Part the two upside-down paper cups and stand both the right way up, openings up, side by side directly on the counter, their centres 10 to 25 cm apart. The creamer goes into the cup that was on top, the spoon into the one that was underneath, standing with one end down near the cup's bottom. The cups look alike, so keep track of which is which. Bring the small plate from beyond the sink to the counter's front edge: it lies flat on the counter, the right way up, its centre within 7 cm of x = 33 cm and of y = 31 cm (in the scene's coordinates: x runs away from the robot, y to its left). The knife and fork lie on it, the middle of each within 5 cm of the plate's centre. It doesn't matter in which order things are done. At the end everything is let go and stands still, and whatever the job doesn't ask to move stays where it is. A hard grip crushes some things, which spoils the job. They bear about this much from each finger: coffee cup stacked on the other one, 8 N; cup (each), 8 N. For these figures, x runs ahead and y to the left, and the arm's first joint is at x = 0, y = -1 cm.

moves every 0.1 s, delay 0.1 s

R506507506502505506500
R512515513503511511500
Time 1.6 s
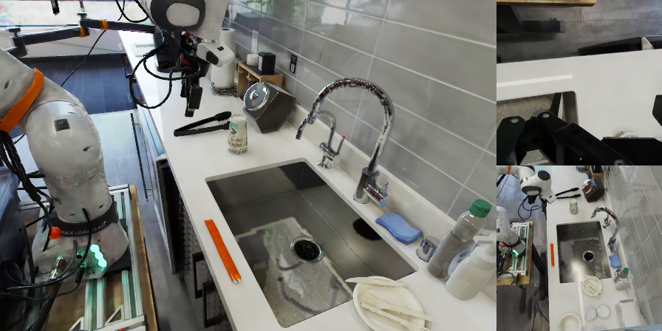C535 R459592449474596513471479593088e388496364

R519522519505516517500
R525527524506519520500
R529528527506520522500
R531527530506520522500
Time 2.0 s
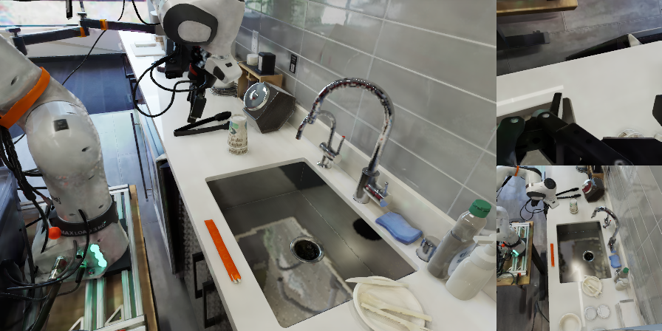C535 R462597452464591522487471595088e396494369

R532526531506520522500
R532525532506519522500
R533525531506519522500
R533526531506519522500
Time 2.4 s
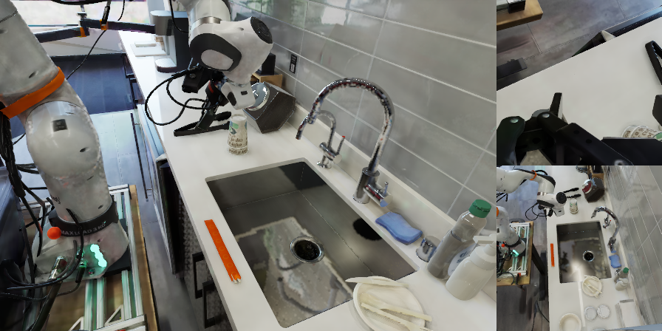C535 R468605458452580536514466593088e412491378

R533526531507519521500
R533526530507518521500
R532525529507518522500
R531524529508518522500
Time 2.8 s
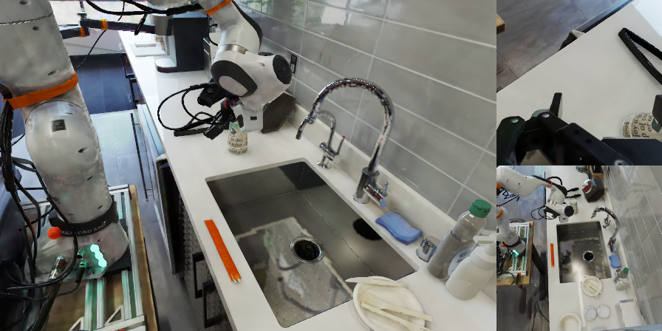C535 R476613465446567551539466586088e429493387

R532524529508518522500
R532524529508518522500
R532524529508518522500
R532524529508518522500
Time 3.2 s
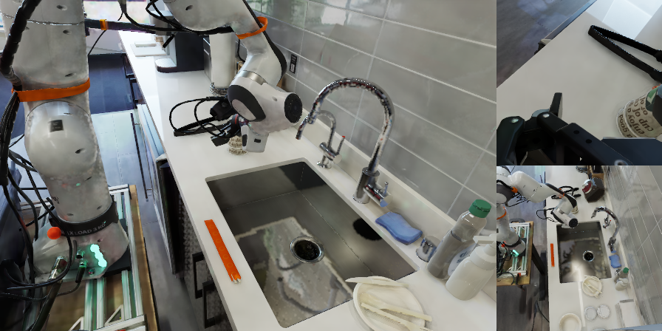C535 R483621472445552565561471574088e443498394

R533524529508518522500
R533524530508518522500
R533522531508518521500
R530519530507516520500
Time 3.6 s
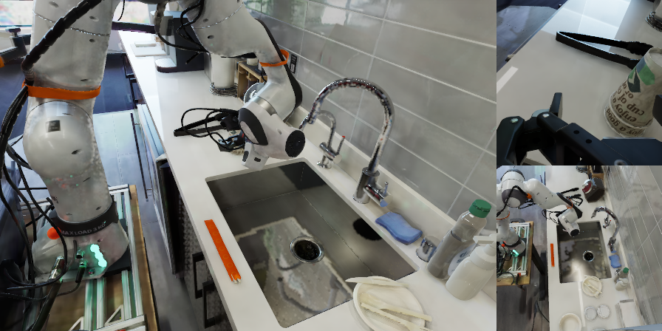C535 R490628479450537579578480559088e456506399

R527515528506514517500
R520508521504509512500
R518504519504507511500
R517501517503506510500
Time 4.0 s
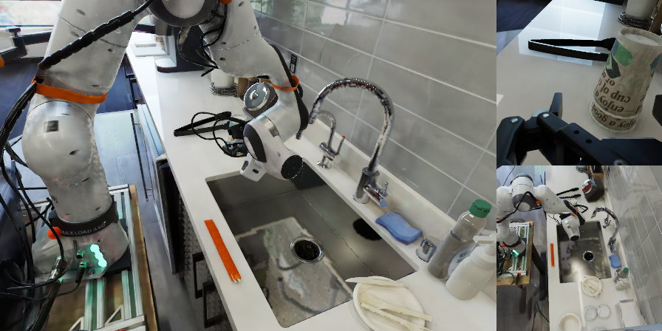C535 R496634484456527586587489548088e465514402

R516500517503506509500
R515501515503506508500
R514502514503506508500
R513502513503505508500
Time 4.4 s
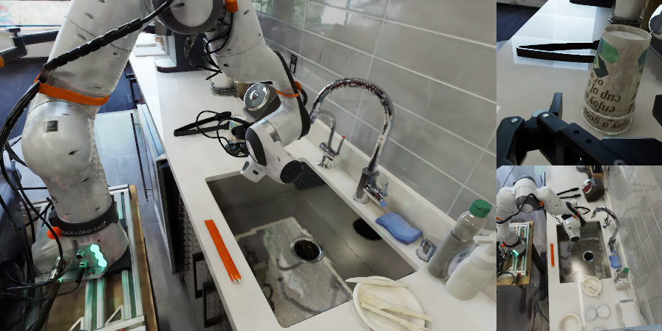C535 R498636487459523589590494543088e468517403

R513502512504505508500
R513501512504505507500
R511500510503504506500
R509499508502503505500
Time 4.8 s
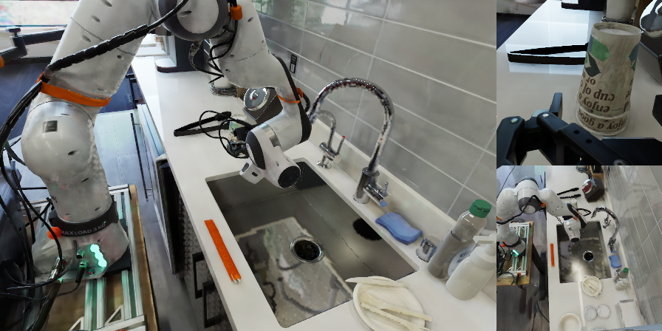C535 R500637489462520590592497539088e470519404

R508497507502502504500
R508496507502502503500
R507496506502501503500
R507496506502501503500
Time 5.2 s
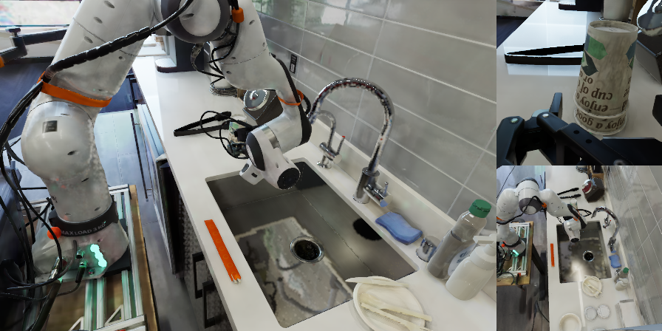C535 R501637490463519591592498538088e470520404

R506497504502501502500
R504499503
R502500501
hold
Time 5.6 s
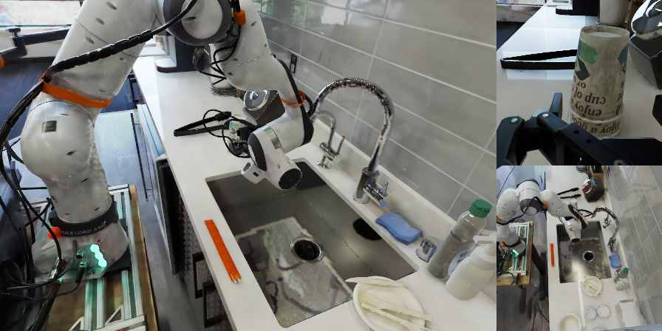C535 R502637491463517592593499537088e471521404

hold
hold
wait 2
R495499513
R490498526
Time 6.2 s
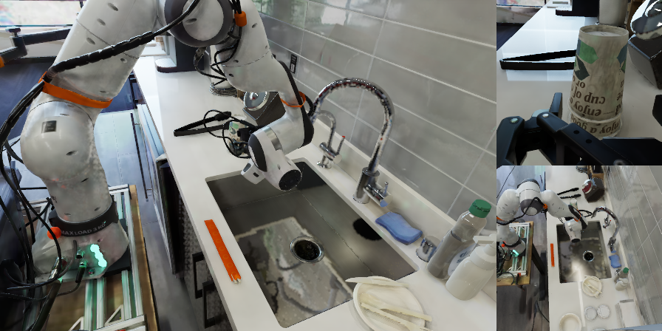C535 R502637491464516592593500537088e472521404

R486499536
R485502539
R486506535497499499500
R489507529496500499500
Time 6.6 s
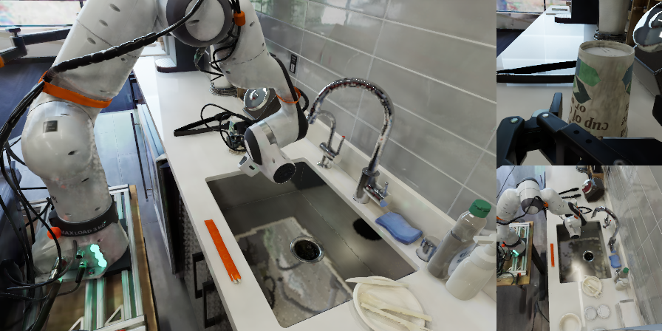C535 R499634501463513592593499537088e471521406

R493508522496500499500
R495508517497500499500
R497508514497500499500
R497509512497501499500
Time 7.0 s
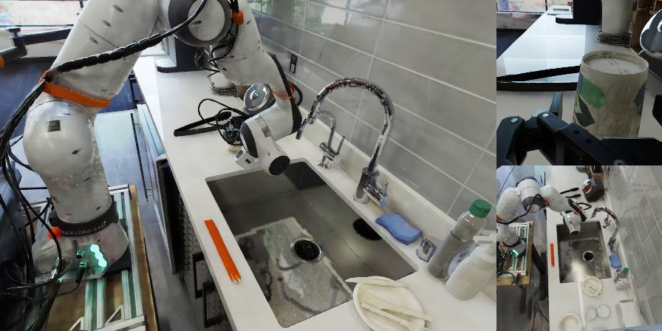C535 R496634507463513592593500538088e469522409

R497509511497501499500
R496509511496500498500
R496508511496500498500
R497508511497500498500
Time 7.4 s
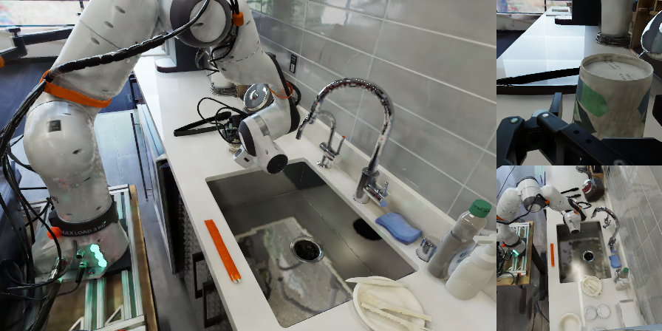C535 R495634510463513592593500537088e469522410

R498507508497500498500
R499508505497500498500
R500509503497500498483
R500508502497501499483
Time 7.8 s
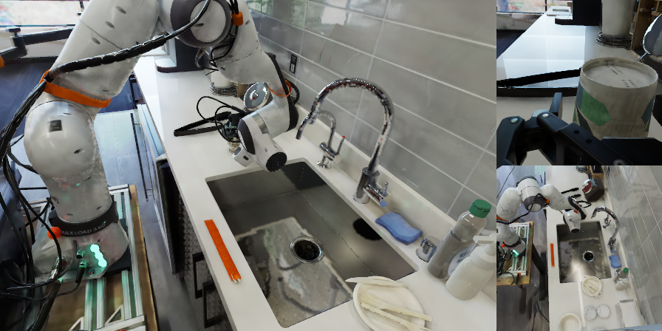C535 R494634512463513592593500538087e469522411

R500508502497501499486
R500508502496500498500
R499507502497500498500
R499504502
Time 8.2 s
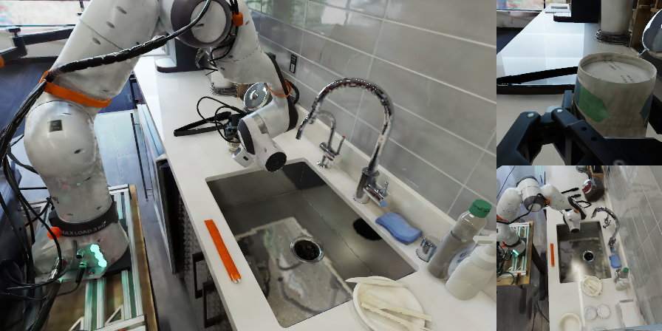C535 R494635512464515592593500537071e469523411

hold
hold
R501500498
R502500498
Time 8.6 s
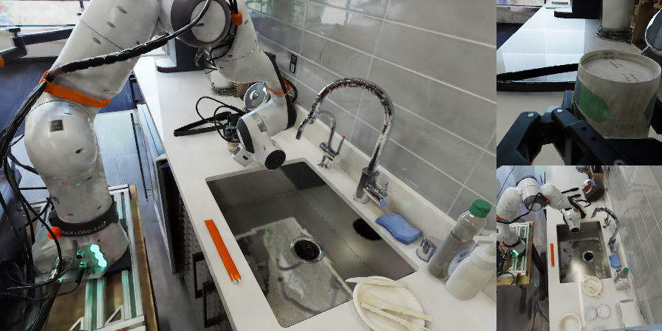C535 R494636513463517592593500537071e469523412

R501499498
hold
hold
hold
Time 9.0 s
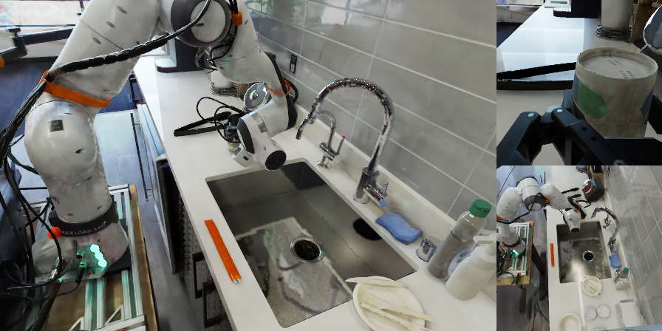C535 R495636513464517592593499537071e469523412

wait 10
R499503499
R499506499
R499509499
R499511499
R499514500
R499516500
R499515501
R500513501
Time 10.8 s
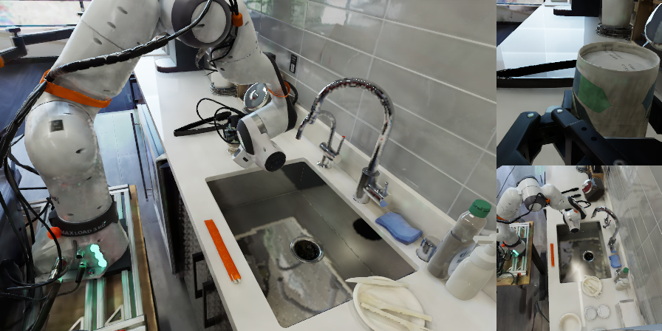C535 R494638512464517592593500537071e469523412

R501510502
R501508502
R501508502
R501508502
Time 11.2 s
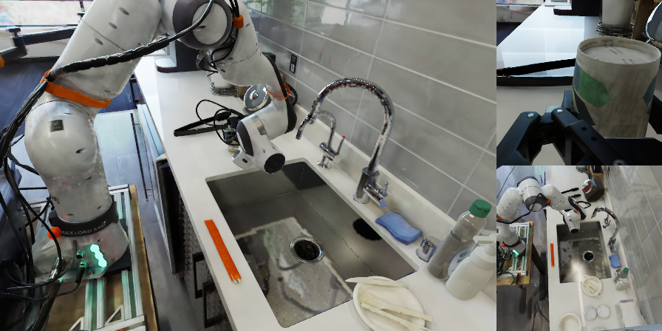C535 R494639512464517592593500537071e469524413

R501508502
R501507501
R501506500
R501506499
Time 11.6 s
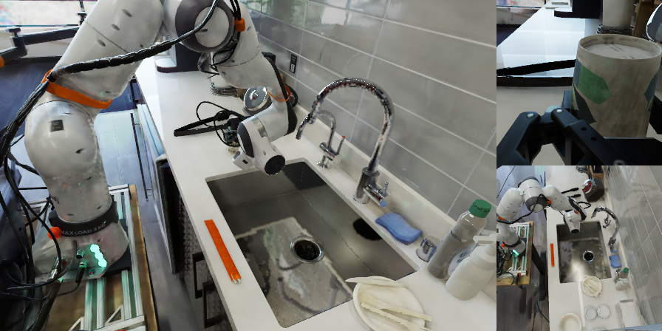C535 R494639513463516592593499537071e470525413

R501506499
R501505499
R501505499
R501505499
R501505499
R501505499
R501504499
R501504499
R501504499
R501504499
R501504499
R501504499
R501500499
R501496498
R500492498
R500488498
R500482498
R500476498
R499468497
R498461497
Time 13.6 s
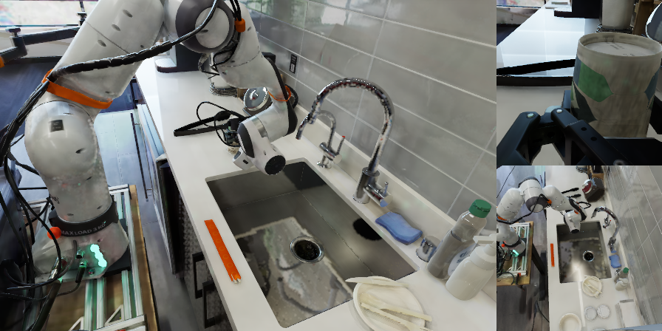C535 R494639513463516592593499537071e470525413

R496455496
R494451494
R491449493498500502500
R490448492497500502500
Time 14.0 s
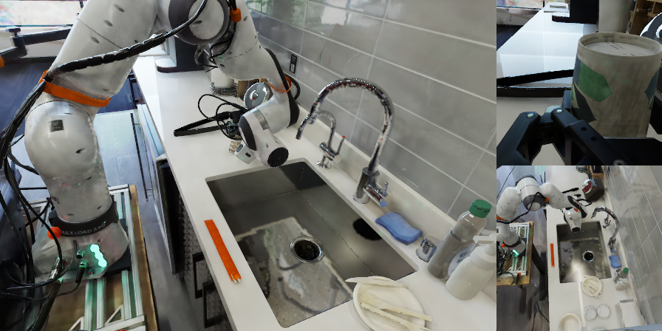C535 R496631514464515592593497537071e467521411

R490449493497500502500
R491450494497499502500
R490461493497499502500
R489473492497499501500
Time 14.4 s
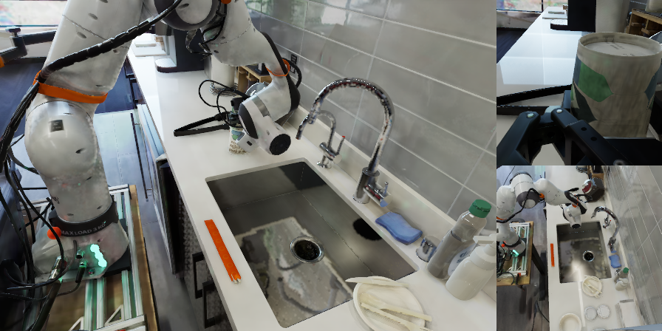C535 R497620515465515592593498536071e463515409

R487483491497499501500
R487488491497498502500
R487489492497498502500
R489488493497498502500
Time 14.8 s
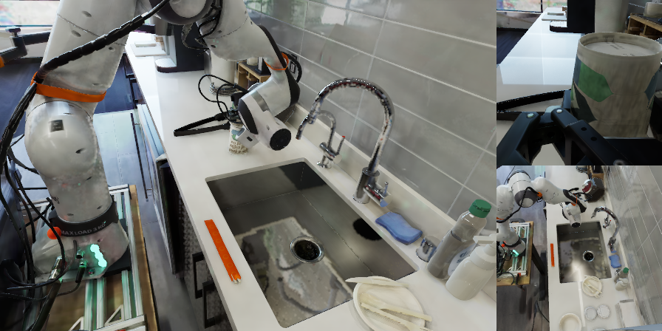C535 R497618514465515592593498536071e461513408

R491488493
R494488495
R498491496
R500495497
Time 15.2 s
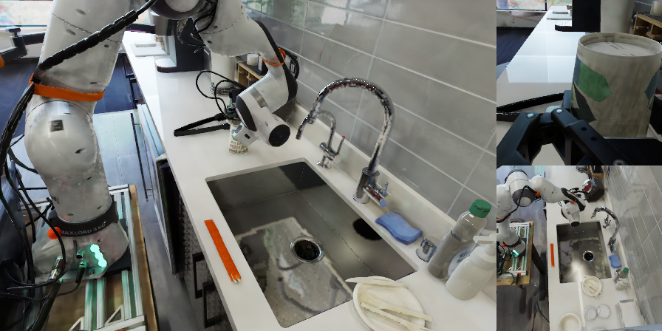C535 R494616513463517591593500538071e459511407

hold
R501503500
R501504501
R501503502
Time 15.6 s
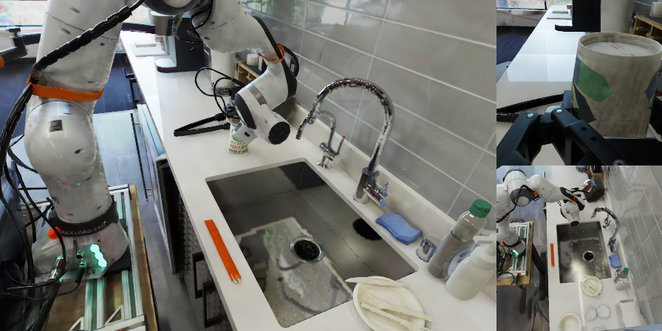C535 R494614512463517591593500537071e457509405

R501503503
R501503503
R502503503
R502502503
R503501503
R503500503
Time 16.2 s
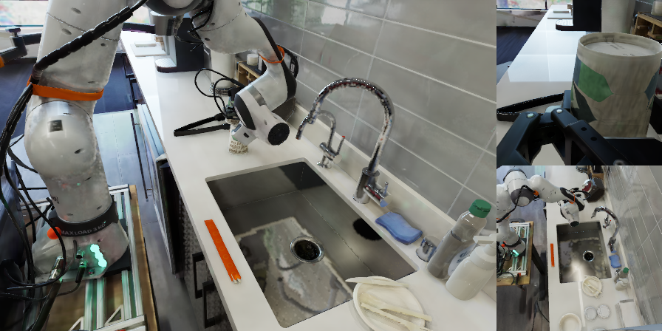C535 R494615512463517591593501537071e458509406

R503499503
R502499502
hold
hold
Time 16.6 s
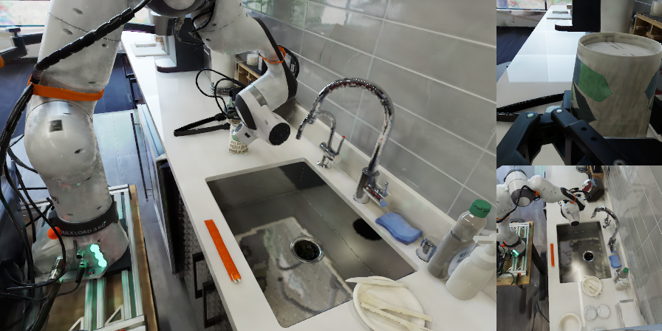C535 R494615513463517591593501537071e458510406

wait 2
R505500487503500500500
R510500474505500501500
R515500461507500503500
R518500451508500504500
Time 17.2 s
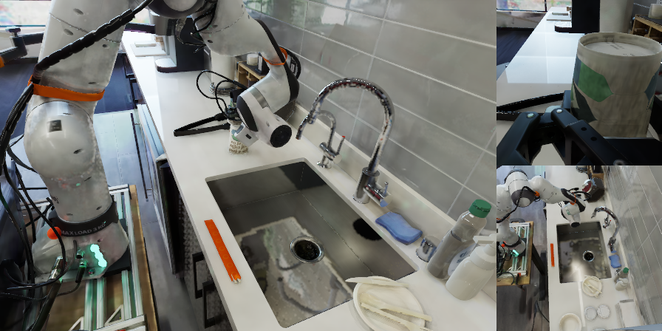C535 R496615510463515592593499537071e460511405

R517501448508499504500
R516504450509499504500
R516508454510498505500
R516509461510498505500
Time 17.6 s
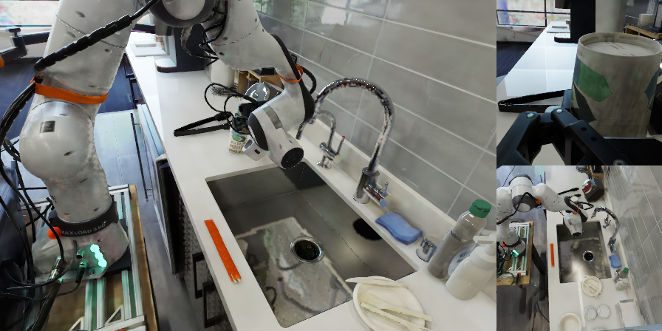C535 R503616496463507593593499537071e466514400

R519520477511498505500
R522529492512498505500
R522535502512497505500
R522541510512496505500
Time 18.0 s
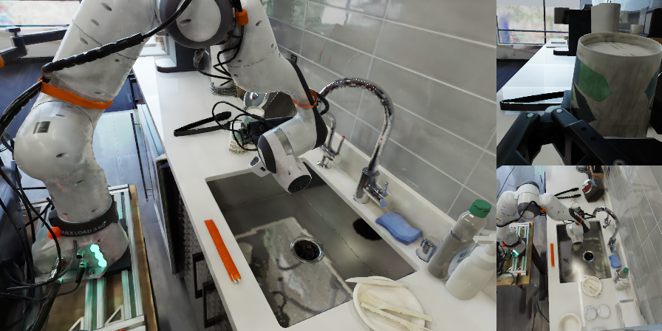C535 R509621488463496593593500537071e474522398

R522543513513496505500
R519534512511497504500
R514521508515500487500
R509508503518503470500
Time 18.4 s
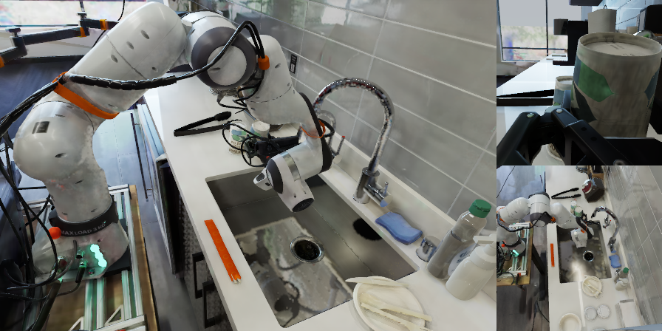C535 R513633492462486591593499538071e484538400

R507498500524507452500
R504493499527509440500
R502492498528510436500
R500493498522507451500
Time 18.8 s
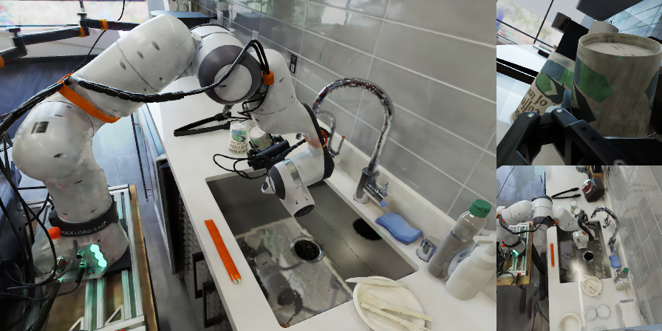C535 R515635493462483591583450525071e487544400

R499494498523508449500
R499495498526509443500
R499495497528510438500
R499496497522508452500
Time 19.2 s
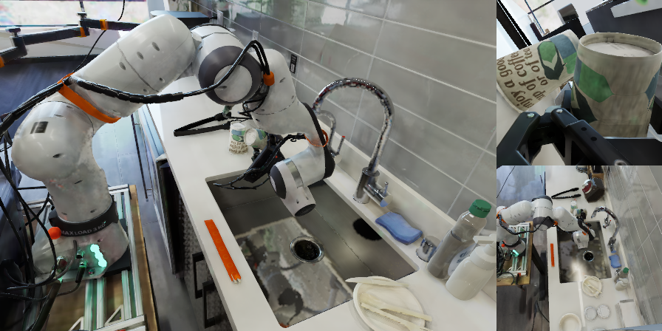C535 R515634493461484591543410502071e487544400

R500496497523508449500
R500496497526510443500
R500496498528511437500
R499497498522508451500
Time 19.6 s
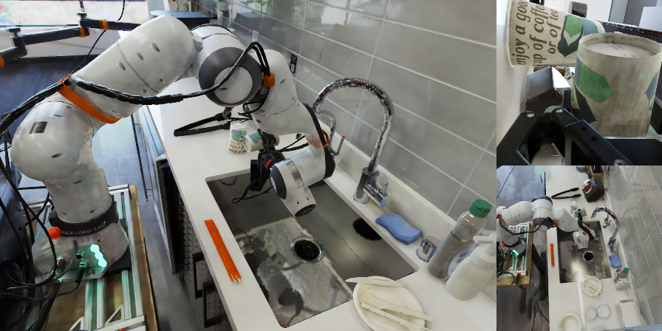C535 R515634492462484591489403478071e487544399

R499497498523508449500
R499497498525509443500
R500497498528511437500
R500497498522508451500
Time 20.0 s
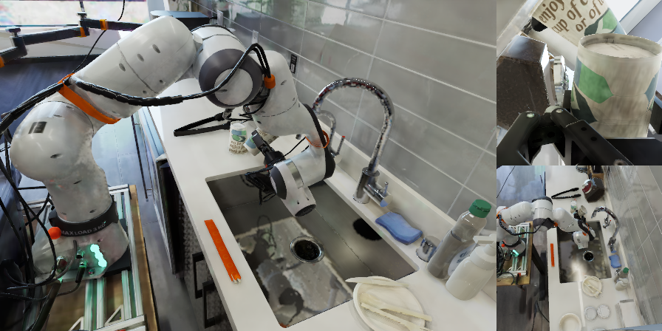C535 R514634492462484591438432462071e488544399

R500498498522508450500
R500498498524509445500
R511501508518509457500
R522504518511508474500
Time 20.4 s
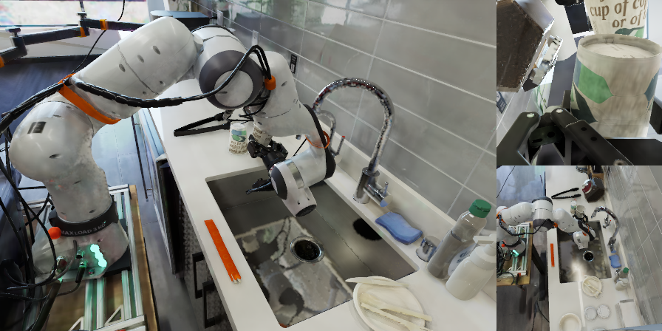C535 R514634492462483591410482459071e488545398

R530507527505506487500
R534509531503505494500
R532510531502505497500
R528510528501504498500
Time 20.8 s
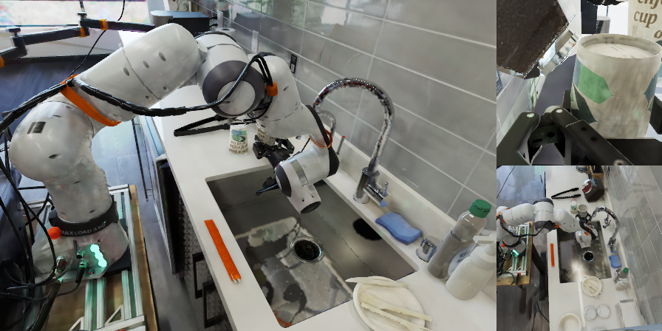C535 R521636498465483592407499464071e489549399

R519508521
R514510516
R511511513
R510512512
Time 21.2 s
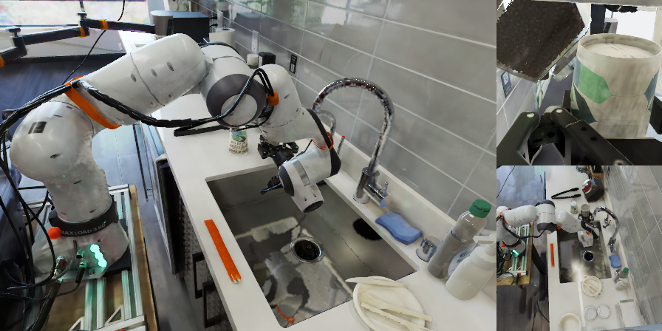C535 R525638502466483592406501466071e490555401

R509512511
R508511511
R507510510
R506510509
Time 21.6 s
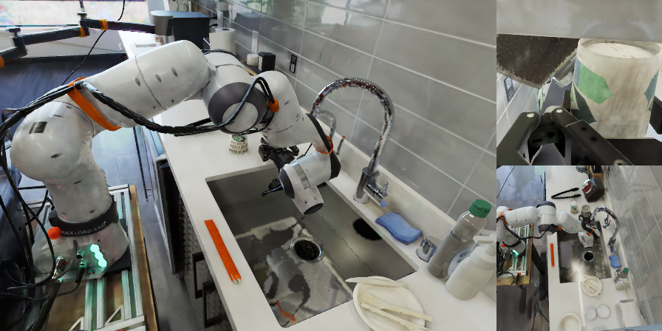C535 R526642503466483593406501466071e491558401

R506508508
R506507507
R505504506
R505502506
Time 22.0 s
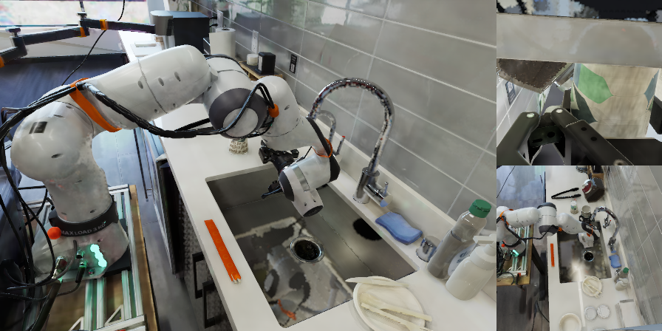C535 R527644504467482593406501466071e491561402

R505500506
R504500506
R504499506
R504500506
R503500506
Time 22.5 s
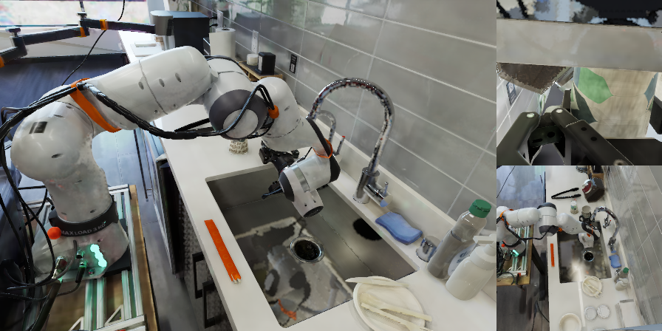C535 R527645504467482593406501466071e491562402

R502501504
R501501502
hold
R501501498
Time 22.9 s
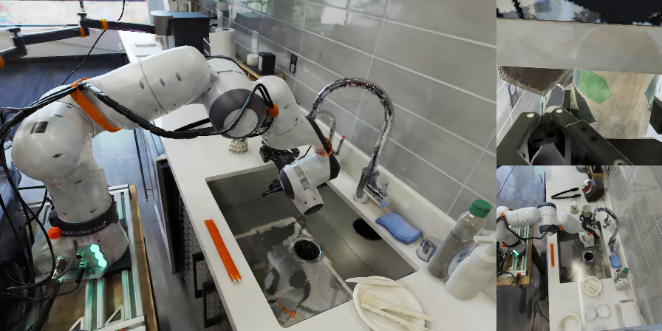C535 R527644506467483593406500467071e491562403

R501501498
hold
hold
hold
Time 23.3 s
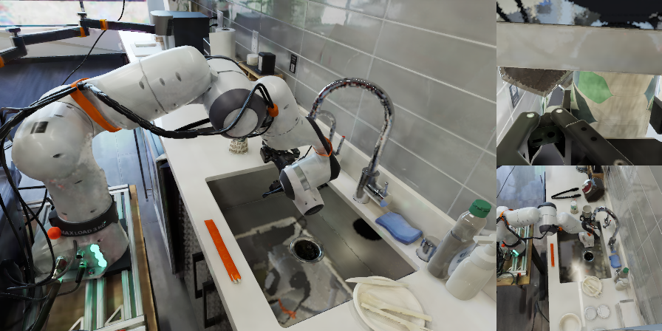C535 R528645506467483593406500467071e491562403

hold
R499499500500500500517
R499499500500500500517
R500499500500500500514
hold
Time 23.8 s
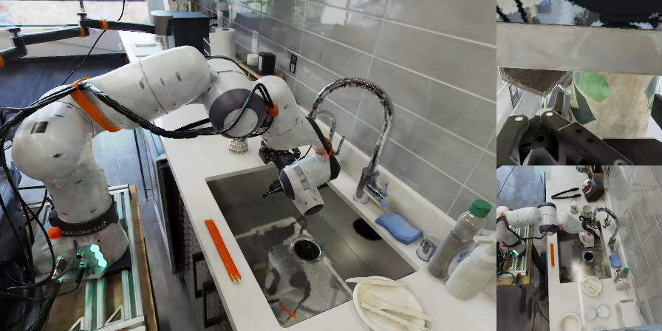C535 R528645506467483593406500467086e491562403

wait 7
R503499489
R507499479
R508498467
R508495459500498500500
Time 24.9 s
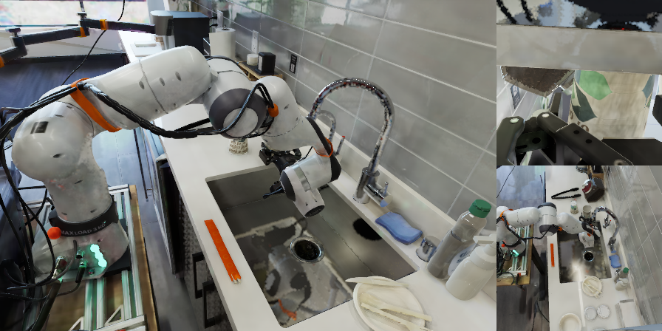C535 R529646504468484593405500467088e491562402

R494492455497495499500
R480489453494492498500
R474487462494492498500
R465484464493491497500
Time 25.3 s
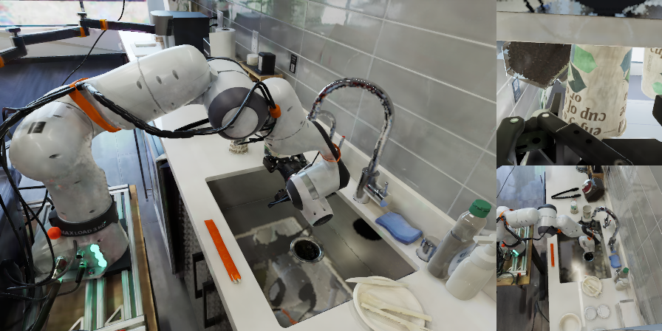C535 R531646492465487593406501465088e492559398

R459483464492489497500
R464486471493491497500
R472488479488493513500
R480491487483495529500
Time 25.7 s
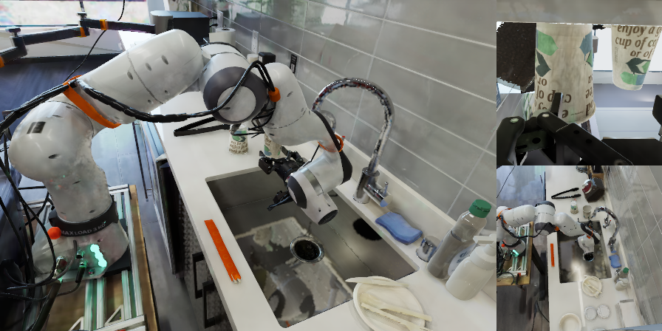C535 R525643485458494590409498458088e490551397

R483495491475495547500
R484498493470494559500
R486498494468494563500
R488497495475495548500
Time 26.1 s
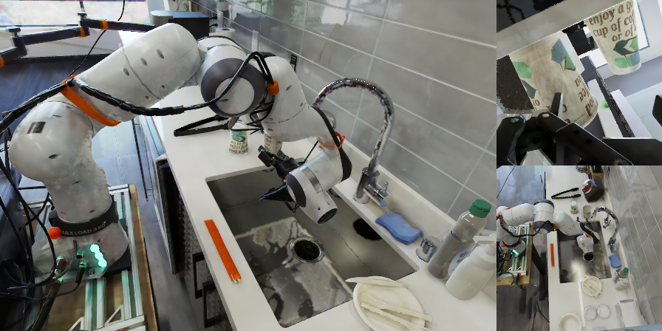C535 R523642483457495590423450460088e489548397

R489496495474495551500
R490496495472495557500
R490495495469495563500
R491495495476497549500
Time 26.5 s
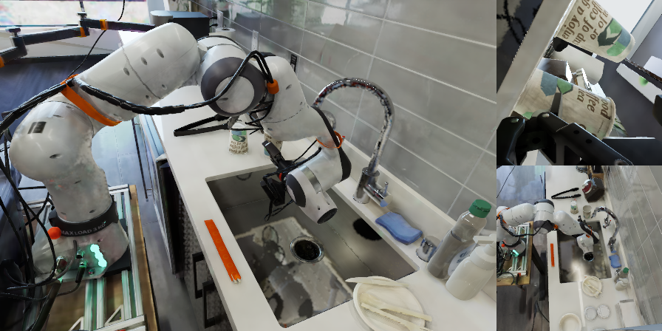C535 R523642483455496589465409478088e489548397

R491495496475497551500
R491495496472497557500
R491494497469496563500
R492494497476497549500
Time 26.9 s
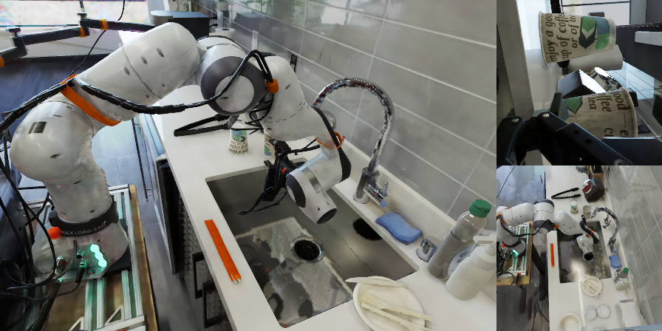C535 R523642483455495589518402504088e489548397

R492494497475497551500
R492494496471497557500
R492494496469497563500
R492494496476497549500
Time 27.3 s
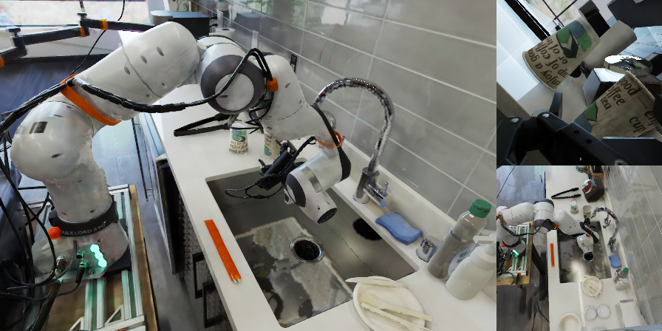C535 R523642483454495589565430529088e489548398

R492494496475497550500
R491494496473497555500
R480493498475504542500
R469492499478510524500
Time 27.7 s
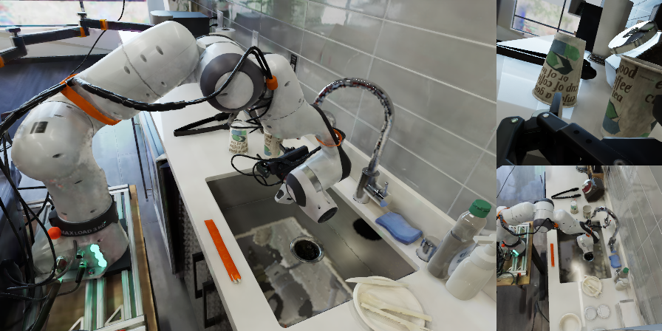C535 R523642484455495589588480543088e488546399

R457494502479514508500
R450493502480515501500
R452492500483512499500
R454494498486510498500
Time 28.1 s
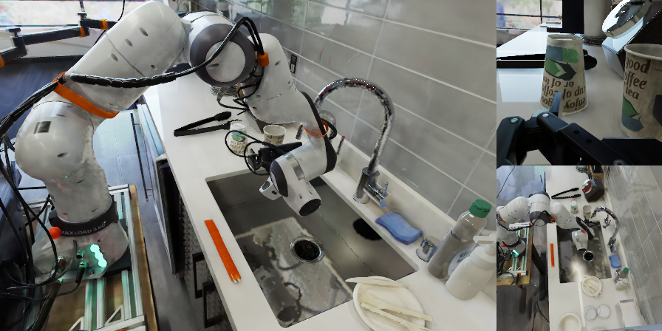C535 R517642486466505594594499534088e483535401

R460498496489508497500
R465501496491507497500
R469503496492506498500
R473503497493505498500
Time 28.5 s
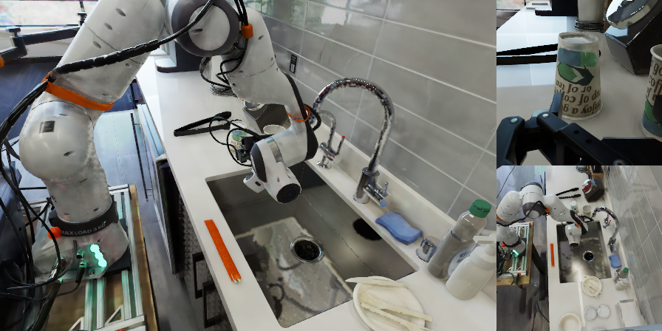C535 R509641488474515595596500527088e475524403

R475503497494504498500
R477502497495503498500
R478502497495503498500
R478502498495503498500
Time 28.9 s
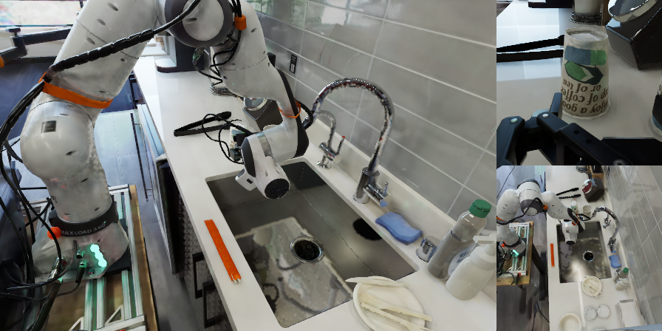C535 R505642489478519596597501522088e472521404

R480502497495502498500
R482501496496501498500
R484501495497500499500
R486501494
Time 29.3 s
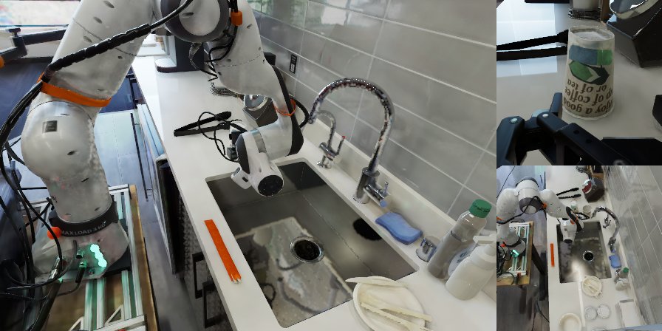C535 R503642490480521596598500520088e470519404

R487501494
R488501495
R489500496
R493499497
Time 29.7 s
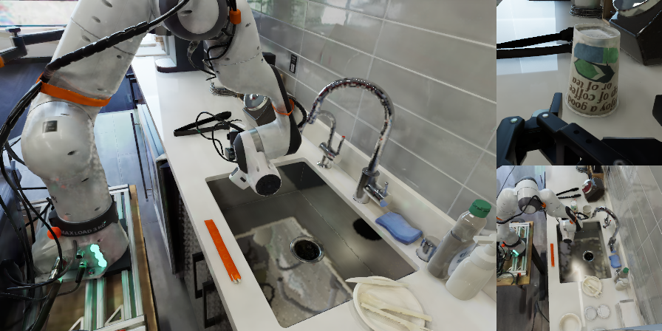C535 R501643489480523595598500521088e469518404

R497498498
R500499498
R502499499
R502501500
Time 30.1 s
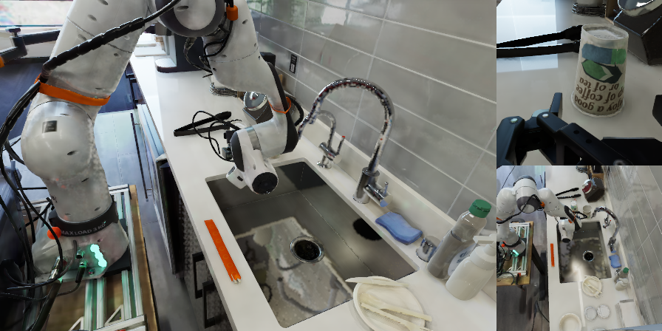C535 R500642488480524595598500521088e468517404

R502501500
hold
R500501501
R500501502
R500502501
R501502501
R501502501
R501502501
R498502515498503499500
R495502530496506499500
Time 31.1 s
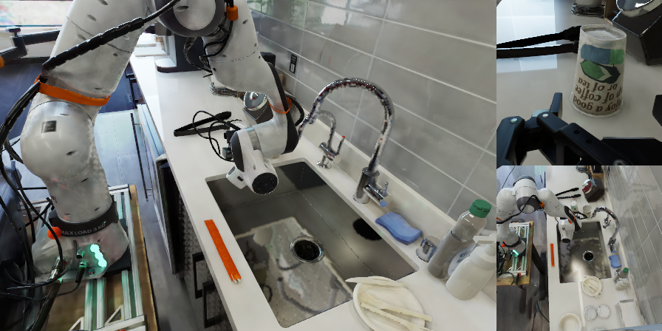C535 R500642488481523595598500520088e468517404

R493502529496505499500
R489501535496504499500
R492499535496503499500
R496498534497503499500
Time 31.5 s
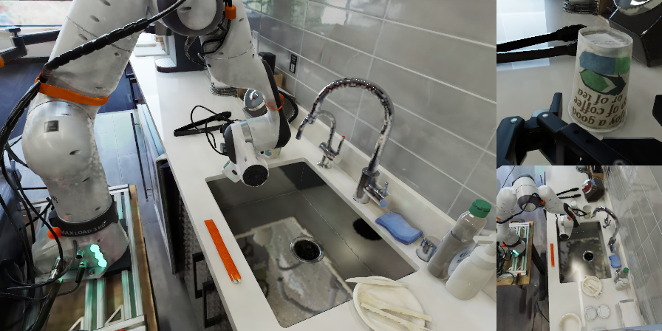C535 R498643497486526596599500515088e466517407

R498497530497502499500
R500498526498502499500
R501499522
R502500518
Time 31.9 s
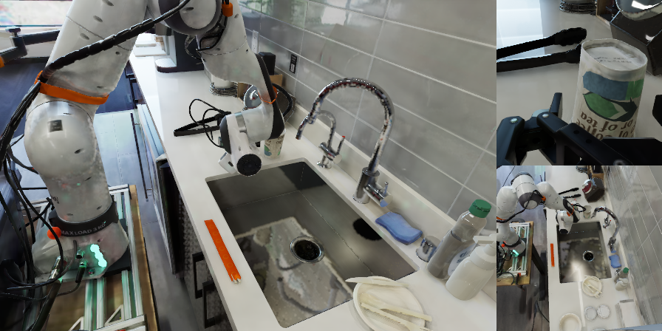C535 R496643505488527595599500513088e464517410

R502501516
R502502515
R502503514
R501504515
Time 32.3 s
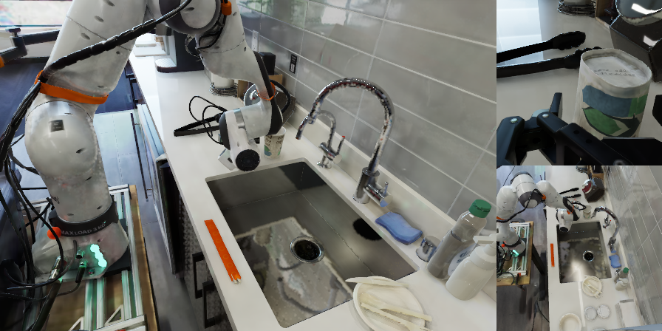C535 R496642509489527596599499512088e464517411

R501504515
R501504512
R502504510
R503504507
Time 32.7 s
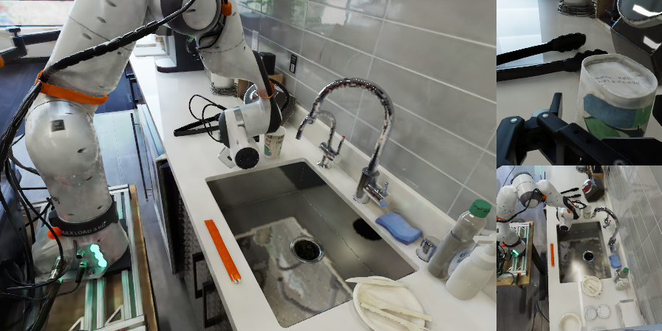C535 R495642511489527596599499512088e463517412

R503504506498500501483
R503504505498500501483
R502503505498500501486
R502503505
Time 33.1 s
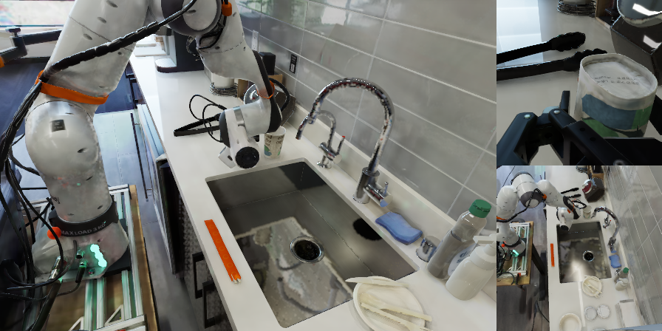C535 R496642512489528595599499512073e464518412

R501502503
R501502501
hold
R501501498
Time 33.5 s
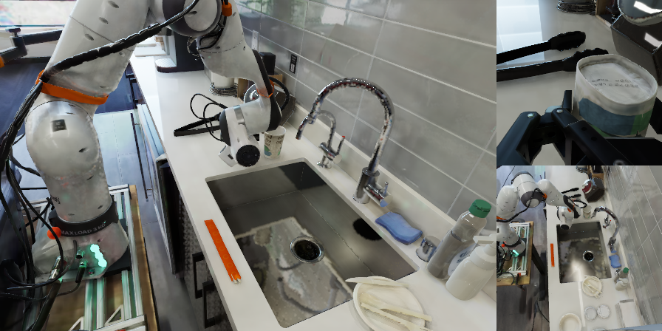C535 R496643513488529595599500512071e463518413

hold
hold
hold
hold
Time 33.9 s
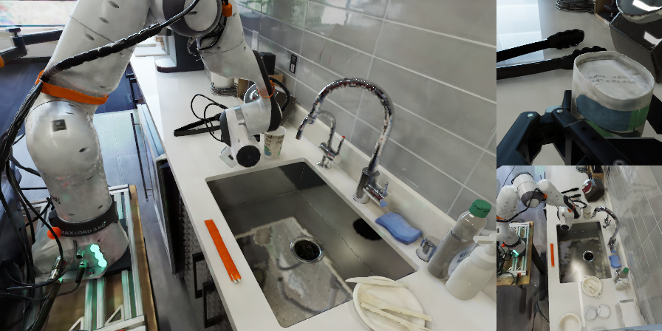C535 R496643513489529595599500512071e464518413

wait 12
R500504500
R500508500
R500512500
R499512500
R500513501
R501513502
R501513503
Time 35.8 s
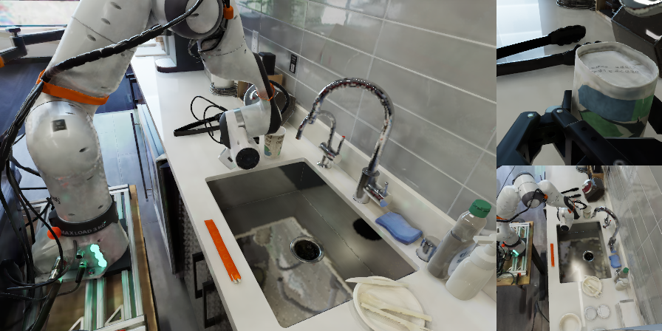C535 R496645512488530595599501512071e464519414

R502514503
R502513503
R502511503
R502508503
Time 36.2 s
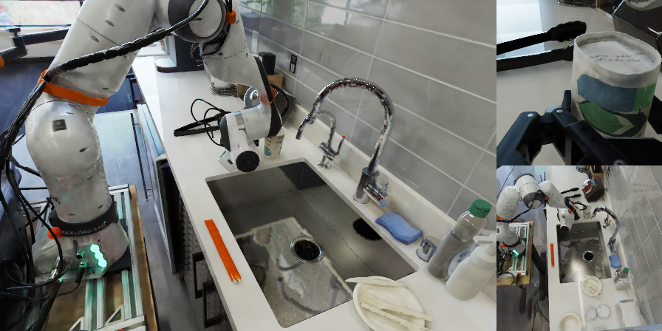C535 R496648512488529595599502512071e466521415

R502508502
R501508502
R501508502
R501507502
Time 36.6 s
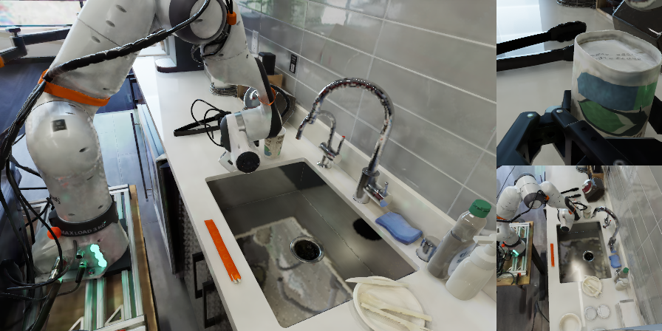C535 R496648513488529595599501512071e466522415

R501507501
R501506500
R501506499
R501506499
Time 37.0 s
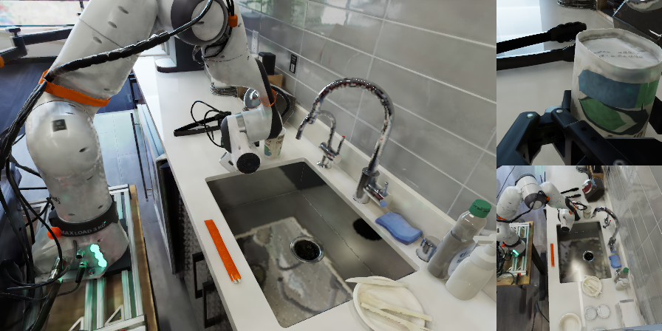C535 R496648513488528595599500513071e466522415

R501505499
R501505499
R501505498
R501504498
R501504498
R501504498
R501504498
R501504498
R501504498
R501504498
R501504498
R501504498
R501499498
R501495498
R501487498
R501480498
R501468498
R500457498
R499459498
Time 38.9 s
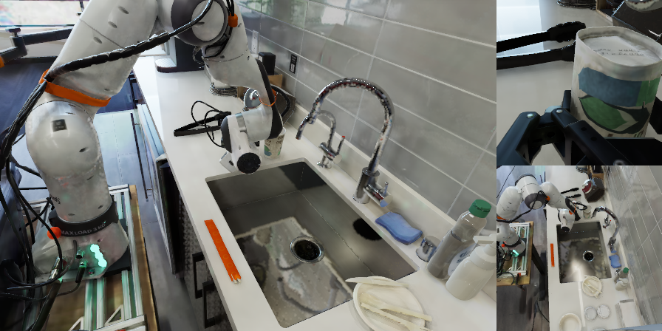C535 R497648514488528595599499512071e466522415

R496465497
R492474495
R490480494
R490484494
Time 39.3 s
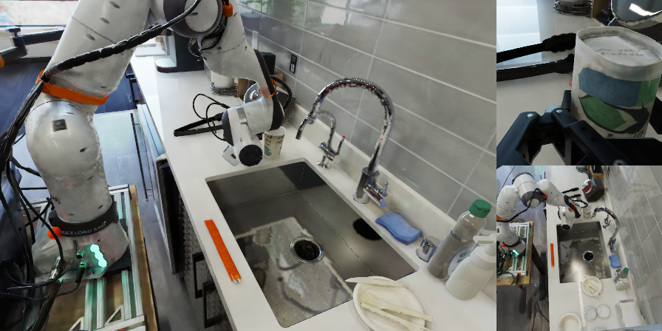C535 R499642514489528595599498512071e464519414

R491484494
R493484496
R496484497
R499488498
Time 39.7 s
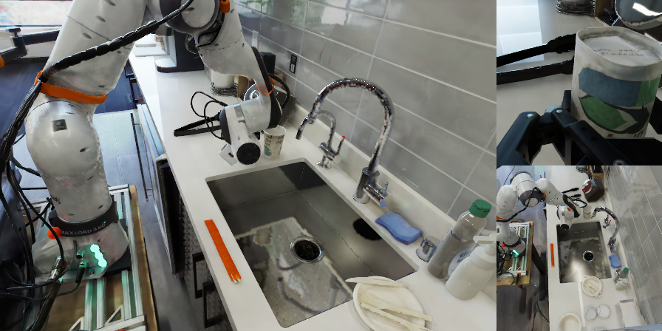C535 R496640513489529595599500512071e462517413

R500494499
hold
R501503500
R502504500
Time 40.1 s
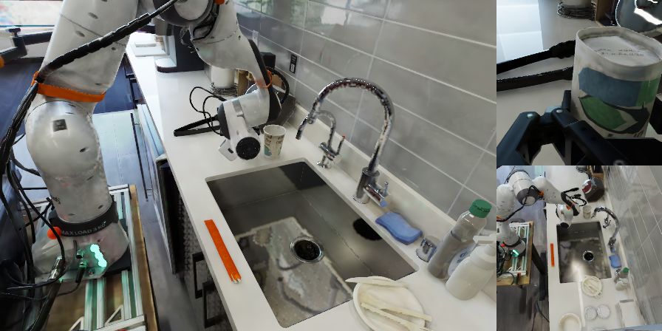C535 R496637513489529595599500512071e460514411

R502504501
R502504502
R501504502
R501503503
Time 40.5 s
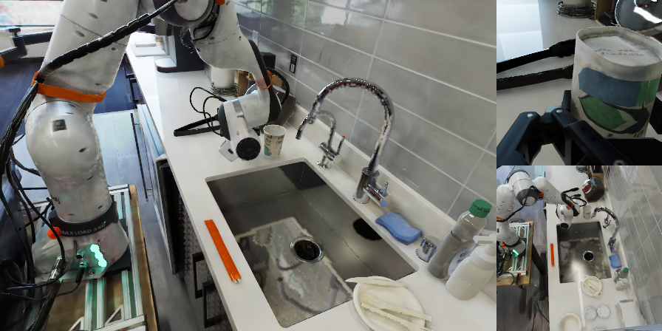C535 R496637512489530595599500512071e460514411

R502502503
R503500503
R503499503
R503499503
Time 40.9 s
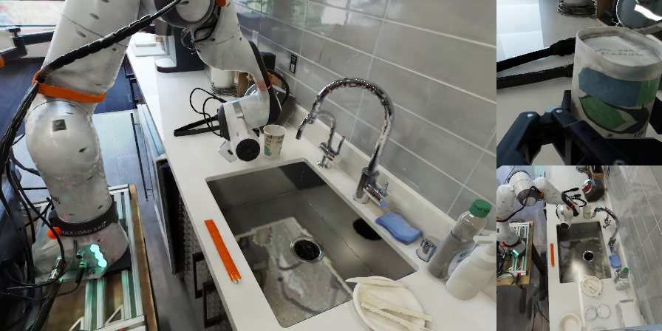C535 R496638512488530595599501512071e461515411

R501500502
hold
hold
hold
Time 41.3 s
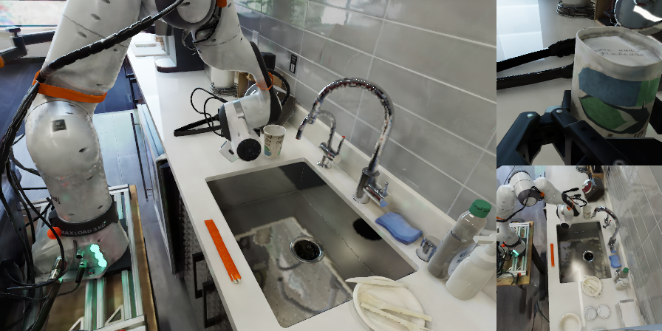C535 R496638513489529595599500512071e461515412

hold
hold
hold
R500496491506495502500
R501493483511489504500
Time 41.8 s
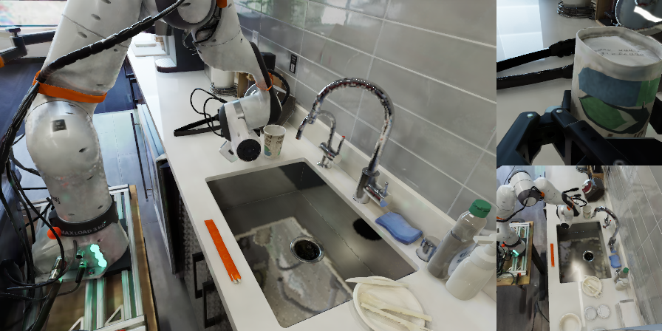C535 R496638513488528595599500513071e462515411

R503492474514485506500
R507493468515484508500
R508493469516484509500
R506493472516483509500
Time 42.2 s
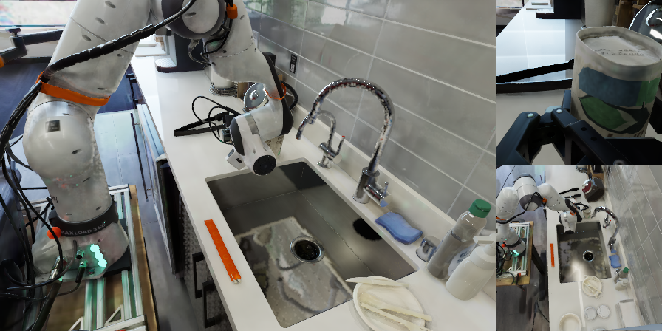C535 R495634506472514595596500528071e468519408

R504493475516482509500
R503493477515481509500
R504493477515481509500
R505493477515480508500
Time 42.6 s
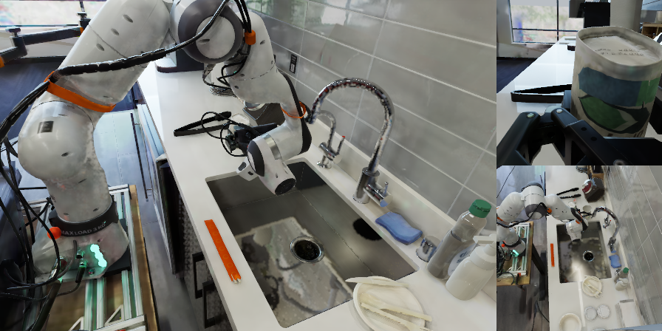C535 R496631497455495589589500545071e477528404

R506496485519488492500
R506500493524496476500
R504501499532504458500
R500499503538508447500
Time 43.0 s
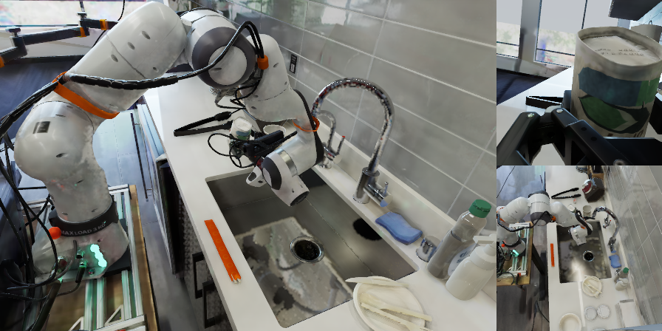C535 R497630491445483582583480552071e483537402

R500497503540510443500
R500496502531508456500
R502497501532509454500
R502498501535510449500
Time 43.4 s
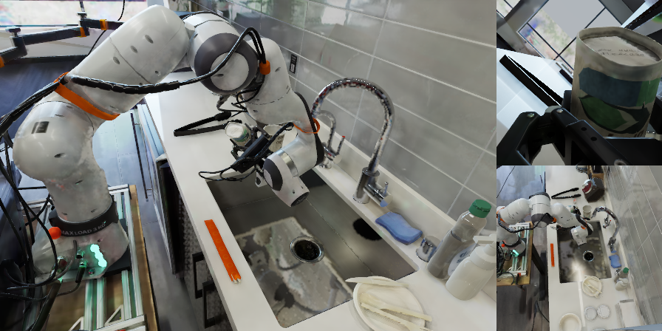C535 R496630491444482581562427527071e485539401

R502499502539511444500
R502500502530509457500
R502501503531509455500
R502502503535511449500
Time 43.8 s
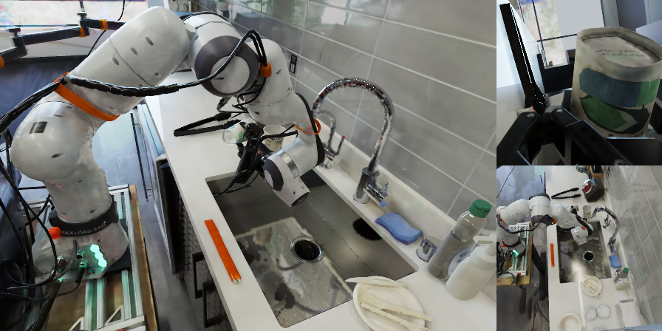C535 R496629491443482580520402492071e485539399

R502502503538512443500
R502503503529510456500
R502503503531510453500
R502502503534511448500
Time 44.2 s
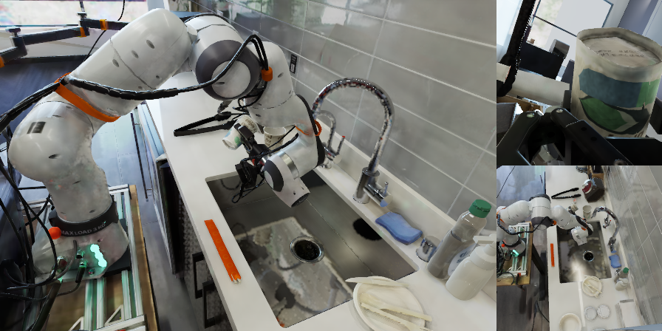C535 R496629490444482581471413460071e486540398

R502502503538513442500
R502502504529510455500
R502502503530510454500
R501503503533511450500
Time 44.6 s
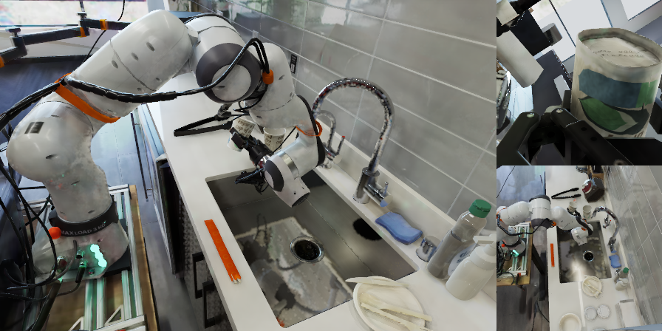C535 R496629490444482581431456443071e487540396

R501514503526508462500
R502522503516505477500
R502525504507502489500
R502527504504501495500
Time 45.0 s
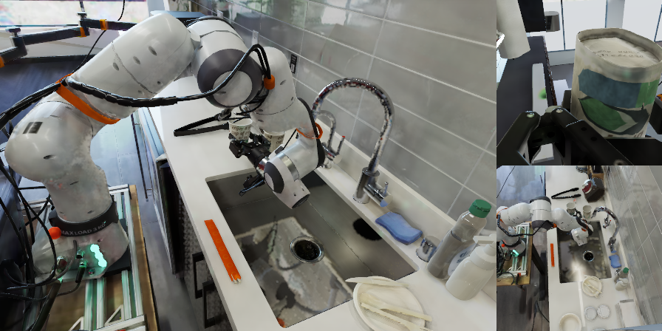C535 R495632490444482581418496443071e488543395

R502524504502500497500e510525494
R503521504e509522493
R504517504
R505514504
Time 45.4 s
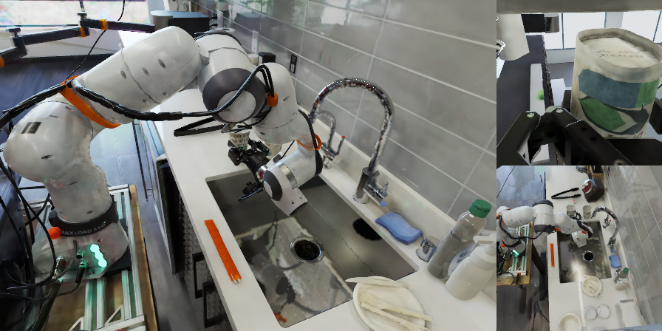C535 R495638490444480581418498443071e490549394

R504511504
R503510505
R502511505e504511494
R501509505e504510492
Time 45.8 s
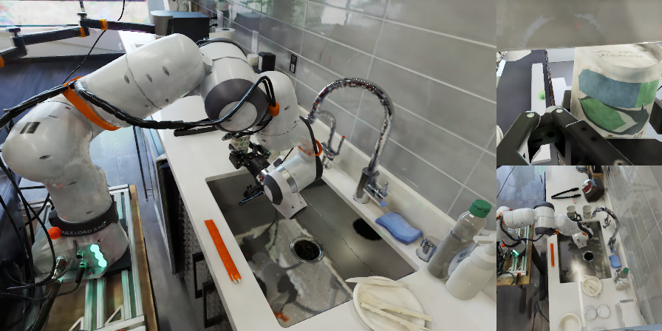C535 R495641490445480581418498443071e491552393

R502508504
R503507503
R503506503
R502505504
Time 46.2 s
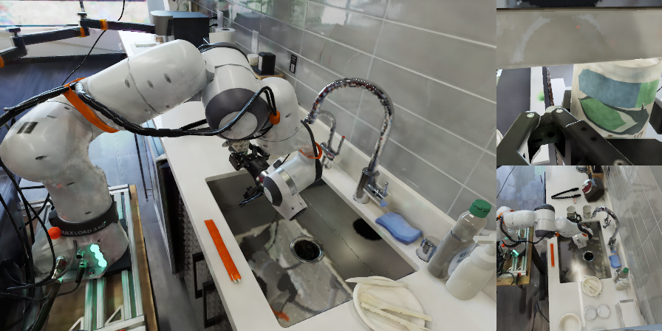C535 R495642490444480581418499443071e492554391

R501504505
R501503505
R501502504
R500502502
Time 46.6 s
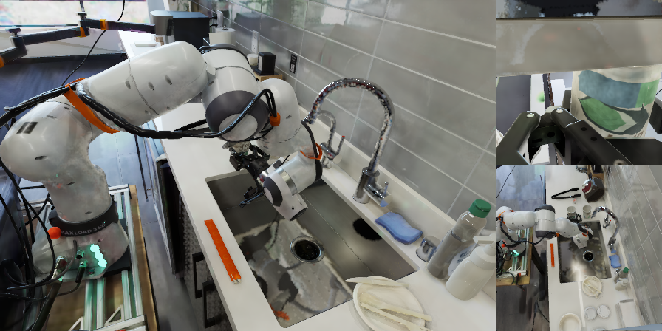C535 R496643491444481581418500443071e492555391

hold
hold
hold
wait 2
R500500500500500500517
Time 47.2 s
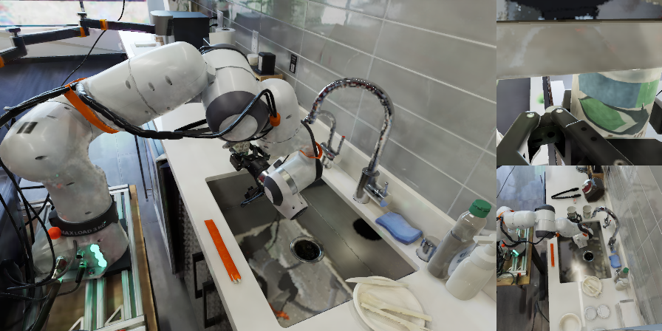C535 R496644491444481581418500443071e492555391

R500500500500500500517
R500500500500500500514
hold
hold
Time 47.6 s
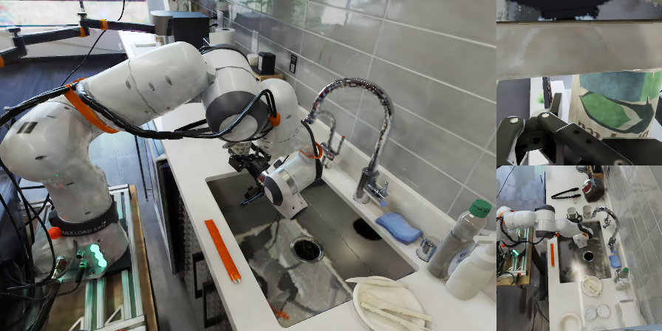C535 R496644491444481581418500443088e492555391

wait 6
R508500489
R516500478
R521494466497501499500
R524487458494502499500
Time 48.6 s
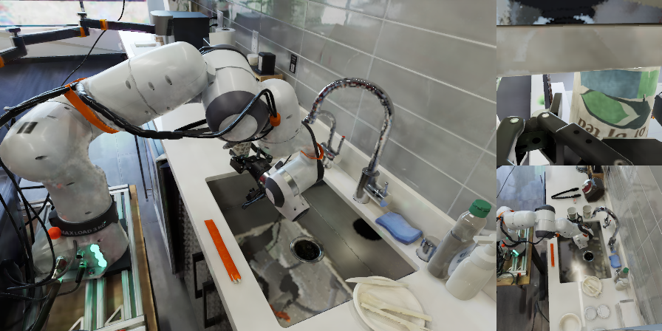C535 R498645489444483581418500443088e492555390

R517484466494501500500e497476473
R510473469488502498500e487451474
R501466472482503496500
R495463475477505494500
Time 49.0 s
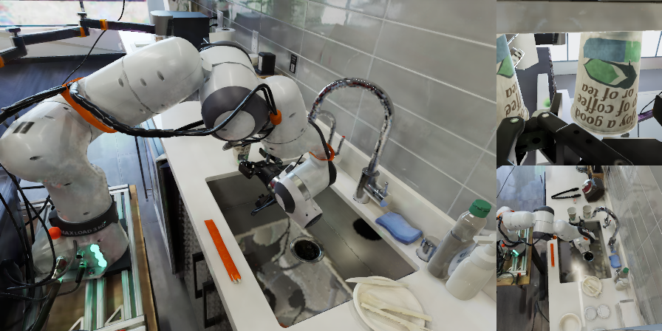C535 R506643479446489584416498446088e491549385

R489461476473505493500
R485463480471506493500
R483467484470507493500
R482473489470508493464
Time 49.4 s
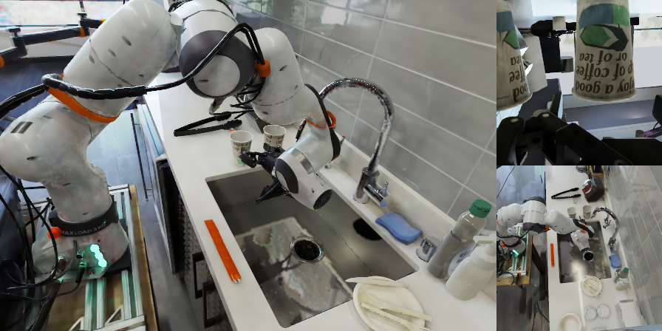C535 R508634475449512585414492450088e482530384

R481478494470509492464
R481482498470509492467
R481485501471510493478
R481487502471510493488
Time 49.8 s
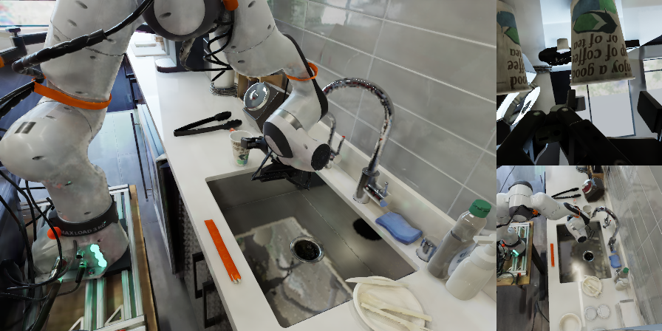C535 R506628475456539581410486458059e467512388

R482489502472510493500
R483490501472510492500
R483492500471509492500
R484494500471508492500
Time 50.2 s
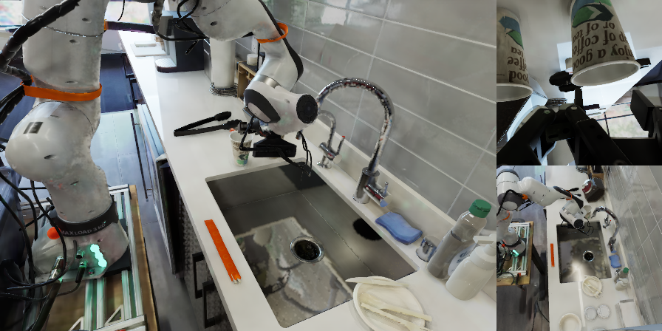C535 R504624480466562570406483469052e452502392

R484494501471508492500
R485496505472508492500
R486497508472508491500
R486499517473508490500
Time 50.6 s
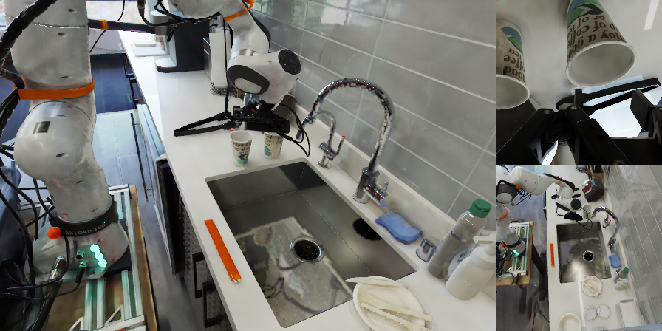C535 R501621485475582552404484479052e442498395

R487500526473507490500
R491501521482506493500
R494503527487505494500
R498508531489503495500
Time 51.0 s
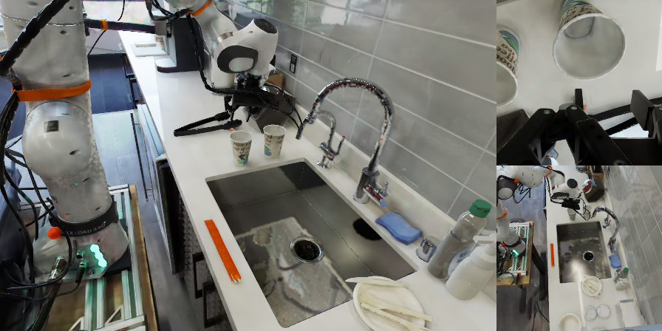C535 R496618493485594530402489486052e438497399

R499512537489502495500
R499512532492502497500
R497513535492502498500
R498513535491502498500
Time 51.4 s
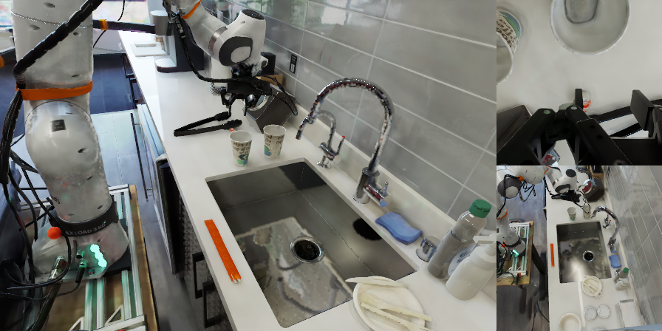C535 R494619503491597522401494488052e440500404

R497512539489501497500
R497510531491501498500
R496513533491501498500
R497516534490501498500
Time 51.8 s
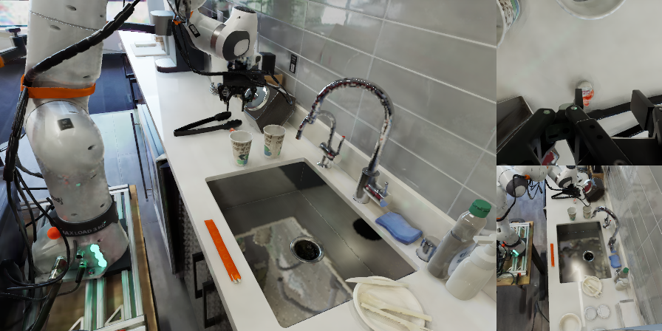C535 R491620514495599514401497488052e444504411

R498517536490501498500
R499516531491501498500
R500519527493501499500
R502520521494501499500
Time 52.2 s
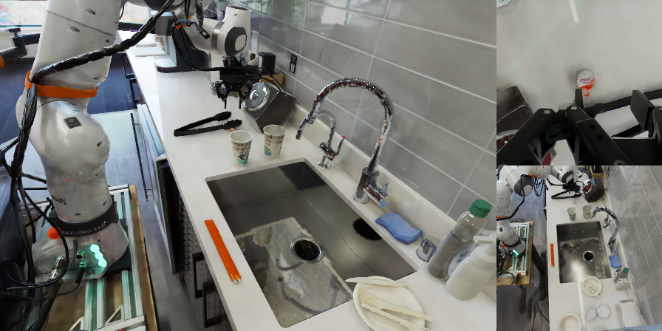C535 R489623525498600507401499487052e446510419

R503520516495501499500
R503519513495501499500
R503516510495502500500
R503514508496502500500
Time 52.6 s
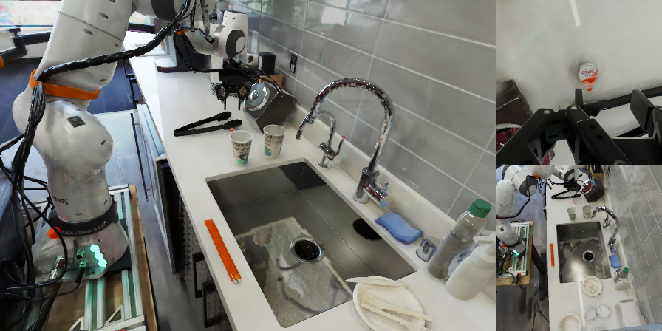C535 R488627530500600504401500487052e448515425

R503512507496501500500
R503511505496501500500
R502510505496501500500
R502510505497501499500
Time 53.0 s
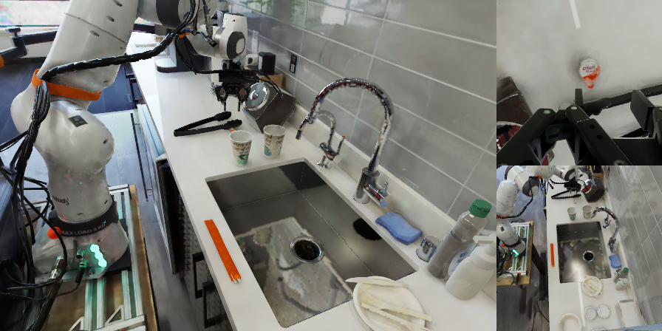C535 R488630533500600502401500487052e449518428

R502509503497501499500
R502507500497501500500
R503506497497502500500
R504504496497502500500
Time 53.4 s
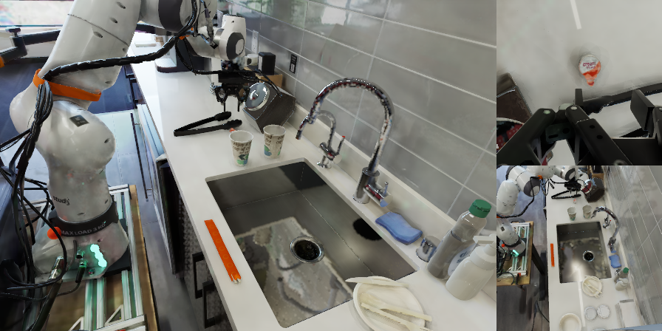C535 R487631535501600501401501487052e449520430

R504504496
R503504496
R502504497
R501503498
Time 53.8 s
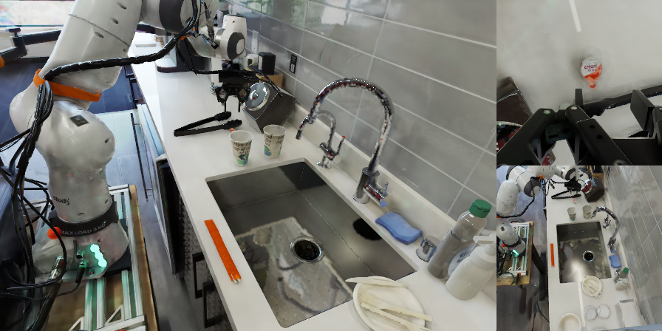C535 R488631535501600500401501488052e449521431

R500502499
hold
hold
hold
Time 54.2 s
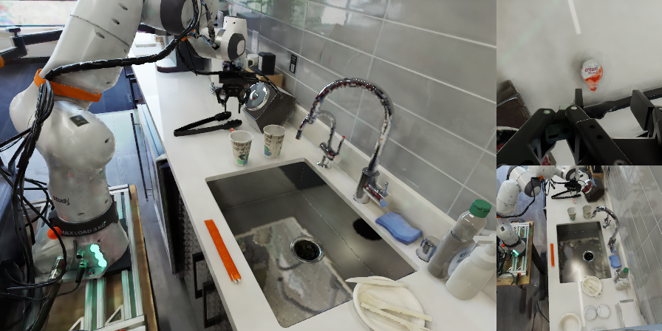C535 R488632534501600499401500488052e449522431

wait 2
R502513499
R504526498
R505539498
R505544500
R504542502
R503535504
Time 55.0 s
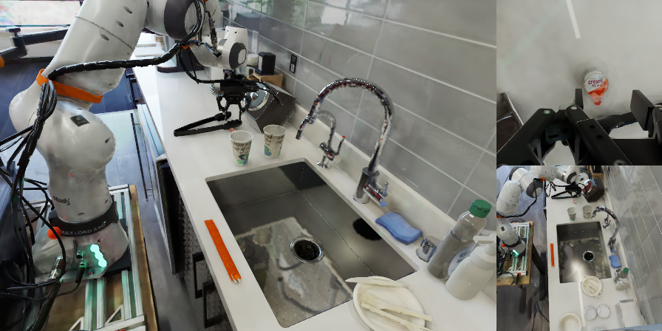C535 R490642532500600497401500489052e451525433

R502521505503499500500
R502515505503499499500
R502511506503500499500
R502511506503500499500
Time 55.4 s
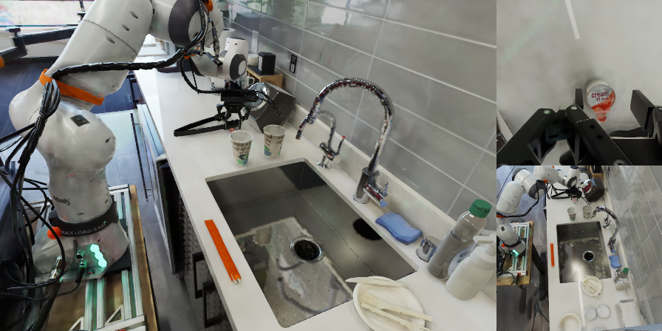C535 R490649532500600497401499488052e452529435

R502512505503500499500
R502513505503500500500
R502513505
R502512505
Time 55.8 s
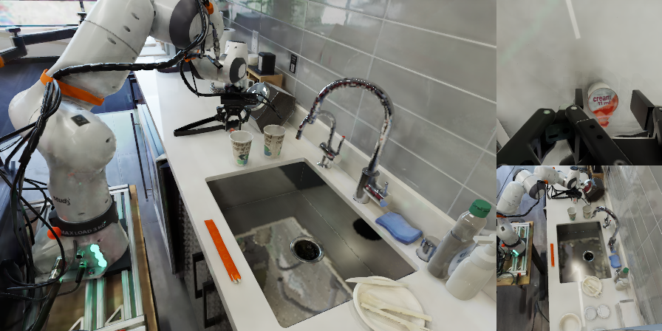C535 R490652532500600497401500488052e453530436

R502510506
R502507506503500499500
R502505506503499499500
R501503506
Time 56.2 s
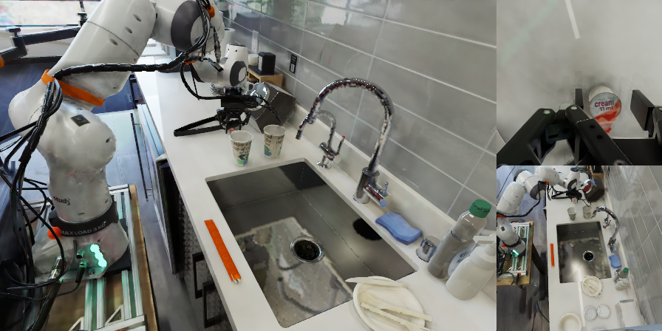C535 R490655532500600497401499489052e453531437

R501502505
R502501505
R502501505
R502502503
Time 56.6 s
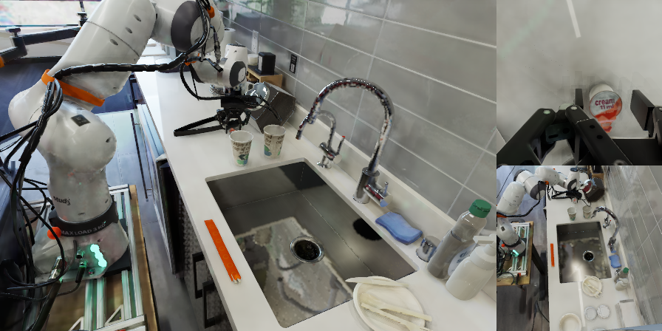C535 R490655533500600498401500488052e453532437

R500502501
R500501500
hold
hold
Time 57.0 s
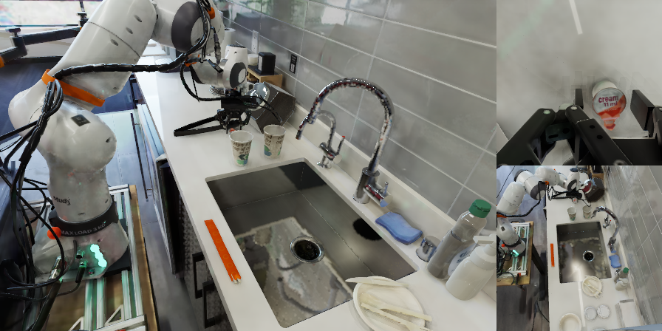C535 R490655534501600499401501488052e453532437

hold
hold
hold
hold
hold
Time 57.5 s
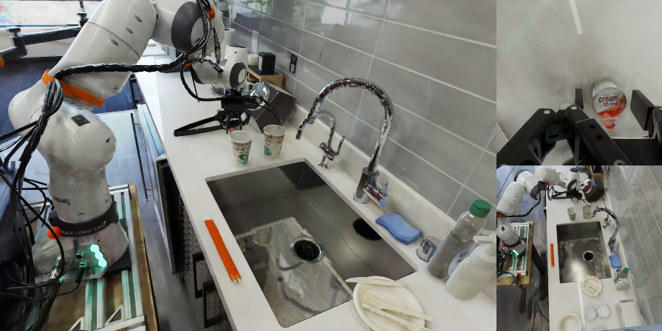C535 R490655534501600499401501488052e453532437

hold
R499499498500501500460
R499499498500501500460
R499499498500501500460
R499499499500501500462
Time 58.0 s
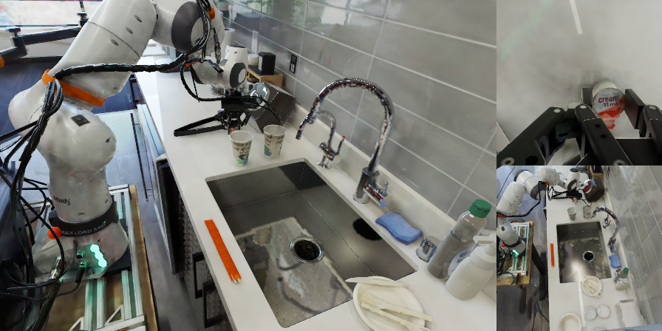C535 R490655534501600499401501488035e453532437

R499499499500501500468
R499499499500501500468
R499499499500501500468
hold
hold
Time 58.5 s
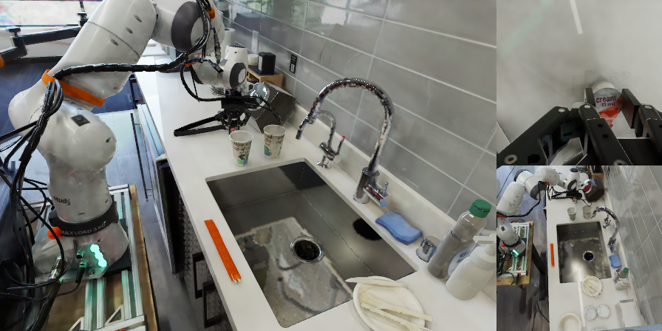C535 R490655534501600500401501488032e453532437

hold
hold
R500485500
R500470500
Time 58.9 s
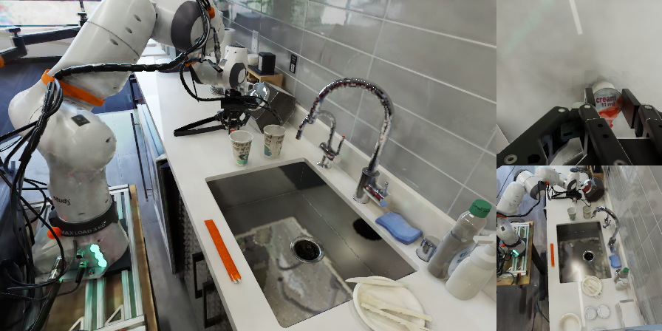C535 R490655533501600499401501488032e453531436

R499450500500501501490
R498435498499503501490
R496426495498505502490
R494423495498506502490
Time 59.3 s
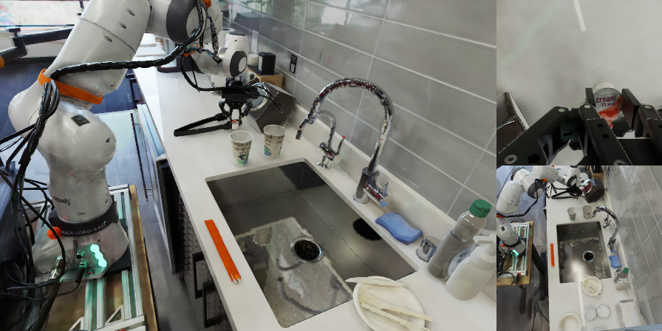C535 R492643535502600501401502490032e451526434

R504434485498509503490
R516447477498511503490
R527470469498512503490
R534490464498511503490
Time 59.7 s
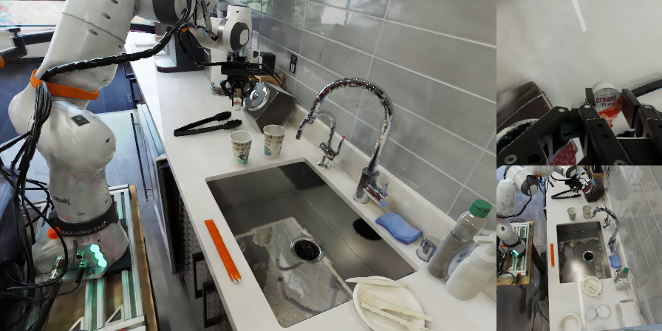C535 R495622532503600501400503499032e447517428

R534502464499510503490
R532507465499510503490
R531507468500509503490
R530504471500509502490
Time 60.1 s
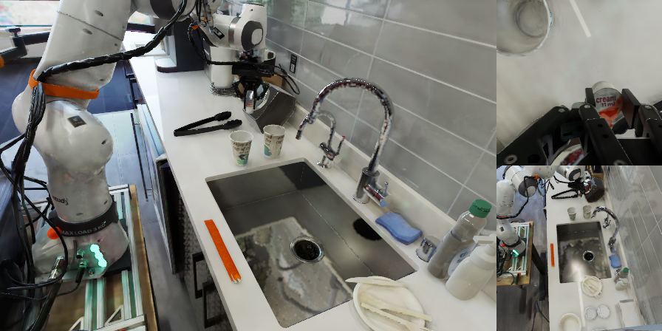C535 R507621521502600499401502510032e449515423

R531503472501509502490
R531502473501509502490
R529502476501508501490
R521502483501506501490
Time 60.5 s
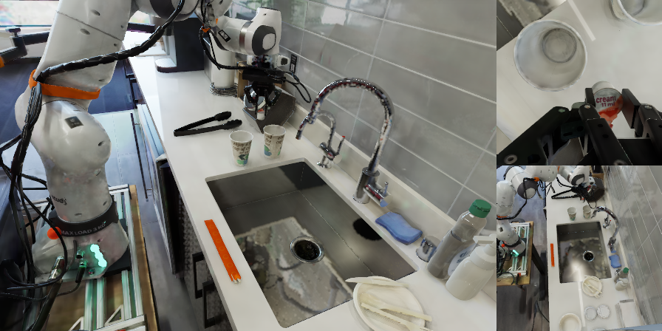C535 R517622511501600498402502520032e452514420

R517502487501505501490
R513502490502505502490
R512501491502504502490
R511501492502504502490
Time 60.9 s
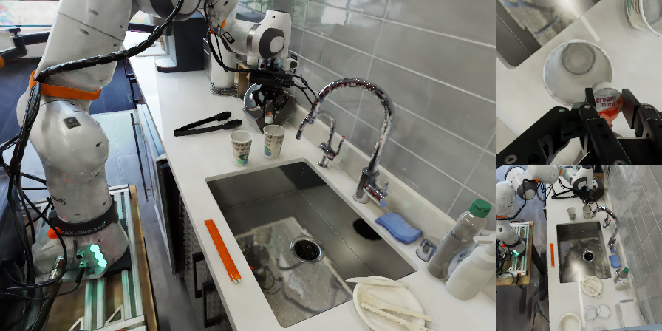C535 R524622505501600498403502526032e453514419

R509501493501503501490
R507501495
R506501497501502501490
R505501497
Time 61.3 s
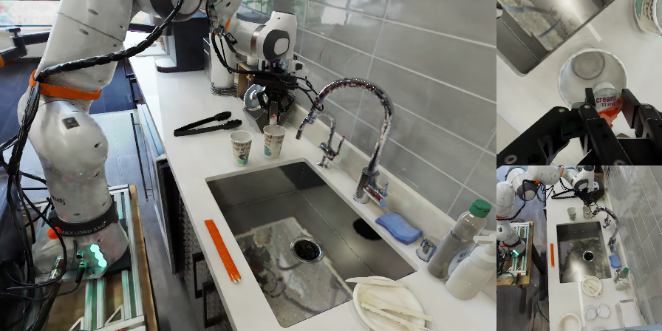C535 R527622502501600498404502529032e454514418

R506501497
R506501497501502502490
R503501499
R501501501
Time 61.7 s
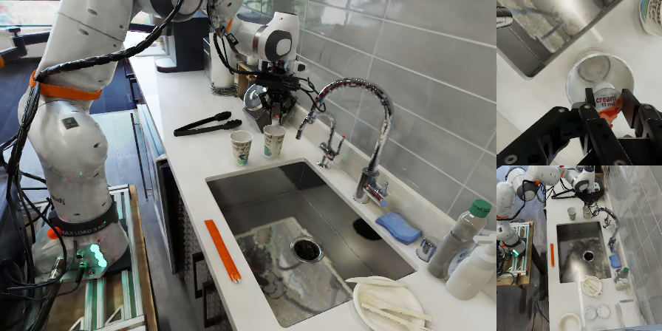C535 R529622501501600498405502531032e455514418

R499501503
R499501504
R499501504
R499501503
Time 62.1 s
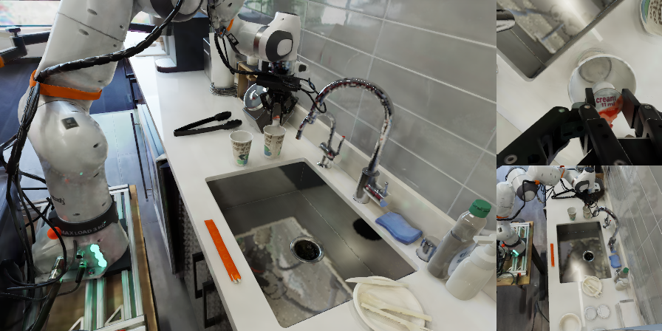C535 R530623500501600498405501532032e455514417

R500501503
R500501502
R500501502
R501501502
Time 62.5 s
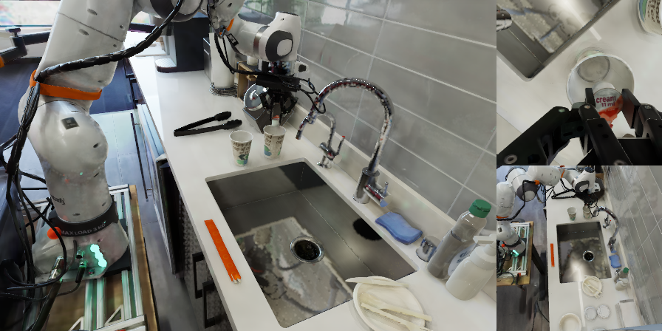C535 R529622501500600499405501532032e455514417

R501501502
R501501501
R501501501
R501501501
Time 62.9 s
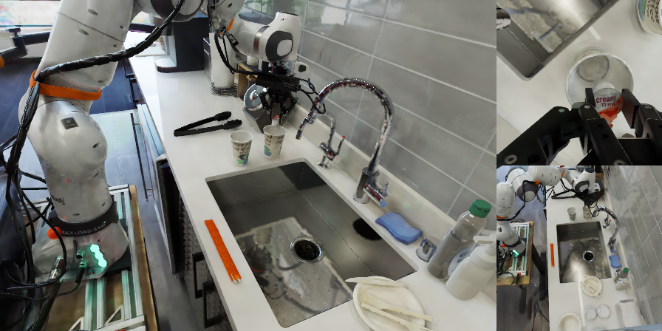C535 R529623501500600499405500532032e455514417

hold
hold
hold
hold
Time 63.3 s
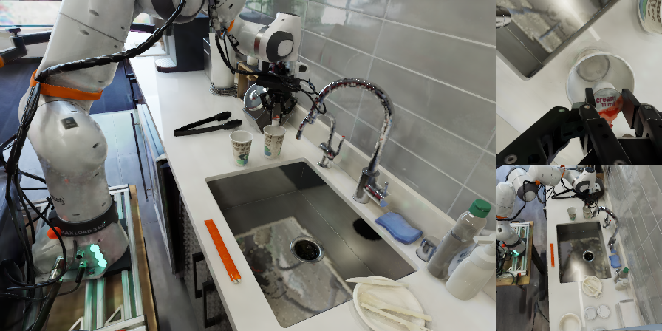C535 R529623501500600499405500531032e455515418

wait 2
R500511500
R500522501
R500531501
R501534502
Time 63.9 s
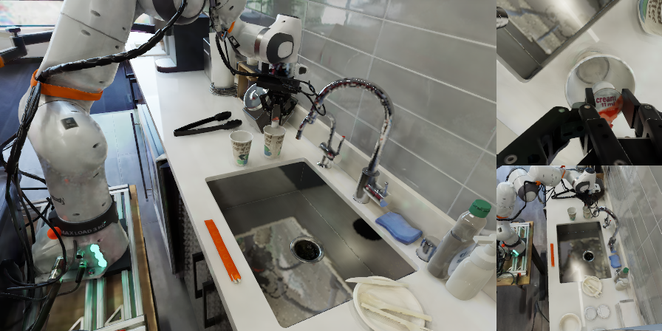C535 R529625501499600498405499531032e456516418

R502532503
R503524503502500498490
R503518503502500497490
R503513502502500497490
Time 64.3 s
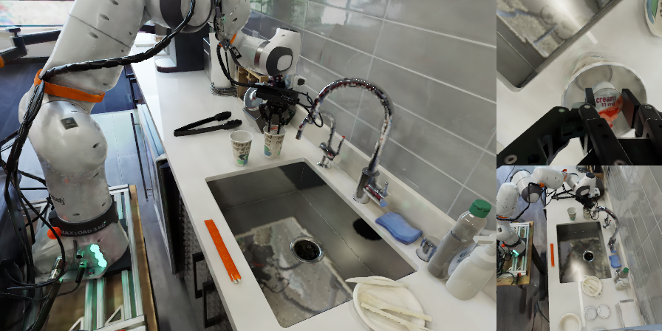C535 R529634501498600498405498532032e459519420

R502511501502500497490
R502511501
R501511500
R501512500
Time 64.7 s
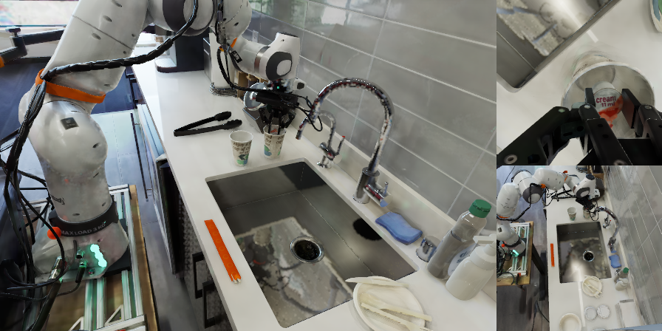C535 R529638502498600499405498532032e460520421

R501511499
R501508499
R501505499
R501503499
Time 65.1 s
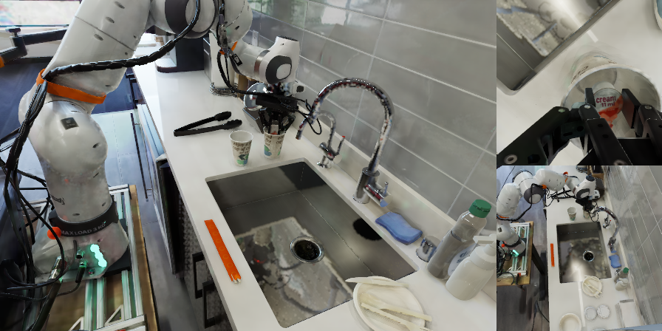C535 R529640502498600499405498532032e460522422

R501502499
R500502498
R499501497
R499500497
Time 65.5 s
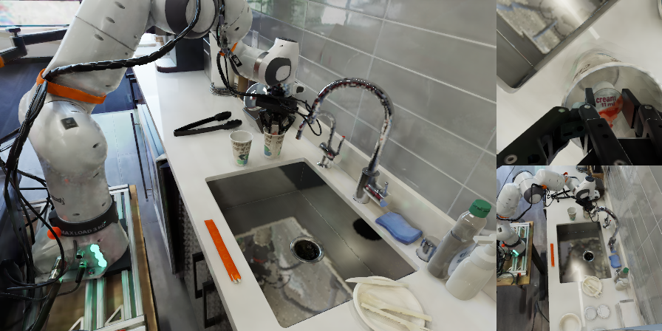C535 R530641502499600500405499532032e460522422

R499498497
R499496498
R499496498
R499496498
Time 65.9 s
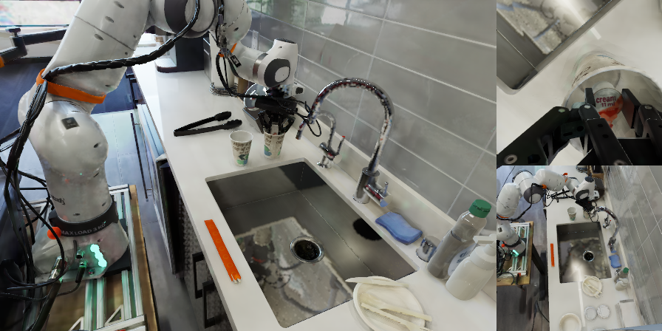C535 R530642502500600500405500531032e460521422

R499498498
hold
hold
hold
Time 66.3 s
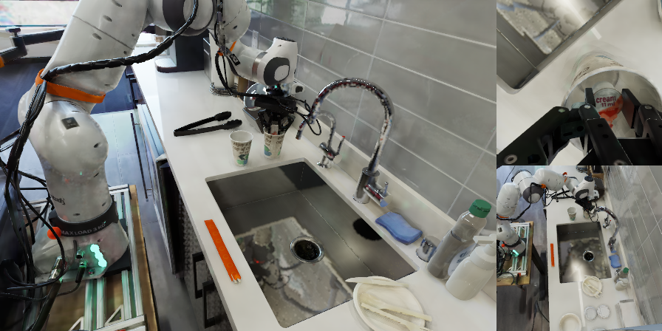C535 R529641502500600500405500531032e459521422

hold
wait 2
R501500501499500500514
R501500501499500500506
R501500501499500500506
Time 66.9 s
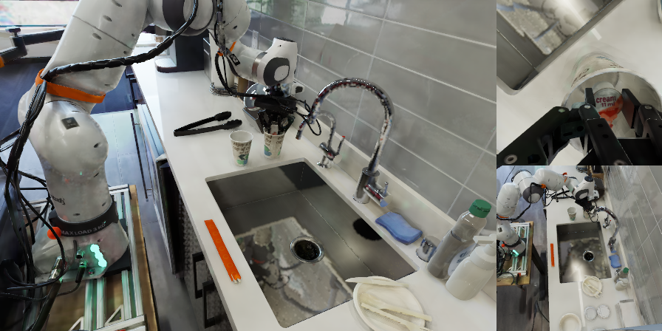C535 R529641501500600500405500531032e459521422

R501500501500500500506
hold
hold
hold
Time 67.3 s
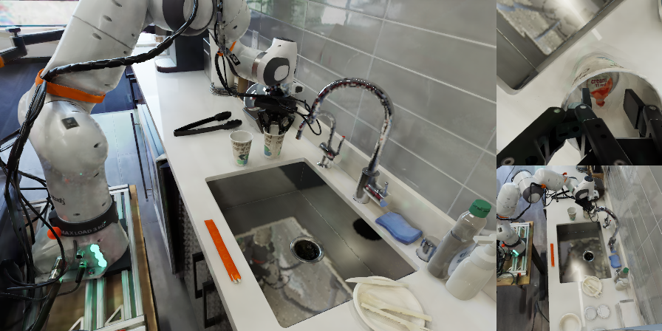C535 R529641501500600499405501531038e459521422

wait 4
R501485501
R501471501
R499454498
R496442494
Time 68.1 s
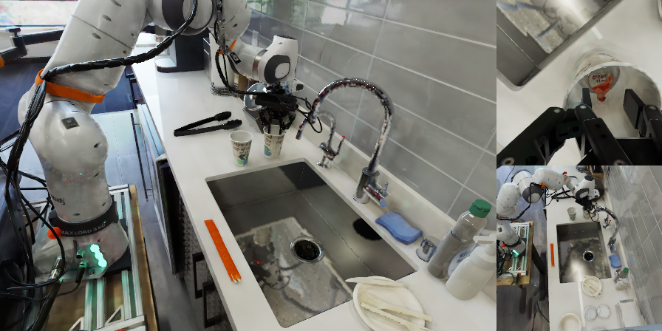C535 R530637502501600500405501531038e458519421

R489449481500501501486
R482462468500502502486
R477477457501503503489
R472489449501504503500
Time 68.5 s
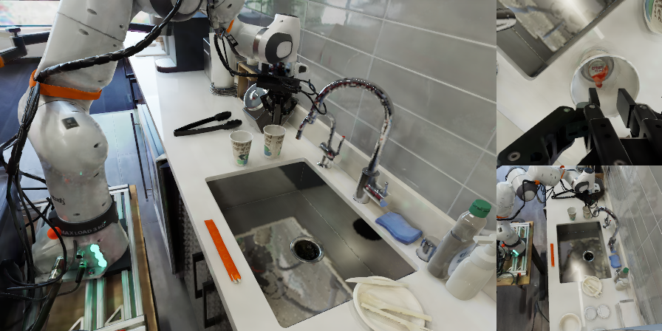C535 R530623499502600499405502532025e454513416

R469495446502504503500
R468496446503503502500
R473497459504502502500
R474496459504502501500
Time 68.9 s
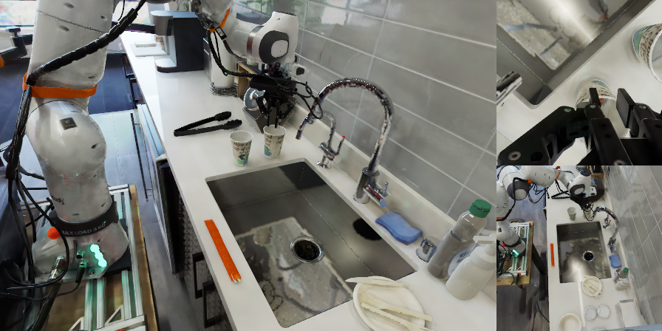C535 R525621486500600497407501536024e449506409

R475496457505502501500
R475496452505502501500
R479497461504501501500
R482497458505503501500
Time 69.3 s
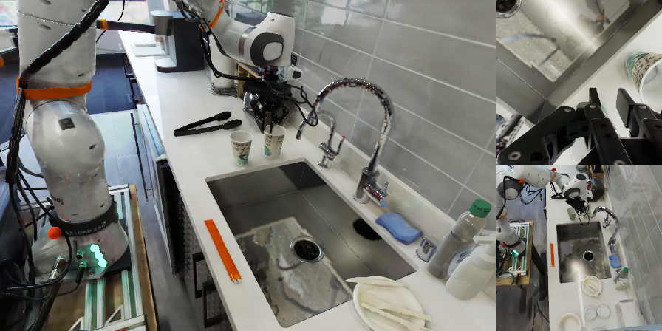C535 R520620474499600498408500539024e443500403

R485498457505504501500
R487499452506505501500
R490500461505504501500
R494500460506505501500
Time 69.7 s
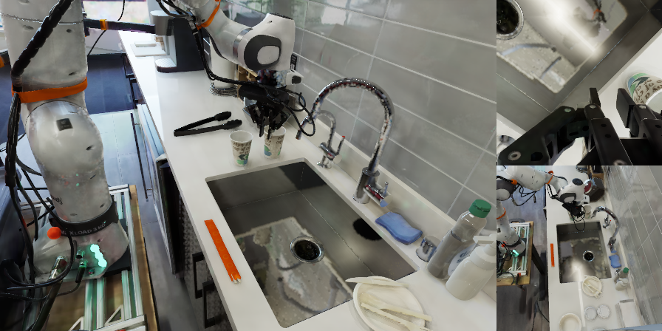C535 R518619462497600500410498544024e438497397

R498501459506507501500
R502502455507508501500
R501502464506506501500
R506503464506507501500
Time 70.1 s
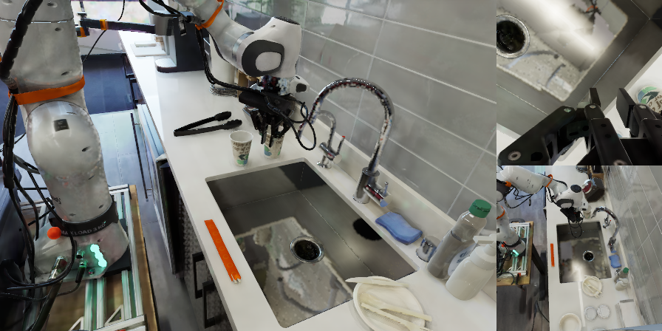C535 R519619451496600503414495551024e435495392

R509504465506509501500
R514505462507510501500
R511505469506508501500
R513505468506508501500
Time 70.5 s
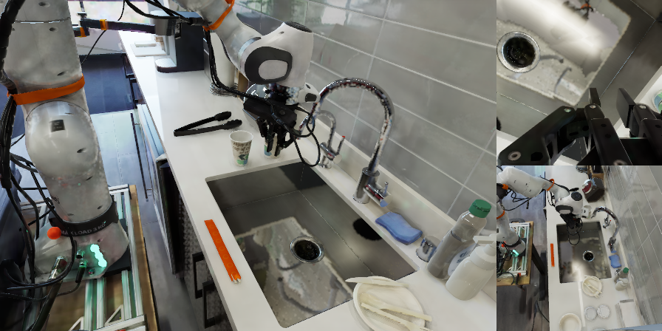C535 R524619440494600506420492559024e435495389

R515506468506509501500
R518507465507511501500
R514507472506508501500
R517509471506508501500
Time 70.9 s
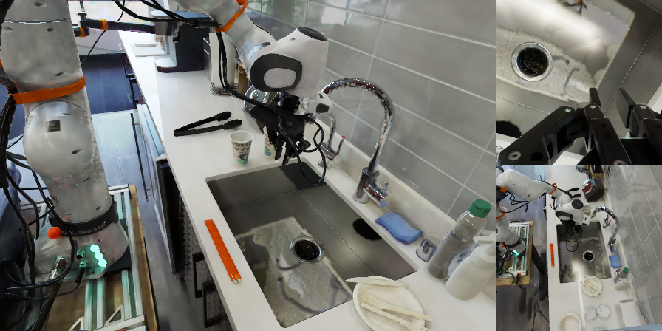C535 R529620430494599511427488567024e436495387

R519509470506509501500
R524510466506511502500
R521508473505508501500
R524509472505508501500
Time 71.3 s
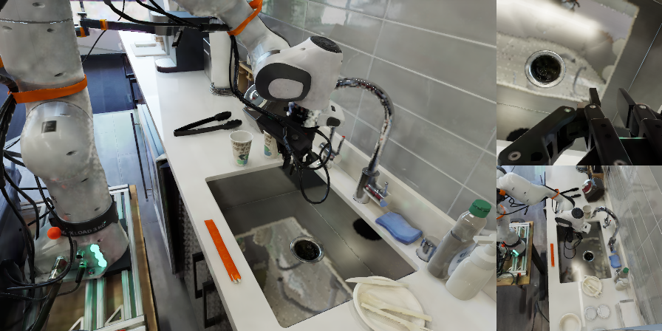C535 R534621419494599515435485574024e439495386

R524509472505509502500
R527509468506511503500
R522508474505508502500
R523508472506508503500
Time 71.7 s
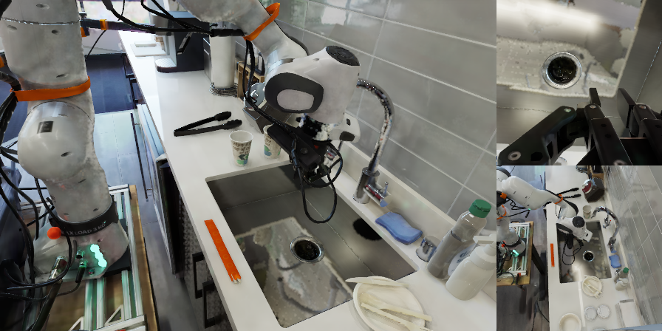C535 R540622410495598518443482580024e443496385

R523508471506509503500
R526508467506510503500
R522507474505508502500
R523507472506508502500
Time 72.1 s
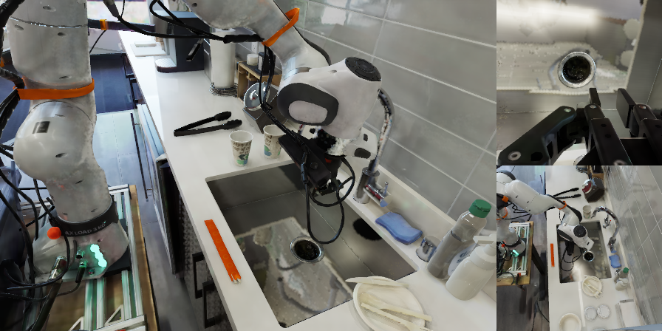C535 R546623400495597522452478585024e447498384

R525508471506509503500
R528508467507511503500
R523508473506508502500
R524509471506508502500
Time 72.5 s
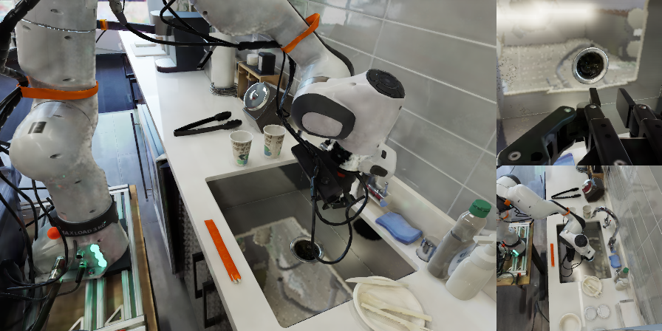C535 R552624390495597526462474589024e452501382

R525509470506509502500
R529508466506511502500
R524507473506508502500
R525508471506509502500
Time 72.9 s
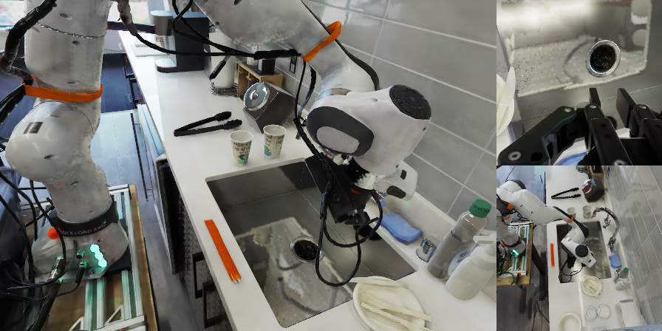C535 R558625381496596529472471592024e458504380

R527509470506510502500
R530509466506512502500
R525508473505510502500
R527509471506510502500
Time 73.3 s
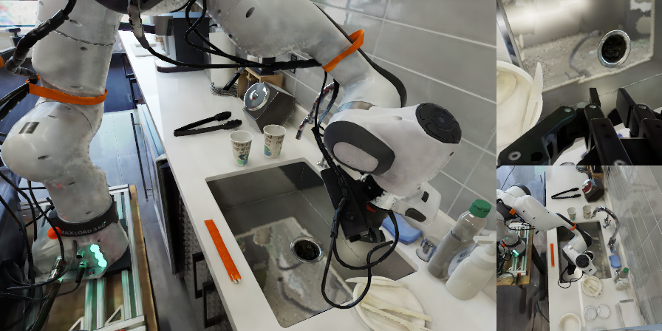C535 R564626371497595533481468593024e464508377

R528509469506511502500
R530508466506512502500
R526508471505511502500
R525508474505510502500
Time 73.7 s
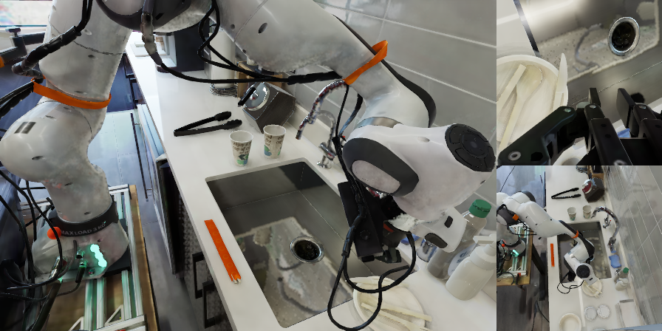C535 R570627362499593536491464593024e469513374

R523507479505509501500
R521506481505508501500
R519506483505507501500
R516505485505506501500
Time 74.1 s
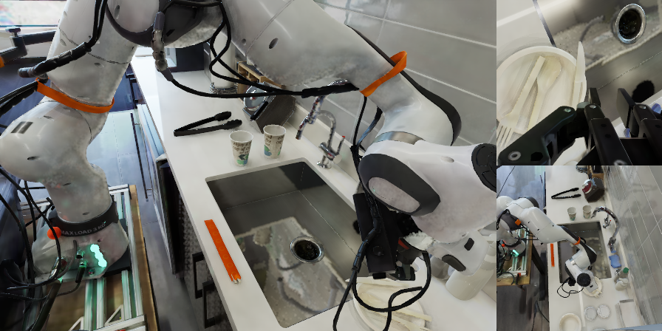C535 R575628355500593538499462593024e473517371

R514505488504505500500
R513505489504505500500
R512504491504504500500
R512504491504504500500
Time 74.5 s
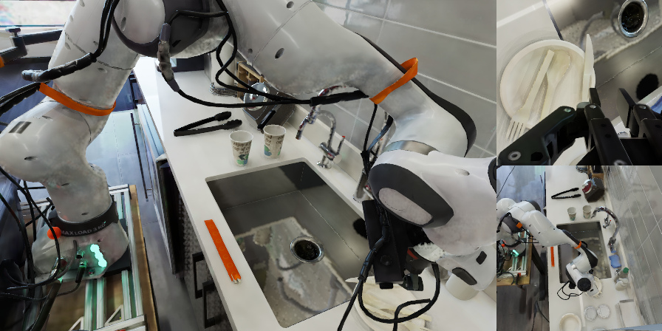C535 R578629351501592539503461592024e476520369

R512504490504504500500
R510504492503504500500
R508503494503503500500
R506503497503503500500
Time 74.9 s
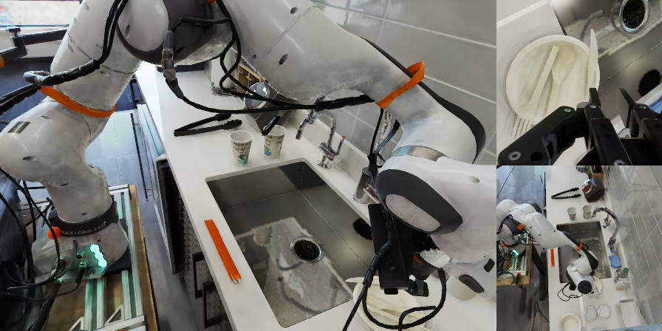C535 R579629349501592540505460592024e477522368

R505502498503502499500
R505502498503502499500
R505502498503502499500
R504503498503501499500
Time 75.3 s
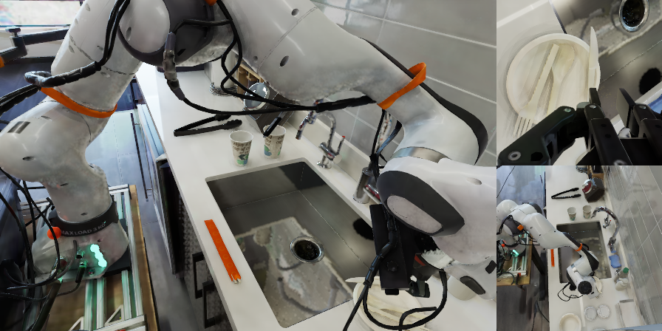C535 R580629349502592540506460591024e478523368

R503503498
R502502499
hold
hold
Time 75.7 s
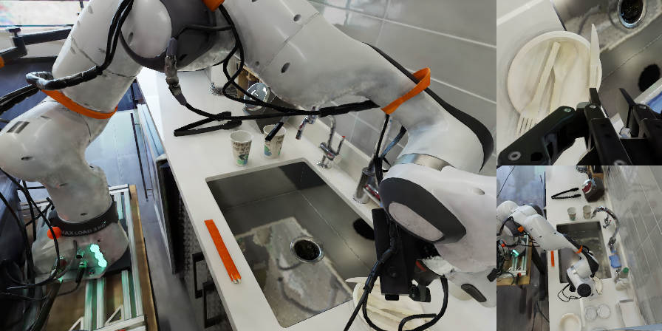C535 R581630348503591542508458590024e478524367

R500499502
R499499501
hold
hold
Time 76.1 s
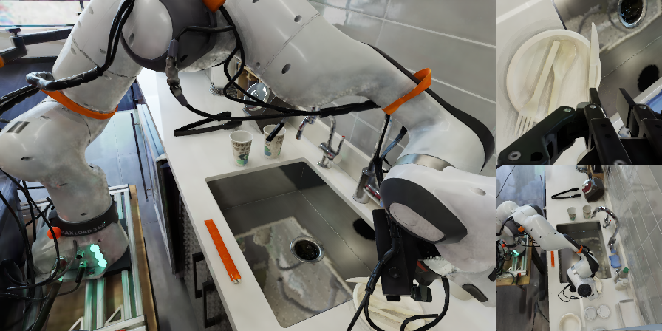C535 R581630348503591542507458590024e479524367

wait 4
R502509504
R506519509
R510532513
R515543515
R517543512
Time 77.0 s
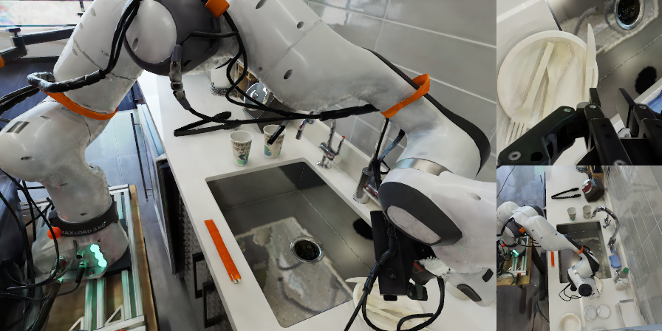C535 R581634352502590544506456590024e480526367

R518542510497501499500
R517537509497501499500
R516532508497501499500
R514527507497501499500
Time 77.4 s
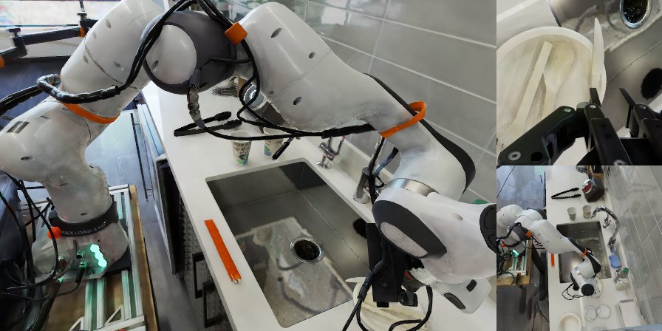C535 R584645356501590544507456589024e484532367

R512523505497501499500
R511519504497501499500
R510516503497501498500
R509512502497501498500
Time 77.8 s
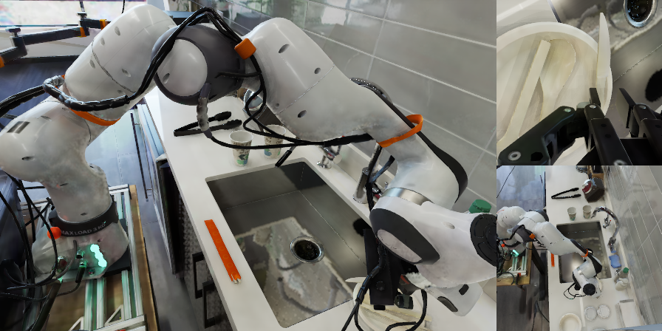C535 R585651358501590544507456589024e486535368

R508512502497501498500
R508512502497501499500
R507512502497501499500
R507512501497501499500
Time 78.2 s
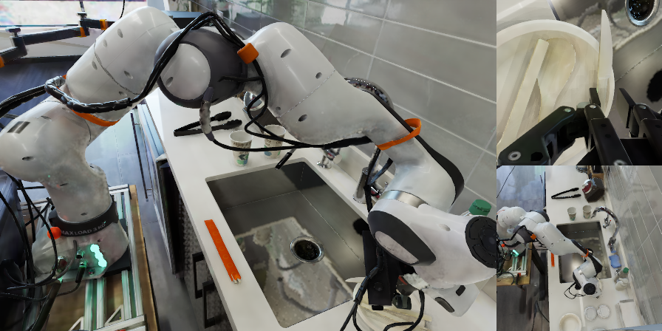C535 R585653359501590544507456589024e486536368

R508511501497501498500
R508509500497501498500
R508507500497500498500
R507506499497500499500
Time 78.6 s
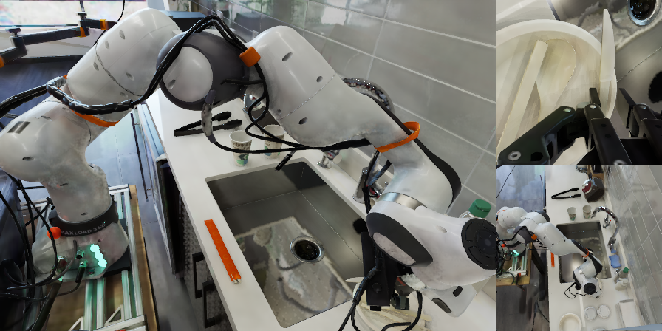C535 R585655360501590544508456589024e487537369

R507505499497500499500
R507505499
R506505499
R505505498
R504504498
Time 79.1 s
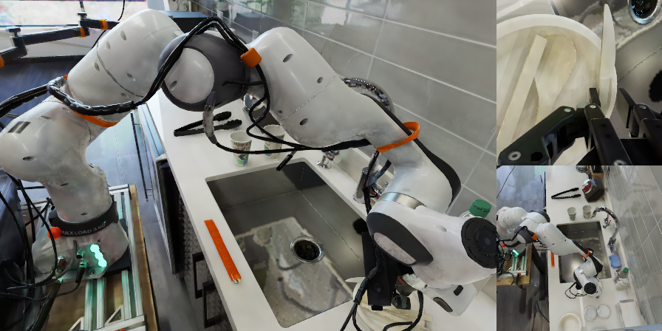C535 R586655360502590543507457590024e487538369

R502503497
R501501497
R500499498
hold
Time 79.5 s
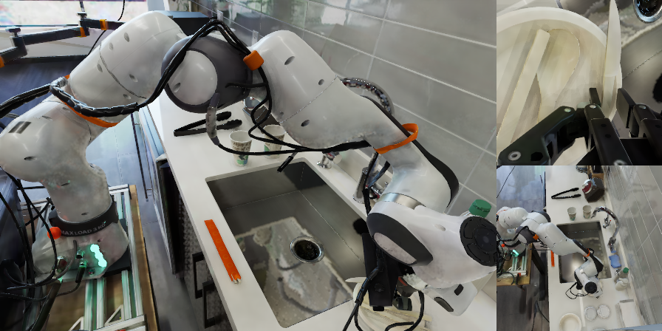C535 R587657360502591542506458591024e488539370

hold
hold
R499499501
R499499501
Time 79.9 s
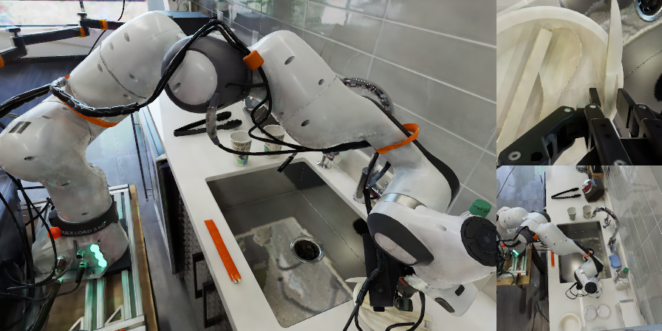C535 R587656359502591541507459591024e488539370

R499499501
hold
hold
R499499501501500500476
R499499501501500500476
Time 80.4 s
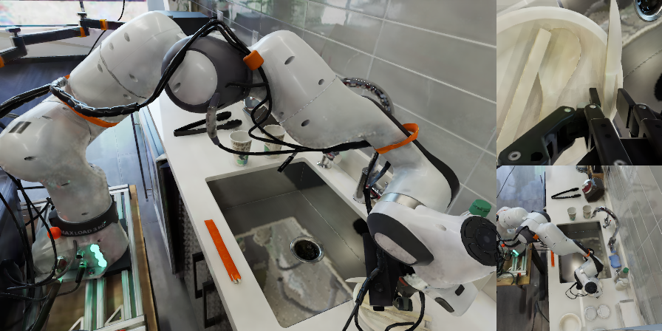C535 R587656359502591541507459591023e488539370

R499499501501500500479
R499499501501500500489
R498499501501500500490
R498499501501500500490
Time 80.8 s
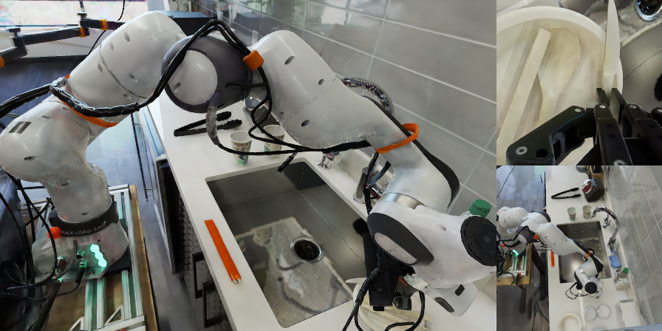C535 R588656360503591542507458591010e488539370

R498499501501500500490
R498499500
R498500500
R498500500
R498500500
R498497500
R498494500
R502493496
R504492492
R505493491
R507495490
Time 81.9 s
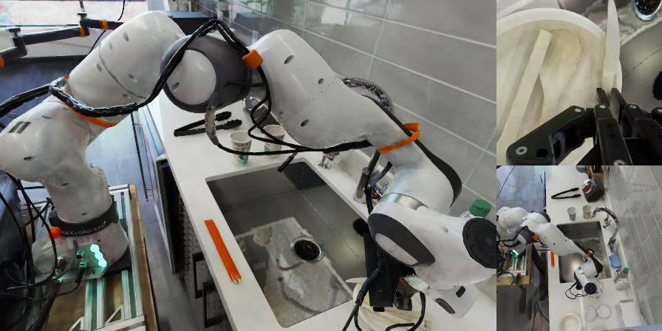C535 R587655359503591542508457590010e487539369

R508498490
R509501490
R510504490
R509506492
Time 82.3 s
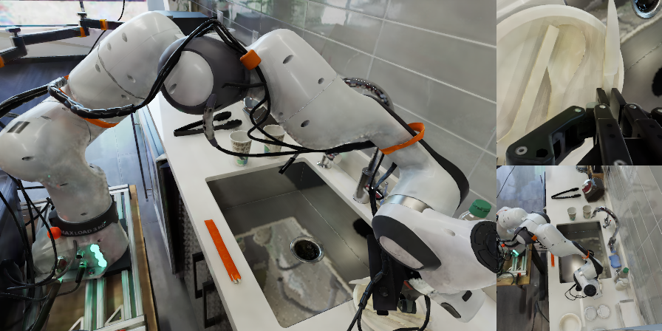C535 R588654356503590543508457590010e487539368

R508508494
R507510495
R506509497
R506507497
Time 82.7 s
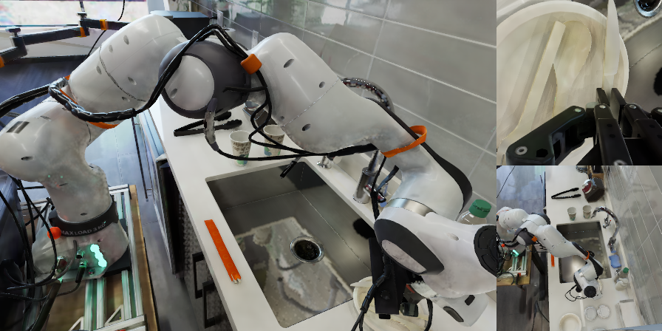C535 R589655355503590543508457590010e488540367

R506506497
R507504497
R507504497
R506504497
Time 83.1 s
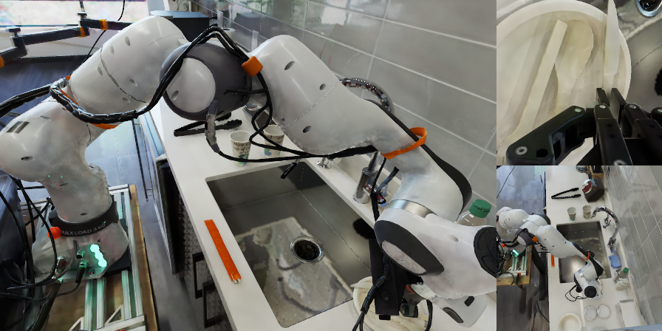C535 R589655355503590543508457590010e488541367

R503504497
R501503497
R499501497
R499499498
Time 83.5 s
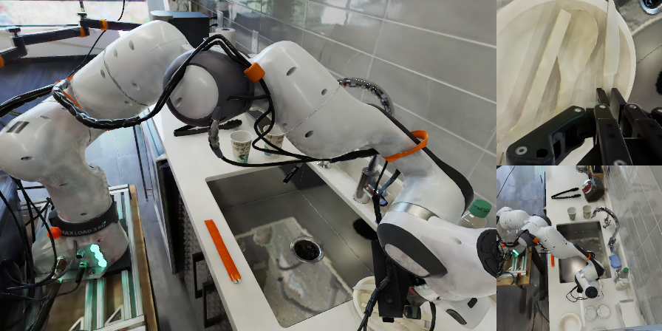C535 R591656355503590543507457590010e489543367

R499499498
hold
hold
hold
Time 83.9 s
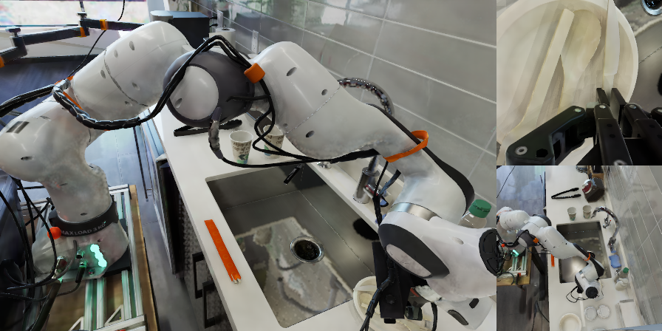C535 R590656354503591542507458590010e489543367

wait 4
R499499501500500500514
R499499501500500500510
R499499501500500500510
hold
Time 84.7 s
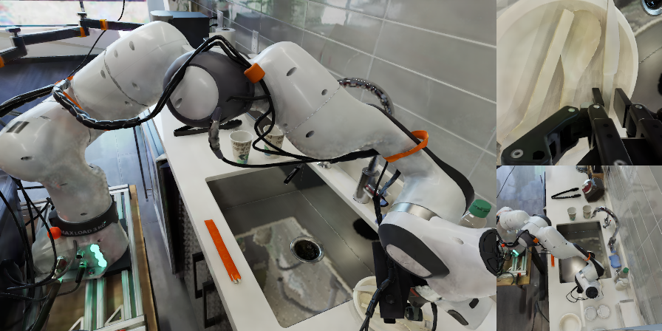C535 R590656354502591542507458590019e489543367

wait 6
R497487497
R496474492499500500500
R480460495495498498510
R464451500491496497511
R447447509488494495508
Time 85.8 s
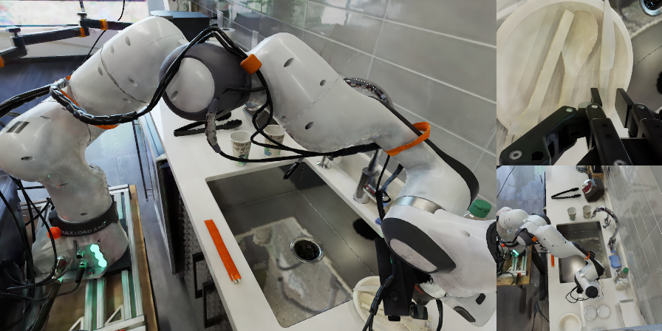C535 R589651352502592540506460591026e487538368

R436446515486492493500
R427448519485490493500
R440464515489492494500
R438465515490492494500
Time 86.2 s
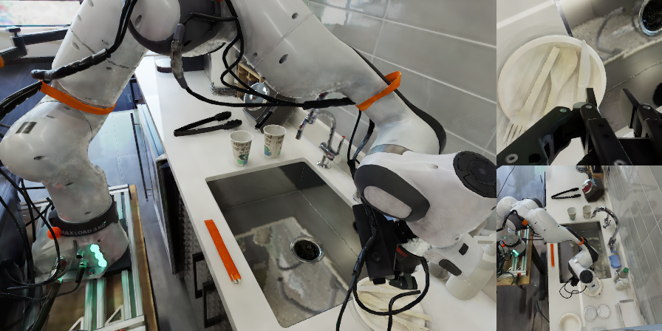C535 R577635355504596527499473596030e475519375

R437465512489492493500
R433460511486491492500
R436461515482492491500
R441463519480493490500
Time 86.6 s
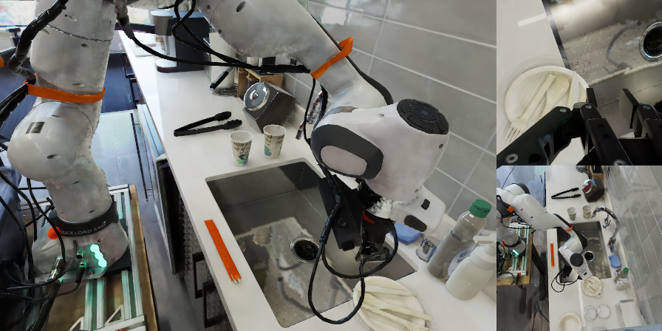C535 R562625357506599514490487599030e458504379

R455475520479494490500
R467487520478495490500
R481499516477496491500
R492508514477497491500
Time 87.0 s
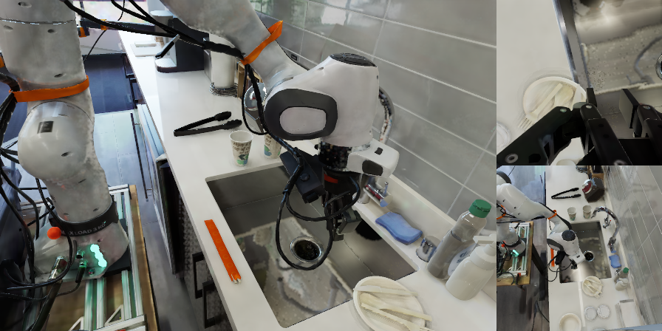C535 R549618361512599489483513598030e440495378

R501514513477498491500
R508518512477499491500
R513521512477499492500
R518525511476500493500
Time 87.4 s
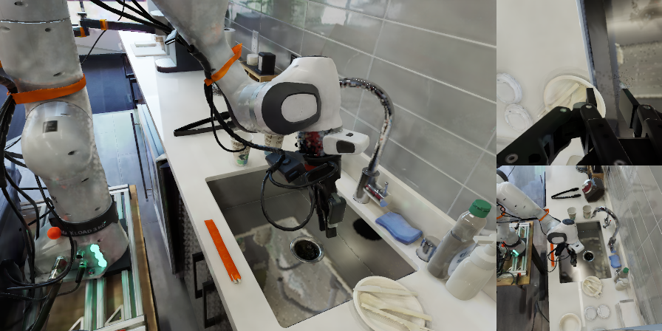C535 R548620364520591463484540590030e438495380

R521528510475501494500
R525528509473501494500
R529528509472501494500
R531529509472501494500
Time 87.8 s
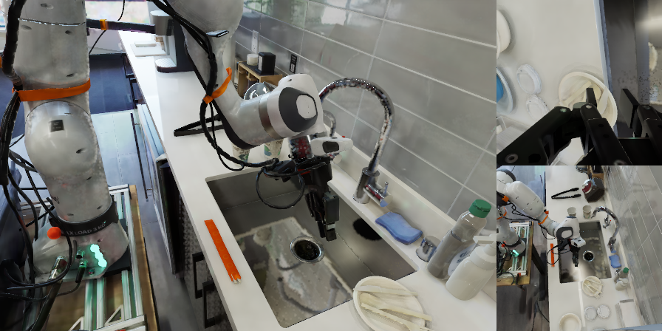C535 R550627365525578442488562578030e446498387

R531530509472501494500
R531530509472501494500
R531531509471500495500
R530532509471500495500
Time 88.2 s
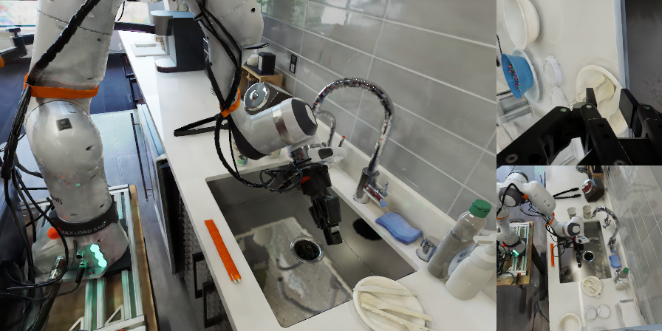C535 R555633367528557423493581558030e458508400

R530533509471500495500
R530534510471500495500
R533537512471501496500
R535539513472502497500
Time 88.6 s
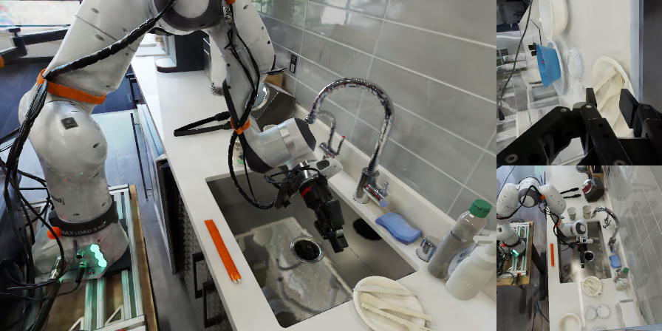C535 R561639368529532410499594533030e467524415

R529535511479502498500
R525534511485504500500
R521530509490505502500
R519525509493506503500
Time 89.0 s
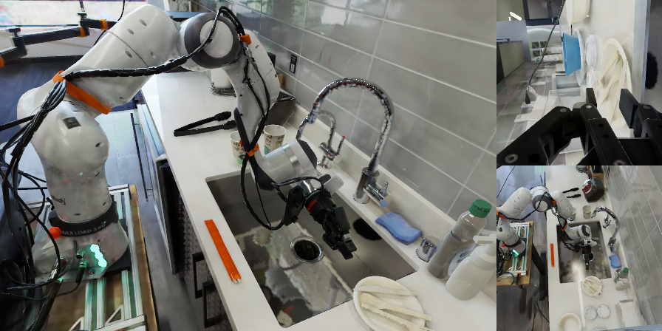C535 R569646371530511405503599512030e474544424

R517523508495506505500
R514522506497506505500
R510522504498506505500
R508522503498505506500
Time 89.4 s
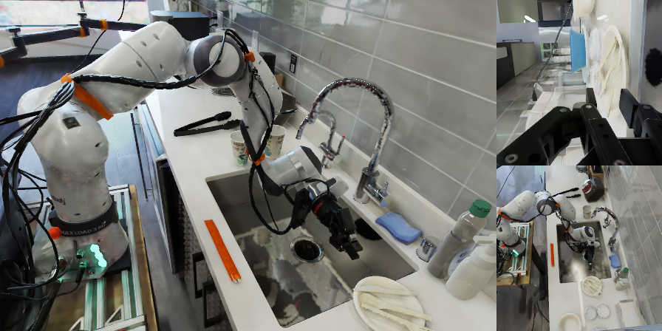C535 R574649374528504404504600506030e477554426

R506522502499505506500
R505522502499505506500
R504522502499506506500
R502520502500505505500
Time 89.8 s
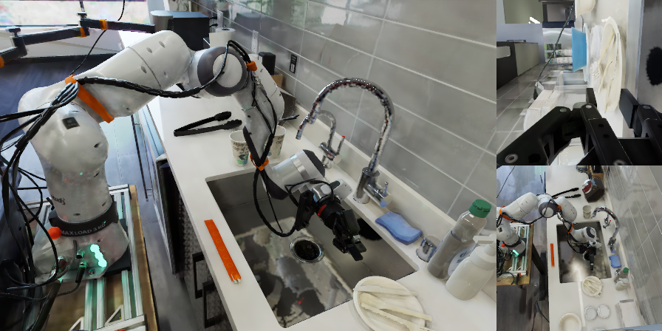C535 R577651374527502404503600503030e478559426

R500519501501505505500
R498517500501504505500
R496516499501504505500
R496515499502504505500
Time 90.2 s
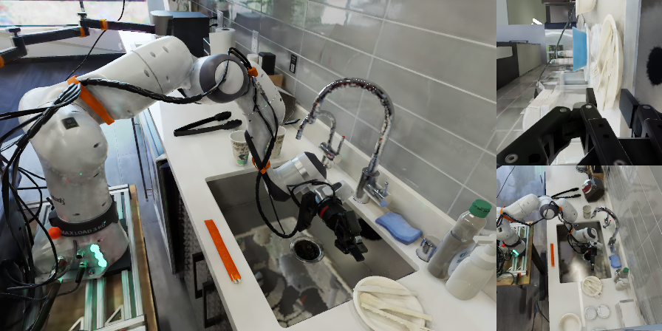C535 R578652375526501404503600501030e479563426

R496515499502504505500
R497512499501503504500
R498508500501502503500
R499505500
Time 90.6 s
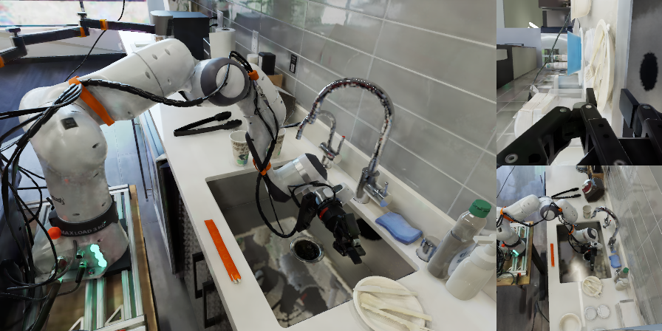C535 R577655375524503403500600503030e480564425

hold
hold
hold
hold
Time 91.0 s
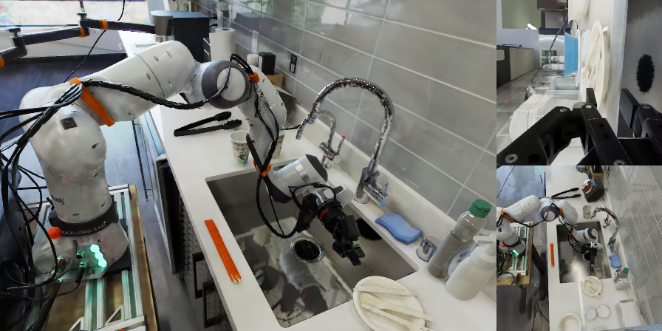C535 R577656375523503403498600503030e480566425

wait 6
R502501487
R506504475
R508504466
R510505461
R510505469
R509504479500497500500
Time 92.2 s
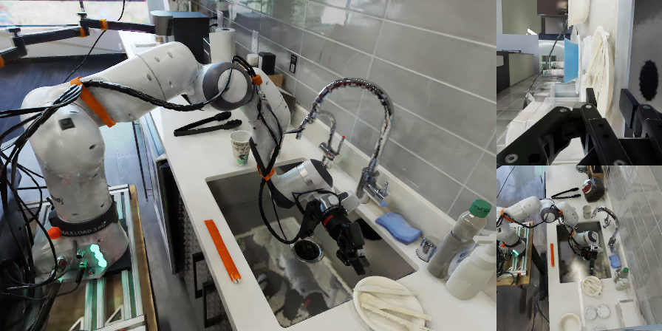C535 R578656366520504402498600503030e482566422

R508503489499496500500
R507503496499495500500
R507503498499495500500
R506502498499495500500
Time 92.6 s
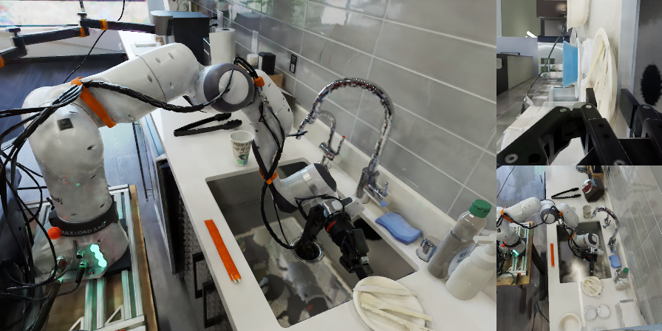C535 R579657362519504402498600504030e483566421

R506502498499495500470
R506502498499495500470
R506502498499496499473
R504501498499497499484
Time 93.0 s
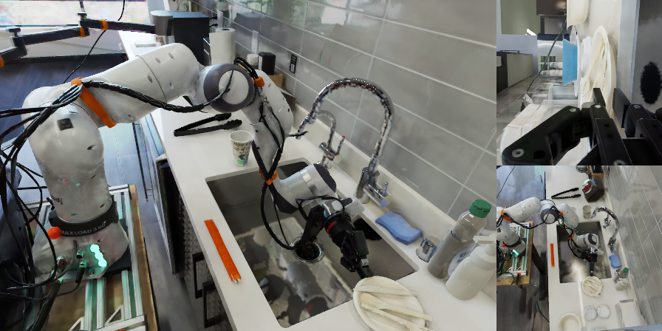C535 R579657362520504402498600503011e483566421

R503500499500498499494
hold
hold
hold
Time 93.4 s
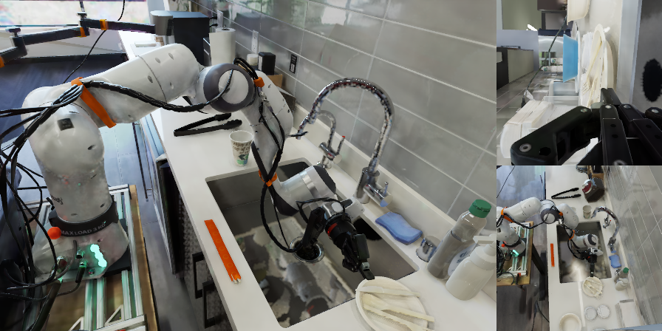C535 R580657362522503403498600503001e483566421

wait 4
R499495501
R499489501
R498479503
R497470504
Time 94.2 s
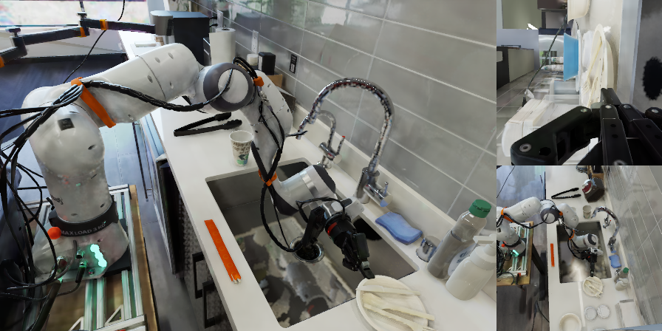C535 R581657362523503403499600503001e483566421

R496465505
R495464506
R495473504
R495482502
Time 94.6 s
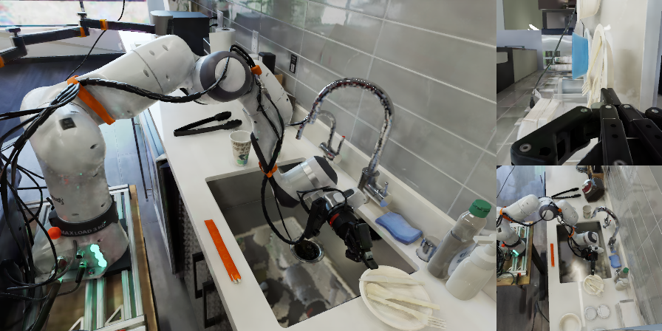C535 R581649364523503403501600503001e481560422

R495490500
R496495498499500503499
R497496499
R499497500
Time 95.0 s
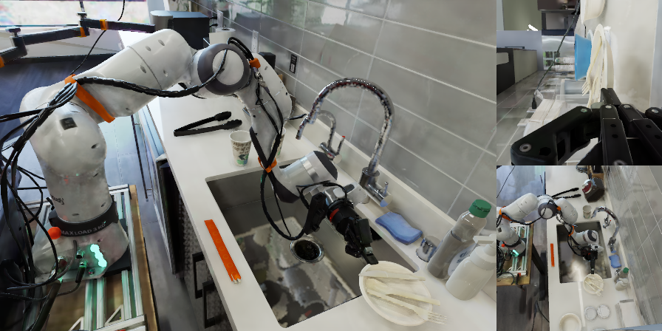C535 R580646364523503403500600503001e480557423

R500496501
R500497501
R500498501
hold
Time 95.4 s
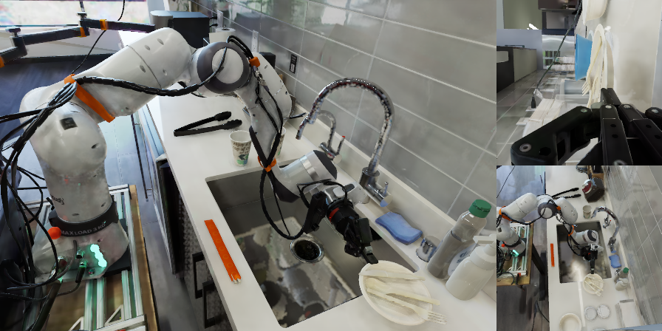C535 R580645364523503403498600503001e480556423

hold
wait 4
R493492504500498500499
R485482508500496500499
R471467514501493500499
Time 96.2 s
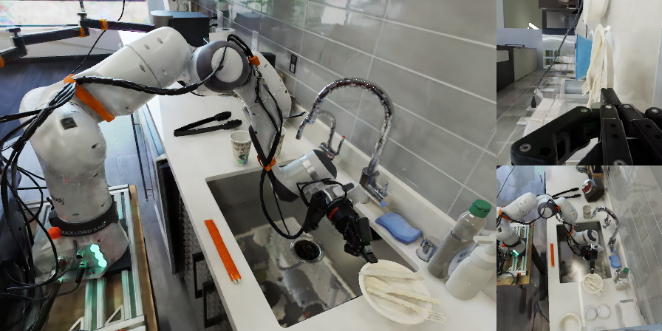C535 R579644364524503403498600502001e479554423

R460455519502490499499
R448450524504489499499
R439450527505488499499
R438462526505489500499
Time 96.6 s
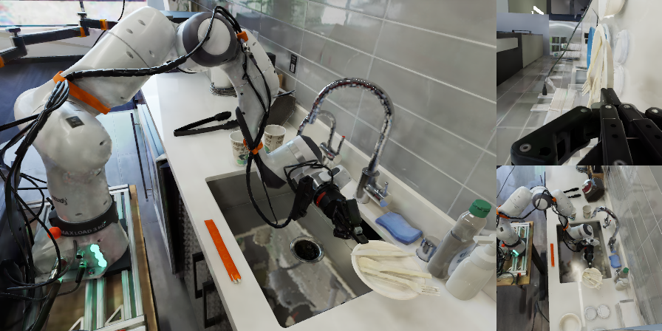C535 R571633371533501406497600500001e471541427

R441473523505490500499
R446482520504491500499
R462488511503494499499
R465491512502495498499
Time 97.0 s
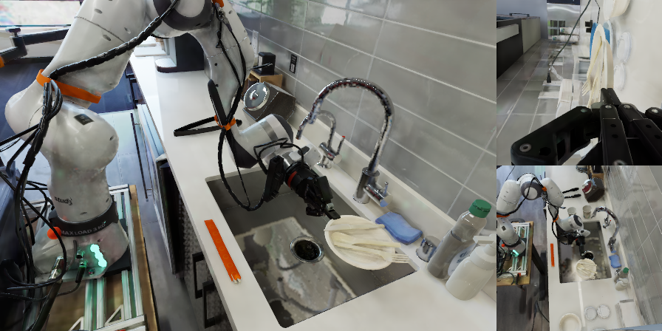C535 R556626380543504410496600503001e458524427

R466492515502495498499
R462492521501494498499
R470491518500495497499
R468489520500495497499
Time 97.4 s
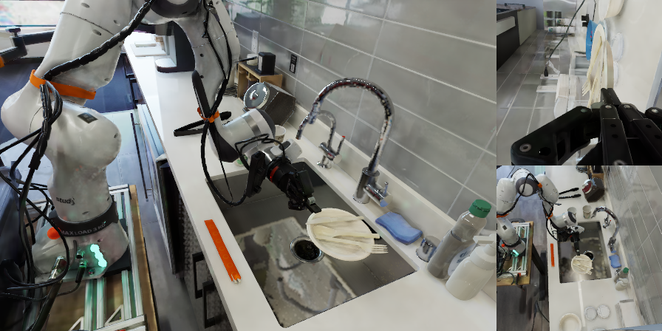C535 R546625385548506412494600504001e452519426

R467489520500495497499
R463489523500494497499
R471489517500496497499
R469489519500496496499
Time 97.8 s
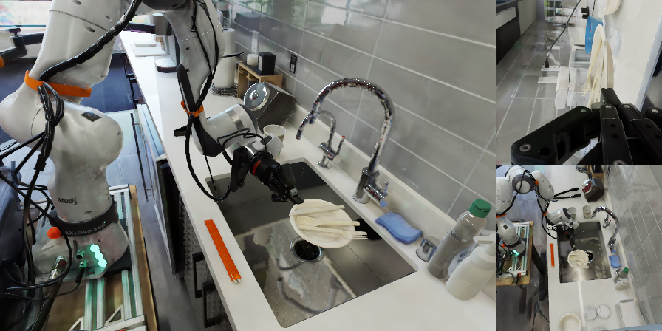C535 R536625392553506416494600503001e446515426

R467489519501496496499
R462489522501495496499
R469490517501497497499
R466489518501497497499
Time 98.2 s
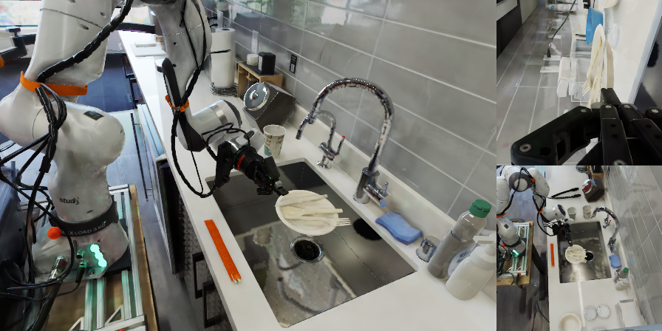C535 R527624399560506420494600503001e441512425

R464490518501498497499
R459490521501497497499
R467490516501499497499
R466490517501498497499
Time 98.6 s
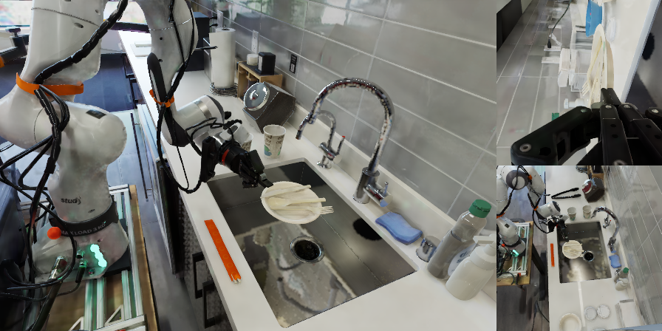C535 R518623405565506424494600503001e436509424

R465490518501498497499
R460490521501497497499
R467491516501498497499
R466491518501498497499
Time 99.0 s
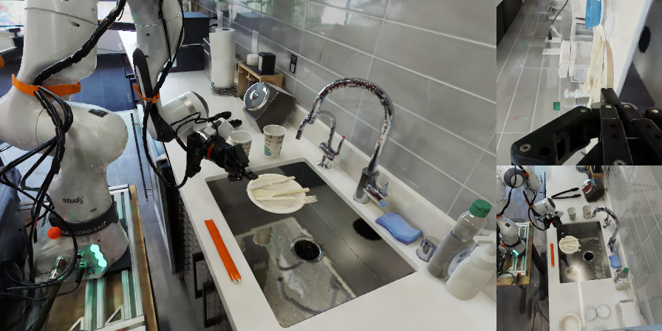C535 R508623412569506428493600502001e431507424

R465491518501498497499
R461491521501497497499
R468491517501499497499
R467491518501498497499
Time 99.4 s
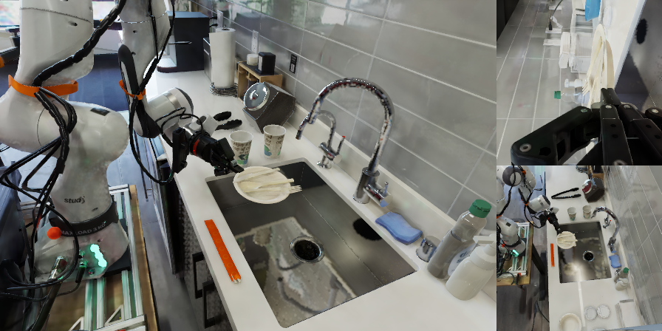C535 R499622419573506432493600502001e426506424

R465492519501497497499
R461492523501496497499
R468492517501498497499
R467493519501497497499
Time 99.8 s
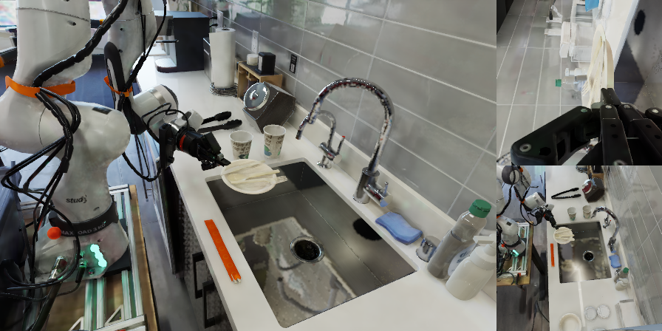C535 R489622426578507437493600502001e422505424

R467494521501496497499
R463494525501495497499
R470494520501497497499
R468494523501497497499
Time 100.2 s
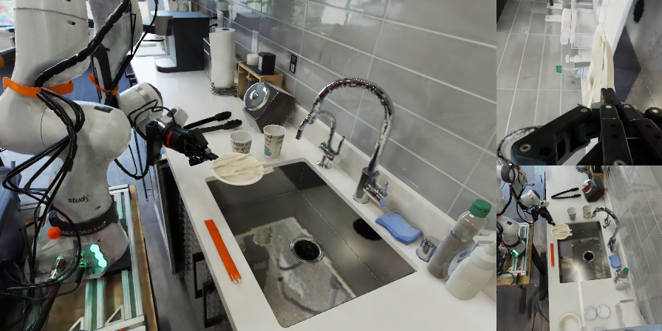C535 R480621432582506444493600501001e418505424

R468495526501496497499
R466496529501495497499
R462498532501494497499
R460500534501493497499
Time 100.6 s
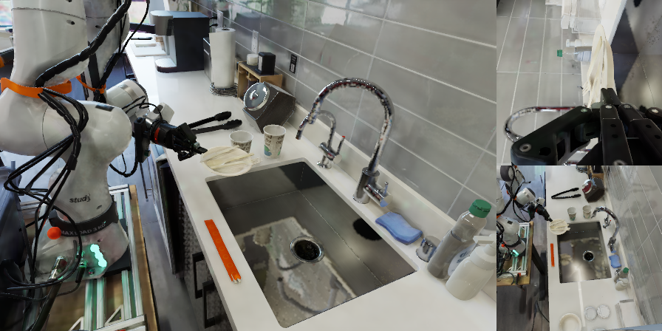C535 R472621439587507452493600501001e414505424

R461501533501494497499
R462503534501493497499
R462504534500493497499
R464505534500493497499
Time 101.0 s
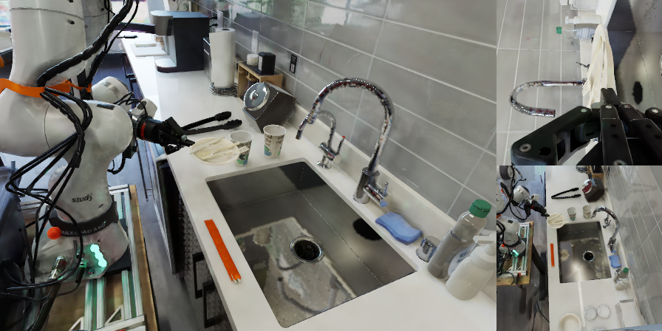C535 R461621449592508463492600501001e409506425

R463505535500492497499
R463506537500491497499
R465505538500491496499
R465505540500490496499
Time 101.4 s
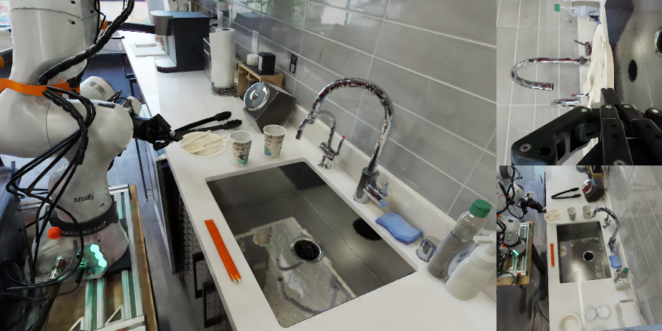C535 R451622458596508474492600501001e404508427

R465505540500490496499
R466506539500490497499
R466508539500490497499
R465510540499490497499
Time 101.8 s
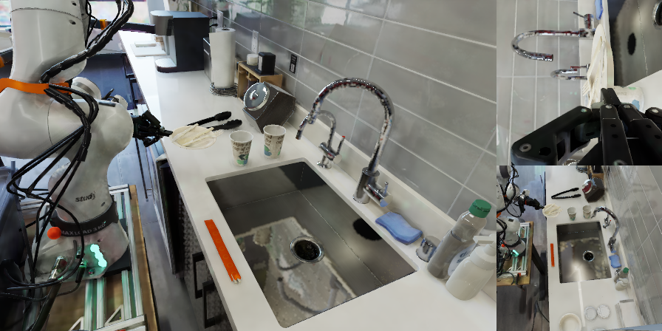C535 R441623468599508486492600501001e400511430

R467511538499490496499
R472522534499492496499
R476532530499494496499
R484530522499497496499
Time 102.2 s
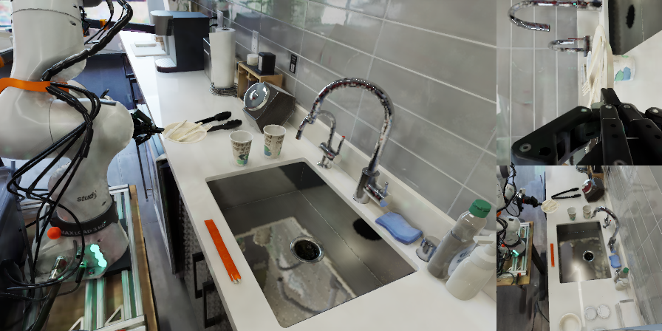C535 R432627478600507499493600500001e396515433

R490538516500499495499
R494543512501500495499
R496537509502501495499
R498538508502502495499
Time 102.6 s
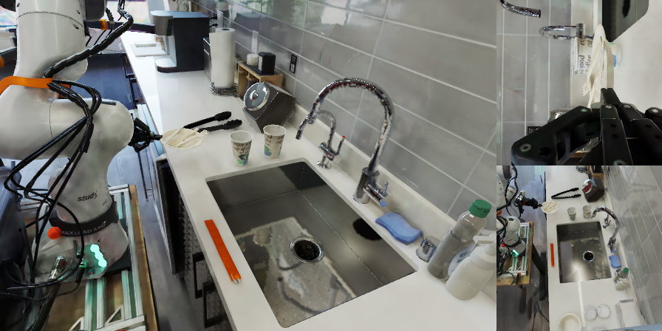C535 R429637481600507503494600498001e393523439

R498535508502502496499
R498532508502502496499
R498524508502502496499
R498522507503502496499
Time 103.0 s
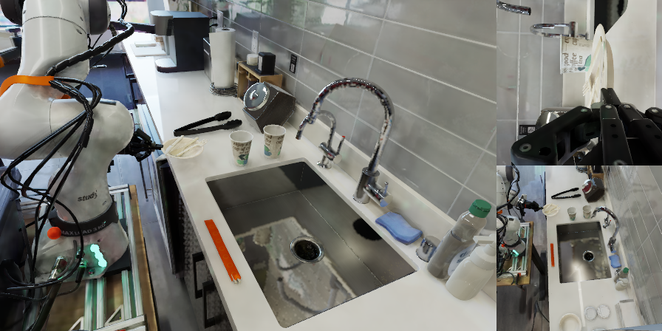C535 R429646482600505504495600497001e391531444

R498519506503502496499
R499517506503502497499
R499516505502502497499
R499514505502502497499
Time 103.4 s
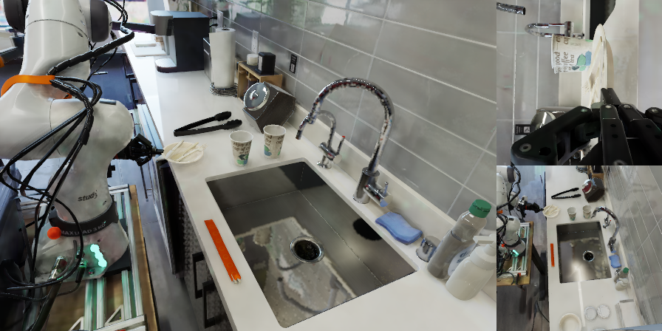C535 R429651482600505503495600497001e390535447

R499514505502502497499
R499513505503502497499
R500513505503501497499
R500511505503501497499
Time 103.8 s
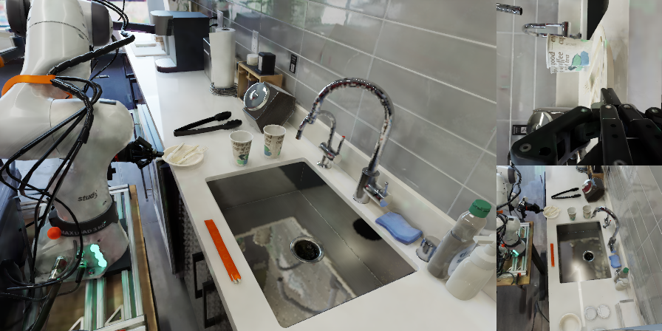C535 R429654483600505503495600497001e390538448

R500509504502501497499
R499507504502502497499
R499505504502502497499
R499504504503502497499
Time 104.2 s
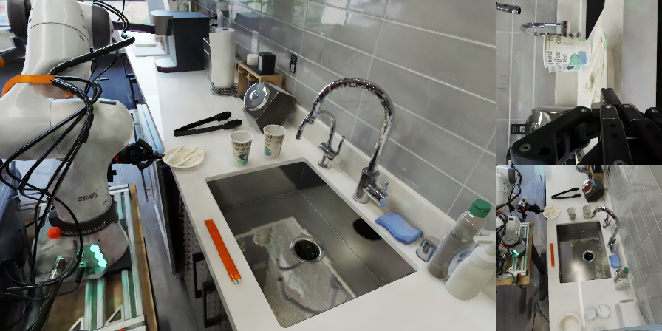C535 R429656483600504503496600497001e389540449

R500503504502502497499
R500503502502502498499
R499502500
R499501499
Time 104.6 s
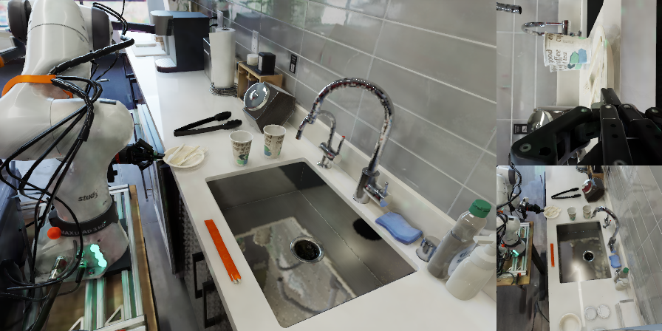C535 R429656484600503503497600499001e388541449

R499500498
R499499497
R500498497
R500498498
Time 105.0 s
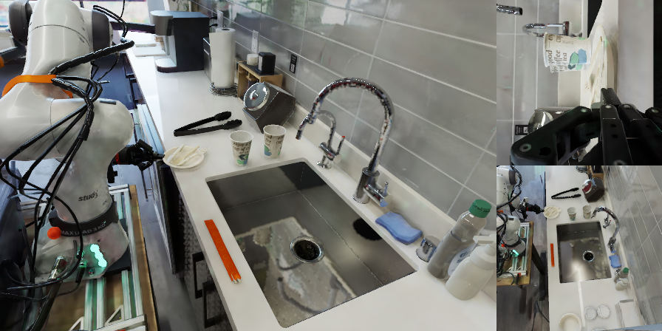C535 R429657484600502502498600500001e388543450

R500498499
hold
hold
hold
R500498500500499500518
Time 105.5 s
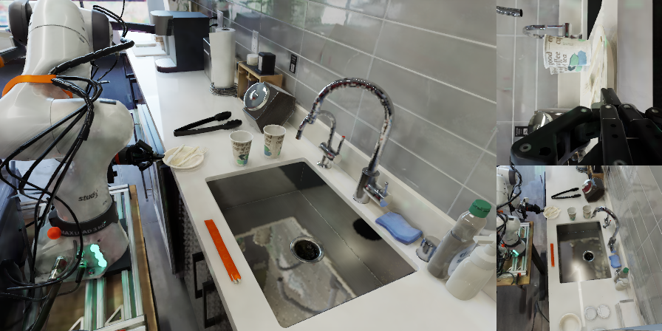C535 R429657484600502501498600499001e388543450

R500498500500499500518
R500498500500499500515
R501499500500500500505
hold
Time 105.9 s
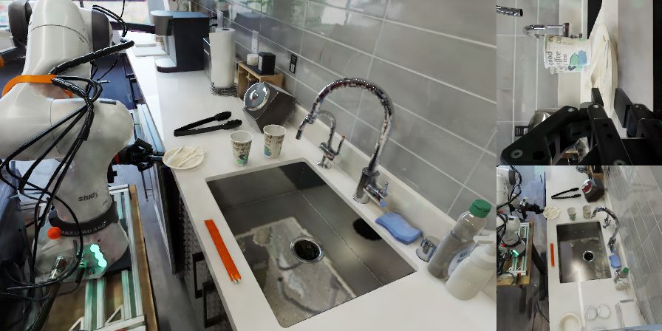C535 R429657484600502502498600500019e388543450

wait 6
R489499499
R477499499
R474488499501501507500
R474478500503502514500
R484470502505504521500
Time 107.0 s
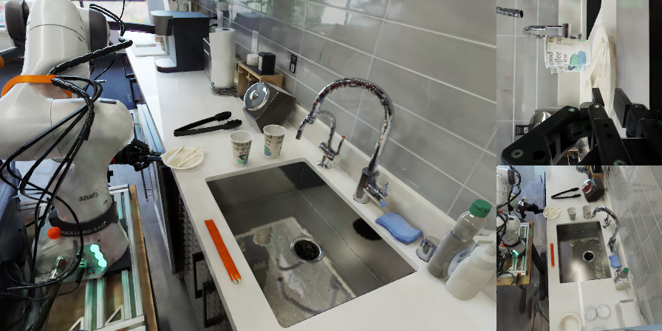C535 R425656483600504502496600500018e387540448

R496466501506505526500
R509469499505505529500
R518474497505505530500
R522480495505504530500
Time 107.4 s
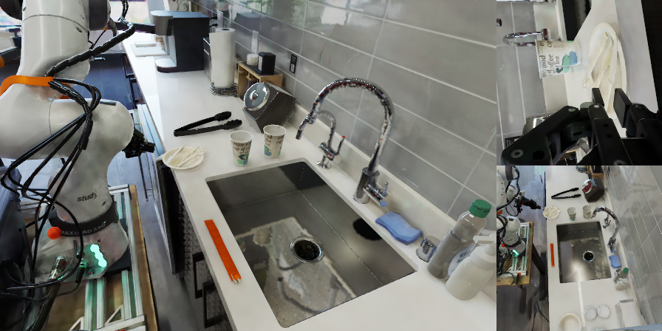C535 R421647485597525498475596508018e394525441

R523485494505504530500
R521487494505503529500
R520488494505503529500
R519487495505503528500
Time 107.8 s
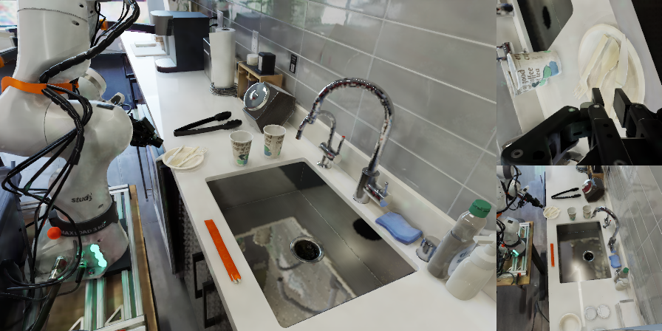C535 R428643485585552495449585516018e406509428

R518487496506502528500
R518486497506502527500
R519486497506502527500
R520487498506503527500
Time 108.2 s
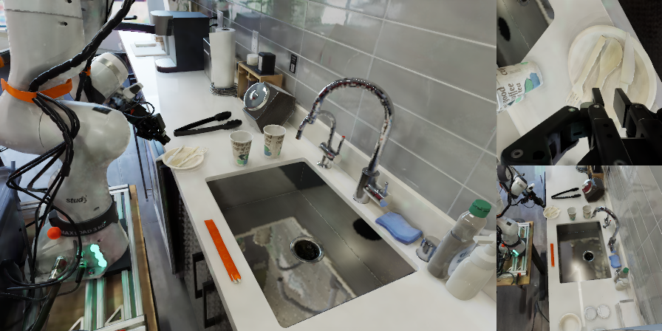C535 R434640484567574495429566524018e414500414

R520487499506503527500
R520488501505504526500
R519489503505505525500
R518492507504507525500
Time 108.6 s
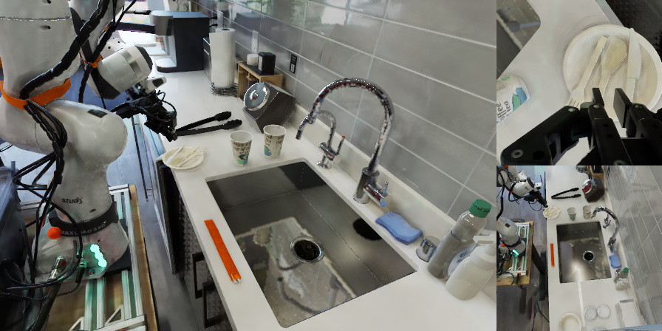C535 R440637484544590496416543533018e417495403

R517494509503508524500
R516496512502508522500
R515497513501507519500
R514498516501506516500
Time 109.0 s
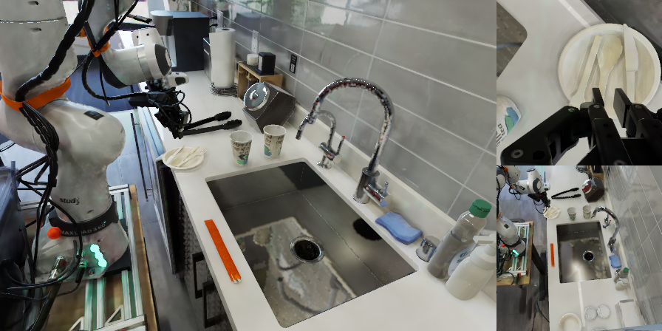C535 R444635484520598494412521543018e419494399

R511499515501503510500
R510501514499502509500
R509503513498503509500
R510503513498503510500
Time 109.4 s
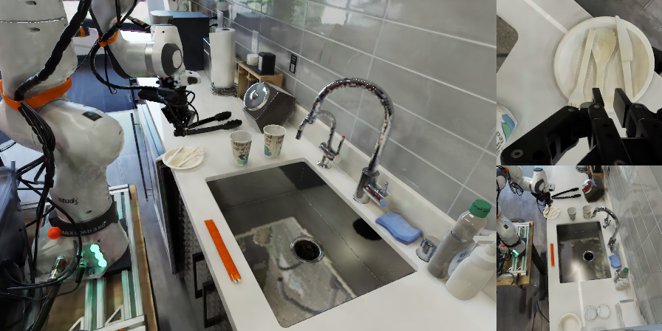C535 R446633486508600495413509549018e421494399

R513503514498504511500
R512503513498503509500
R510504511498501506500
R507504509498499503500
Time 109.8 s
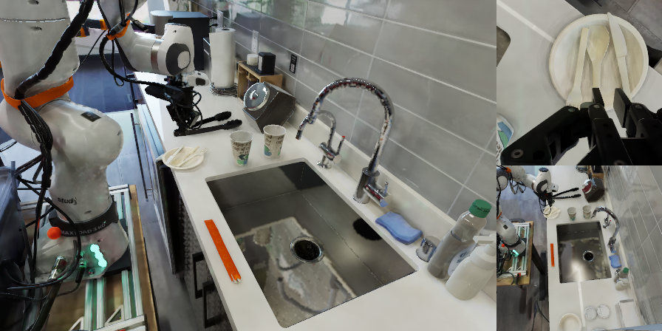C535 R448633488499600495416501554018e422495401

R505504508498499502500
R504503507498498502500
R504503507
R504502507
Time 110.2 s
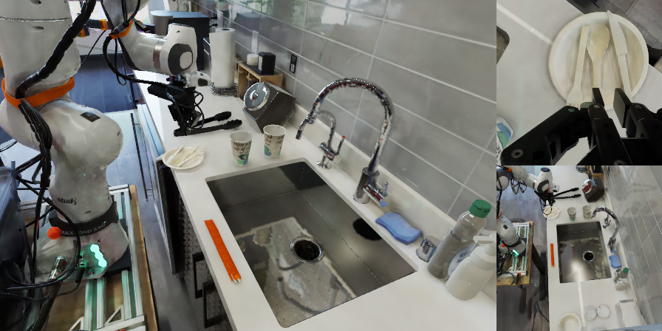C535 R449633488497600494416501554018e423495402

R504503505
R502502503
hold
hold
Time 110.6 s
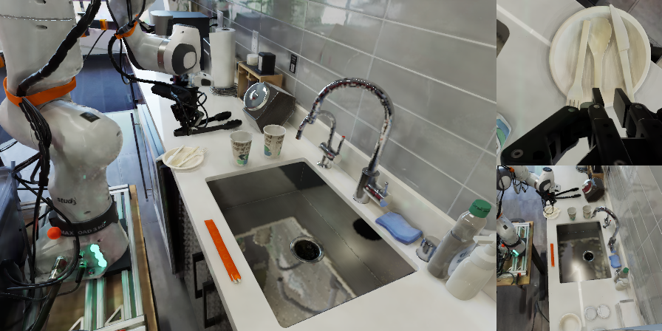C535 R450634490496600493415500553018e425496404

R498498499
R499498499
R499498498
R500498498
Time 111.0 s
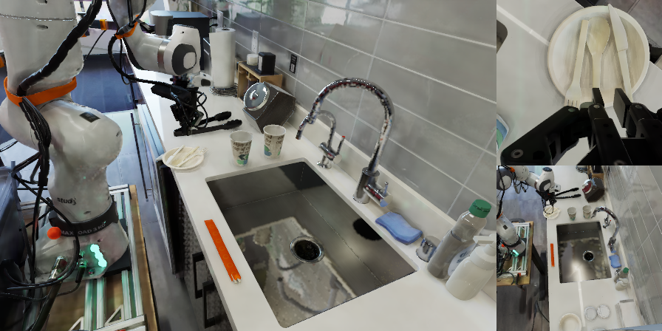C535 R450634490496600493415500553018e425496405

R500498498
R500498498
R500498498
R500498498
R499499498
R499499498
R499500498
R499501498
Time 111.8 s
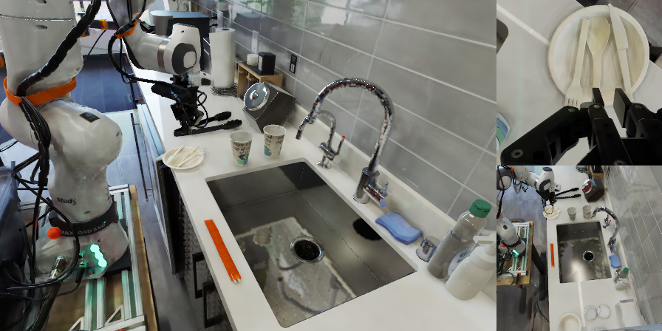C535 R450634490496600493415500553018e425496404

R499501498
R499501498
hold
hold
hold
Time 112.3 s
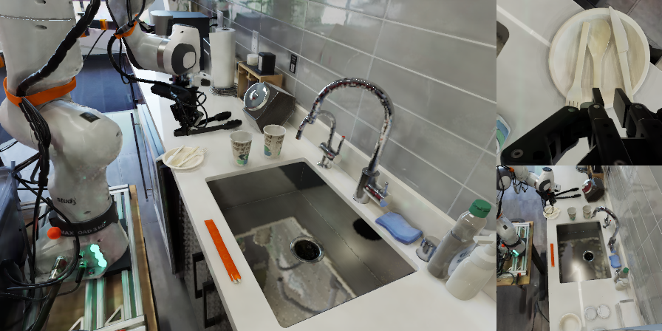C535 R450634490496600493415500553018e425496404

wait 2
R503512508
R506524514
R508536518500499500500
R510544520
R511545521
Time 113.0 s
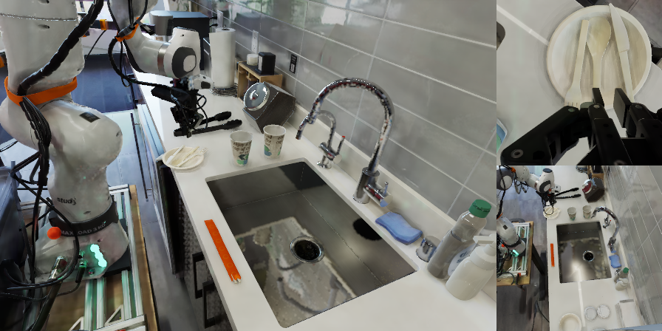C535 R450637490496600493415500553018e426497407

R512535519
R511530516
R511525513
R510523511
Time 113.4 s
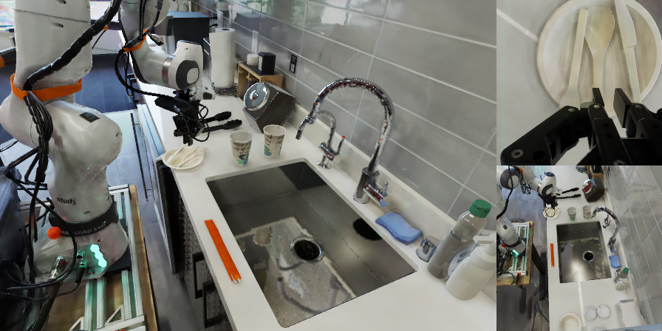C535 R450647493494600493415499553018e430501414

R510521509500498497500
R509519508
R509517508
R508517508
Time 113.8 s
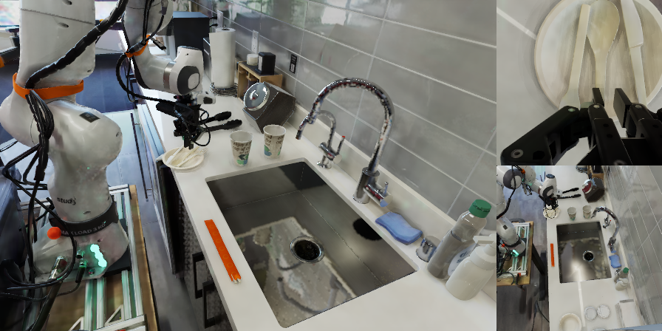C535 R450651493494600493415499552018e431503417

R508516508
R508516508
R508515508
R508513509
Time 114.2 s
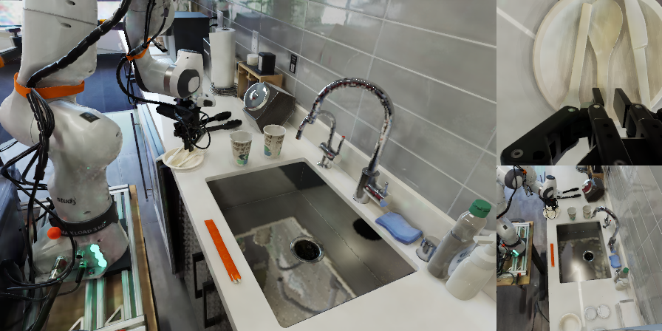C535 R450653493495600493415499552018e432504418

R508511509
R508509509
R508508509
R508508509
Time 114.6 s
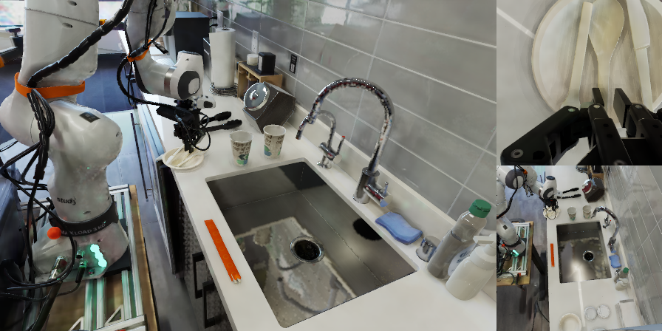C535 R451654493495600493415499552018e432505419

R506508508
R503507506
R501504503
hold
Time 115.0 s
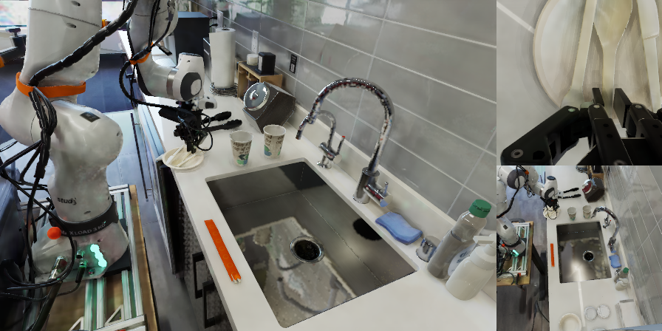C535 R452656495497600493414501551018e433506421

hold
R500497499
R500497498
R500497498
R500497498
R500497498
R500497498
R500497498
R499498498
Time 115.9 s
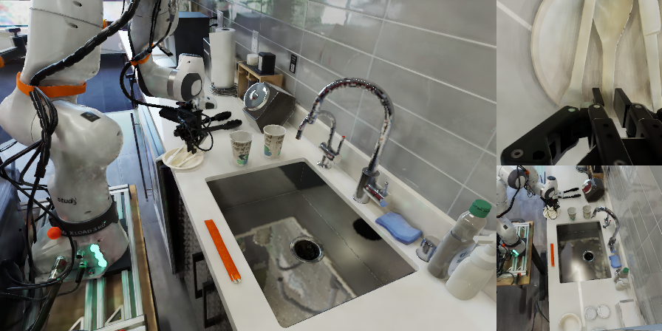C535 R452656496497600493414501551018e433507422

R499499497
R499499497
R499500497
R499500497
R499500497500500501481
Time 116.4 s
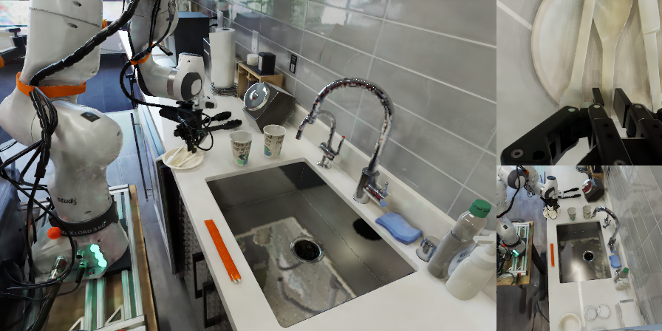C535 R453656496497600493414501551018e433506422

R499500498500500501481
R499500499500500501484
R500500499500500501491
R500500500500500501491
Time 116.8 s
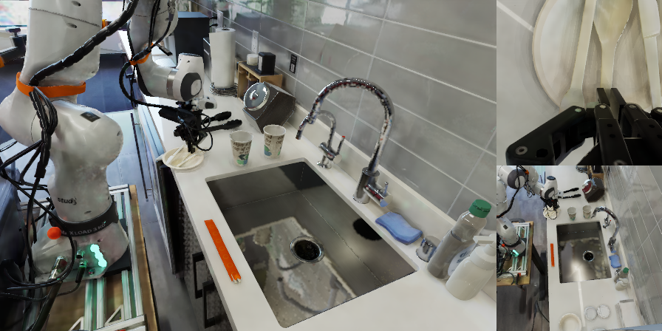C535 R452656495497600493414501551009e433506422

R500500500500500501491
hold
hold
hold
R498500501
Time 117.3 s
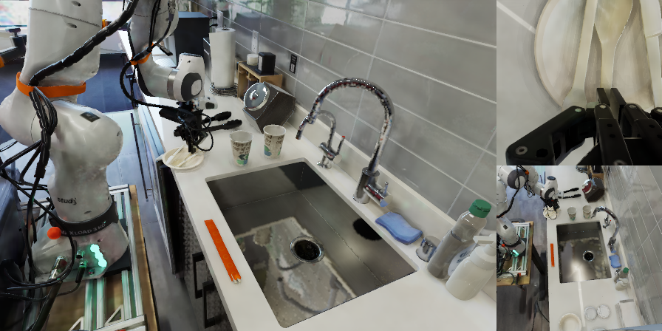C535 R453656495497600493414501552009e433506422

R501496506
R505493511
R507478512
R507465513
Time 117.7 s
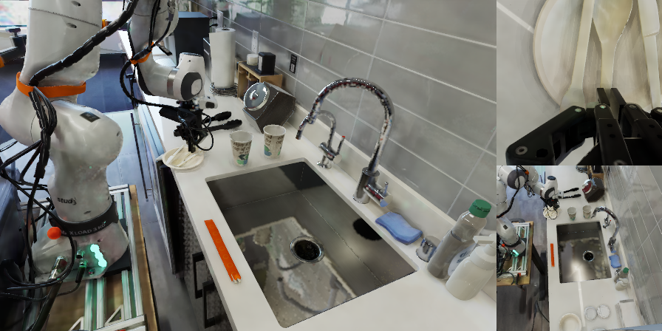C535 R453655496496600493414500551009e433506421

R509452510505499502491
R510444507509497505491
R513442501515495508491
R516444494518494510491
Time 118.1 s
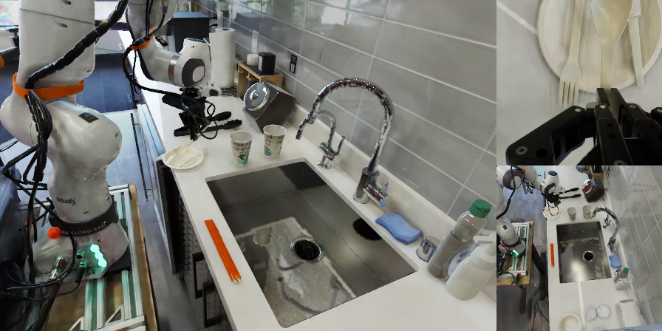C535 R455642500492600499414494550009e431502414

R517448489520493509491
R518451488521492508491
R518455489522491505491
R518458490523491502491
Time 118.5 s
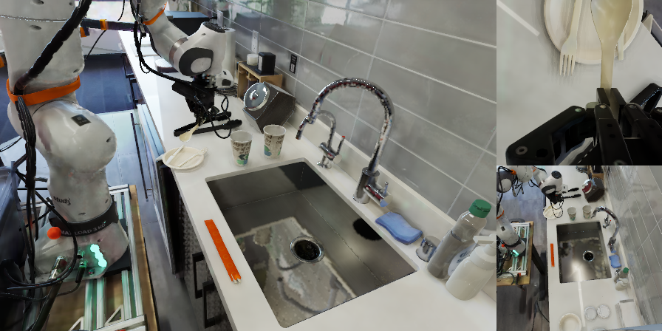C535 R461626499481596519412474541009e427496402

R519463491523491499491
R520466491523491496491
R522470491523491494491
R524473491523492492491
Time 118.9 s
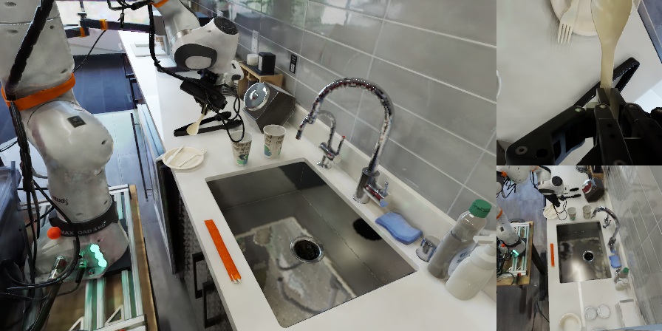C535 R466615497478588541409466525009e422493393

R526476491523493491491
R527478491523493490491
R527479492522493490491
R527480492522493490491
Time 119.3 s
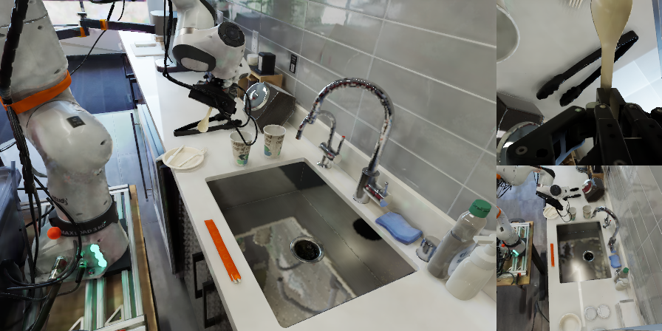C535 R473607496481577561405469510009e420492388

R528482492522493490491
R529484492523493490491
R532489492523494490491
R534493491522494490491
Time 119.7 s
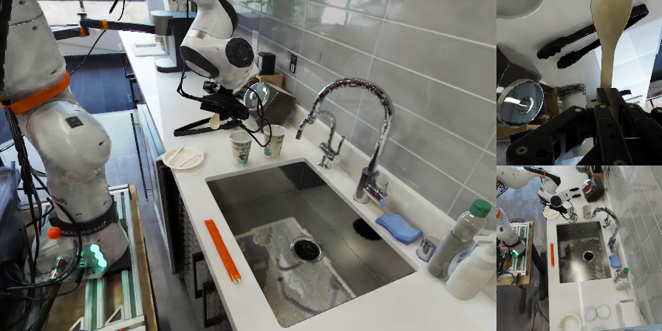C535 R480600494483562577403478496009e420491385

R534500492520494490491
R532506493518495491491
R530511496515496493491
R523512499509497496491
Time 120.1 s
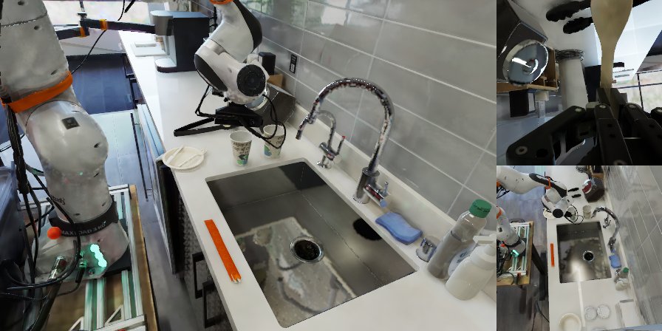C535 R488597491483544588401490486009e424492385

R521512501506497497491
R520511503505498497491
R520509503505498497491
R521510502505498497491
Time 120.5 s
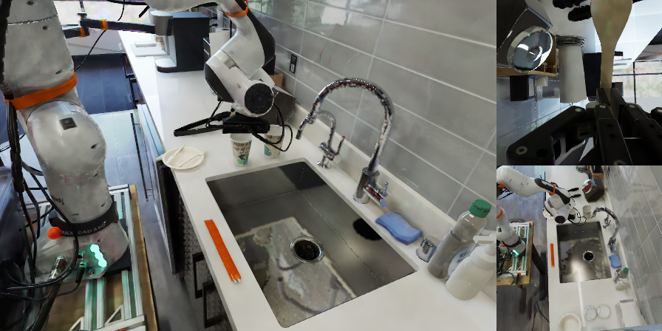C535 R491597490483537591402496483009e429493387

R521511501505498498491
R521512500505498498491
R519513500504498499491
R516513501
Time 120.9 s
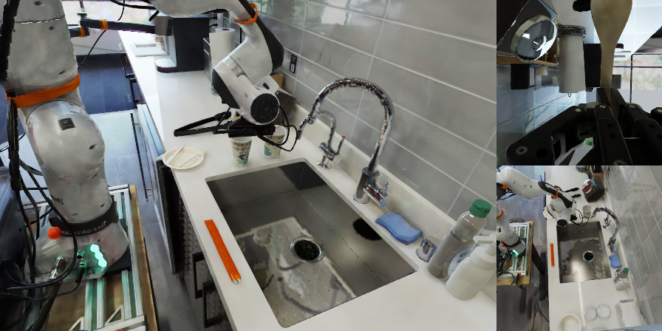C535 R495597490482531593402500481009e432494389

R513512502
R510511502
R509510502
R509510502
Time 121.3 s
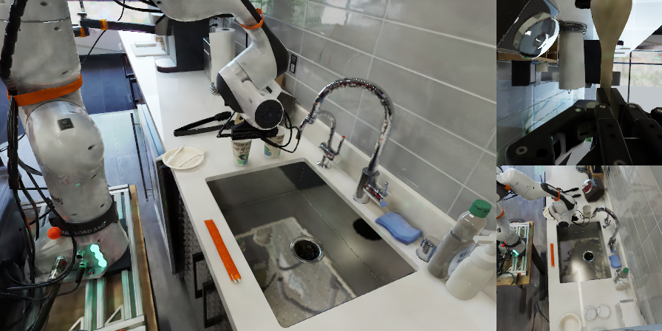C535 R496598490481529594402501480009e435495391

R508510501
R505508501
R502505501
R499502501
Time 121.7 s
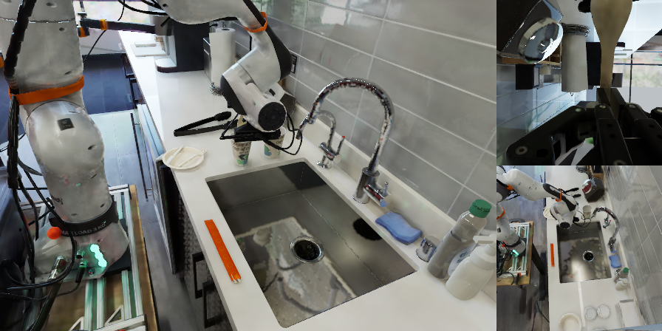C535 R499600490481529594402500481009e437495392

R498499500
R497498500
R497498499
R497498498
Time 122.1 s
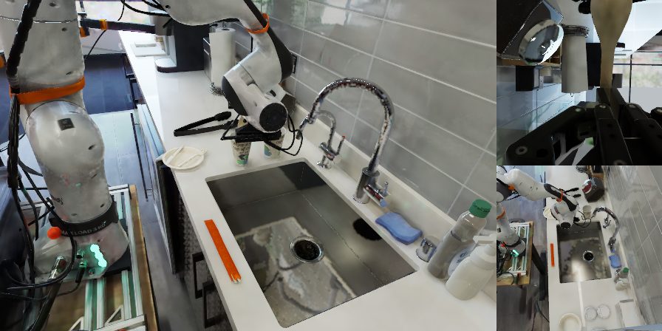C535 R499601490481529594402500480009e438496393

R498499498
R498498498
R498498498
R498498499
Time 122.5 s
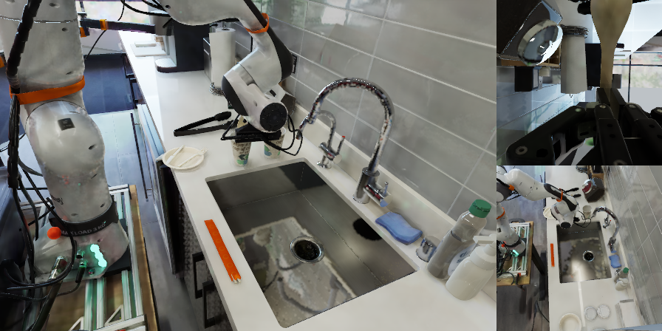C535 R499601490481530593402500480009e438496393

R498498499
R498499499
R498500499
R498501498
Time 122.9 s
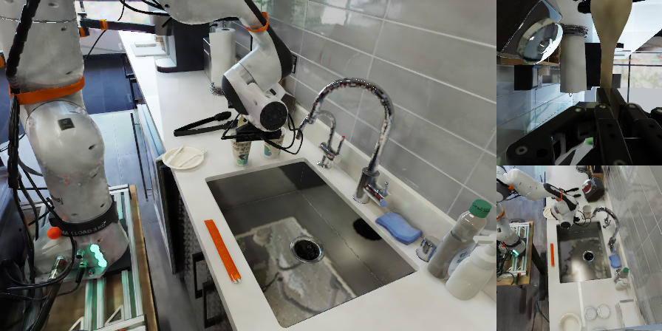C535 R499600490481530594402501479009e437496393

R498501498
R498501499
hold
hold
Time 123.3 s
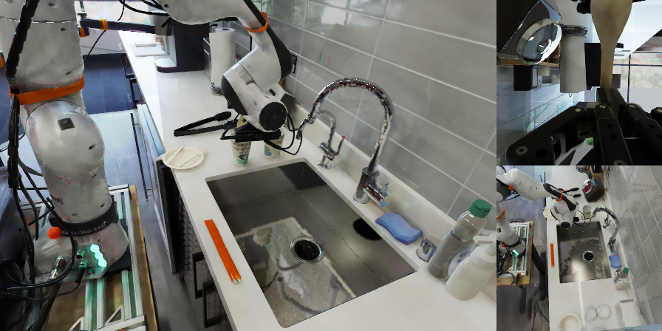C535 R498600490481530593402500479009e437496392

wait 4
R501512500
R501524500
R501538500
R503549501
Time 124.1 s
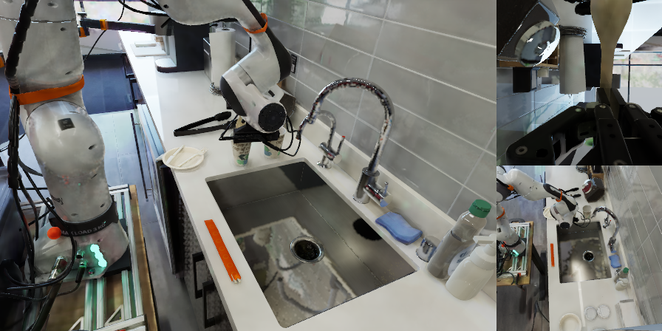C535 R497602490480530593402499479009e438496393

R505544503
R507542504502501498491
R509536506503501498491
R510530508504501498491
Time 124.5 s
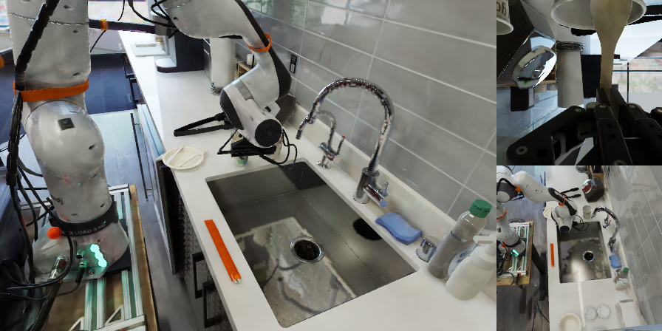C535 R496614488480533592402498479009e443499397

R511525509504501498491
R511522509504501499491
R511519509504501499491
R511516508505501499491
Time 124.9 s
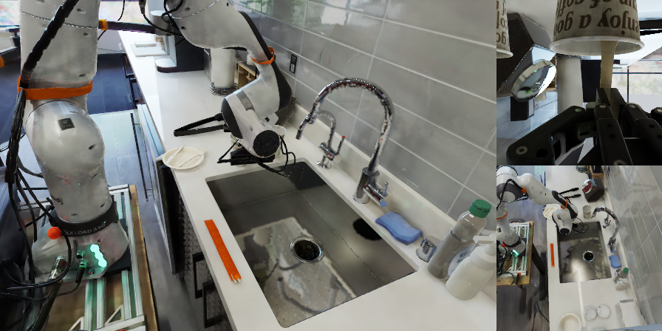C535 R495621488480533592402498479009e447502401

R511514508505501498491
R511513507505501498491
R511513507504501498491
R511512507504501499491
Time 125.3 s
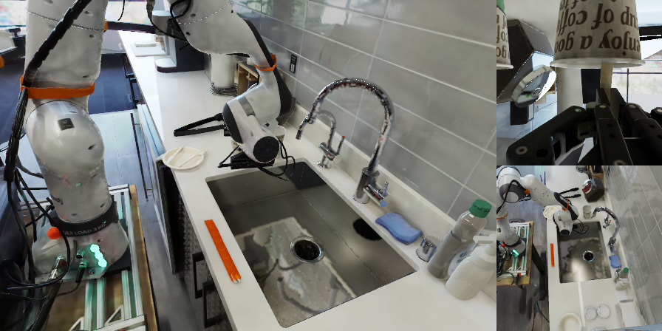C535 R496625488480533592402499479009e450504402

R510509508504501499491
R510507508504502499491
R510505508504502499491
R510503507504501498491
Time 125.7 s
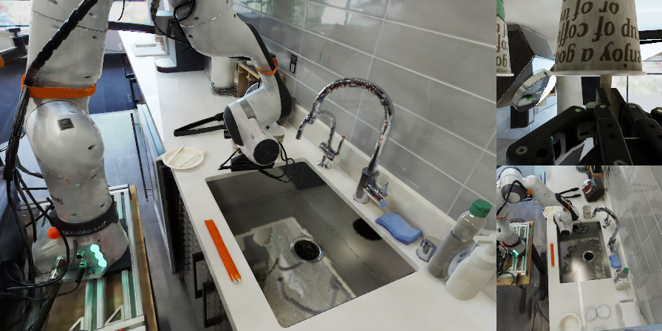C535 R496627488480533592402498479009e451505403

R510503507504501498491
R510503506504501498491
R508504505504501499491
R505504503
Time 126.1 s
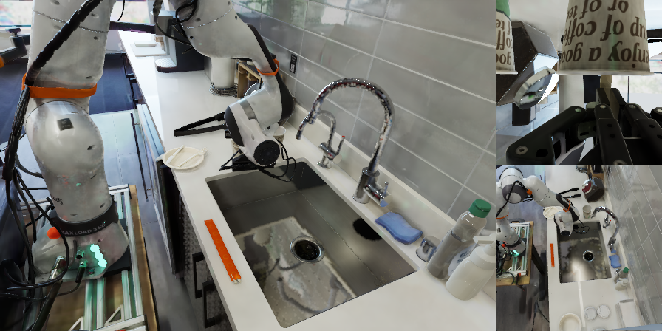C535 R497627489481532593402500480009e452505404

R503503502
hold
R500498501
R499497501
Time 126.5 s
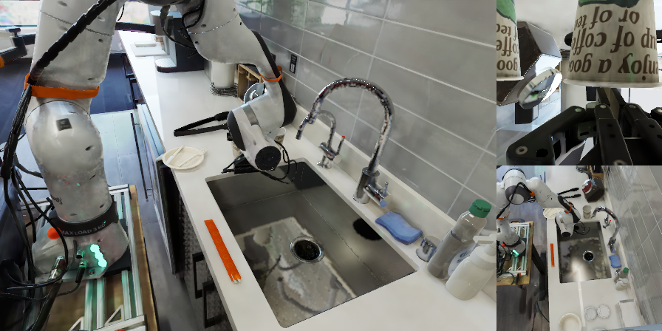C535 R498629490481530594402501480009e455507405

R499497500
R498497499
R498498499
R498498499
R499498499
R498498499
R498498499
R498498499
R498499498
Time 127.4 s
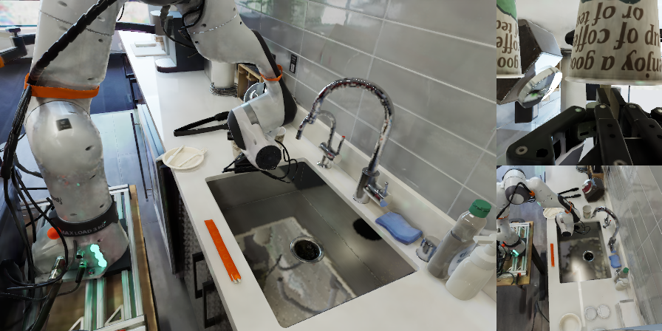C535 R499628490481529594402501480009e455507405

R498500498
R498500498
R498501498
R499501499
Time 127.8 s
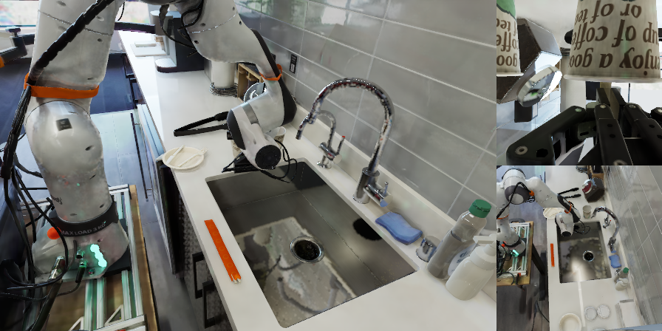C535 R498628490481529594402501480009e454507405

R500501499499500500517
R501500500499500500517
R501500500499500500516
R501501500499500500507
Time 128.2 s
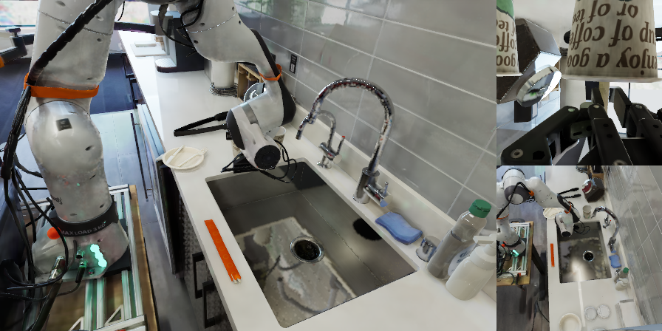C535 R498627490481529594402501480023e454507404

hold
hold
hold
hold
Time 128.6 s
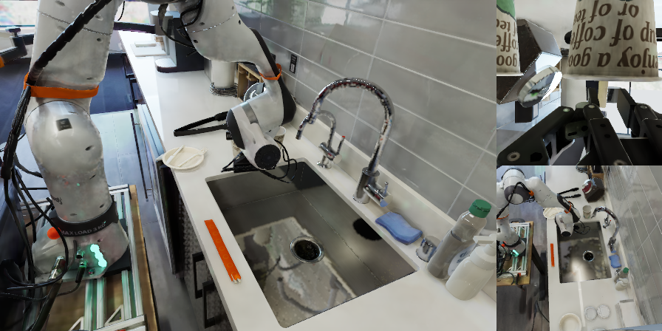C535 R498627490481530594402501480026e454506404

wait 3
R502496489
R505491477
R508479464
R509466455
R508450450
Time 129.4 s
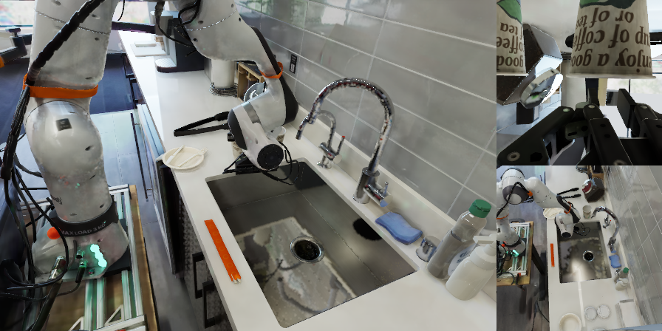C535 R500627485481532593402501480026e453505402

R506438447503500501500
R501450461503500501500
R496465476503500501500
R491482490503499501500
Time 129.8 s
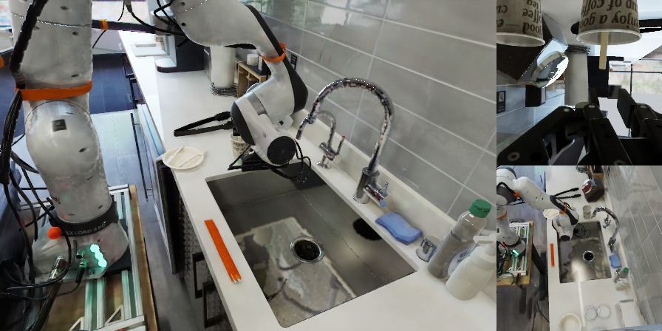C535 R505613472483532593402501482026e446499393

R489494497502498501500
R491500498502498502500
R493500499502498501500
R496500499
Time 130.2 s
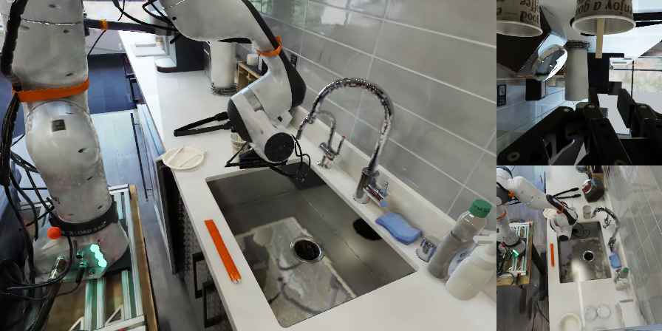C535 R503610470483531593402501482026e443497390

hold
hold
R502501499
R502501500
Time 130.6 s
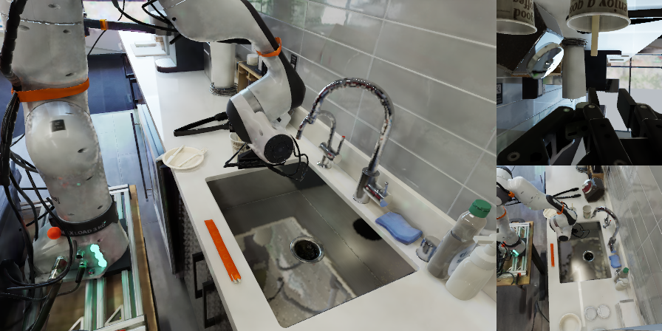C535 R502610470482530594402500481026e443497390

R501502500
R501502501
hold
hold
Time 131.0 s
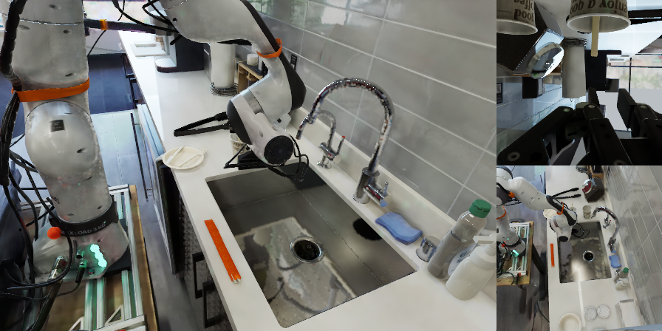C535 R502610470482530594402501481026e443497390

R502499501
R502499501
R502499501
R502499501
R502499501
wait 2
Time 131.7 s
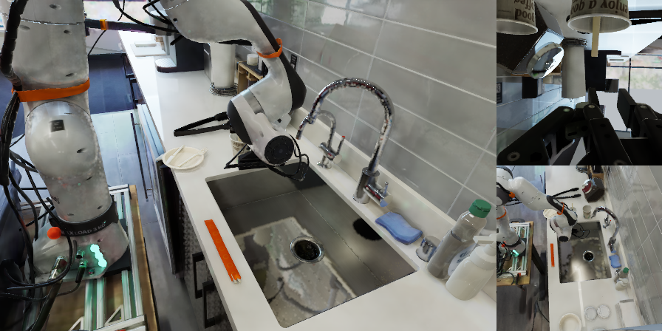C535 R502610470482530594402501480026e443497390

hold
hold
hold
hold
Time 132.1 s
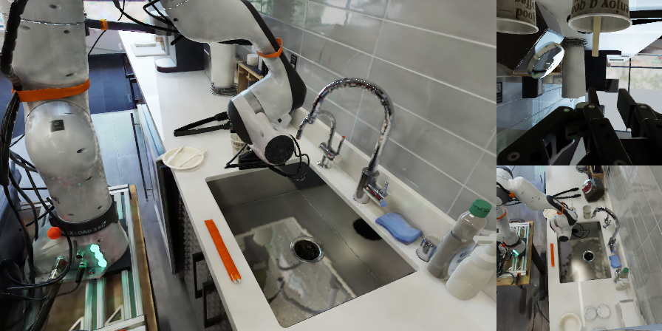C535 R502610470482530594402501480026e443497390

hold
hold
hold
hold
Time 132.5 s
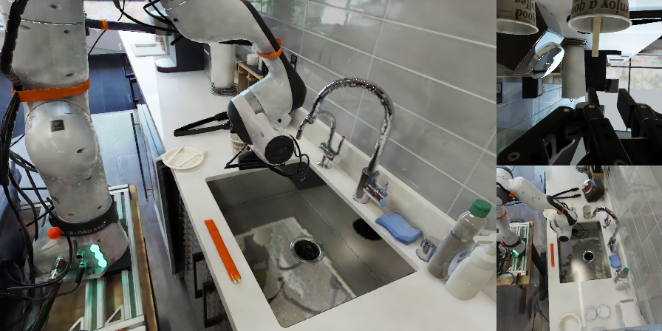C535 R502610470482530594402501480026e443497390

done
